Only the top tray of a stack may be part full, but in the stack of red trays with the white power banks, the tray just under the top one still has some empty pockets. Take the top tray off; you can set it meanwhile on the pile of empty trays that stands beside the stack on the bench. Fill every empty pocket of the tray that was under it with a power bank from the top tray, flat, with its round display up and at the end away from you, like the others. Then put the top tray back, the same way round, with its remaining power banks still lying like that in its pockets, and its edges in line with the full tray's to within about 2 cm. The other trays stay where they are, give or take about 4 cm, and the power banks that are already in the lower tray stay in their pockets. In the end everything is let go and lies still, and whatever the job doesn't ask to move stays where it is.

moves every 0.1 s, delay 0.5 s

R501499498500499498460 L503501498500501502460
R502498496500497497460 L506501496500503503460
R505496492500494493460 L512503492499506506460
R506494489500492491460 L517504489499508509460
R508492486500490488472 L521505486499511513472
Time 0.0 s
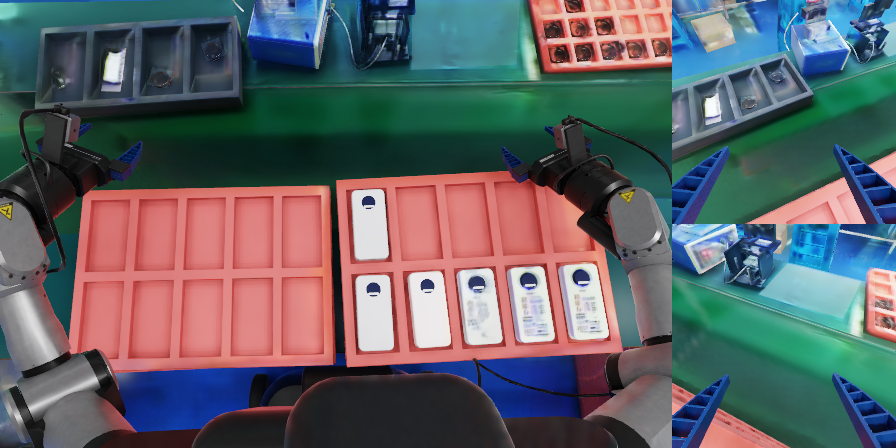C577 R603727345467558575591498542102e615660232 L397701337528560575594499465102e403672225

R508492483500489486489 L524507484499512514488
R509491482500488485500 L525507484499512514500
R508492482499488485500 L526507483499512514500
R509492482499488486500 L526506483499513514500
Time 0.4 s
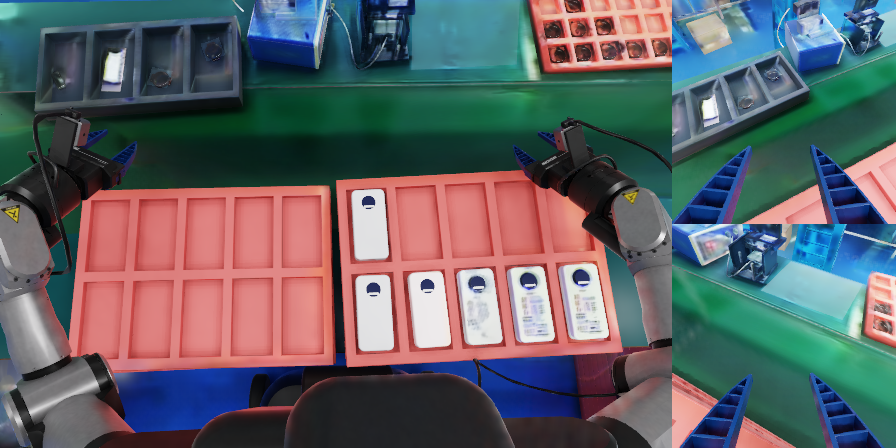C577 R605725342467561572587489549040e617657230 L402701334529562573591507458041e403673223

R508492482499488486500 L525506483499513515500e491493491
R510493483499488486500 L525506483499512515500e489490492
R509493483500487486500 L525507483498513514500
R509495482500487487500 L526507483498514513500
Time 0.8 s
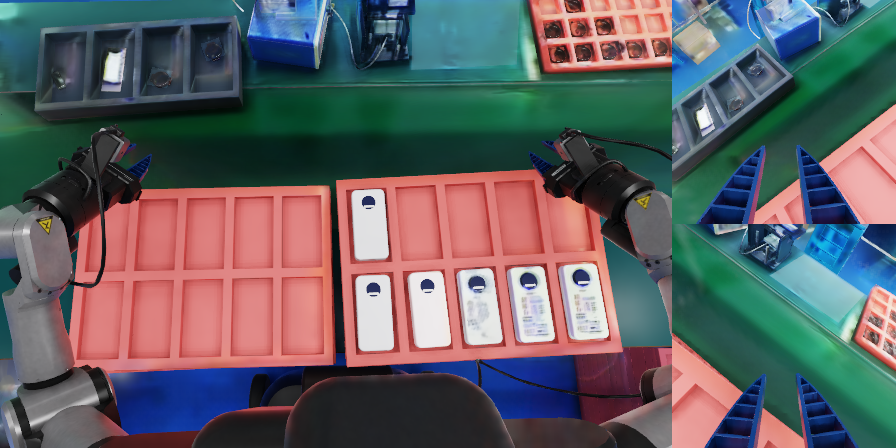C577 R608722337468566568576474560029e621651227 L411704329528568568581522445030e402673219

R509496482499487487500 L525506484499514513500
R509498483498487488500 L526506483498514512500
R509499484499486488500 L526506483498515511500e489484504
R509500483499486489500 L526504485498516511500e488481507
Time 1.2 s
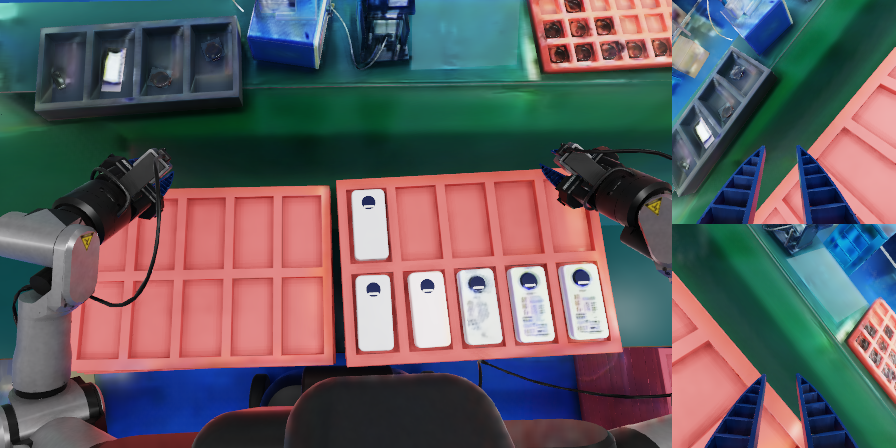C577 R612719329472574561554460574029e626643224 L423706321524576561560537430030e399671216

R509500482498486489500 L525505483498515511500
R509500483498486489500 L526505484498515511500
R509500484498486489500 L526505484498515512500e495486516
R509501483498486489500 L526503485499516511500e495482518
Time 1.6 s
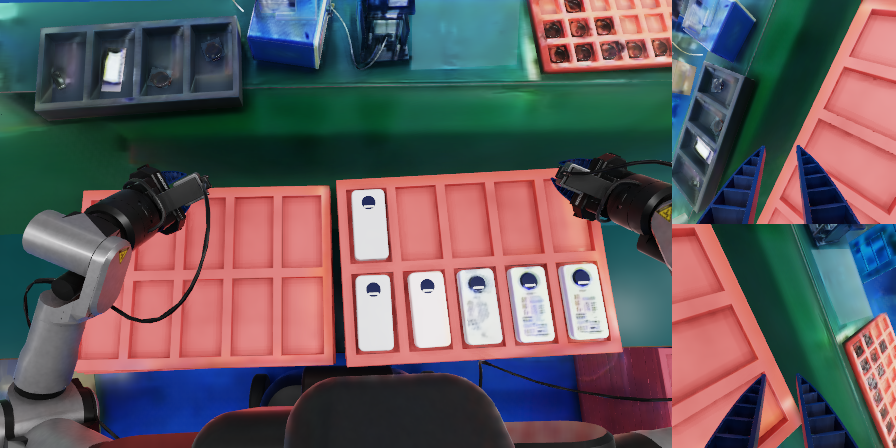C577 R615718322474579555533453582029e627638222 L432709315522580555540544420030e397669217

R509500483499485489500 L526504485499516511500
R509501483498485489500 L525505485498516511500
R509501482498485490500 L527504484497516509500e503487524
R509501483498484491500 L527504485497516508500e502484525
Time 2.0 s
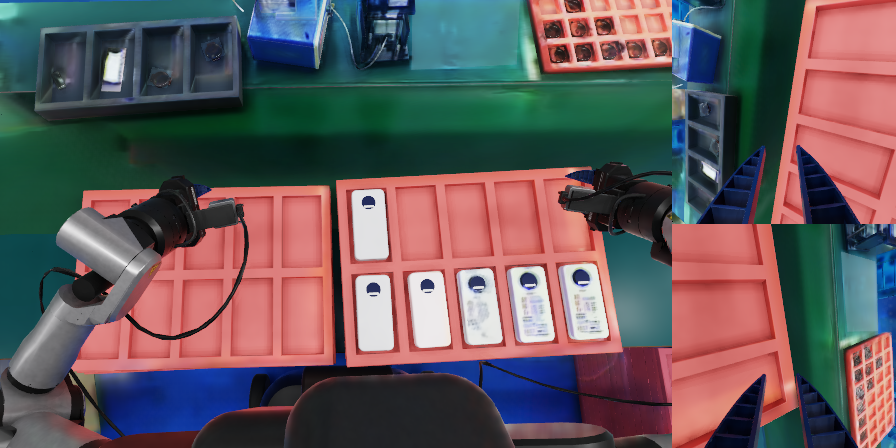C577 R619718315476584548506452587029e629634220 L442711308520586547515545412030e395664221

R509502482497485492500 L526504485498518509500
R509502483497485492500 L527504484497518508500
R510502483497484492500 L527504484497517507500e511492525
R509502483497484492500 L527504484497517507500e512488527
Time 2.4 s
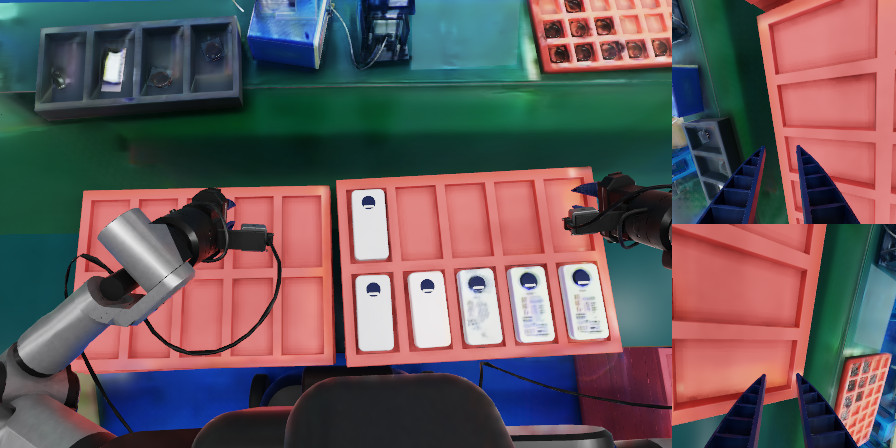C577 R623718308481589541475455586029e629629218 L454713301516590539484542410030e396660229

R510501484497485492500 L526504484497517508500
R509502483496484492500 L527504484497517508500
R509502483496484492500 L527504484497517507500e521492527
R509502483497484493500 L526505485497517506500e520486527
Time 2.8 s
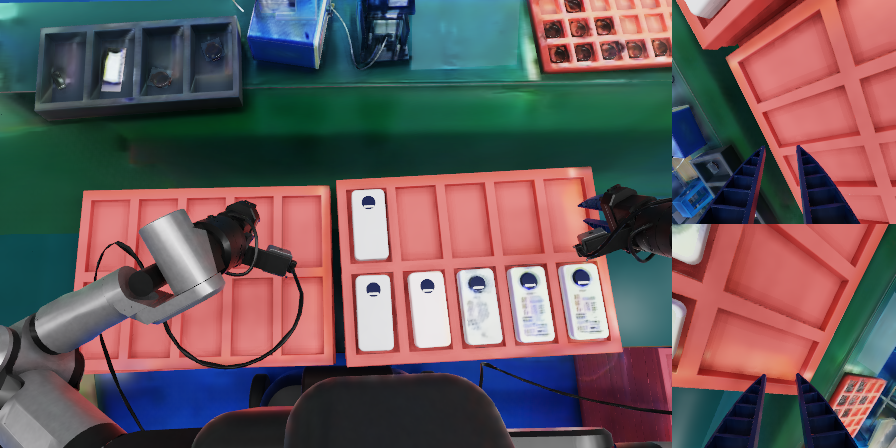C577 R627719301483593533450463578029e630626217 L465716294514594531458534416030e400657239

R509503483497484493500 L525505486497518507500
R509504482496484494500 L526505485496518506500
R508504483495483495500 L526505484496517505500
R509504483495484496500 L525505485496517504500e525488521
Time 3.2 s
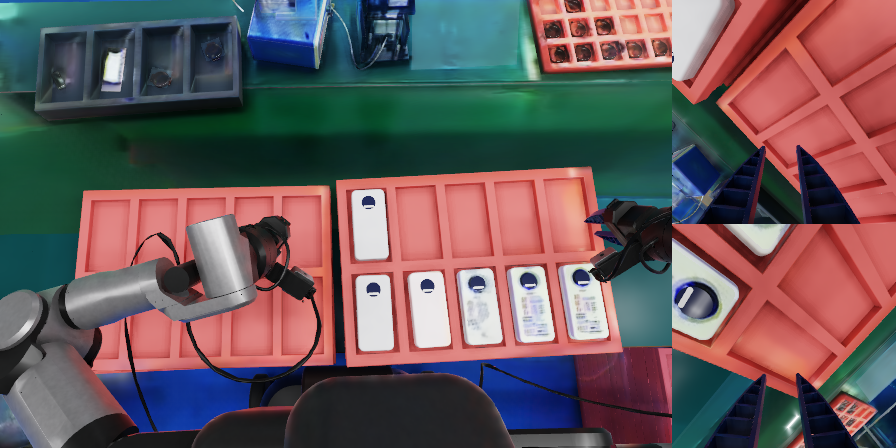C577 R630720295487596526431472567029e630624216 L474717288511596525438526426030e406655248

R509504484496484496500 L525506484495518504500e526486520
R509505483495484496500 L525505486496518504500
R510505483495483496500 L526505485496518504500
R508505486496485496500 L523505485496516504500
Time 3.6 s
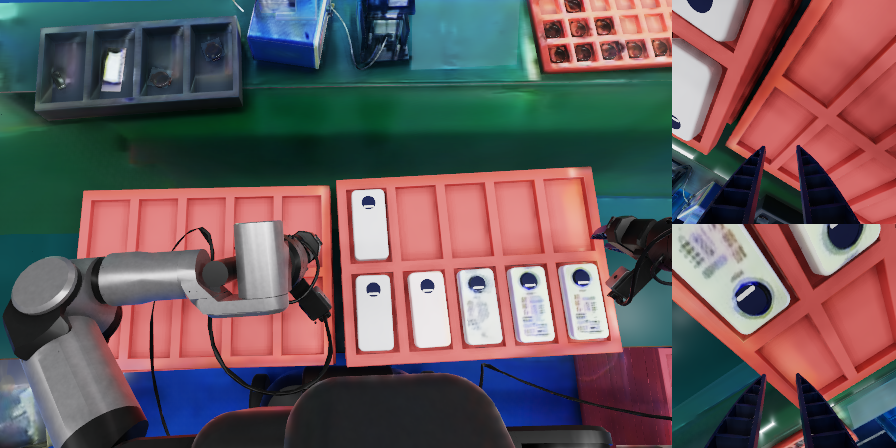C577 R634721288490598518414483548029e630621216 L485720281508598517419516444030e415652258

R507504487497488497500 L519505488497513503500e526484513
R505503488497489498500 L515504491497510502500e522478513
R503502493498495498500 L507501497499506502500
R503501495498496498500 L507501497499505502500
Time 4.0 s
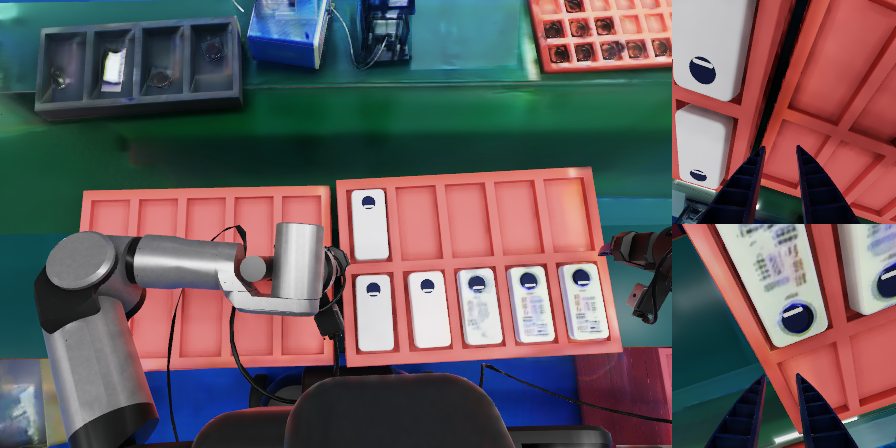C577 R639723280494599508403492522029e630621215 L497722274505600508405507469030e427647266

R503502494498494499500 L508502495499506502500
R503501495499495499500 L508502495499505501500e514481507
R502501496499496499500 L506501496499504501500e513476507
R502501496499496499500 L504500499500505502500
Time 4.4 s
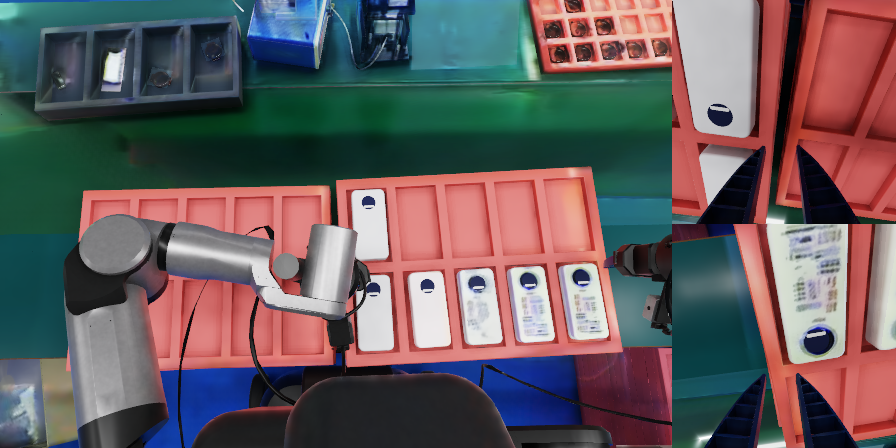C577 R641724276497600504400496509029e630621215 L503724270502600503401503483030e436643270

R502501496499496499500 L506501497499505501500
R503502495498495498500 L506502496499504501500e512487503
R502501496499497499500 L505501497e512483503
hold
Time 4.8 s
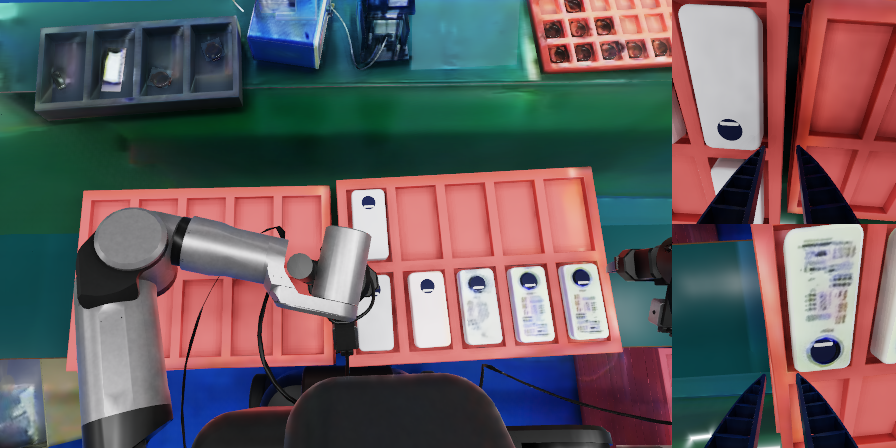C577 R642725274498600502400498501029e630621215 L506725268501600501400501490030e441640271

hold
hold
hold
R502506501 L498506500
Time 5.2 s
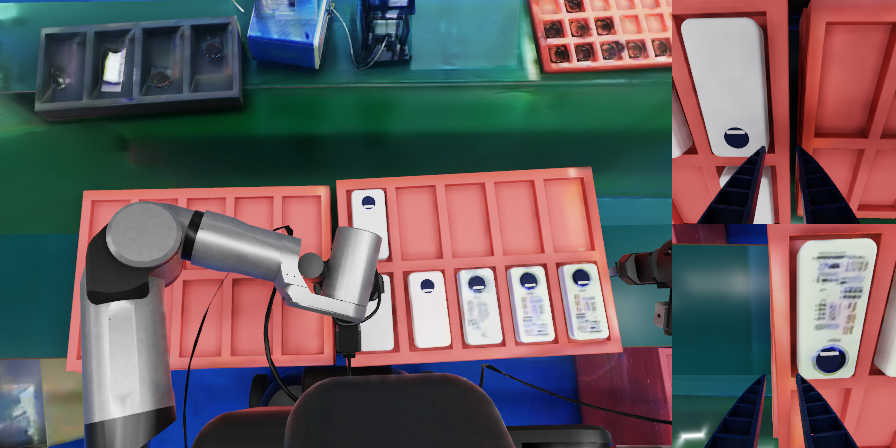C577 R643725273499600500400499496029e630621215 L508725266499600500400499496030e445636273

R503513501 L495512499
R503518499 L494517498
R502519499 L495518499
R500516499 L499515499e504502500
R497512499 L503511499e507499501
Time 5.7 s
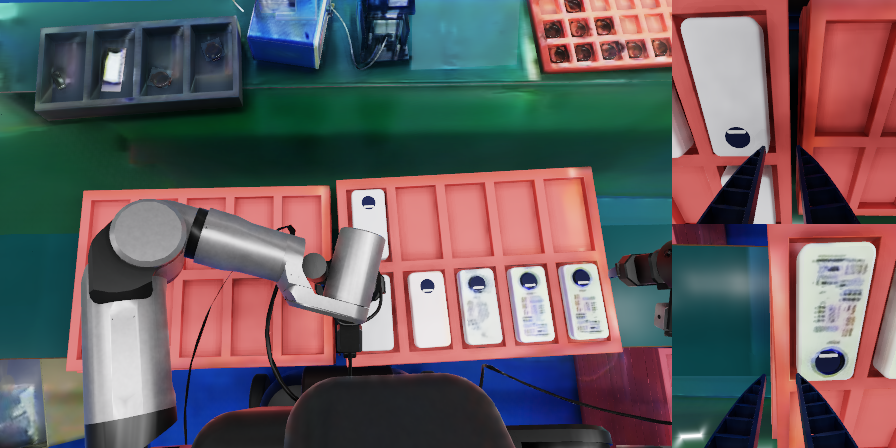C577 R643726273500600500400500496029e630622215 L508726266499600500400499496030e446635273

R493506500 L506505501
R490503499 L508502501
R495502500 L504501501
R501503499 L500501500
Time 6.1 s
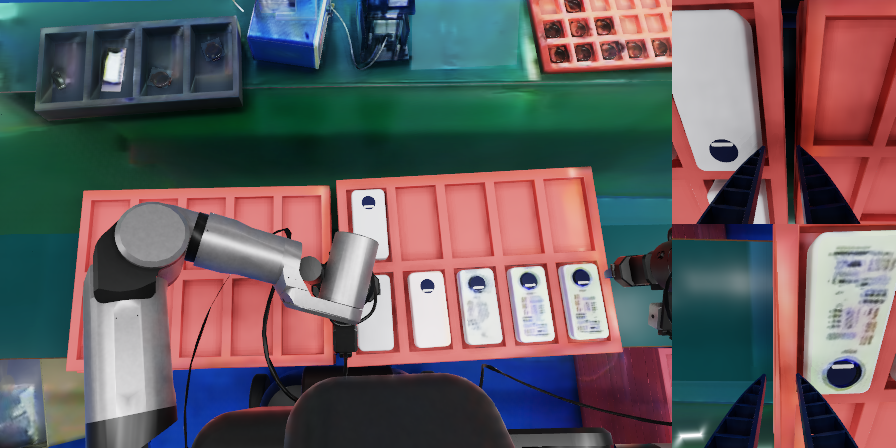C577 R644733273499600500400499496029e630628215 L506732266499600500400499496030e446637272

R503507498 L499505500
R503509498 L499509500
R501509499 L499510500
R500509499 L500510500
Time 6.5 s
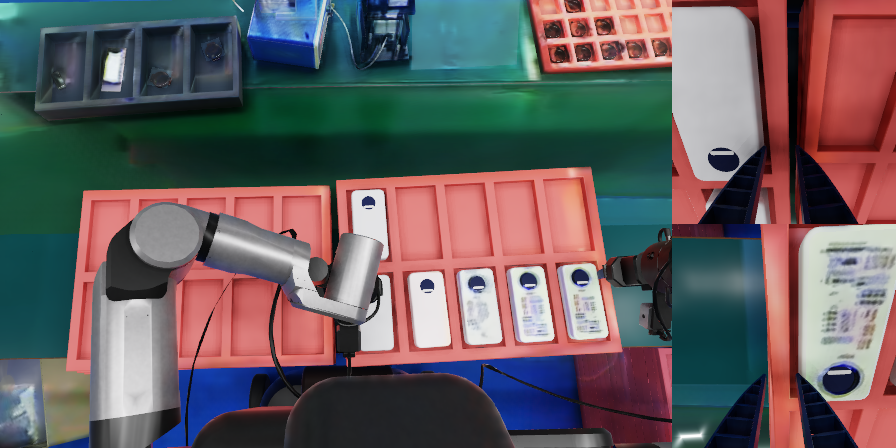C577 R642734273500600500400500496029e630629215 L507734266498600500400498496028e449637273

R500500500 L500500500
R500500500 L500500500
L501498501
R500502499 L500497501
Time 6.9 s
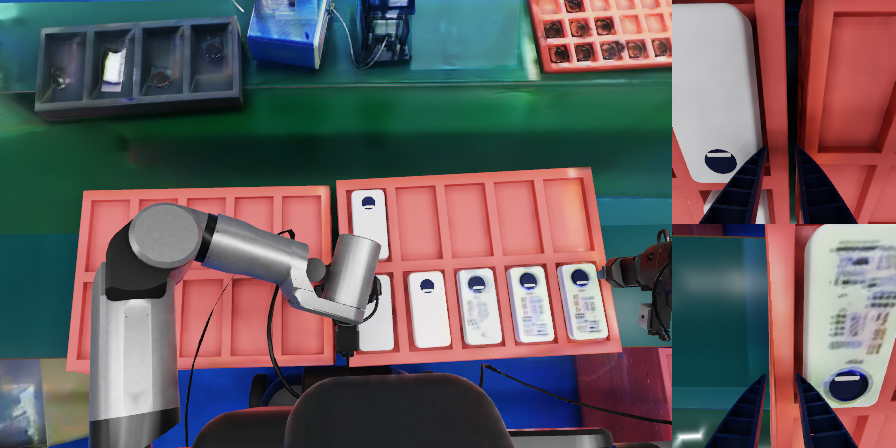C577 R643736273500600501400500496029e629631216 L507735266499600500400499496027e448638273

L500497500
hold
hold
hold
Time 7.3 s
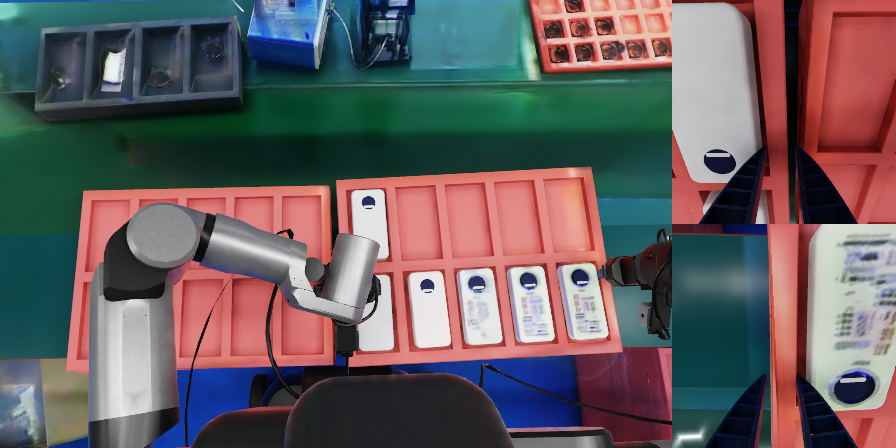C577 R644737273499600500400499496029e629632216 L507735266499600500400499496027e448637273

hold
R499501499 L501499500
R499502499
R499502498 L502500500
R498503498 L503501499
R498503497500499499500 L502504500
R498504497 L500507500
R497503497 L500508500
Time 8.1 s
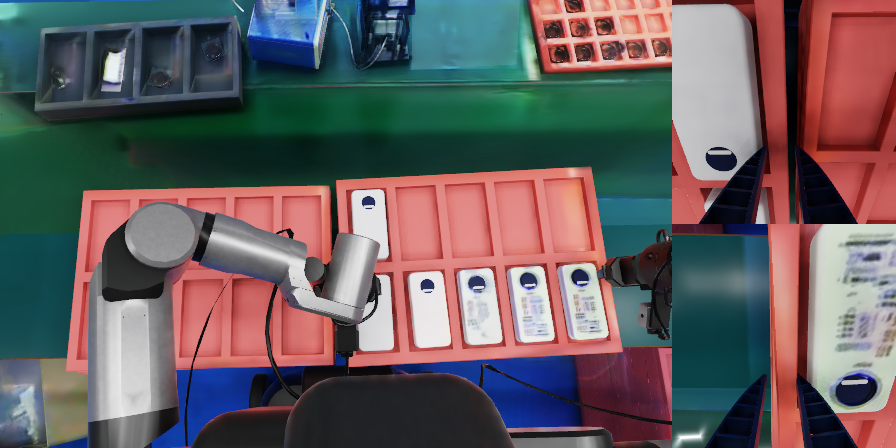C577 R644737273500600500400500496029e629633216 L507734266499600500400499496027e448637273

R497503497 L500509500
R496503497499501501492 L502508500500500500494
R500500500500500500500 L500500500
R500500500500500500504 L500500500500500500504
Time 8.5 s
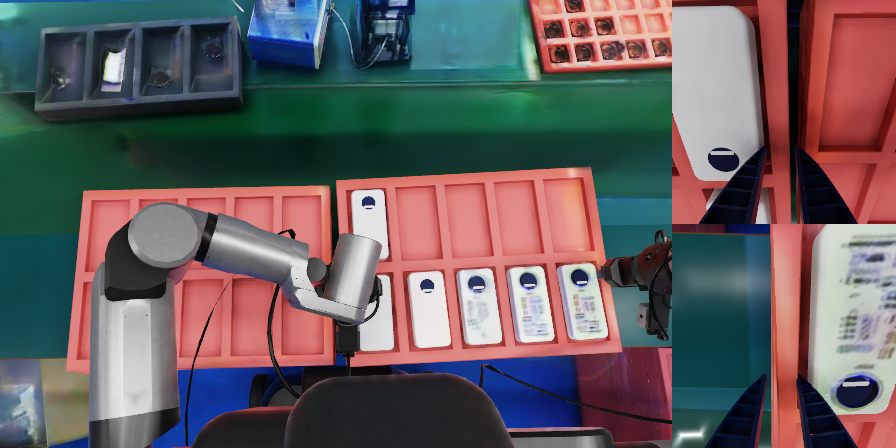C577 R644738273501600501400501495029e629633216 L507734266499600500400499496027e448637273

R501499500500500500507 L496499500500500500506
L496500500
L498500501
hold
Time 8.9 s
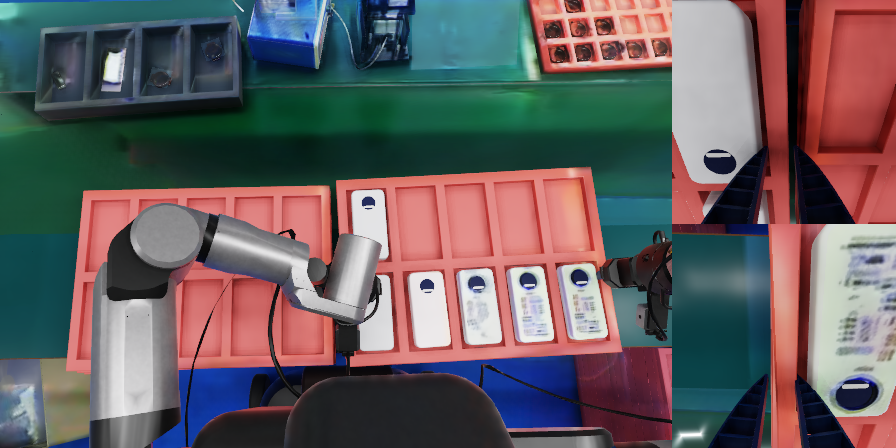C577 R643738273501600500400501495022e629633216 L507735266499600500400499496022e448638272

hold
R498499500 L503501501
R498498499500501502500 L505501503499501499500
R497498499 L506500502
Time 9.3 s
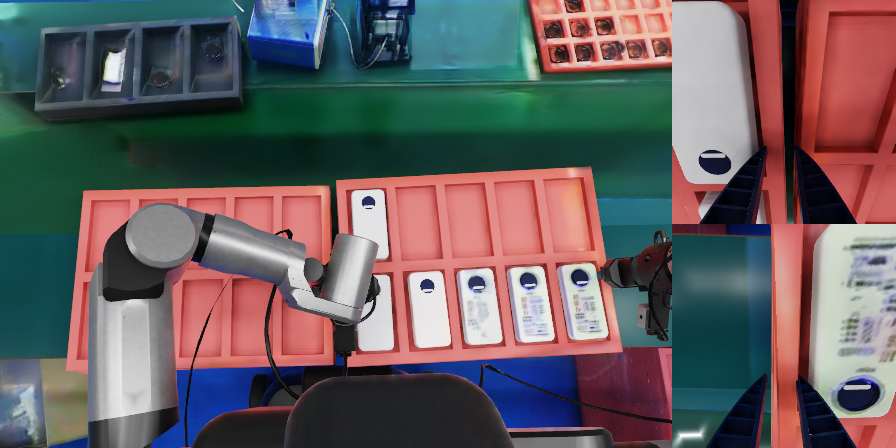C577 R644738273501600500400501495027e629633216 L506735266498600500400499496027e447638272

R498499499 L506500501
R498499500 L507501500
R498499501 L508501500
L508500500
L507500500
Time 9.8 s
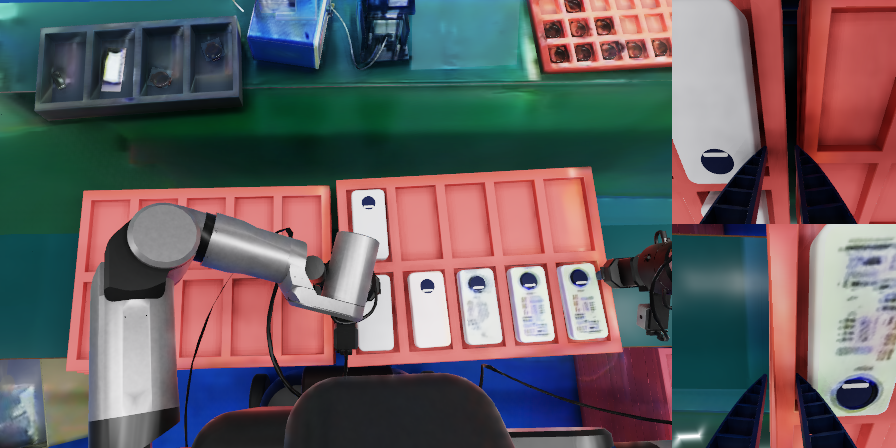C577 R643738273499600500400499495028e629632216 L507735267499600499400499497027e448638272

R501500501 L504500500
R502500501 L502501500
L502501500
L503501500
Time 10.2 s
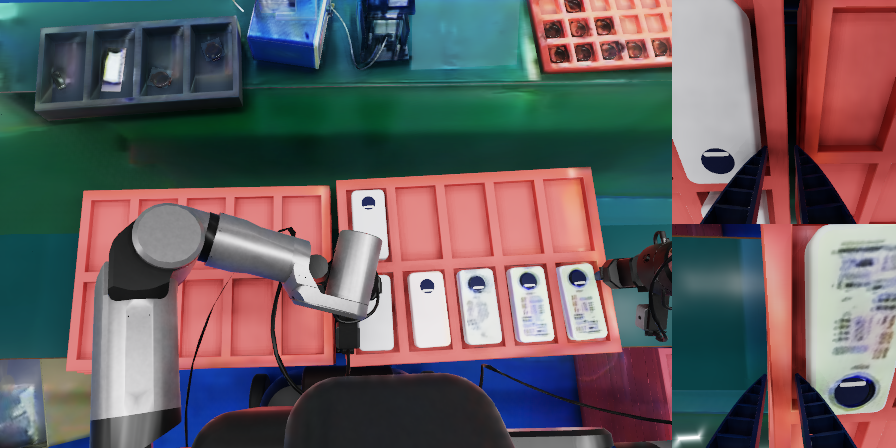C577 R643738272499600500400499496028e629632216 L507736267497600499400497496026e449638272

L503501500
L503501500
L503501500
L503501500
L503501500
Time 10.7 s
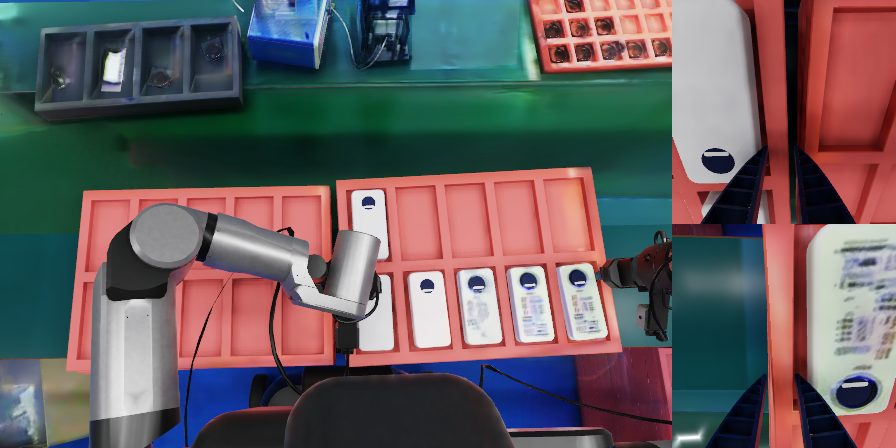C577 R643738273499600500400499496028e629632216 L507735267498600499400498496026e448638272

L503501500
L502500500
L501499500
L503499500
L504499500
L505498500
L507498500
L507498500
L506498500
L505499500
L504499500
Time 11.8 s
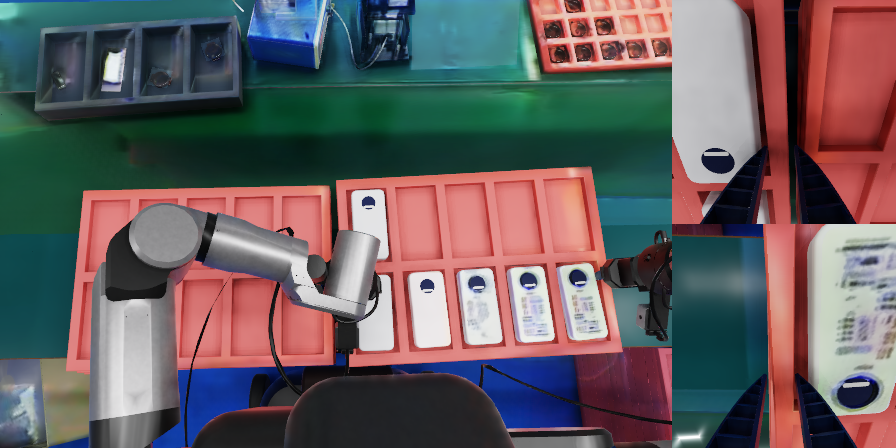C577 R643738273499600500400499496028e629632216 L507735267499600499400499497026e449638272

L503500499
L503500499
L503500499
L503500500
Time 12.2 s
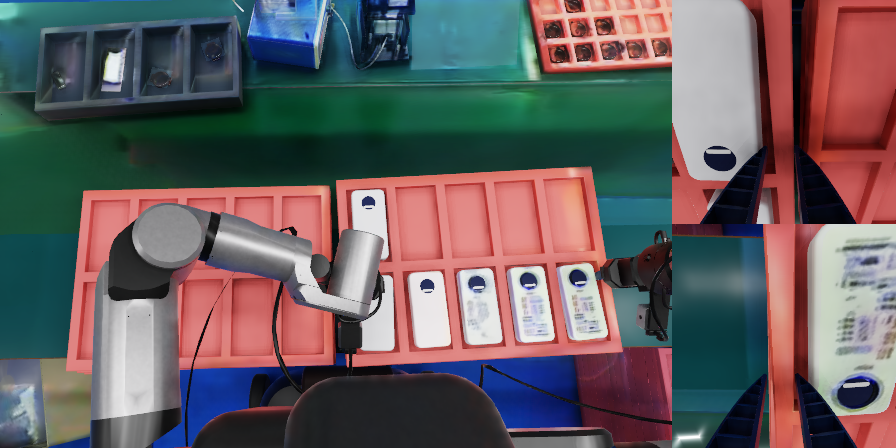C577 R643738273499600500400499496028e629632216 L509735267499600500400499496026e450638273

L503500500
L503500499
L504499499
L505499500
L506499500
L505499500
L504499499
L504499499
L500500499
L496501499
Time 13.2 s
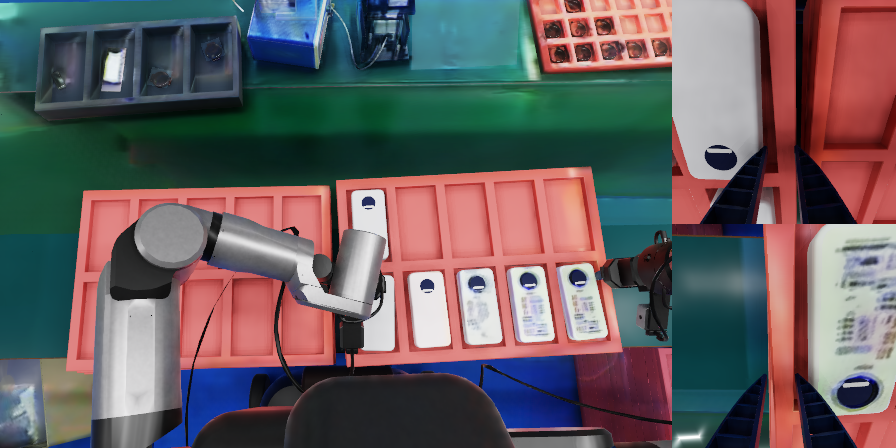C577 R643738273499600500400499496028e629632216 L509735267498600500400498496026e450638273

L494502499
L492503500
L494505500
L496506500
L497507499
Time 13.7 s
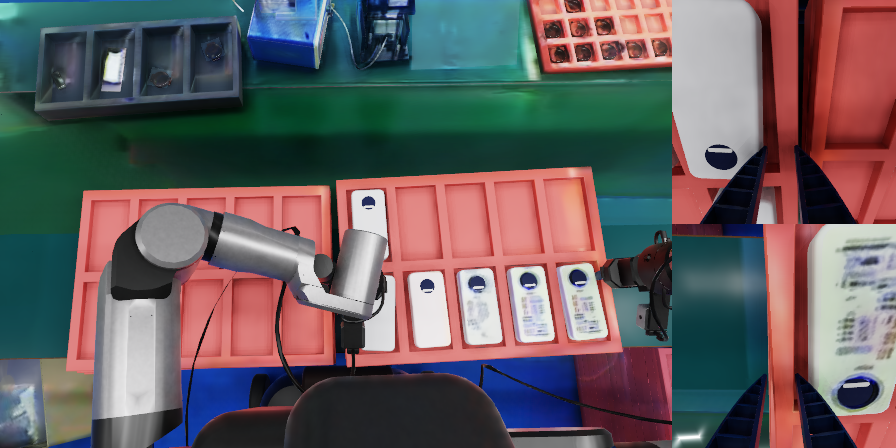C577 R643738273499600500400499496028e629632216 L510734267500600500400500497026e450638273

R501501500 L498507500
L498507500
R501502499 L499506500
R499501500500500500493 L501504500500500500494
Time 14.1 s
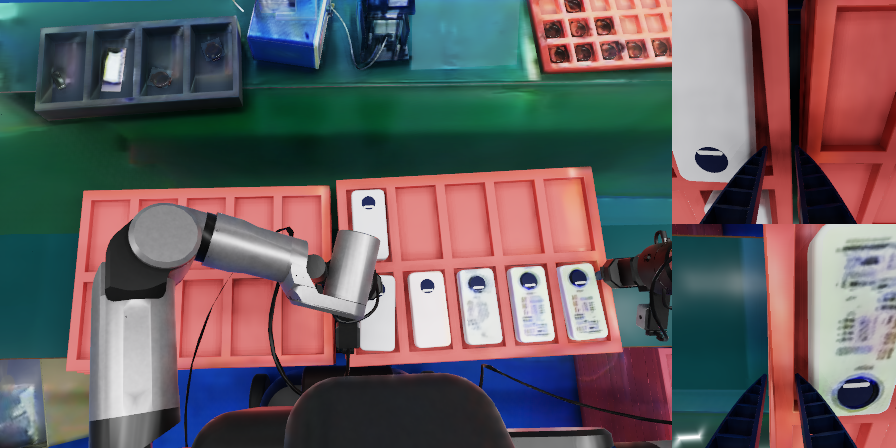C577 R643738273499600500400499496028e629632216 L508735267500600500400500497026e448638272

R496501500500500500493 L503502500500500500494
R497500500500500499475 L502501500500500500476
R499500500500500500478 L500501500500500501478
R498500500500500501482 L501500501500500500482
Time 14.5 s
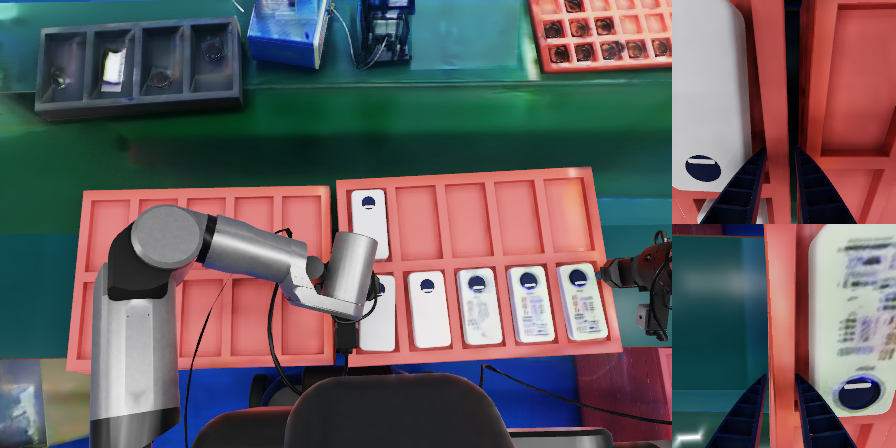C577 R643738273499600500400499496028e629633216 L507738267500600499400500497026e448639272

R498500500500500501482 L501500500500500500482
R498500500500500500482 L501500500500500500482
R498497500 L501497500
R498494500 L501494500
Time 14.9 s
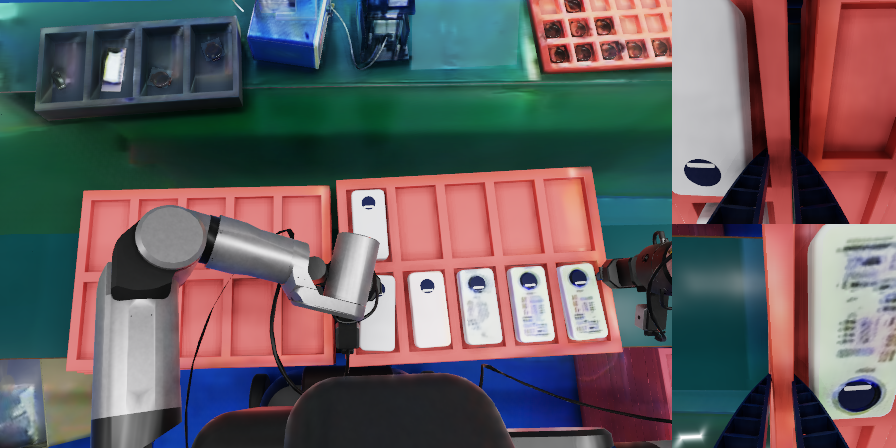C577 R643738272500600500400500496019e629632216 L508739267499600499400499497019e449640272

R498488500 L501488501
R498483501 L501483501
R500479505 L504480502
R501479505 L504479502
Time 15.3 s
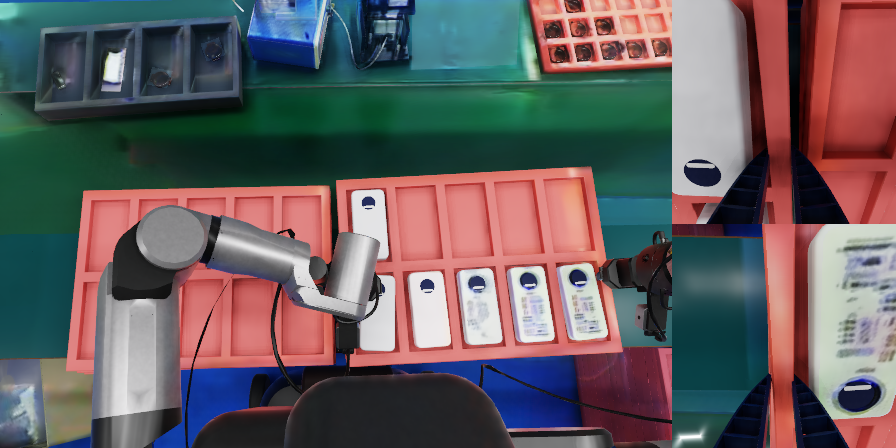C577 R643738272500600500400500496019e629632216 L508738267499600499400499496019e449640272

R501487504 L504486502
R501494505 L504493502
R500497504 L504497502
R500497504 L504497502
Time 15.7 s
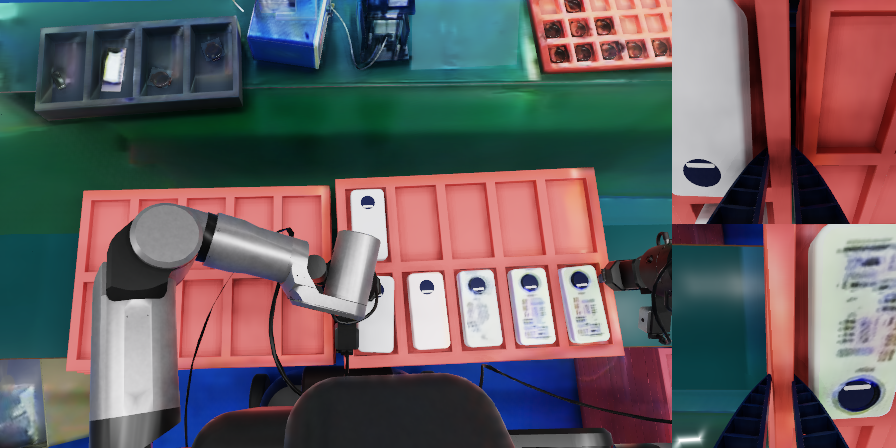C577 R642733271500600499400500496019e630628215 L507734266498600499400498496019e448637273

R500497505 L504497502
R501497505 L504497502
R500497504 L504497501
R500498503 L503498501
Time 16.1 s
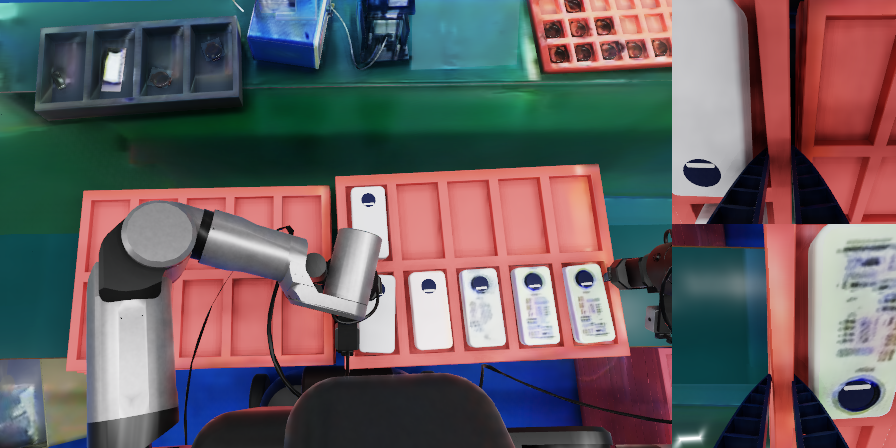C577 R642730271500600499400500496019e630625215 L507731266498600499400498496019e448635273

R500498503 L503498501
R499499502 L502498500
R499499502 L502498500
R495499502 L498499500
R491499501 L494499500
R483500501 L486499500
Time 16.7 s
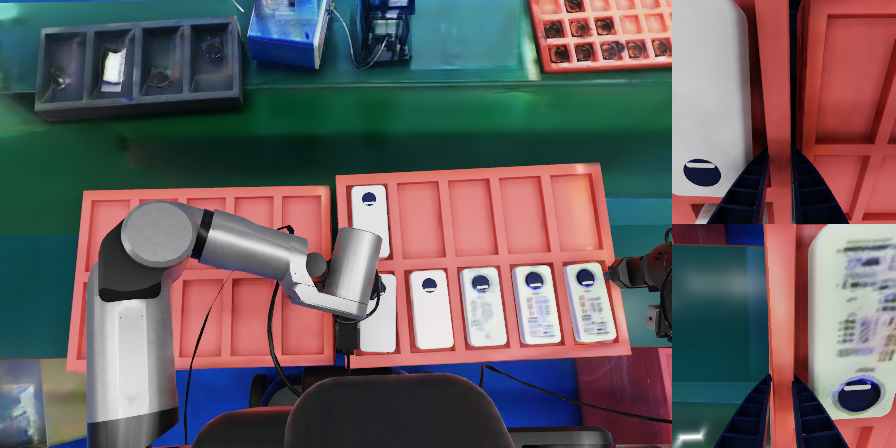C577 R643730272500600500400500496019e630624215 L507731267498600499400498496019e447635273

R476500500 L479500498
R469501499 L472501498
R465501498 L468501497
R463501498 L466501498
R463500499 L466501498
R463500500 L466501498
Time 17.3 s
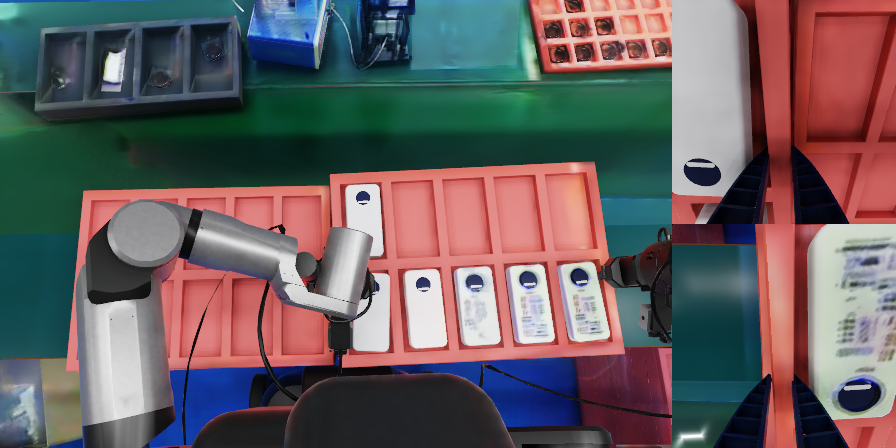C577 R637730272500600500400500496019e630623215 L501730267498600500400498496019e442634272

R462500499 L466501498
R462500499 L465501498
R462500499 L465501498
R461500499 L465501498e466500479
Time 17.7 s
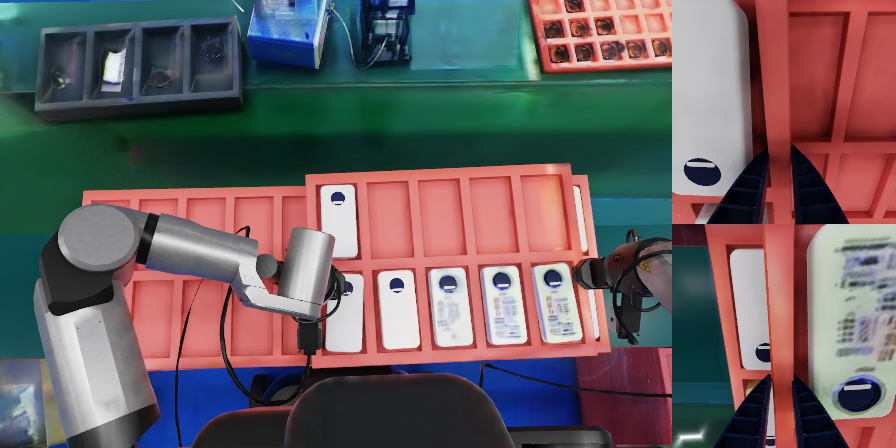C577 R623730272500600500400500497019e630622216 L487730267499600500400499497019e429631269

R461501499 L465501497e466501477
R461500500 L465501497
R461500500500500501490 L465501498500500500490
R461500500 L465501498
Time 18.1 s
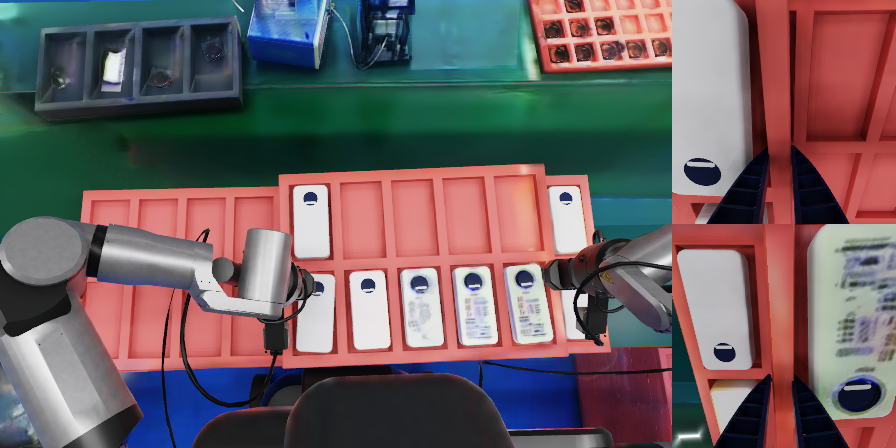C577 R611730271501600500400501497019e630624217 L475730267499600500400499497019e418629265

R461500499 L464501496
R461500500e493514518 L465501496e476495472
R461500500e491511522 L465501496e478496471
R462499501 L465501496
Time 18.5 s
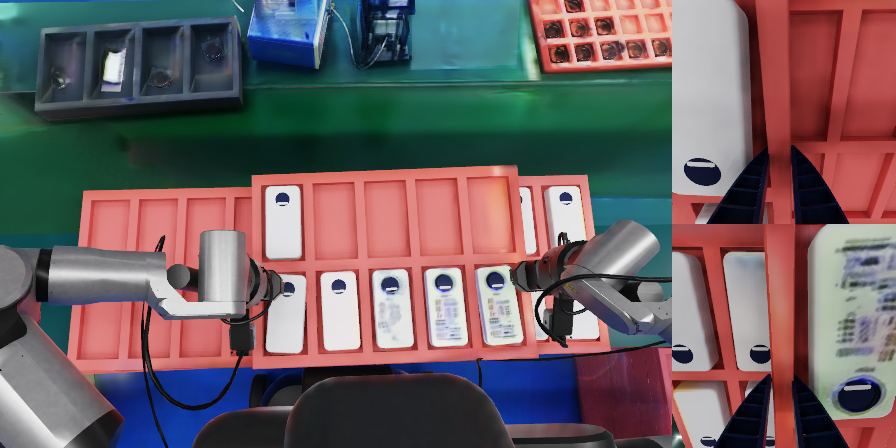C577 R596730271501600500400501497019e629632220 L461730267499600500400499497019e405627256

R461500501 L465501497
R461500500 L464501496
R461500499e485509527 L464502496
R461500499e483504530 L464502496499500500490
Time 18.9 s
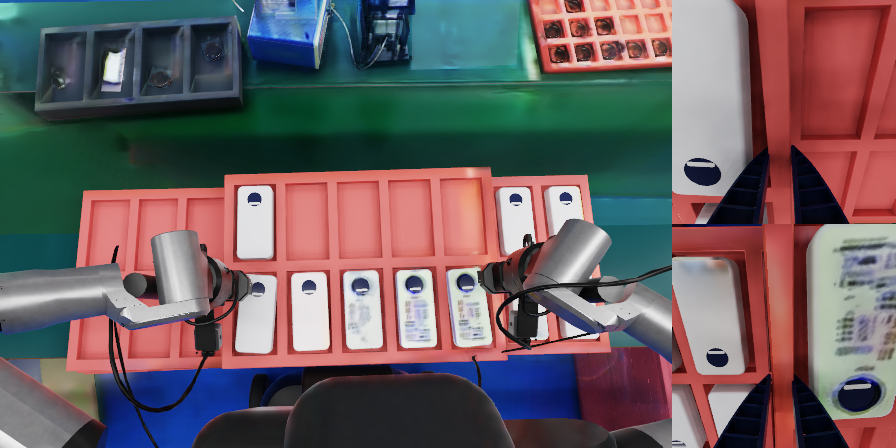C577 R582730270501600499400501499019e626640226 L446730267499600500400499498019e396624245

R462499501 L465501496
R461499500 L464501496
R461500499e477502531 L464502496
R461499500 L465502496
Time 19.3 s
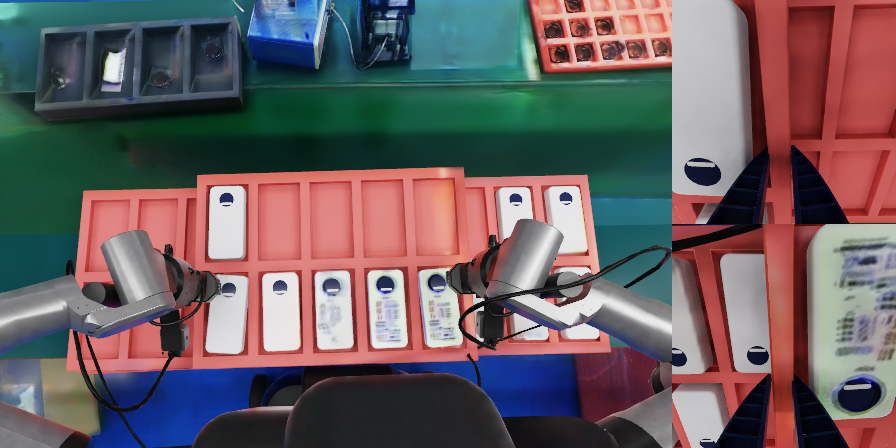C577 R565730269501600499400501499019e619649236 L430730267499600500400499499019e389620234

R461499500 L465501496
R461499500501499501490 L464501496
R461500500 L464501496
R461500500 L465502496
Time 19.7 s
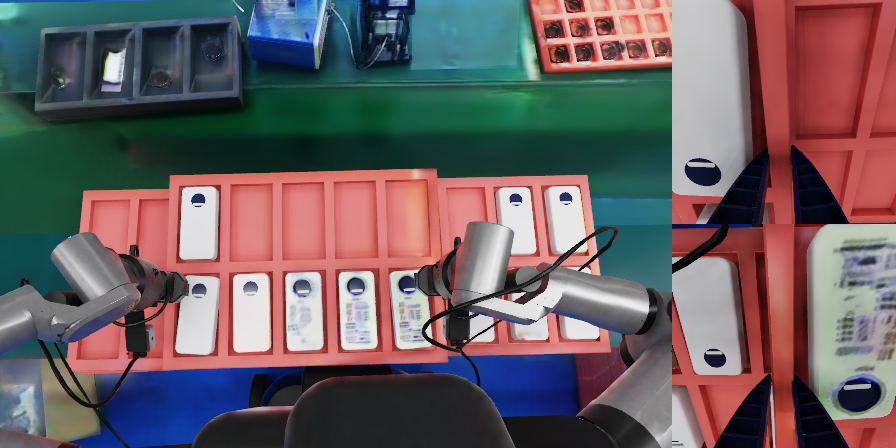C577 R553730269501600499400501499019e612651246 L417730266499600500400499500019e387617227

R461499499 L465502495
R461499499 L465501495
R461499499 L464501495
R461499499e463492518 L465501496
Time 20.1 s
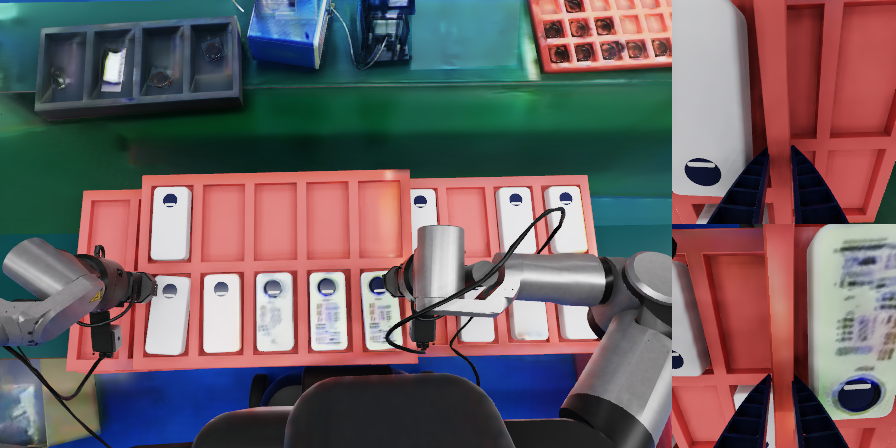C577 R538730269500600500400500499019e601651257 L403730266499600500400499500019e385615222

R461499499e462489517 L465501496
R462500500 L465502496
R462502499 L466504496
R476502498e476489508 L480504495
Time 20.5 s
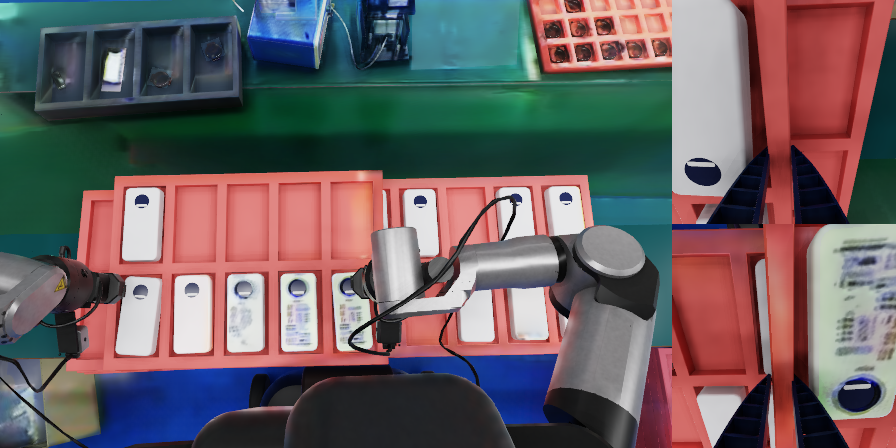C577 R522730268501600500400501499019e585651267 L387730266499600500400499500019e385614219

R481505498e479485508 L484507495
R481508502 L484510497
R479507500 L483509496e499512501
R484508499e483491503 L488510495e498512500
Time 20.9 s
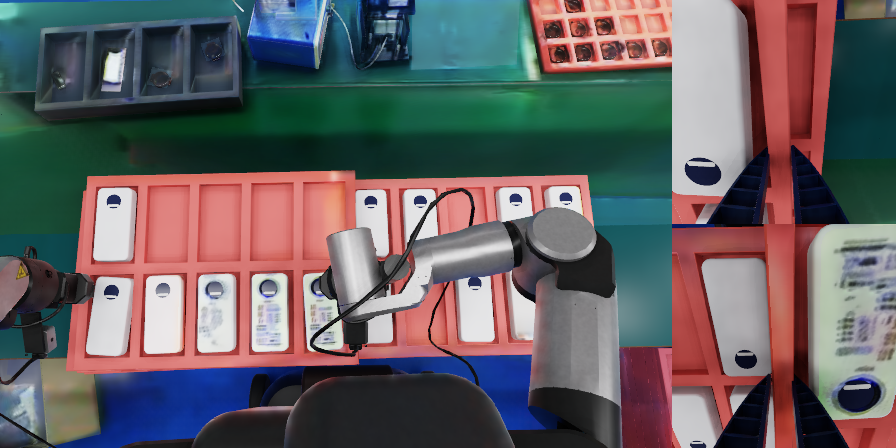C577 R508731268501600500400501499019e572648272 L372731266499600501400499500019e385615219

R488509499e485487504 L491511496
R490508501 L493510496
R491506500 L494508496
R493504500e491490502 L496505496
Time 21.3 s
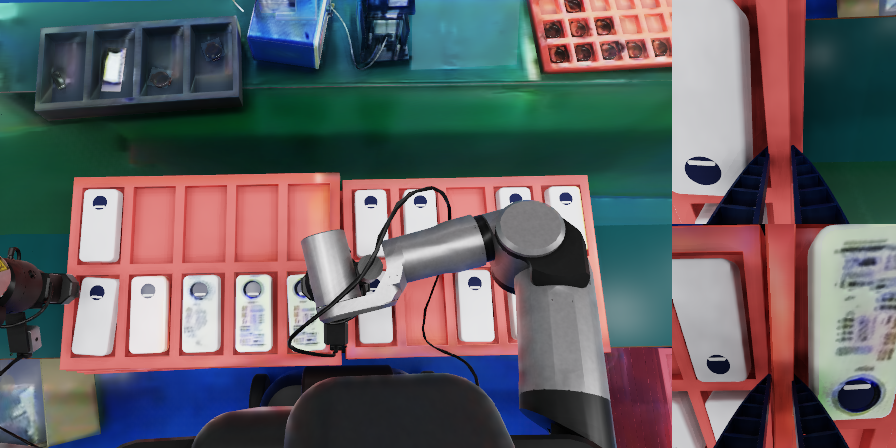C577 R502733268501600500400501499019e563646274 L366734266499600500400499499019e385619221

R494505499e491488503 L497505496
R494505501 L498506497
R494506500 L498507497
R495505500 L498506496
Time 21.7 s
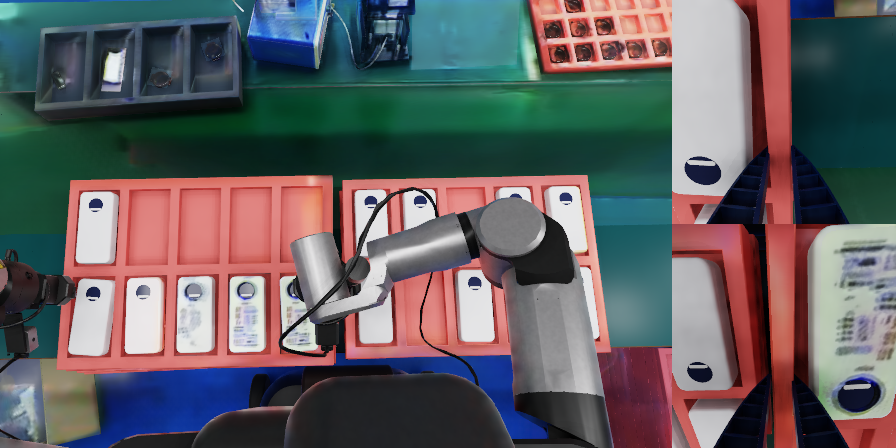C577 R499737267501600500400501499019e559644274 L363737266499600500400499499019e384622222

R495504499 L498505496
R495502499e495494501 L498503496
R495501499e495494501 L498502495
R495500499 L498501495
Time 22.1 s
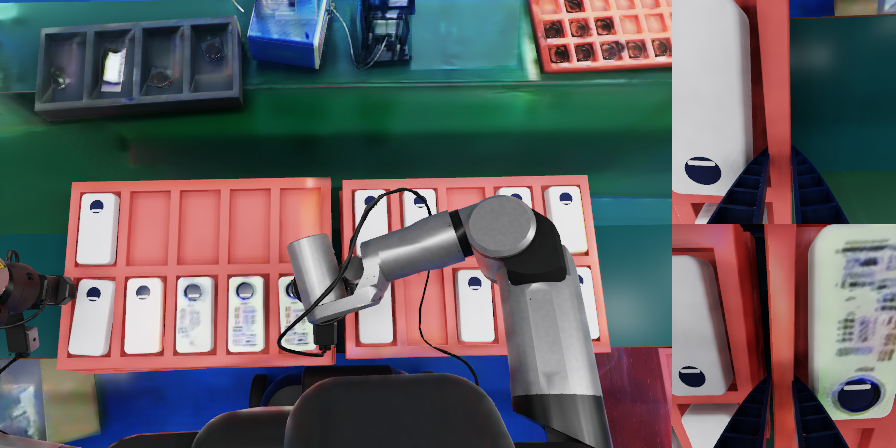C577 R498739268501600500400501498019e556642275 L363739266499600500400499499019e384624223

R495500499 L498501496
R495500499 L498501496
R495500499 L498501495
R495500499 L498501496
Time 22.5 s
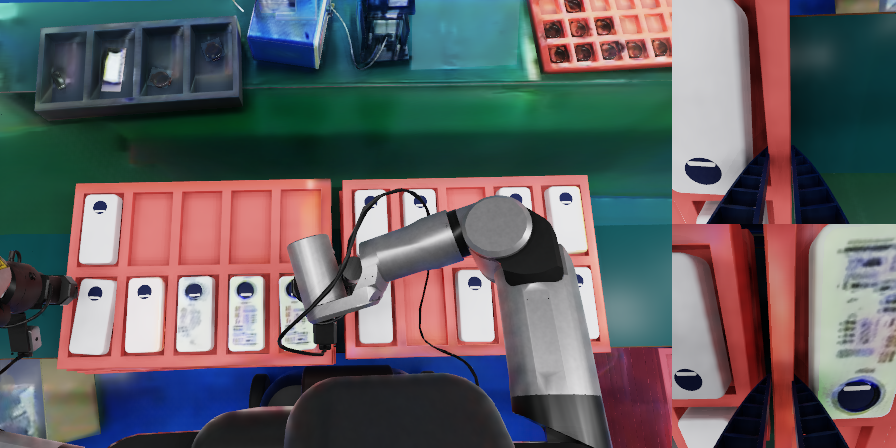C577 R498740268501600500400501499019e555641275 L363741266499600500400499499019e385625223

R495500499 L498501496
R497500499500500501514 L498500496499500500514
R500500499500500501508 L497500497499501500509
R500500499500500501505 L497501497500501500505
hold
R500497499 L501495500
R500492499 L501490500
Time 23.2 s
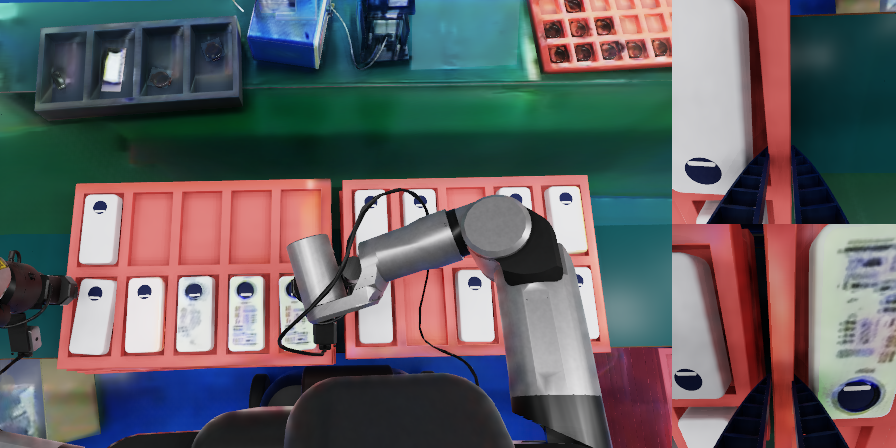C577 R498740268501600500400501499020e555641275 L363741266500600500400500499020e385625223

R501483499 L501481501
R501476499 L501474502
R494478496500499500540e493478503 L507476499500501500540
R489484492500500500540e486480502 L513481496500501500540
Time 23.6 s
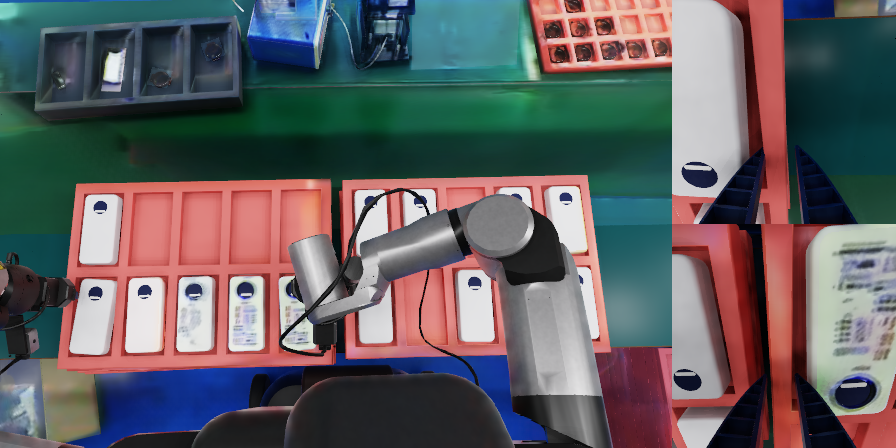C577 R498739267500600500400500499027e556640275 L362741265500600500400500499027e384625223

R484493487501499500538 L519491491500501500539
R482500484501499500519 L519497489500501500520
R485502487500499499508 L516500490500502499508
R488504491 L512502493
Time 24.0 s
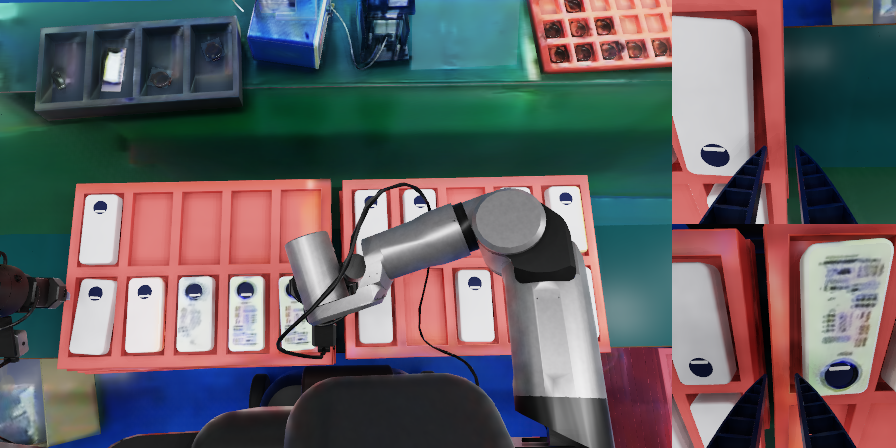C577 R497732267499600500400499499034e556636276 L362733264499600500400499498034e384619220

R490505492e484495497 L511504493
R492505492e485494497 L511504493
R495505495 L508502495
R496505495 L507502496
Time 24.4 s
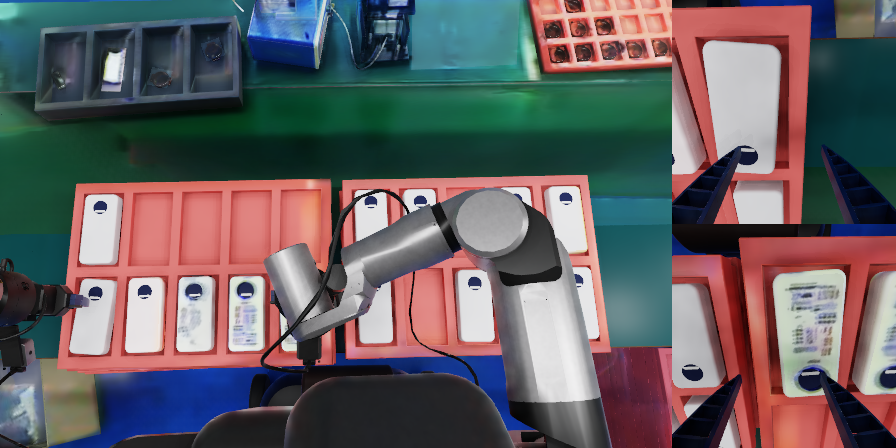C577 R490728261499600500400499499079e548632276 L369729260499600500400499498079e384614215

R497504496 L505502497
R497504497 L505502497
R496505496 L505503496
R496506496 L506503496
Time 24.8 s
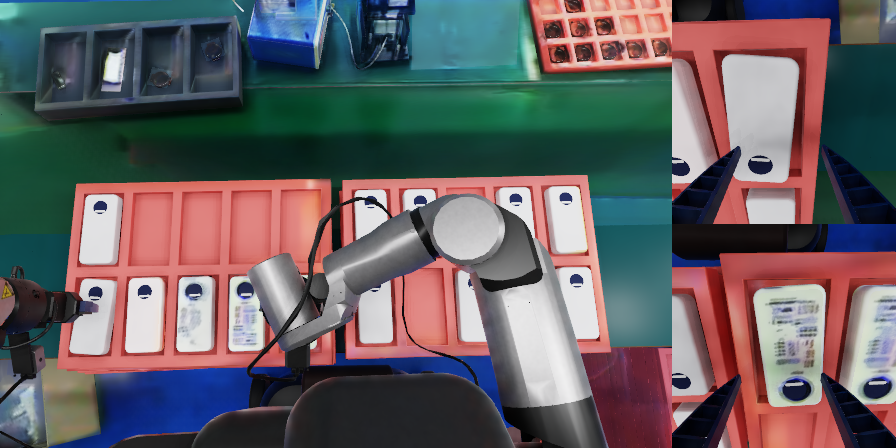C577 R486729258499600500400499499079e543631274 L373731257499600500400499499079e384613213

R498505497 L505502497
R500504498e496497499 L503501499
R501503499e498497500
R502502501
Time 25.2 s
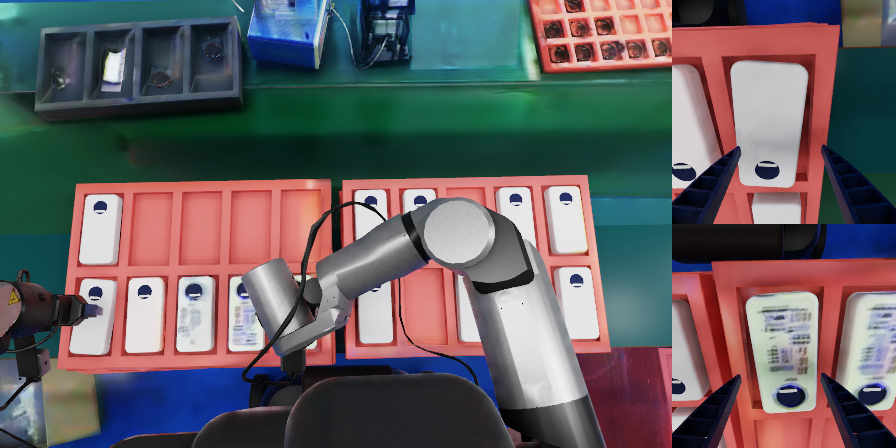C577 R484730257499600500400499499079e541632274 L374731256499600500400499499079e384612213

R502502500
R501502500
R501502500
R501502500
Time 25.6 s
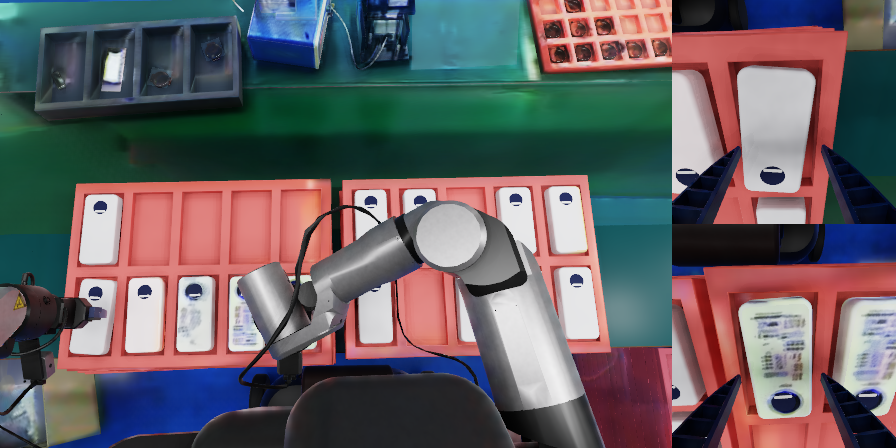C577 R483731256499600500400499499079e539632273 L376732255499600500400499499079e384612213

hold
hold
hold
hold
R500504499 L502503499500504500500
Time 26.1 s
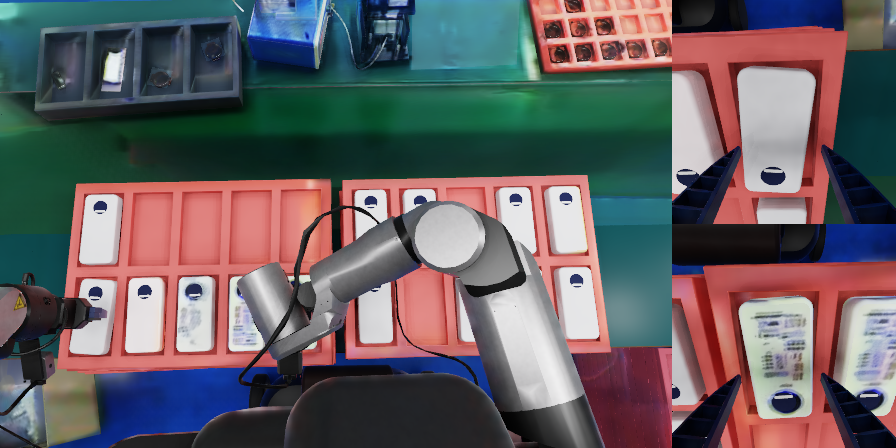C577 R483731256500600500400500499079e538632273 L376732255499600500400499499079e384612213

R500507499500498500500 L505505497500507500500
R499511498500497500500 L505510496500506500500
R498514498500497501500 L504513497500505500500
R499512497 L502512498
R501510498500498500500 L500510499
R500506499 L499506499
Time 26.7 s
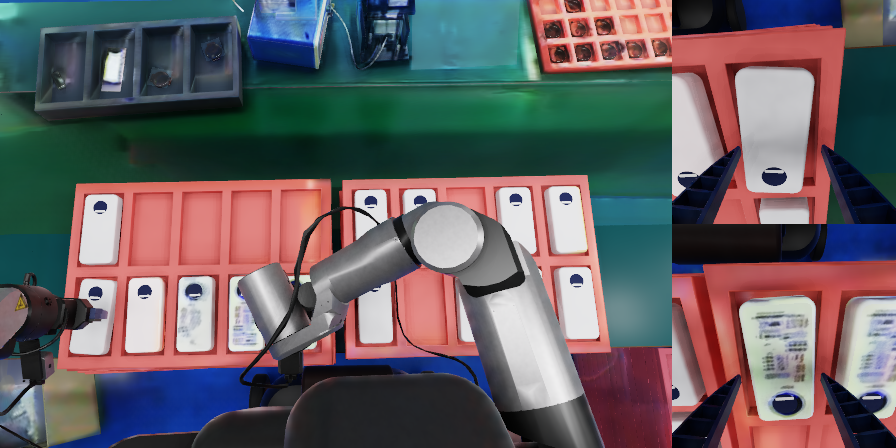C577 R483733256500600500400500497079e538633273 L377733255499600500400499505079e384613213

R500503499 L499503499
R499501499499500500460 L498501500500499500460
R499500499499500500460e502505500 L499501500500499500460
R500500500500501500460e502505500 L500500500500499500460
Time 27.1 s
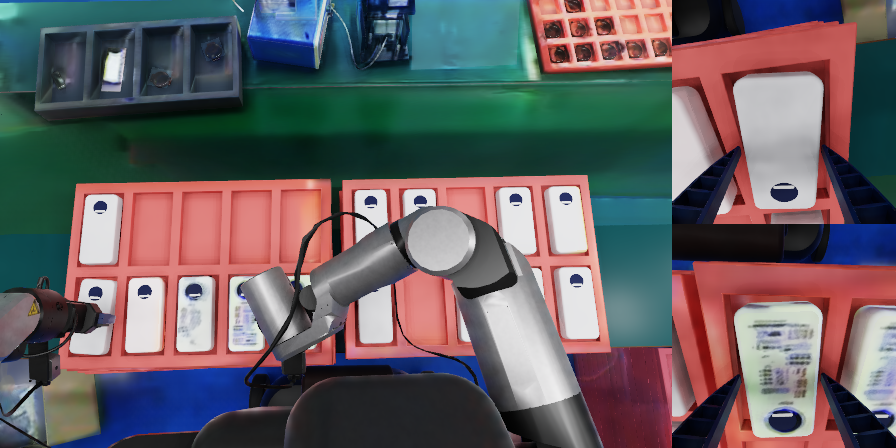C577 R483738255499600501400499493079e538635272 L378738254499600500400499509079e384614214

R500500499500501500460 L500500500500500500460
R500500500500500500460 L500500500500500500460
R500495500 L500495500
R500489500 L500490500
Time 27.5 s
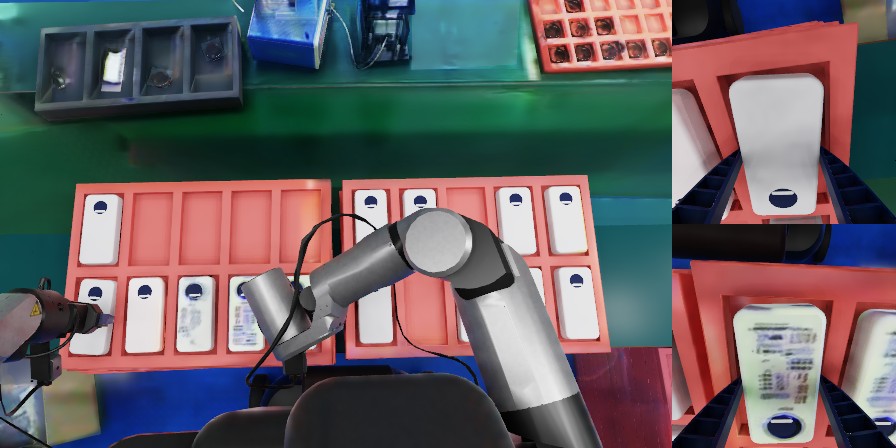C577 R483738255499600500400499493070e537636272 L377738254499600500400499509070e384615215

R500479500 L501481501
R500471503 L502473503
R507475507 L510476503
R514481510 L518483503
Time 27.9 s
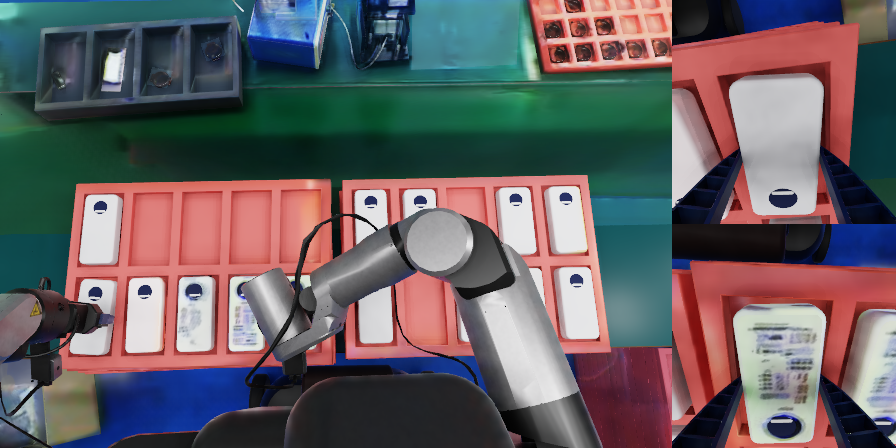C577 R483738255499600500400499493070e538636272 L378738254499600500400499509070e384614214

R523489514 L528491503
R526495517500501500490 L533496503500500500490
R529499517 L536498502
R530499516e529489504 L536498503501500500490
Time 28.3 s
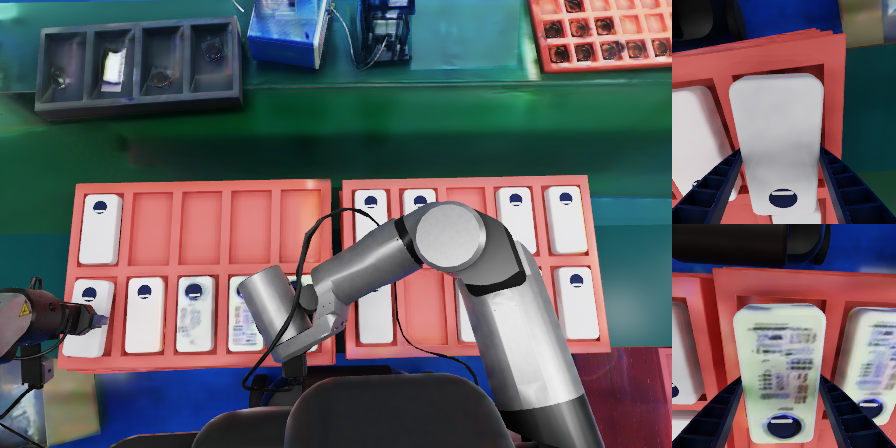C577 R484730255500600500400500493070e540632274 L379731253499600499400499508070e384611211

R530499516e530489503 L536498503
R530498518 L537499503
R529499517501501500490 L536499503500500499490
R530500516 L536499502
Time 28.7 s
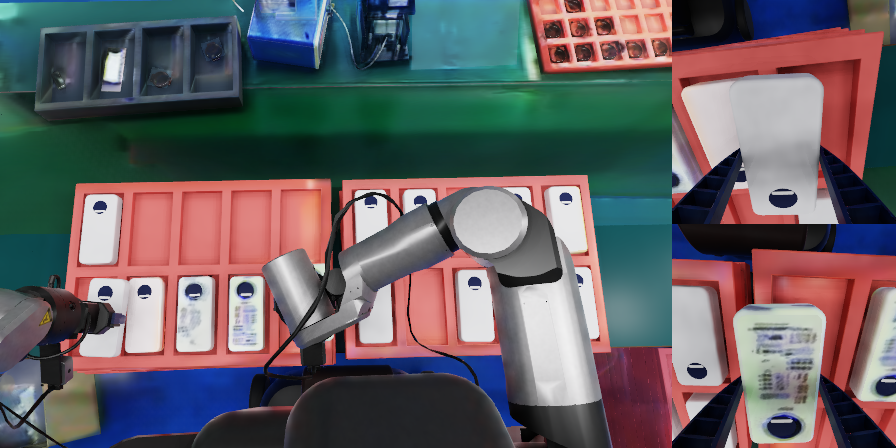C577 R494727261500600500400500494070e550628276 L390728253499600499400499507070e385609210

R530500516 L536499502
R530499517500501500490 L537498503501500500490
R530499517 L537498503
R530499516 L537499503
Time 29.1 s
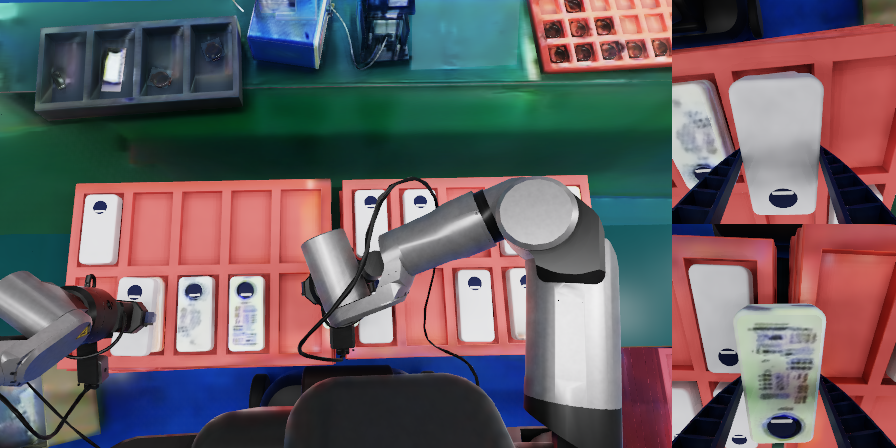C577 R506727267500600500400500494070e562625277 L405728254499600500400499505070e384610213

R530499516500502500490e532501491 L536499502
R530499516e532503490 L536498503500500500490
R530500516 L537498503e505525522
R530499517 L537499503e507527522
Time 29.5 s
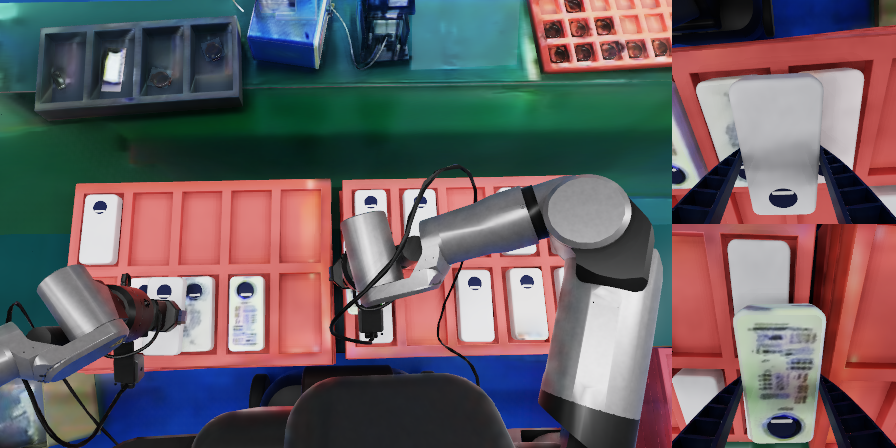C577 R520727275500600500400500495070e576623276 L421727254499600500400499503070e385615220

R530499517 L537500501
R531499518 L536499501500500499490
R531499518501502500490 L537498503
R531499517 L537499503501500500490
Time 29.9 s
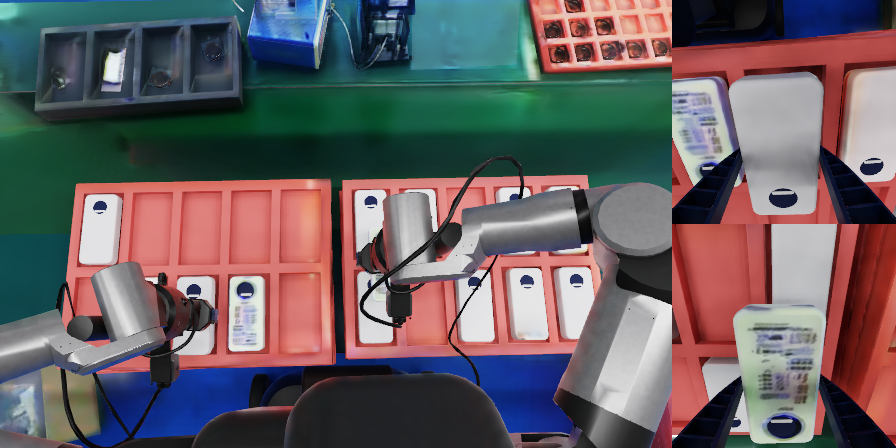C577 R532727281500600500400500495070e587622272 L436727255498600499400498503070e387623229

R530500516 L537499503
R531500517e518503488 L537498503
R531499518500502500490e517503488 L536498503501499500490
R531499517 L536499503e533504531
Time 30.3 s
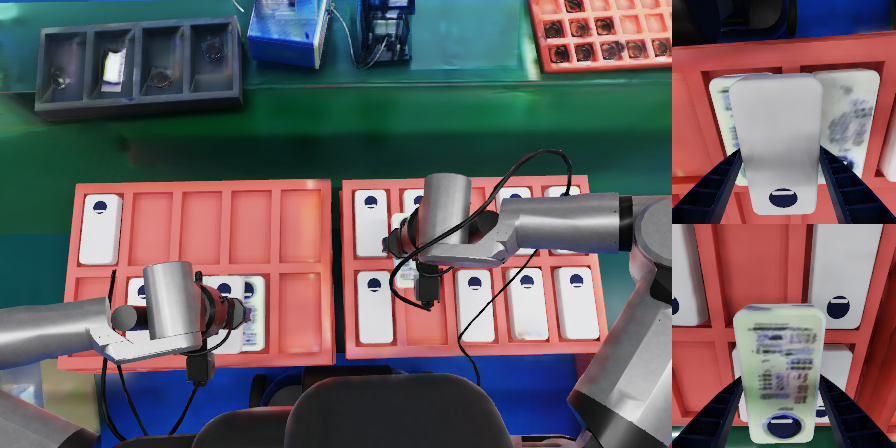C577 R543727287500600500400500496070e595620268 L449728255499600499400499501070e391632238

R530500518 L535500503e534498530
R529502517 L532500503
R525509515 L525502502
R521514513 L517504501e520494514
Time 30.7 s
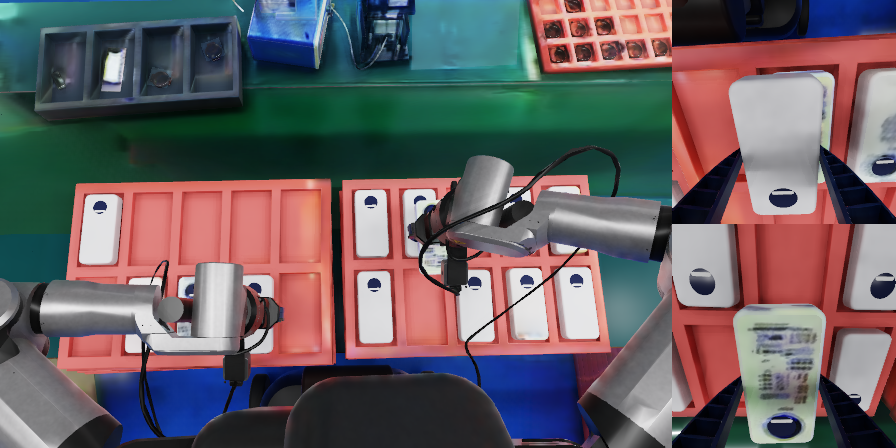C577 R555727293500600500400500496070e602620263 L464728255499600499400499500070e401640250

R514511507 L509503502e515487512
R509511505 L505503503
R506511505 L504503502
R507511504 L504503501e508490506
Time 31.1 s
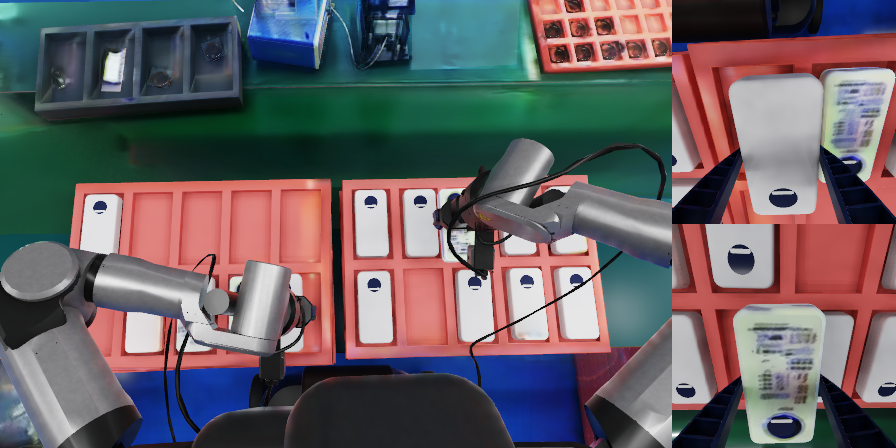C577 R567728299499600500400499497070e607620260 L478728255499600500400499500070e414643260

R506509503 L504503501e509487507
R504507503 L501501502
R503504502 L501501501
R503504502 L502501501
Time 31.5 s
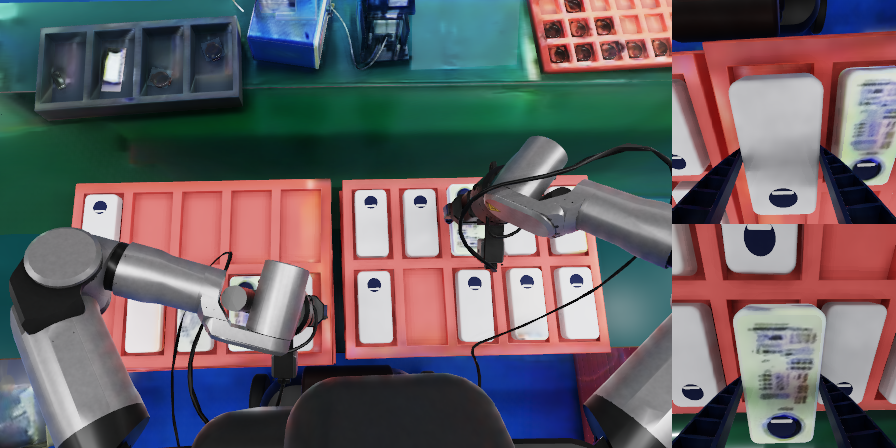C577 R573734303500600500400500498070e607623260 L482730255499600500400499500070e420640265

R503505502 L503501501e506491504
R503506502 L503502501e507489505
R502504502
R502502502
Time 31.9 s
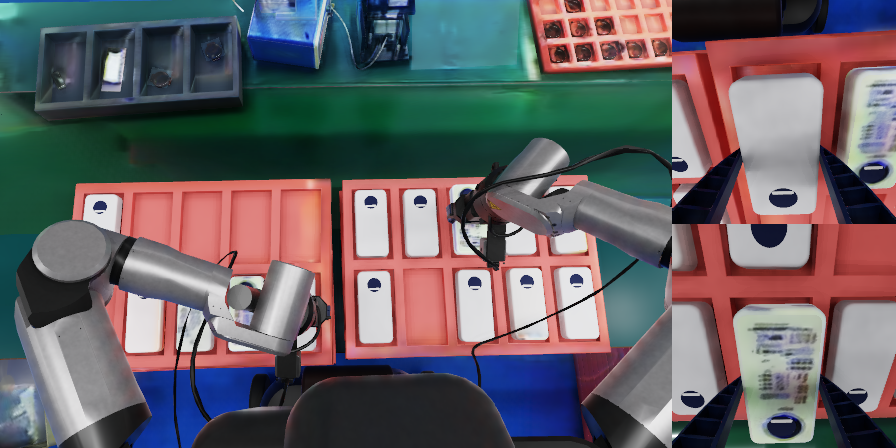C577 R575737303500600500400500498070e607625260 L483731256499600500400499500070e423638266

R500500501
hold
hold
hold
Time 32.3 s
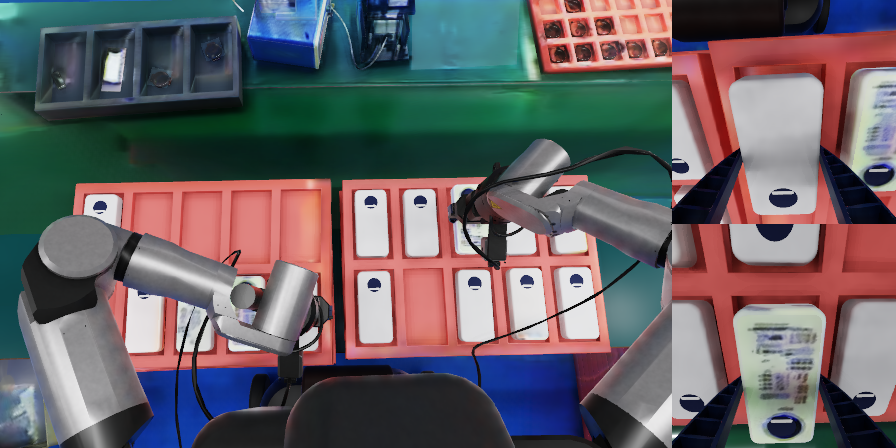C577 R576739304500600500400500498070e606627260 L484732256499600500400499500070e425636267

R500501501 L500502500
R500503501 L500504500
R500508501500501500490 L499508500
R501511501 L499511499
R502513500 L499513499
R502513499 L499513499
R502509499 L499510499
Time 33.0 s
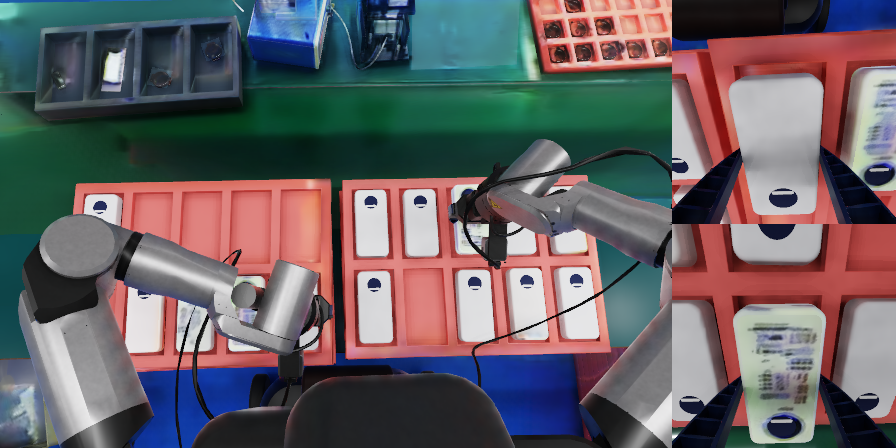C577 R576740304500600500400500498070e606627261 L484732256499600500400499500070e425637268

R501506500 L499507498
R501503501500500500514 L500503499500500500514
R501502500500500500510 L500501500500500500510
R501501500500500500508 L500501500500500500508
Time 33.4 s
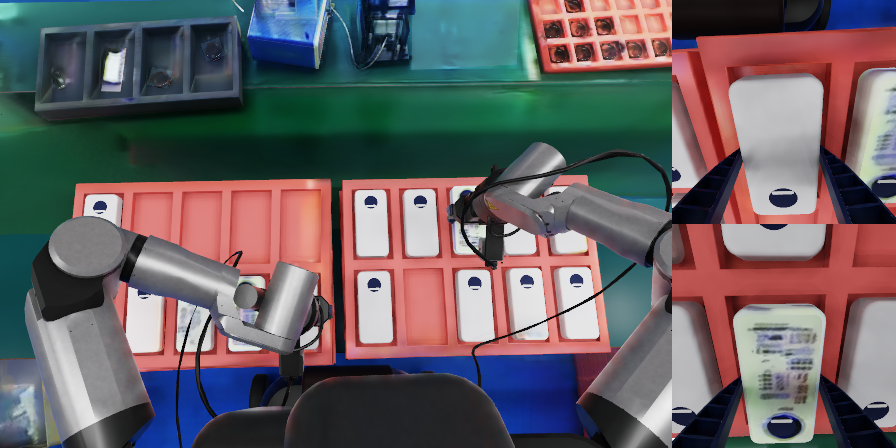C577 R576745304499600500400499499070e605630261 L484737256499600500400499500070e425639267

hold
hold
hold
R500495499 L500498500
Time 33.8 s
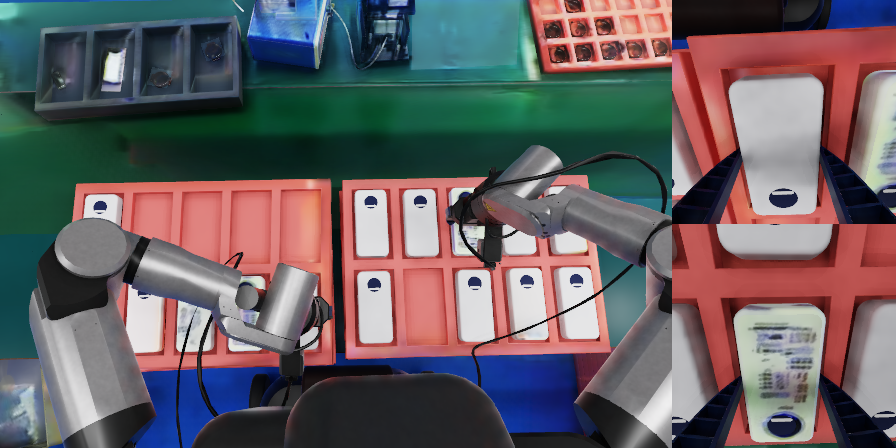C577 R577746305499600500400499499079e604631261 L484738256499600500400499500079e426641267

R500490499 L500495500
R500478501 L500488499
R500470501 L499484500
R499467502 L498482501
R497467500 L496482502
R491475497 L488486502
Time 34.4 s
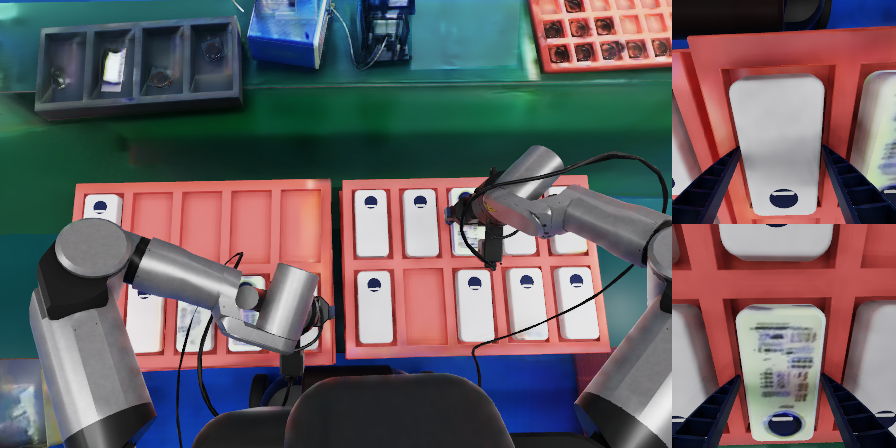C577 R577745304499600500400499499079e605630261 L484738256499600500400499500079e425640267

R485483494e503495497 L481491503
R479492489e500500500 L472495503
R475497486 L467498503
R473500484 L464500503
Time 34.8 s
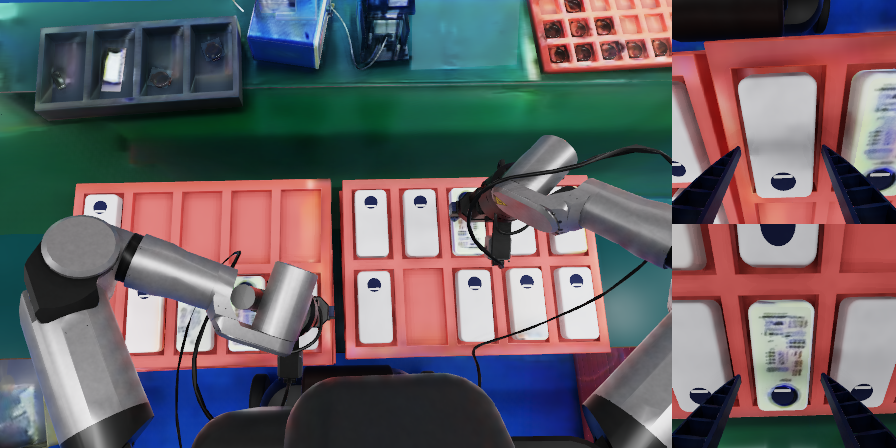C577 R577734304499600499400499499079e607624259 L483732255499600500400499500079e424636267

R473500486 L464500503
R473500485 L464500503
R473500485 L465500503
R473500485 L465499502
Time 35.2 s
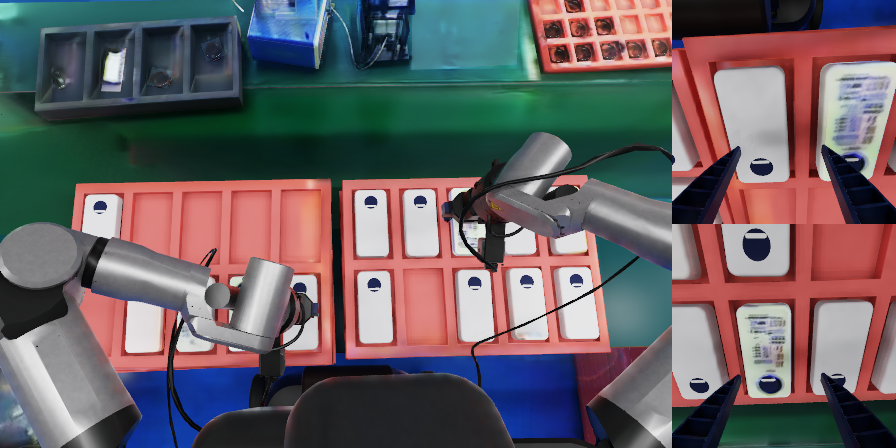C577 R569728300499600500400499500079e608622259 L473729257499600500400499500079e414631262

R474500485 L465499502e474494469
R474499485 L465500502e476496468
R474499486 L464500503
R474500486 L464500503
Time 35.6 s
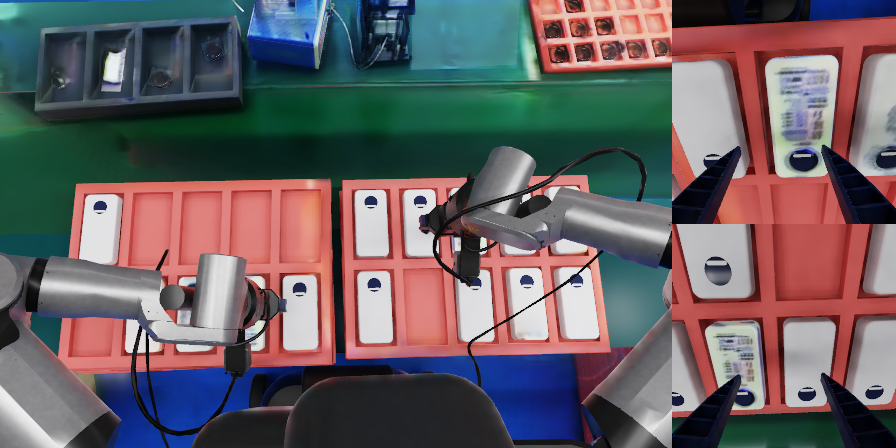C577 R557728294499600500400499500079e604623262 L458729259499600500400499501079e402626252

R473499486 L464500503
R473499486 L464500503
R473499487e483510509 L464500503
R473499486e482510508 L464500503
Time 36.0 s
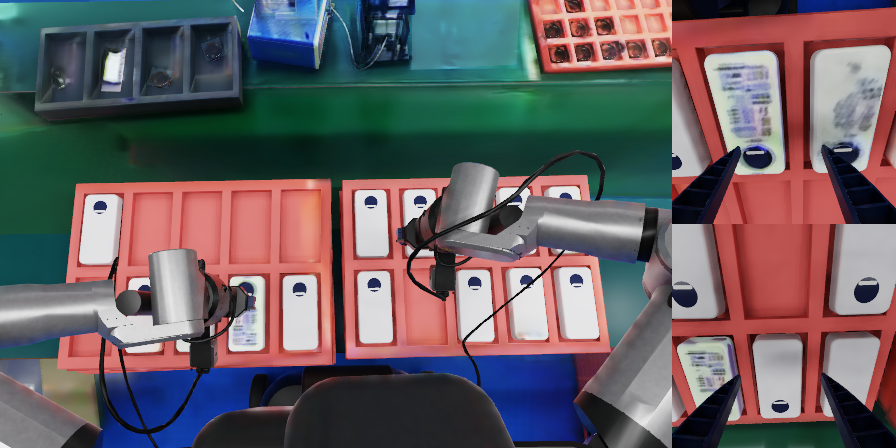C577 R547728288499600500400499500079e599624266 L444728261499600500400499501079e393622241

R472500485 L465500502
R473500485 L465499503
R473499487 L464499503
R473499487 L464500503
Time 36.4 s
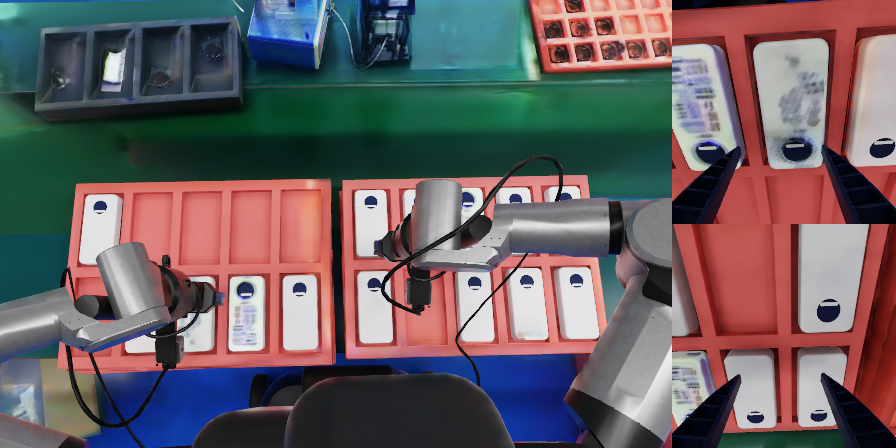C577 R537728284499600500400499500079e593626269 L432728262499600500400499501079e388618232

R473499487 L464500502
R474499487 L464500503
R473499487 L464500503
R473499488e469496506 L465500503
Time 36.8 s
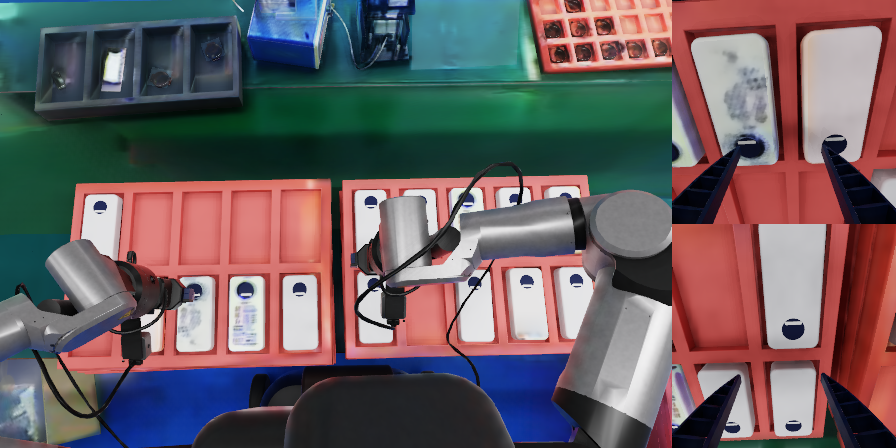C577 R525728277499600499400499500079e584630273 L415728264499600500400499501079e386615224

R473499488e468493505 L465500503
R475500488 L465499503
R474500487 L464499502
R475500487 L464500503
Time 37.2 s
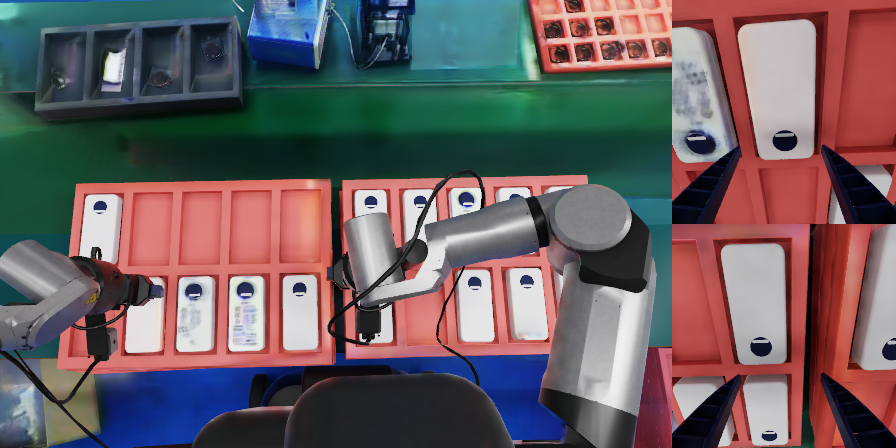C577 R514728271499600499400499500079e573632276 L401728266499600500400499501079e385613220

R473499487 L464500503
R475500487e468494498 L467500502
R478500489e471491497 L472500501
R485500494 L480500501
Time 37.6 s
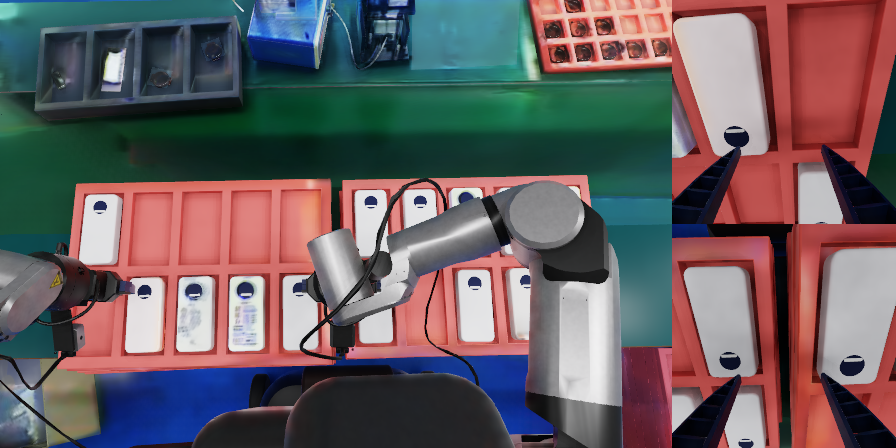C577 R503728265499600499400499499079e561631277 L387728267499600500400499501079e385613219

R487502494 L484500501
R488503494 L486500501e499508500
R490503495 L487500501e499508500
R492502497 L490501500
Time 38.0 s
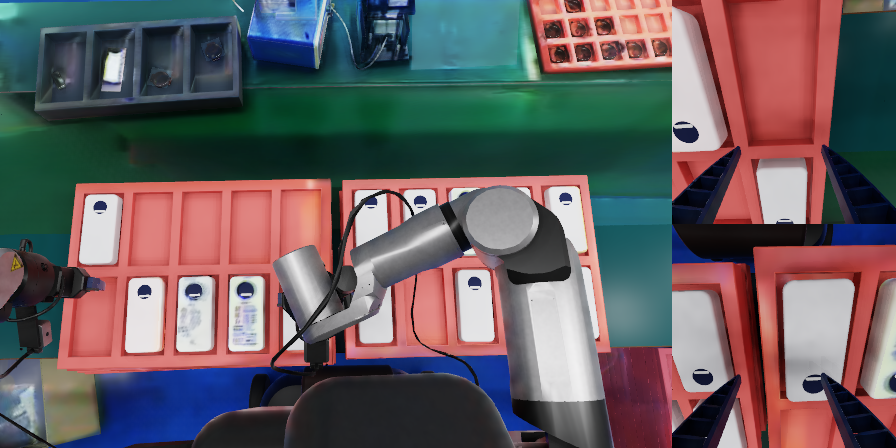C577 R494728260499600499400499499079e551632276 L374727269499600500400499501079e385614219

R494502498e489495497 L493501499
R496501498e491493498 L496500500
R497502500 L496500500
R495503498 L495500501
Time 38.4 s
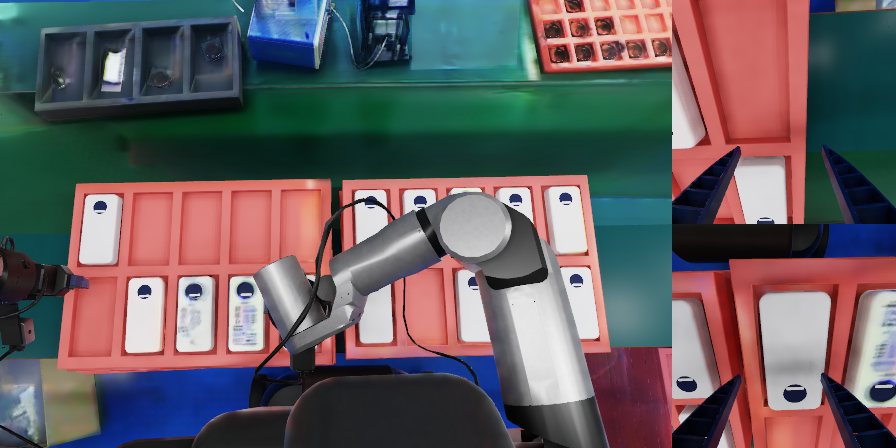C577 R488729257499600499400499499079e545631275 L367727269499600500400499500079e385616220

R494503497 L494500500
R496503498 L496500500
hold
hold
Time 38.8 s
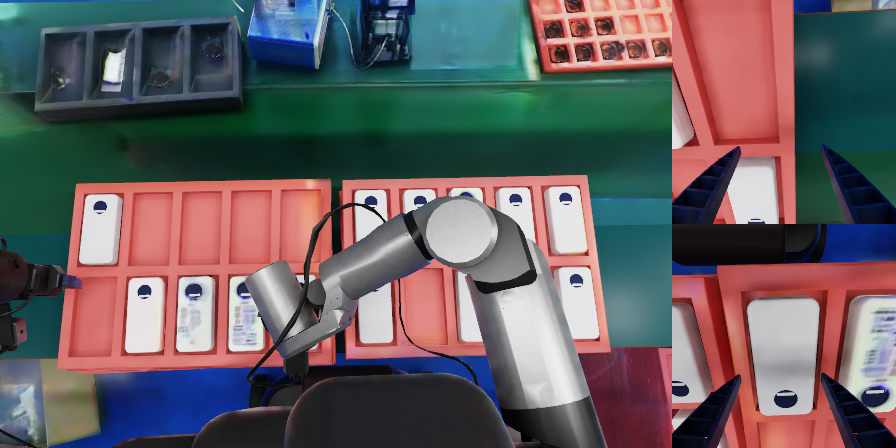C577 R485730256499600500400499499079e541631274 L364728270499600500400499500079e385618221

hold
hold
hold
hold
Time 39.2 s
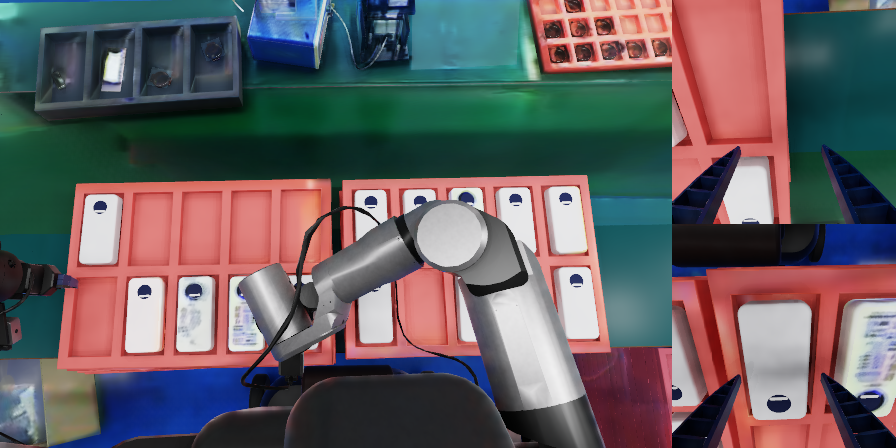C577 R483731255499600500400499499079e539632273 L362728270499600500400499500079e385618221

R501504500
R501507500
R502511500
R502514500
R502513500500499500500
R501510500
R501506500
R501503500
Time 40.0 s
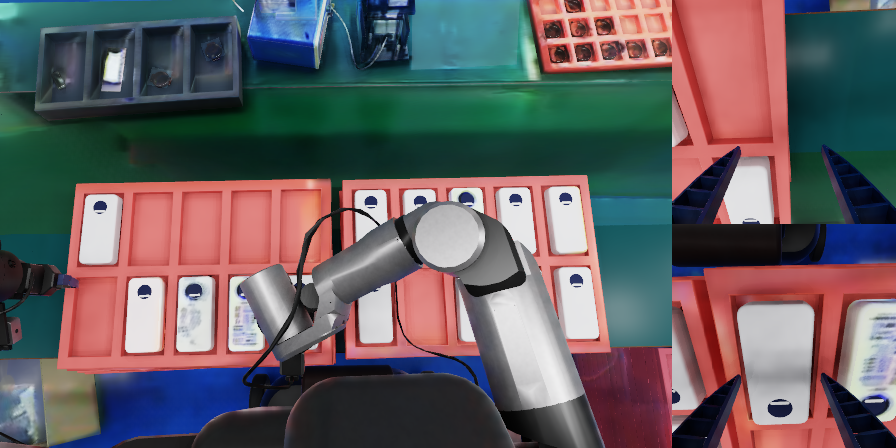C577 R484733255499600500400499499079e539633273 L362728270499600500400499500079e385618221

R500501500500500500460
R500500500500500500460e501505499
R500500500500499500460
R500500500500499500460
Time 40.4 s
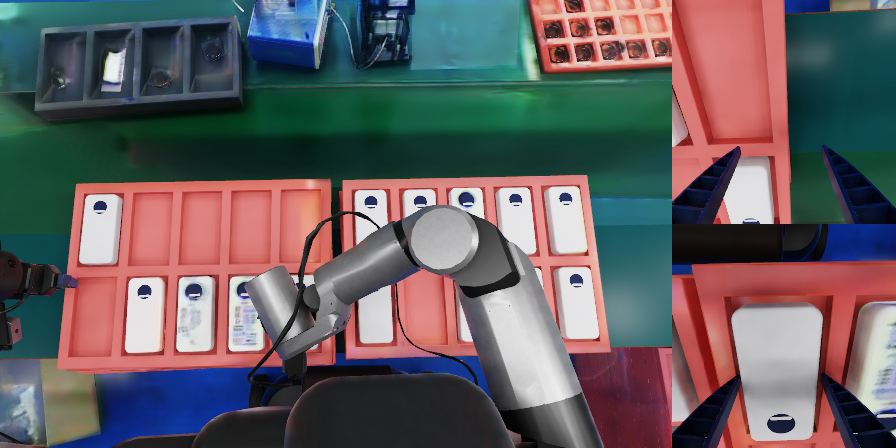C577 R484738256499600500400499498079e539636273 L362728270499600500400499500079e385618221

R500500500500500500460
R500495500
R500490500
R500479500
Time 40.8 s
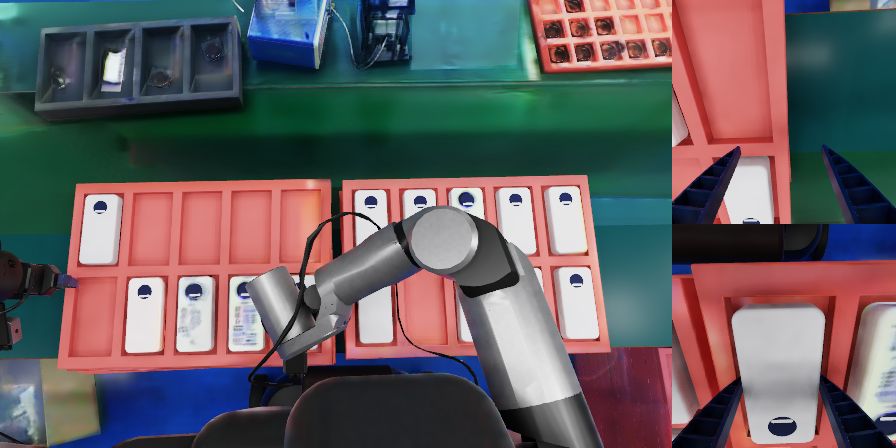C577 R485738256499600500400499498070e539636273 L362728270499600500400499500079e385618221

R501471502
R508474503
R516481503
R527490503
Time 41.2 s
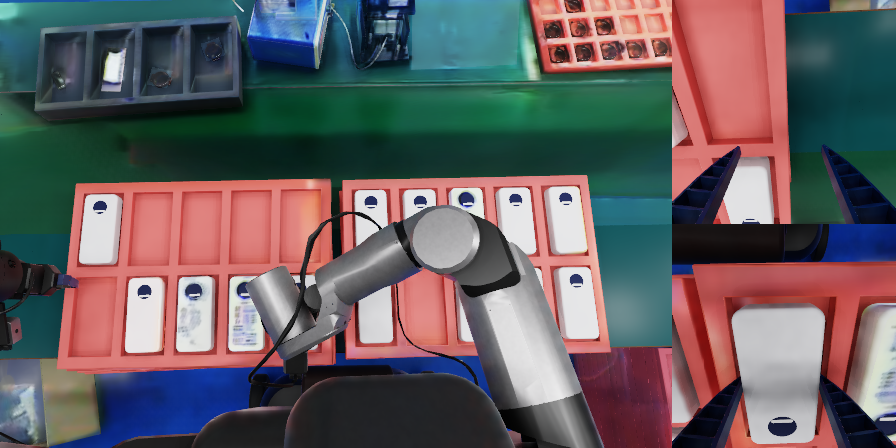C577 R485737255499600500400499498070e540636273 L362728270499600500400499500079e385618221

R532495503
R535499503e528488505
R536499502e528489504
R536498504
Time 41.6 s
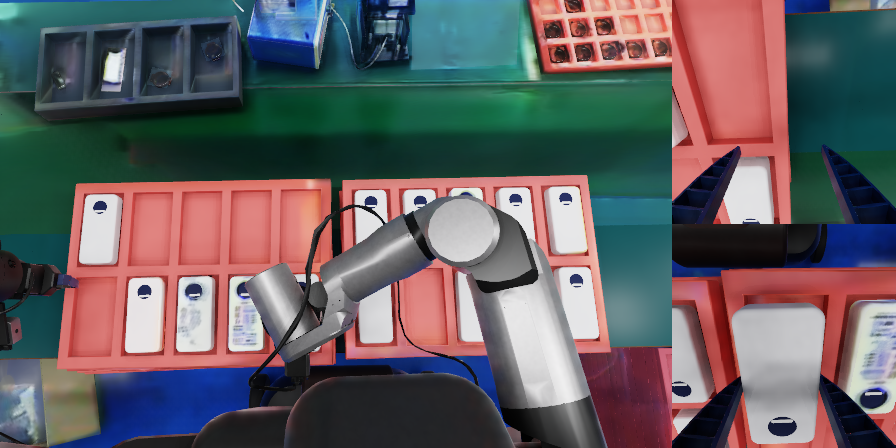C577 R487729255499600500400499498070e543631275 L362728270499600500400499500079e385618221

R536499503
R536500501
R536500501
R536500501
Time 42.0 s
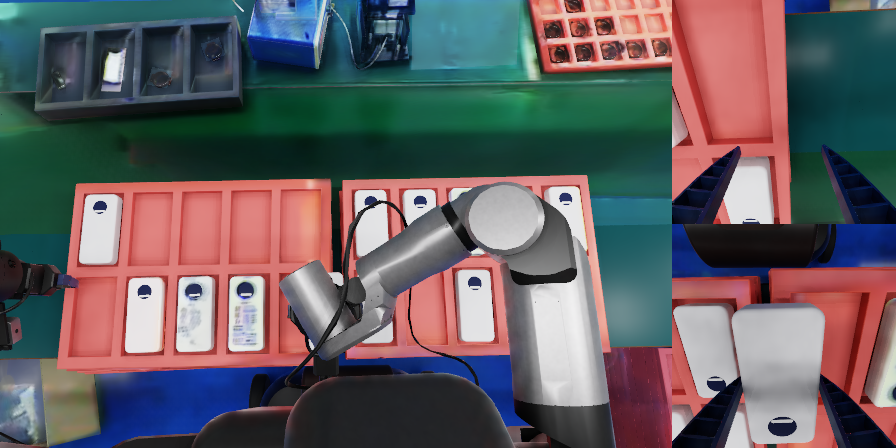C577 R500727256499600499400499498070e554626277 L362728270499600500400499500079e385618221

R536500501e541504492
R536499501e543506489
R536499500
R535501502
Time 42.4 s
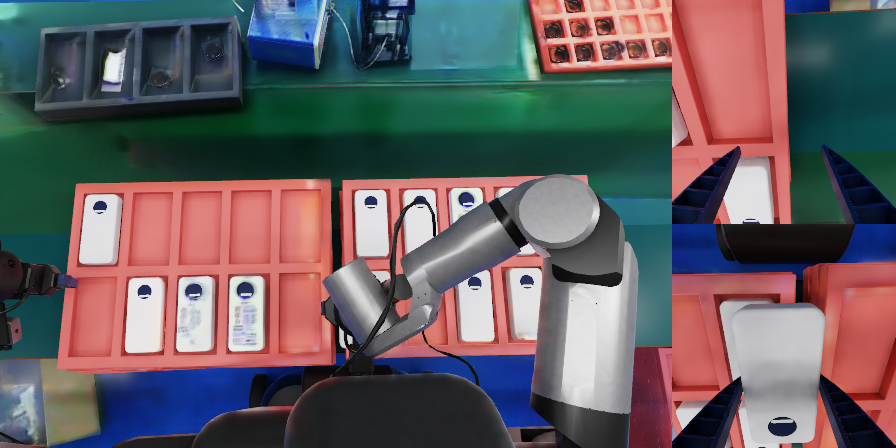C577 R515727257499600500400499498070e568624277 L362728270499600500400499500079e385618221

R535503501
R530510500e534512482
R524515500e528519483
R516512499
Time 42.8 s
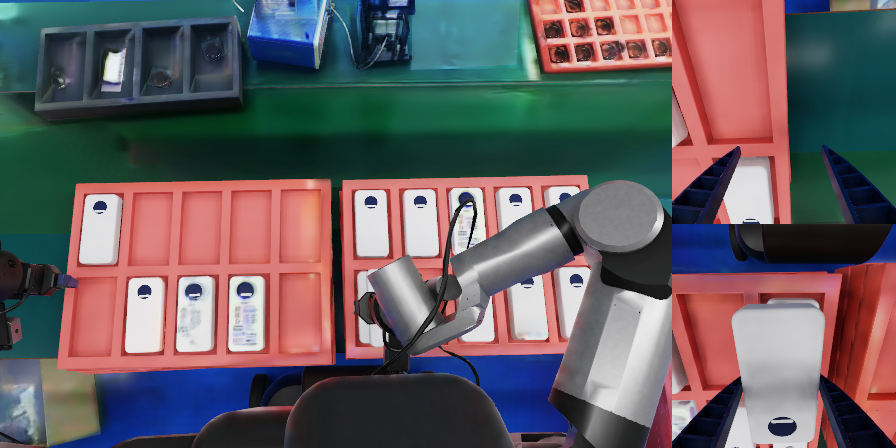C577 R529727257499600500400499498070e584624273 L362728270499600500400499500079e385618221

R511510501
R509511501
R509511500e510515491
R508509501e510515491
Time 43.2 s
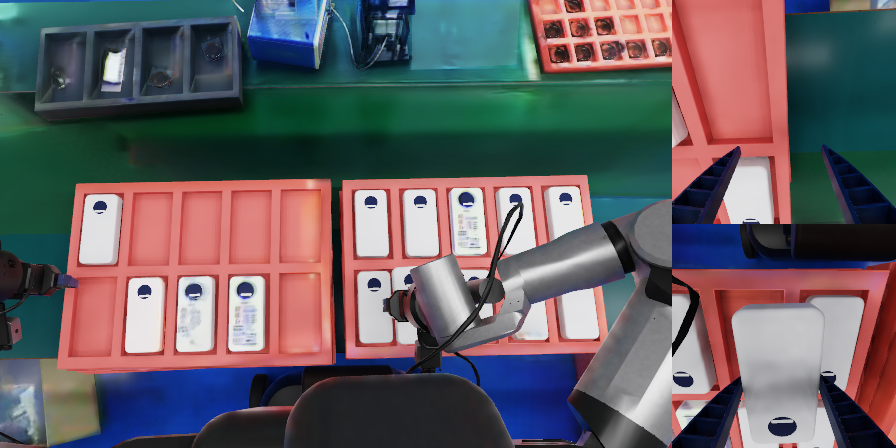C577 R543730258499600500400499497070e597625267 L362728270499600500400499500079e385618221

R506507501
R504505501
R503505501
R505505501
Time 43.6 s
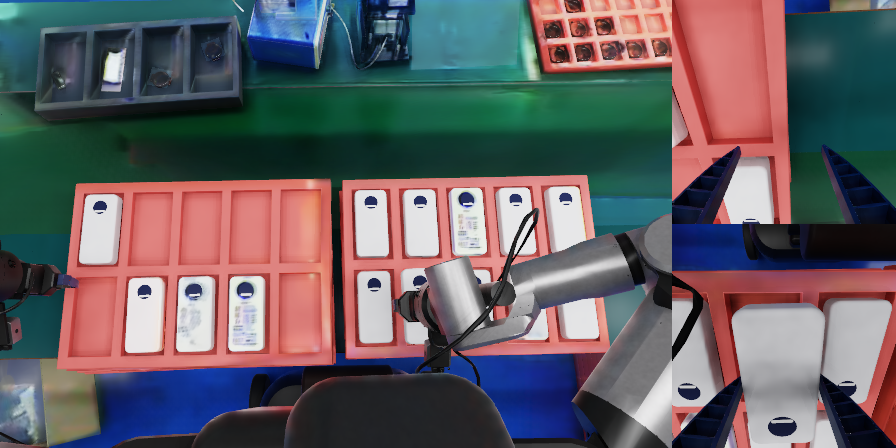C577 R547735258499600500400499497070e602629264 L362728270499600500400499500079e385618221

R505505501e506509493
R504504501e506510493
R502502501
R501500502
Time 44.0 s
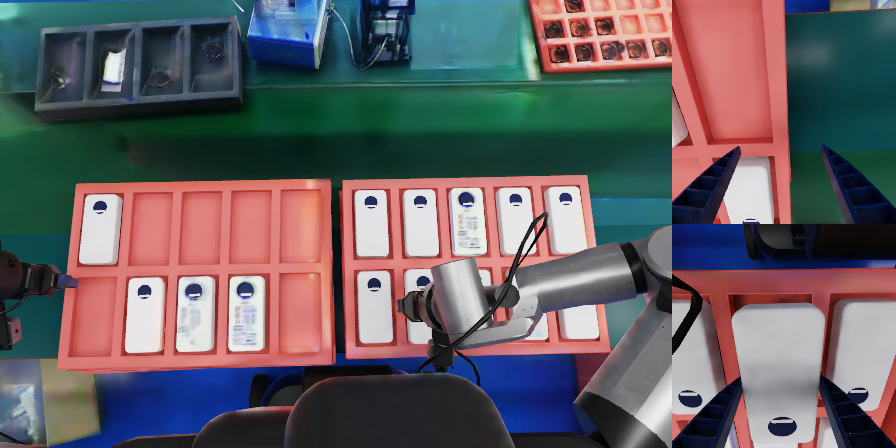C577 R548737258499600500400499498070e605632261 L362728270499600500400499500079e385618221

R501500503
R501500503
R501499502
hold
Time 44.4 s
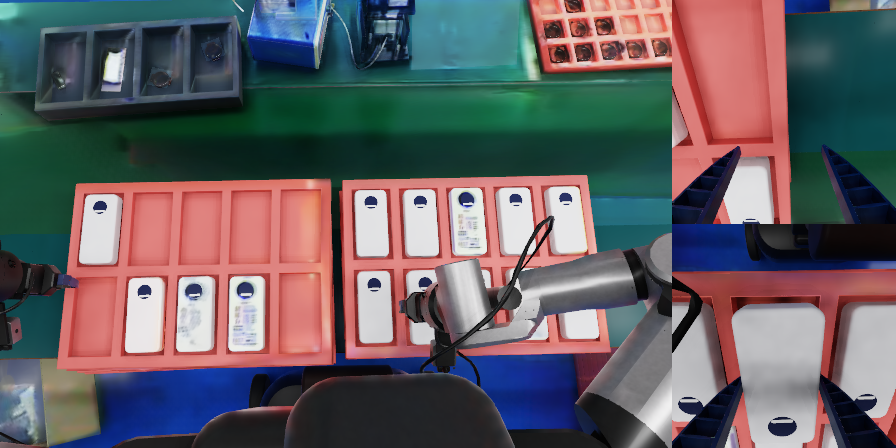C577 R550739258499600499400499498070e606634260 L362728270499600500400499500079e385618221

hold
hold
hold
R500502500
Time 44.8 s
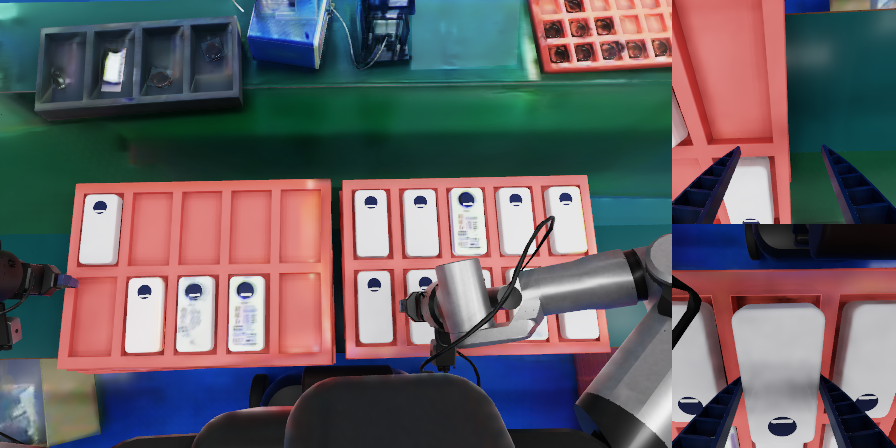C577 R550739258499600500400499498070e606634259 L362728270499600500400499500079e385618221

R500504500
R501509499
R501512498500501500490
R501514497
R500514498
R500510498
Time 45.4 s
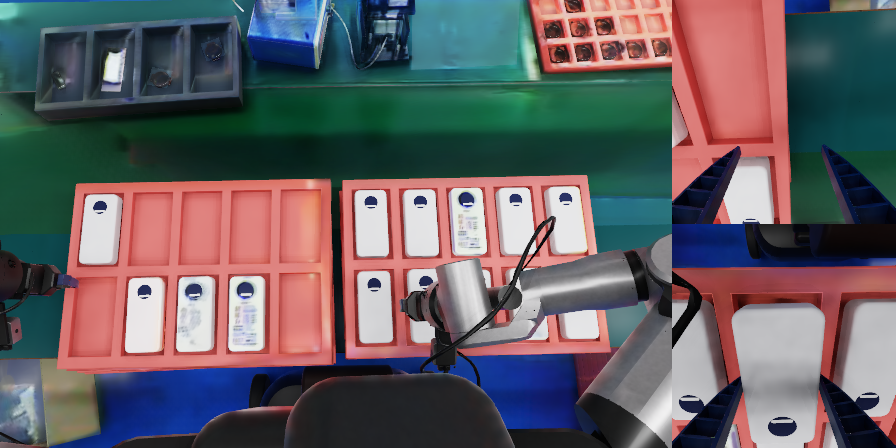C577 R550740259499600500400499498070e606635259 L362728270499600500400499500079e385618221

R500507498e501510496
R500504498499500500514e502508496
R500502499499501500510
R499500500500500500507
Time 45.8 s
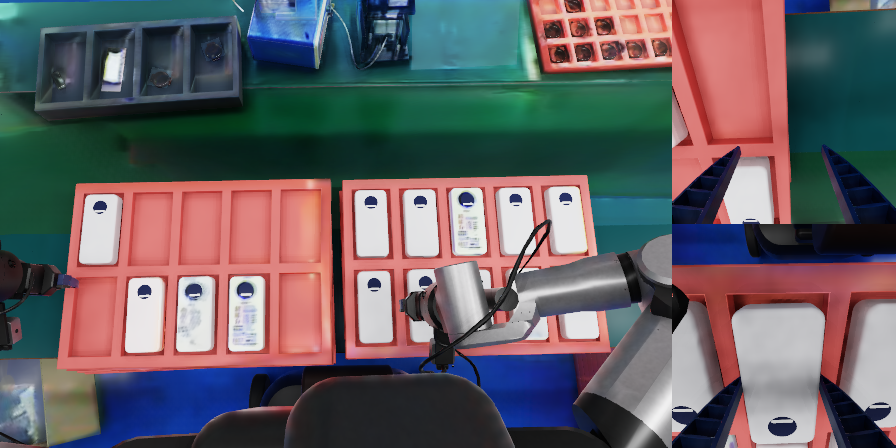C577 R550744259499600501400499499070e606638259 L362728270499600500400499500079e385618221

hold
R500501498
R500501498
R500496499
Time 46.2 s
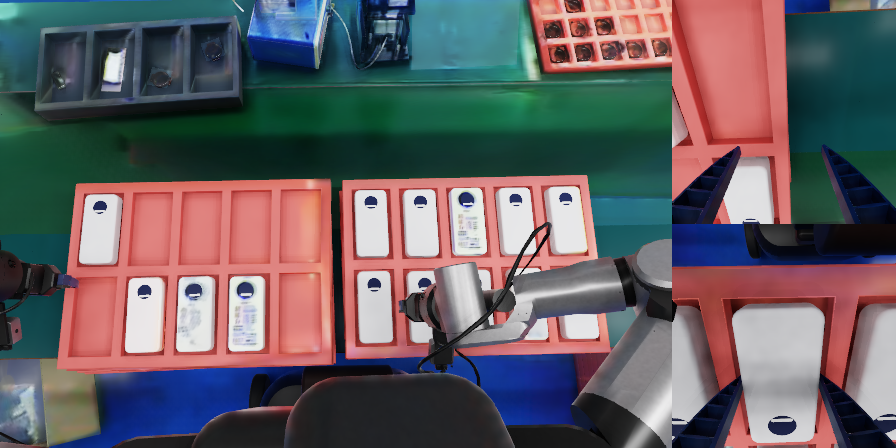C577 R551746258499600500400499499075e606640258 L362728270499600500400499500079e385618221

R500491499
R501480501
R500472502
R498468503
R497467503
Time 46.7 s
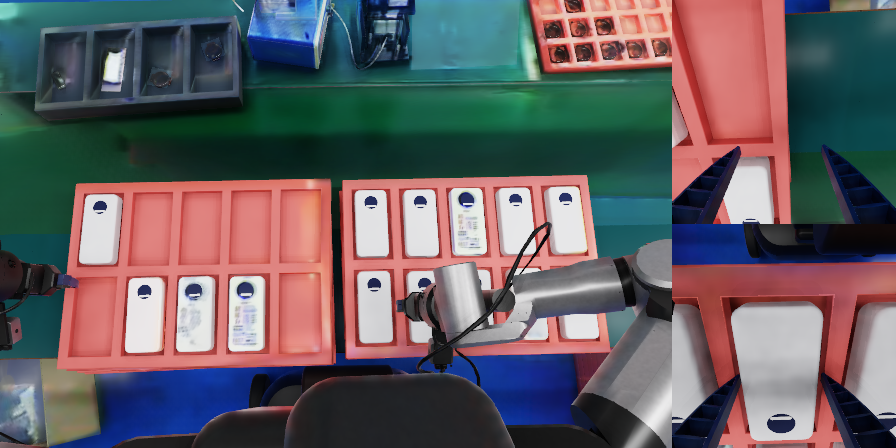C577 R550746258499600500400499499079e606639258 L362728270499600500400499500079e385618221

R490474506501500500460 L500500500500499500460
R483482508501500500460 L500500500500499500460
R474491508501500501471 L500501500500500500470
R469496510501500501489 L500501500500500500489
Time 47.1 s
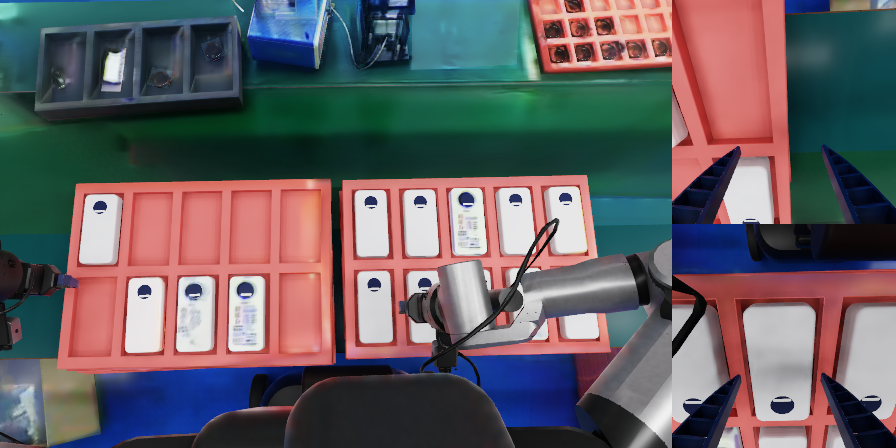C577 R551738257500600499400500499079e607635258 L362728270499600500400499500079e385618221

R466499510
R466499510e464499522
R466499509e463495521 L500501500
R467499511
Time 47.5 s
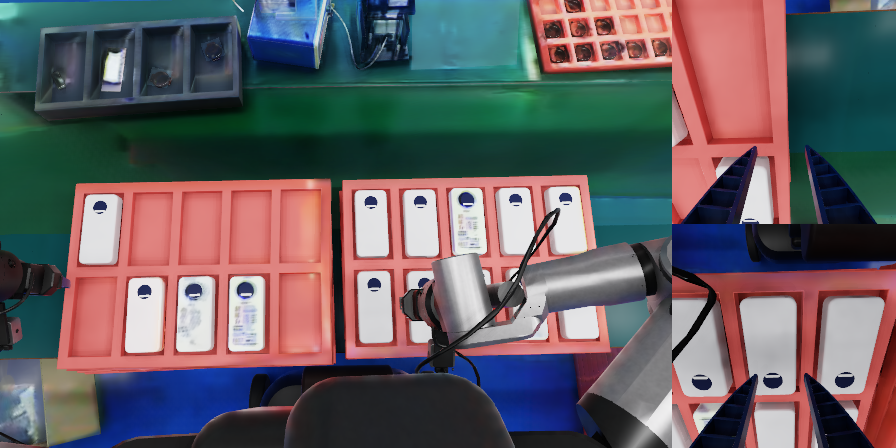C577 R545728259500600500400500500039e603631262 L362728270499600500400499500039e385619221

R467500510 L500501500
R467499510
R466499510e463494511 L500501500
R466499510e462491510 L500502500
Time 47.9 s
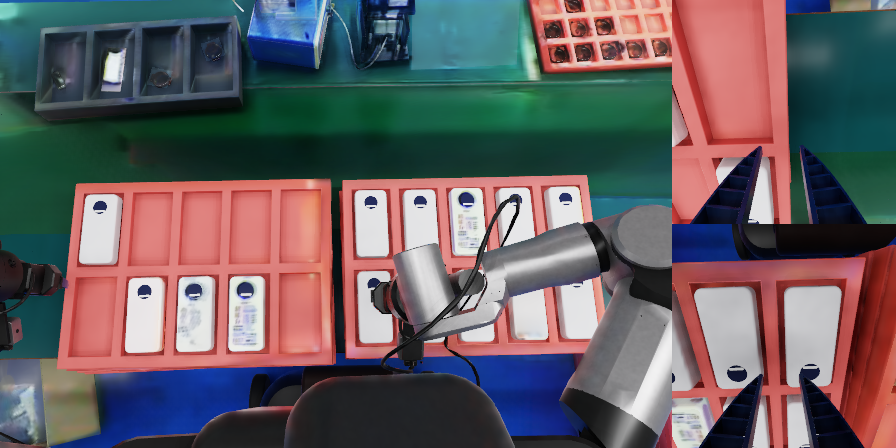C577 R532728262499600500400499500036e592633269 L362728270499600500400499500036e385619222

R469499511
R472500508
R479500506 L500501500
R483500505 L500502500
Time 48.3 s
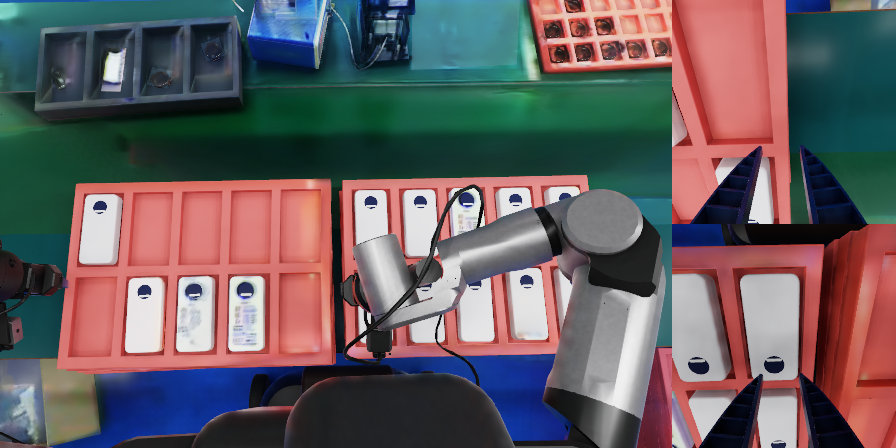C577 R517728265499600499400499500036e577633274 L362728270499600500400499499036e385619222

R486501505e481493502 L500503500
R487501504e483491501 L500502500
R491501505 L500502500
R492501503
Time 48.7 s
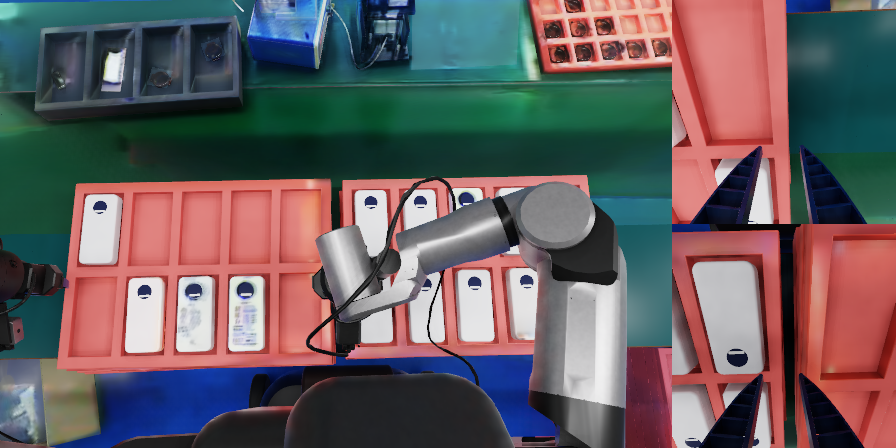C577 R506728268499600500400499499036e566632277 L362728270499600500400499499036e385619222

R494501502
R494501502 L500502500
R493501502 L500502500
R492501502e489496500 L501502500
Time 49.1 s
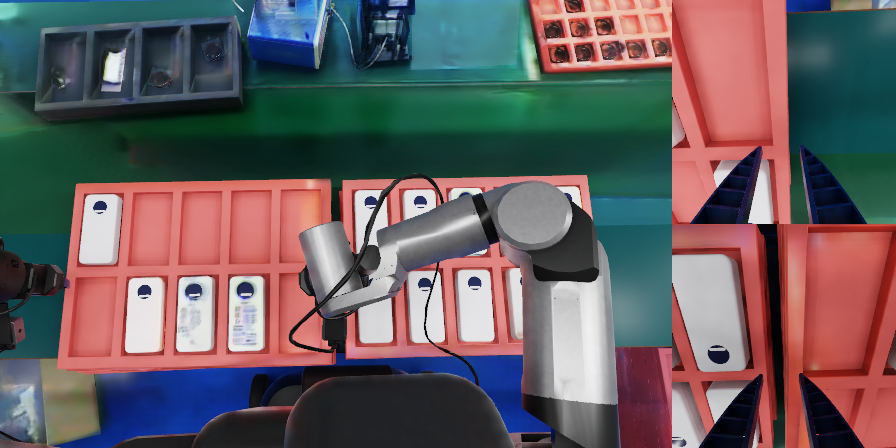C577 R501729270499600500400499499036e560631277 L362729270499600500400499499036e385619222

R494501501e491494500
R498500502
hold
hold
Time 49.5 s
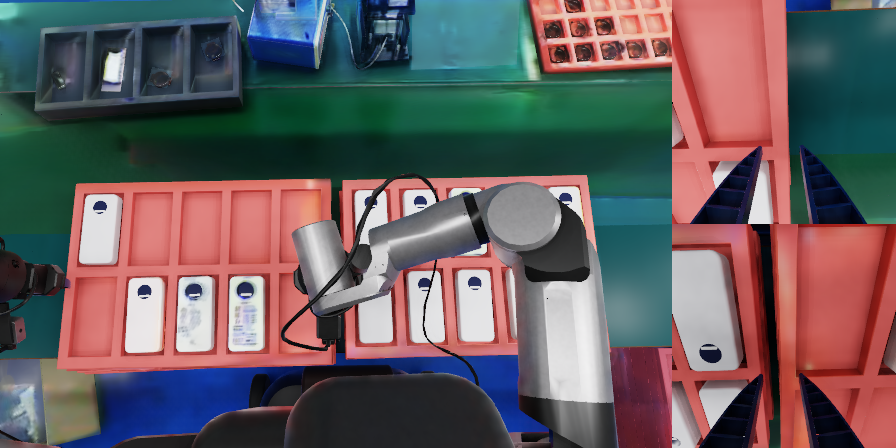C577 R499730271499600500400499499036e558631277 L362730270499600500400499499036e385620222

hold
hold
R500507500 L500507499
R500513500500499500500 L500513498
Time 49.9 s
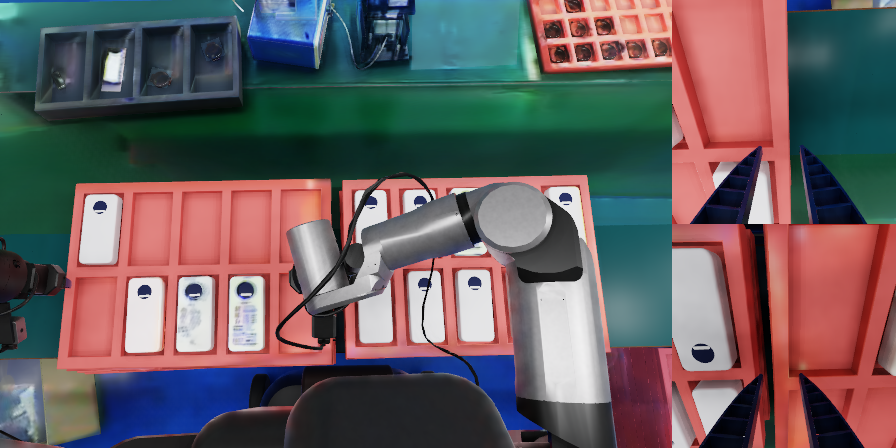C577 R497730271499600500400499499036e556630277 L363730270499600500400499499036e385620223

R501517500 L500516497
R500517500 L500515498
R501515499 L500514498
R501513499 L500512499
R501512500 L500510500
R500510500 L500508500
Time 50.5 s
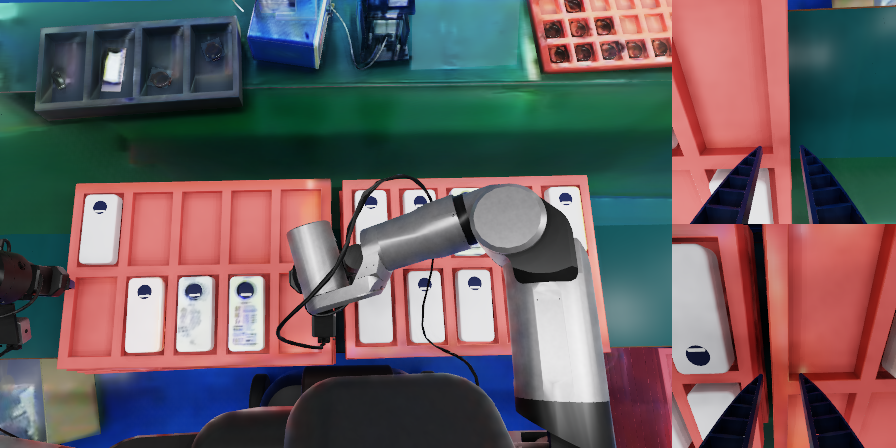C577 R497733271499600500400499499036e555632277 L363734269499600500400499500036e385622223

R500506499500500500465 L499504500500499500464
R500502499500499500465 L499501500500499500464
R499501500500500500480 L500500500500499500479
R498500500500500500482 L500500500500499500483
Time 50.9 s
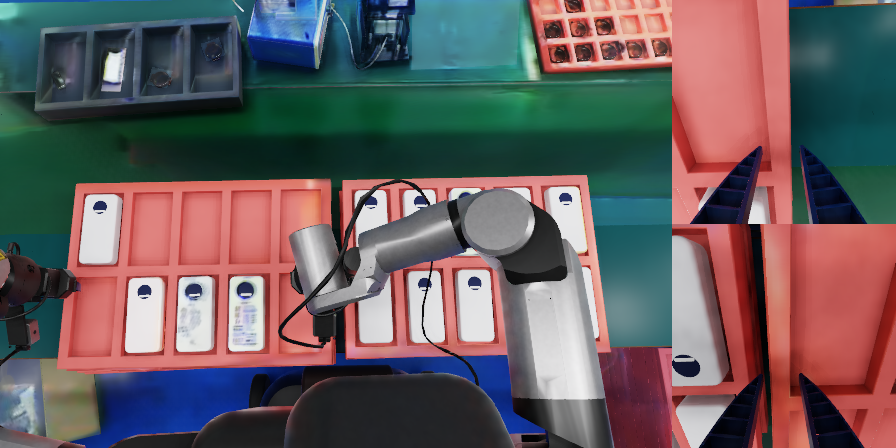C577 R497739271499600500400499498036e554635276 L363739269499600500400499500036e385625225

R498500500500499501482 L500500500500500500483
R498500499500499501482 L500500500500500500483
R498497500 L500497500
R498494500 L500494500
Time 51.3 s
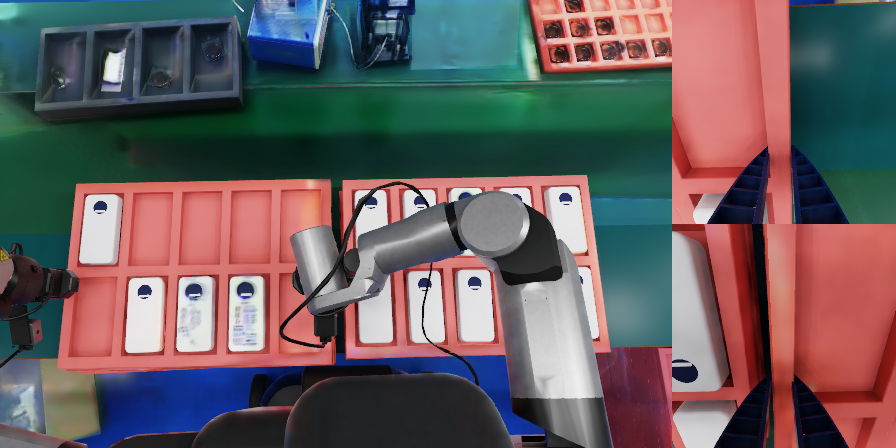C577 R498741271500600500400500498019e554636276 L363741269499600500400499499019e385626226

R498488500 L500488500
R497483500 L500483500
R497480502 L499480503
R497480502 L500480505
R497487502 L500487505
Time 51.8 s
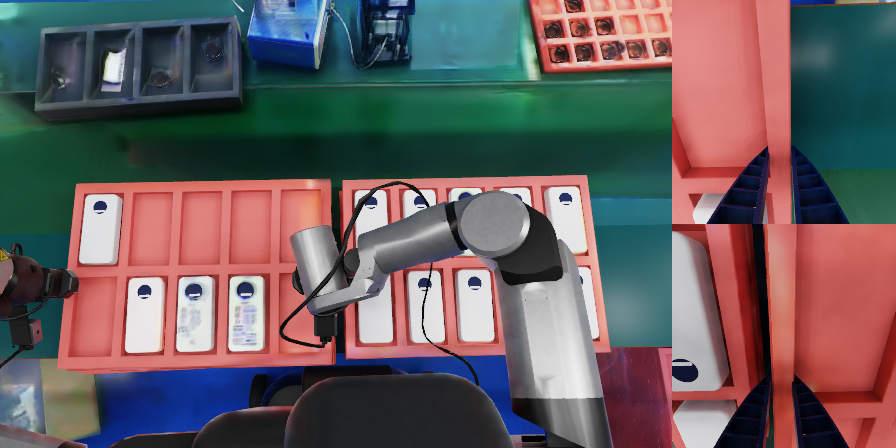C577 R498740271500600500400500498019e554635276 L363740269499600500400499499019e385625225

R497494502 L499494505
R497497501 L500497504
R497497502 L500497503
R497497502 L500497504
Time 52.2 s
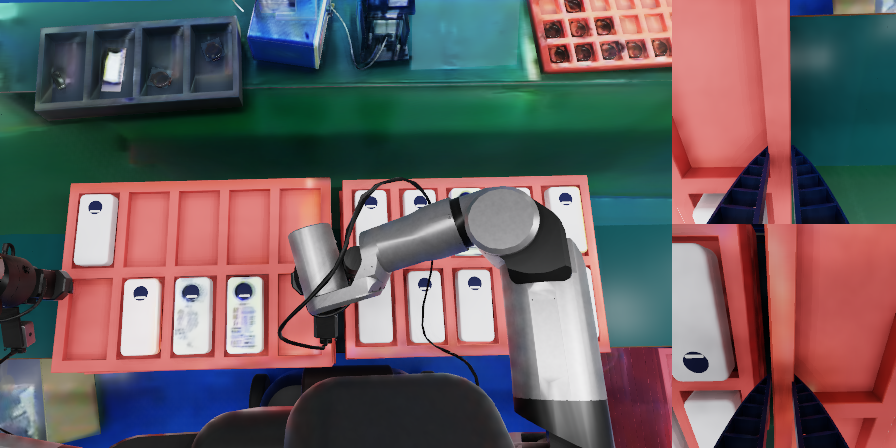C577 R498735270500600500400500498019e555633276 L363735268499600499400499498019e385622223

R497497502 L500497504
R498497501 L500498503
R498498500 L500498502
R498499500
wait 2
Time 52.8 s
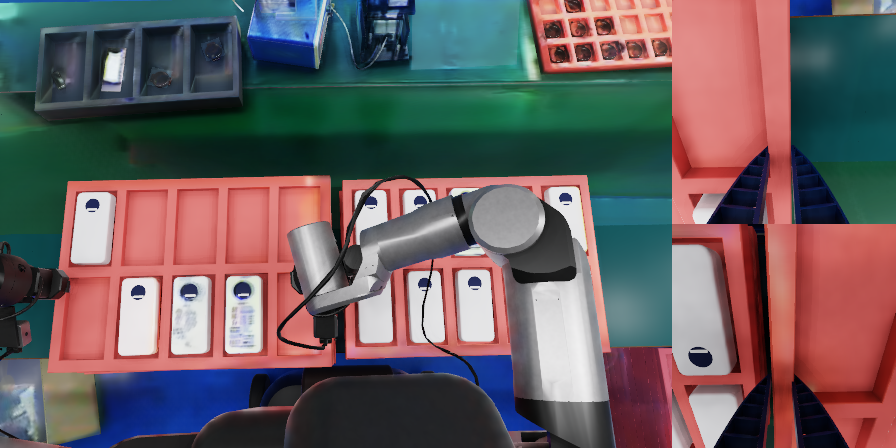C577 R498733271500600500400500498019e555631277 L363733268499600499400499499019e385621223

hold
R503499500 L504499501
R507497500 L508498501
R515497500 L517497501
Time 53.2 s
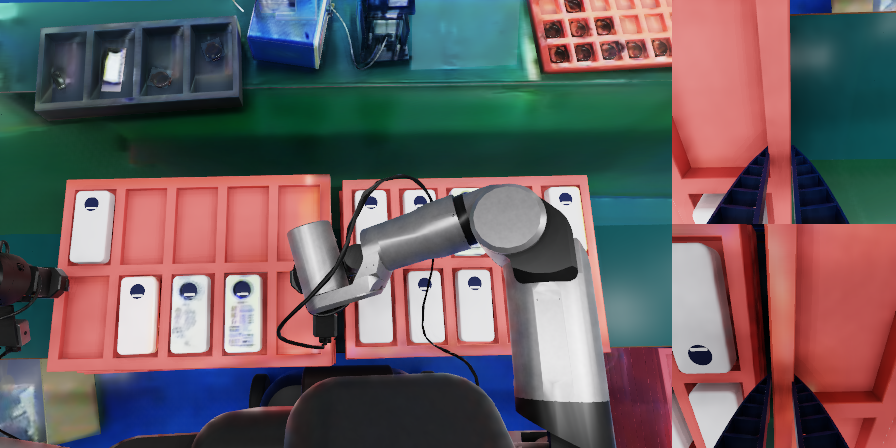C577 R498732271500600500400500498019e556631277 L362732269499600500400499499019e385621223

R521497500 L523497501
R529498500 L530498501
R533500499 L535499501
R535501499 L537500501
R536501498 L537501500
R536501498 L537501501
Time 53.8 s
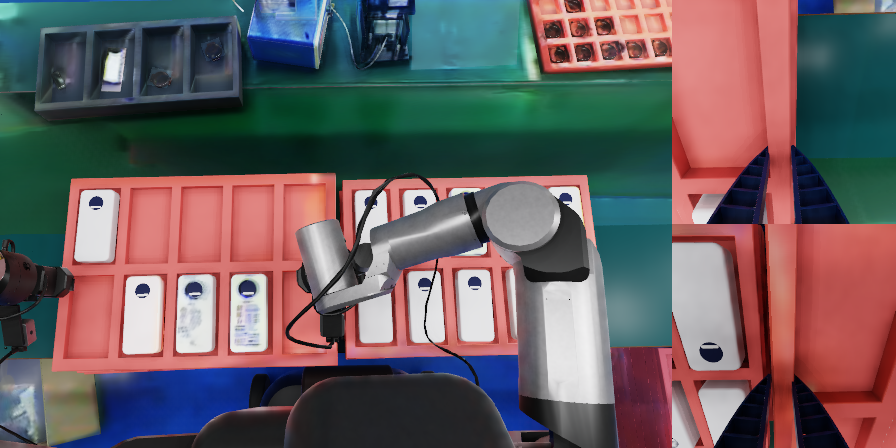C577 R503731272500600501400500498019e561629277 L368731269498600500400498498019e385619221

R536502498 L537501501
R536502498e536502489 L537501501
R536502498e537503486 L537501500
R536502497 L537500501
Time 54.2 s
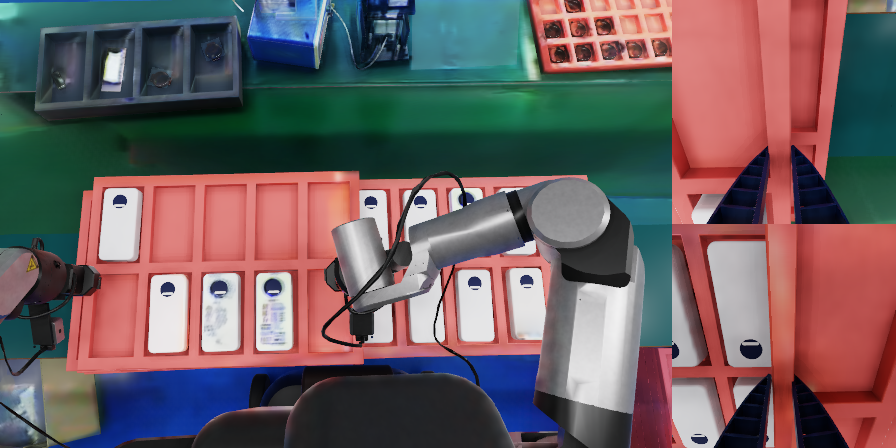C577 R515730272500600501400500498019e572627276 L380731269498600500400498498019e385617221

R536501498 L537500502
R536501498 L538500502
R536502497 L538500501
R536502497e532500477 L537500501
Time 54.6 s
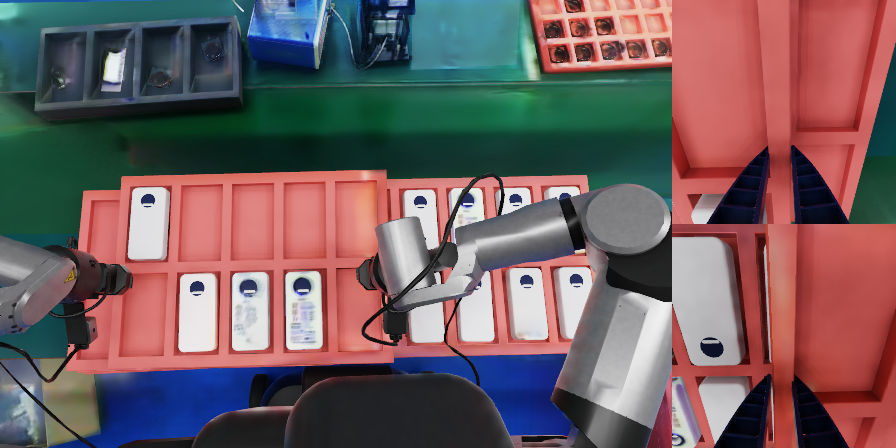C577 R532730272499600501400499497019e587625272 L396731270498600500400498497019e385617222

R536502497e531501475 L538501501e503513511
R536502497 L538500502e503515512
R536502496 L538501501
R537502495 L538501500
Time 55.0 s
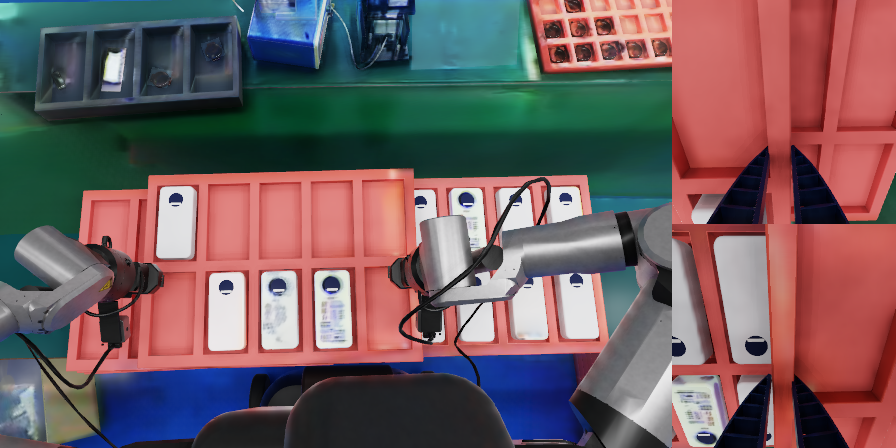C577 R546730273499600501400499497019e600623265 L410731270498600500400498497019e386619226

R537502496 L538501500
R536501496 L538500501
R536502496e518496474 L538500502
R536502496e516497474 L538500502
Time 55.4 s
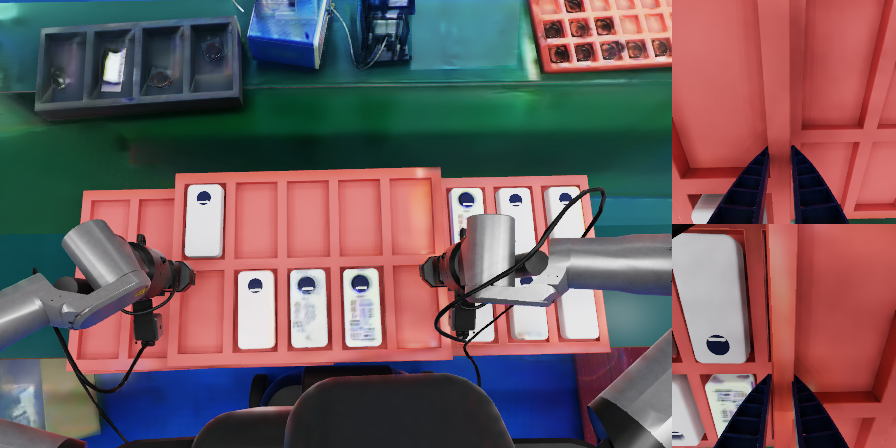C577 R560730273499600501400499497019e611621255 L425731271498600500400498497019e388623232

R536502497 L538500502
R536502497 L538500501
R536502496 L538500501
R536502495 L538500501
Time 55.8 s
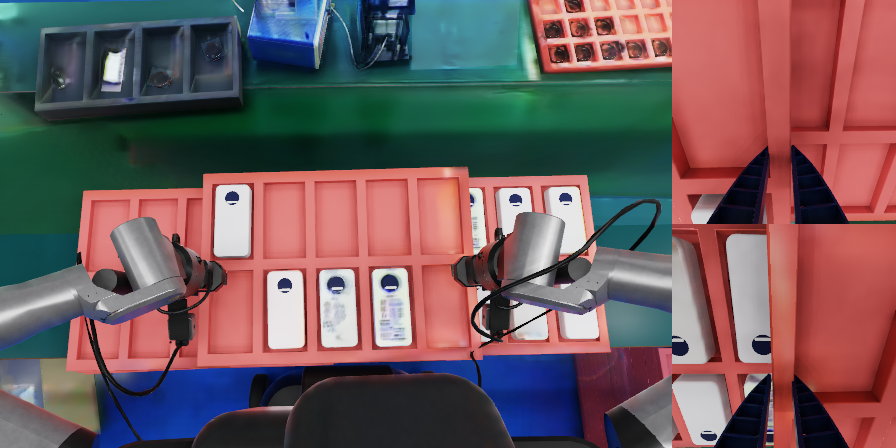C577 R575730273499600501400500497019e618617246 L439731271498600499400498497019e392628240

R536502496 L538499502
R537502497 L538499502
R537502496 L538500502
R537502496499503499490 L538500502
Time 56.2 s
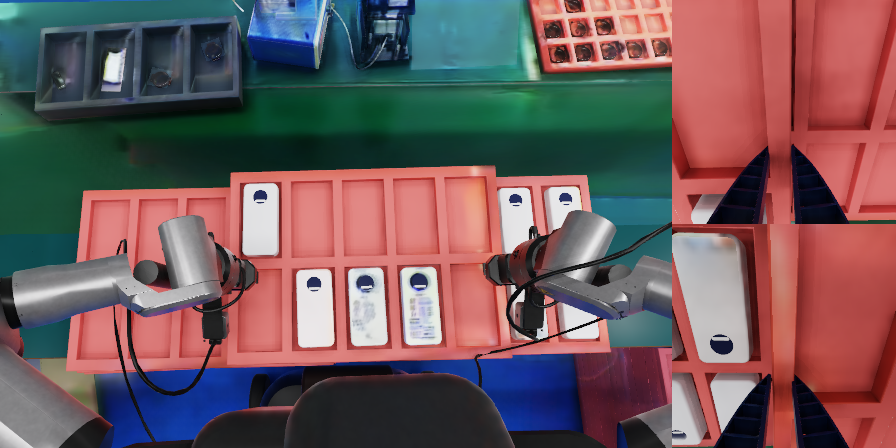C577 R588730274499600501400499496019e623615238 L452731271498600499400498497019e398633248

R537502496 L538500502
R537502496 L538500501
R537502496 L538499501e533498518
R537502495 L538499501e535494518
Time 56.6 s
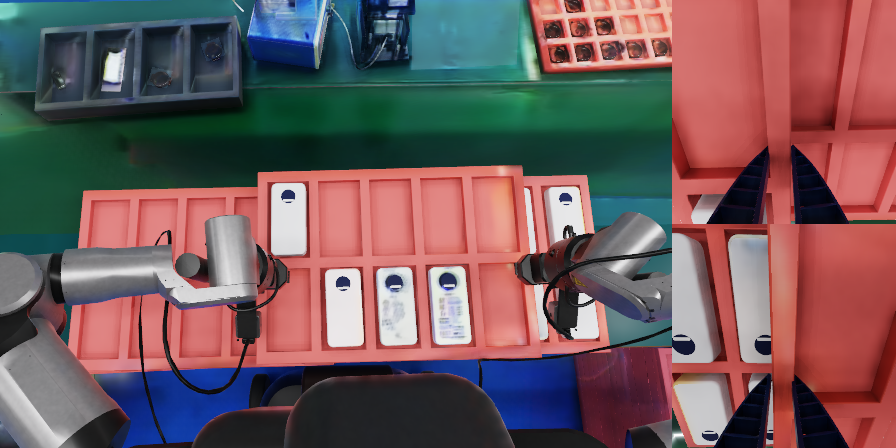C577 R602730274499600501400499496019e625612232 L466731272498600499400498497019e408638257

R537502495 L538500501
R537502495 L538501500
R536503495 L537501500
R522503495 L523500501e523491507
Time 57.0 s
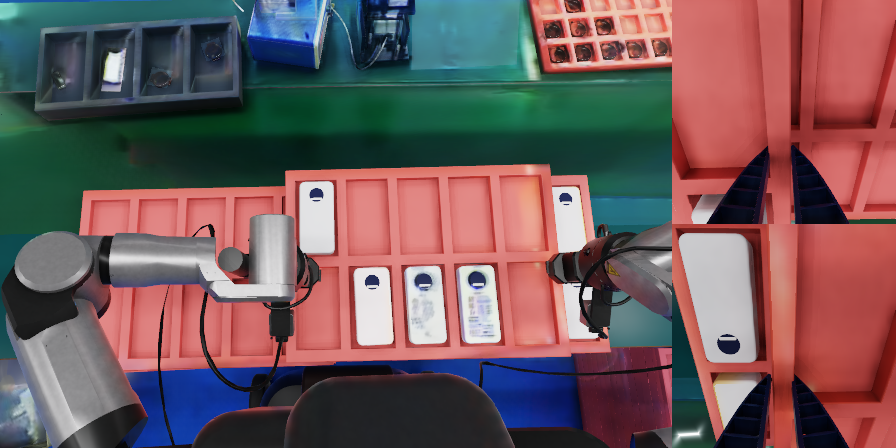C577 R616730275500600501400500497019e626610228 L481731272498600500400498498019e420642264

R518505494 L520502500e521490506
R519508495 L521505501
R521508494 L522505500
R515509493 L517506499
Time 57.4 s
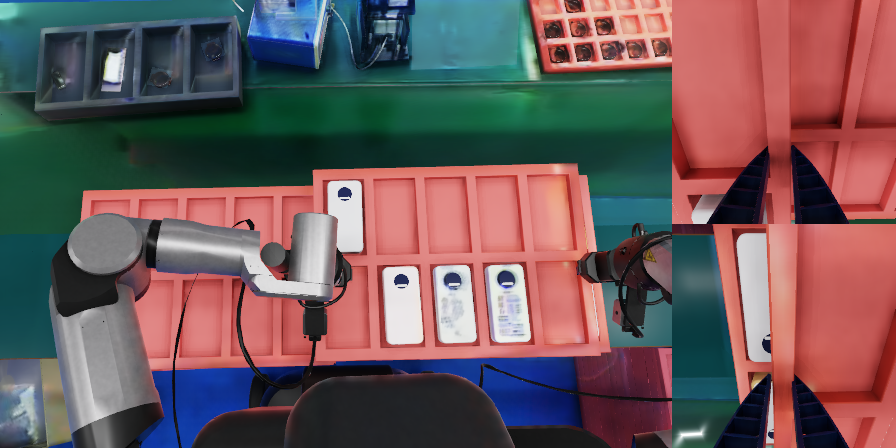C577 R631730275500600501400500497019e626610227 L495731273498600500400498498019e433641269

R512509493 L514507499
R510509493 L511507499e512496502
R508508493 L509507499e511494502
R505506494 L506504500
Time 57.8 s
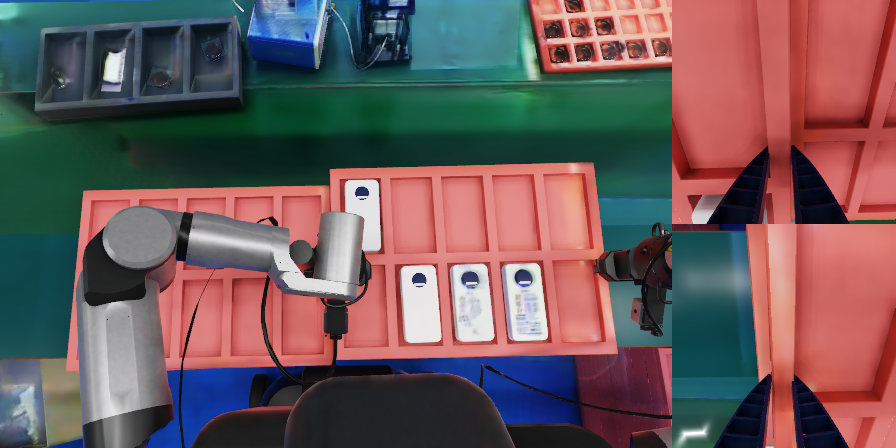C577 R639732275500600502400500498019e626612228 L503732273498600500400498498019e442640272

R503506494 L505504500
R503508494 L505506500
R503508494e501508499 L505507499
R502507493e501507498 L504506499
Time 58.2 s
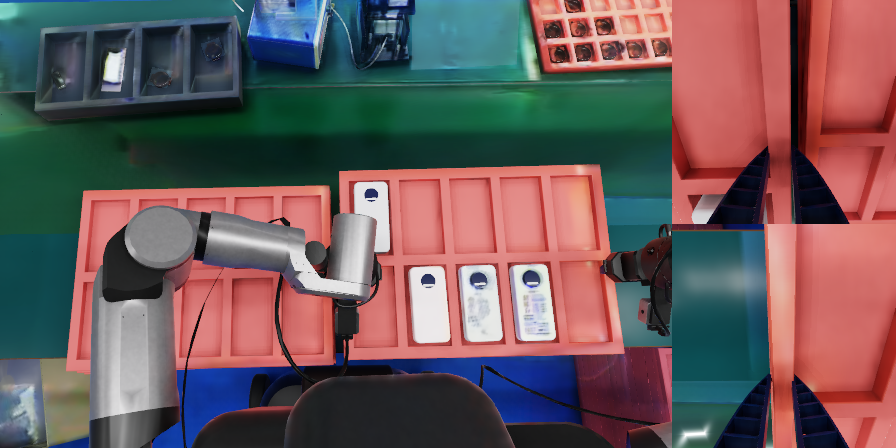C577 R643735275500600502400500498019e626615230 L508735273498600500400498498019e448641272

R501505493 L503505499
R501504493 L503503498
R501503494 L503502498
R501502494 L503502498
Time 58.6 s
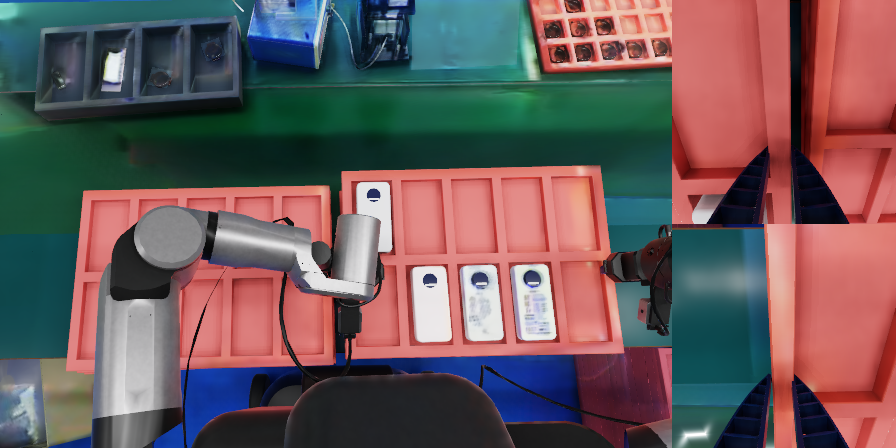C577 R644737276500600502400500498019e626617230 L509737274498600500400498498019e449641272

R501502494 L503502498
R501502494 L503502498
R501501494 L503502497
R501501495 L503501497
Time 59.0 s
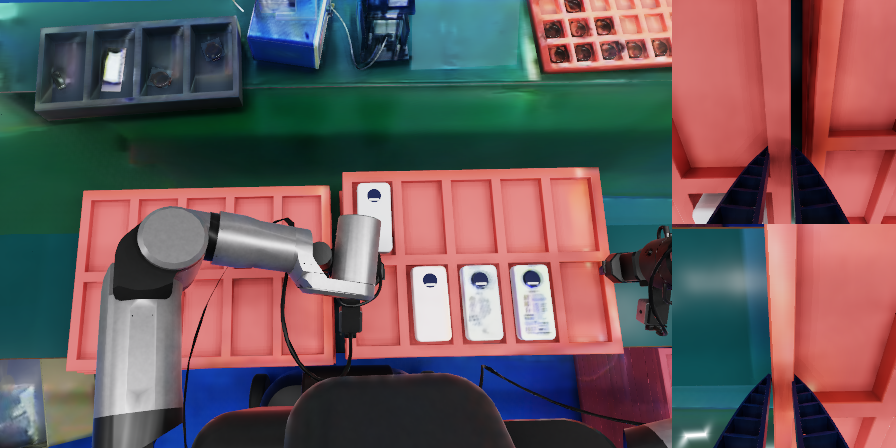C577 R644738275500600501400500498019e626618230 L509738274498600500400498498019e450641272

R501501496 L503501498
R500501496 L502502497
R500501497 L502502497
R500501497 L502501498
R500501498 L502501498
R500501498499500500514 L501501497499501499514
R499500498499500500510 L500501497499501499511
R499500499500500500507 L499501498500500499507
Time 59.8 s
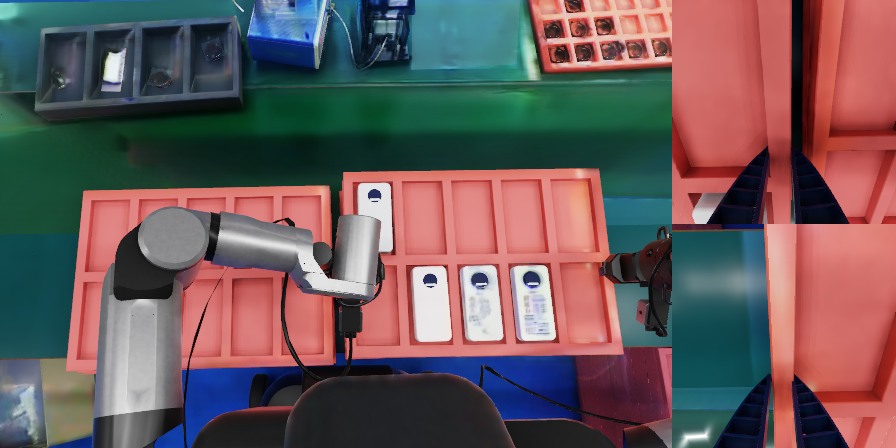C577 R645738275500600501400500499019e626618230 L509738274498600500400498498019e450641272

R500500502 L496502499
R502496502 L496499500
R501492501 L496496500
R500484501 L496487500
R499478503 L496481500
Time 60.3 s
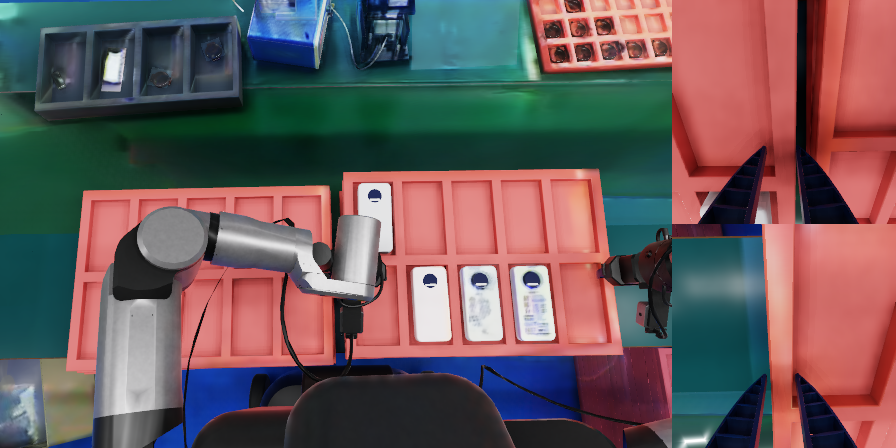C577 R644738273499600499400499499028e626618230 L510737274500600500400500499028e449641272

R500470504 L497473501
R499465503 L497468501
R499462504 L497464501e498469502
R499461504 L497463501e499466501
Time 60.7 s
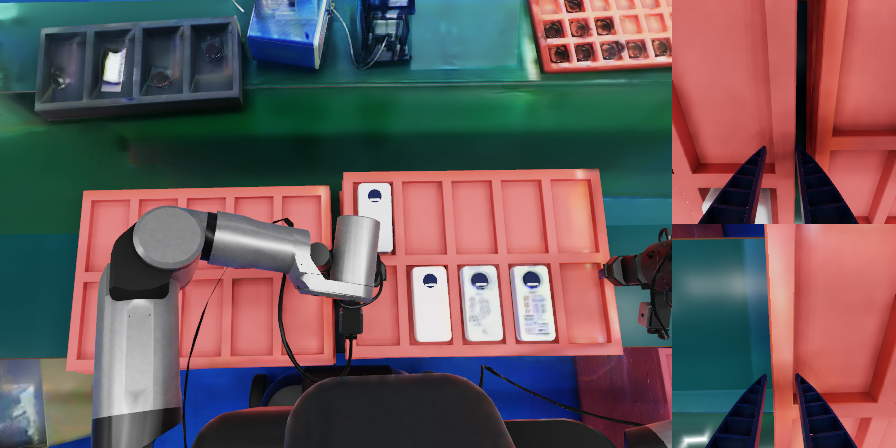C577 R644736273500600499400500499028e627616229 L510736273500600500400500499028e449640272

R499470504 L497472503
R500479504 L497482502
R499490502 L496493501
R500496503 L496499501e501494500
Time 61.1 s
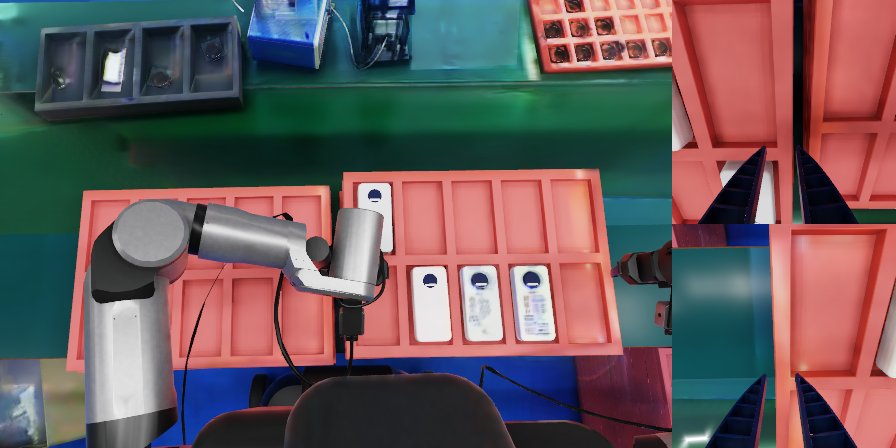C577 R644722273500600499400500499028e627609224 L510722273500600499400500499028e447632273

R499499502 L496502500e501495500
R499499502 L496502501
R499499502 L496502500
R499499502 L496502500
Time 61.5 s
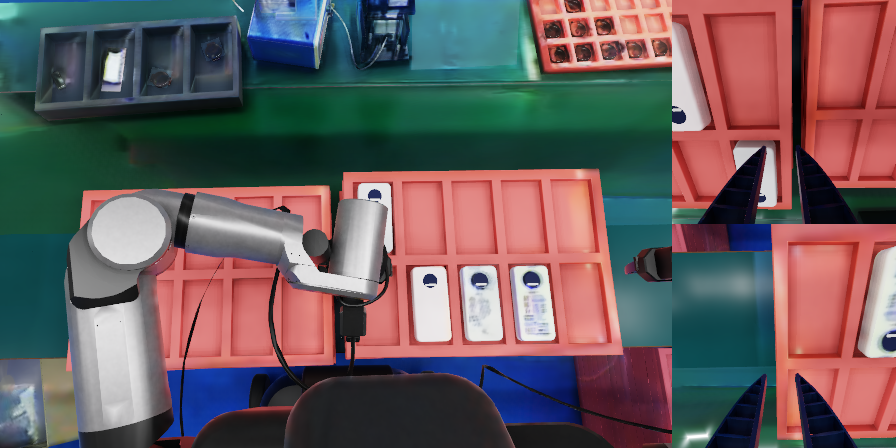C577 R644713273500600500400500499028e627605220 L510713273501600500400501499028e447624273

L497502500
L498501500
hold
hold
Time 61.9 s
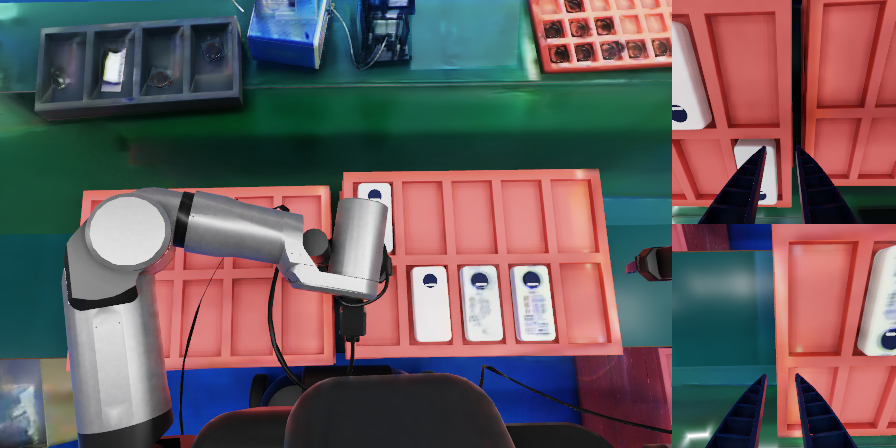C577 R644713273500600500400500499028e627605220 L510713273500600500400500499028e447623273

hold
hold
hold
hold
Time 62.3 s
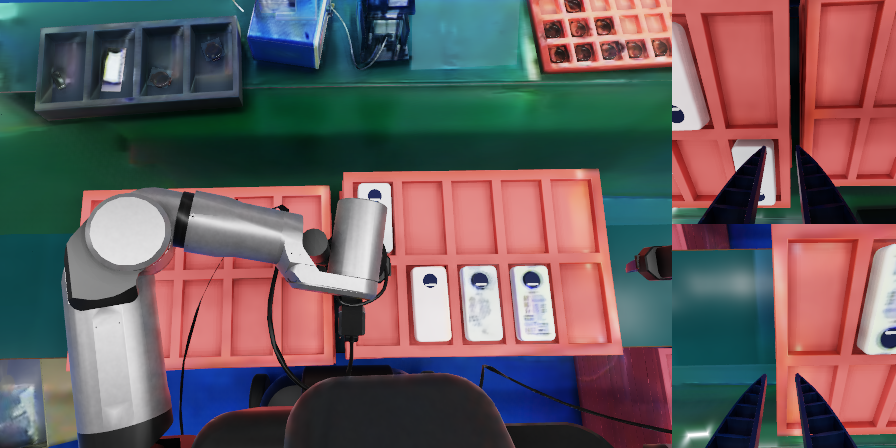C577 R644713274500600500400500499028e627605220 L509713273500600500400500499028e447623273

hold
hold
hold
hold
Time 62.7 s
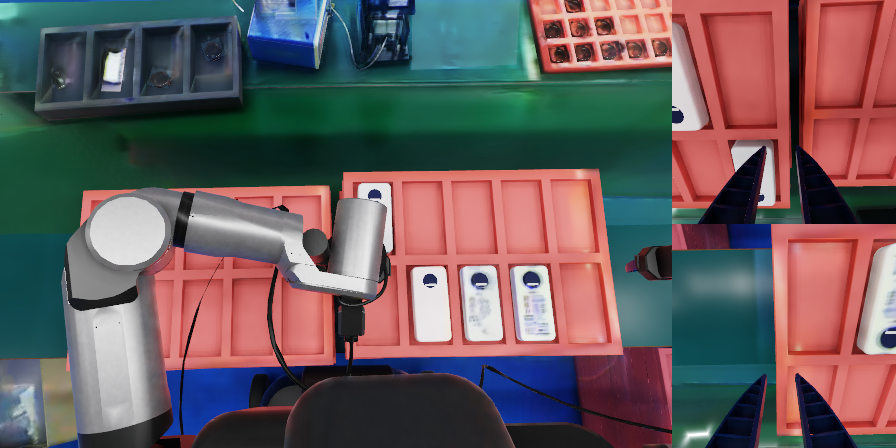C577 R644713274500600500400500499028e627605220 L509713273500600500400500499028e447623273

hold
hold
hold
hold
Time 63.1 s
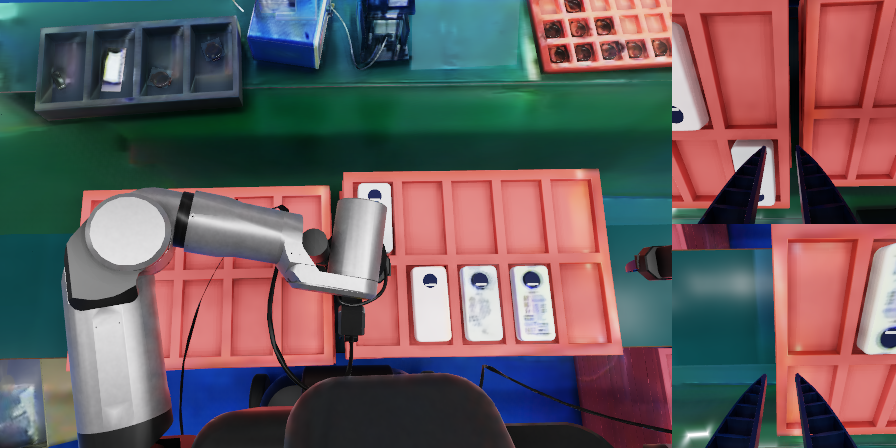C577 R644713274500600500400500499028e627605220 L509713273500600500400500499028e447623273

done
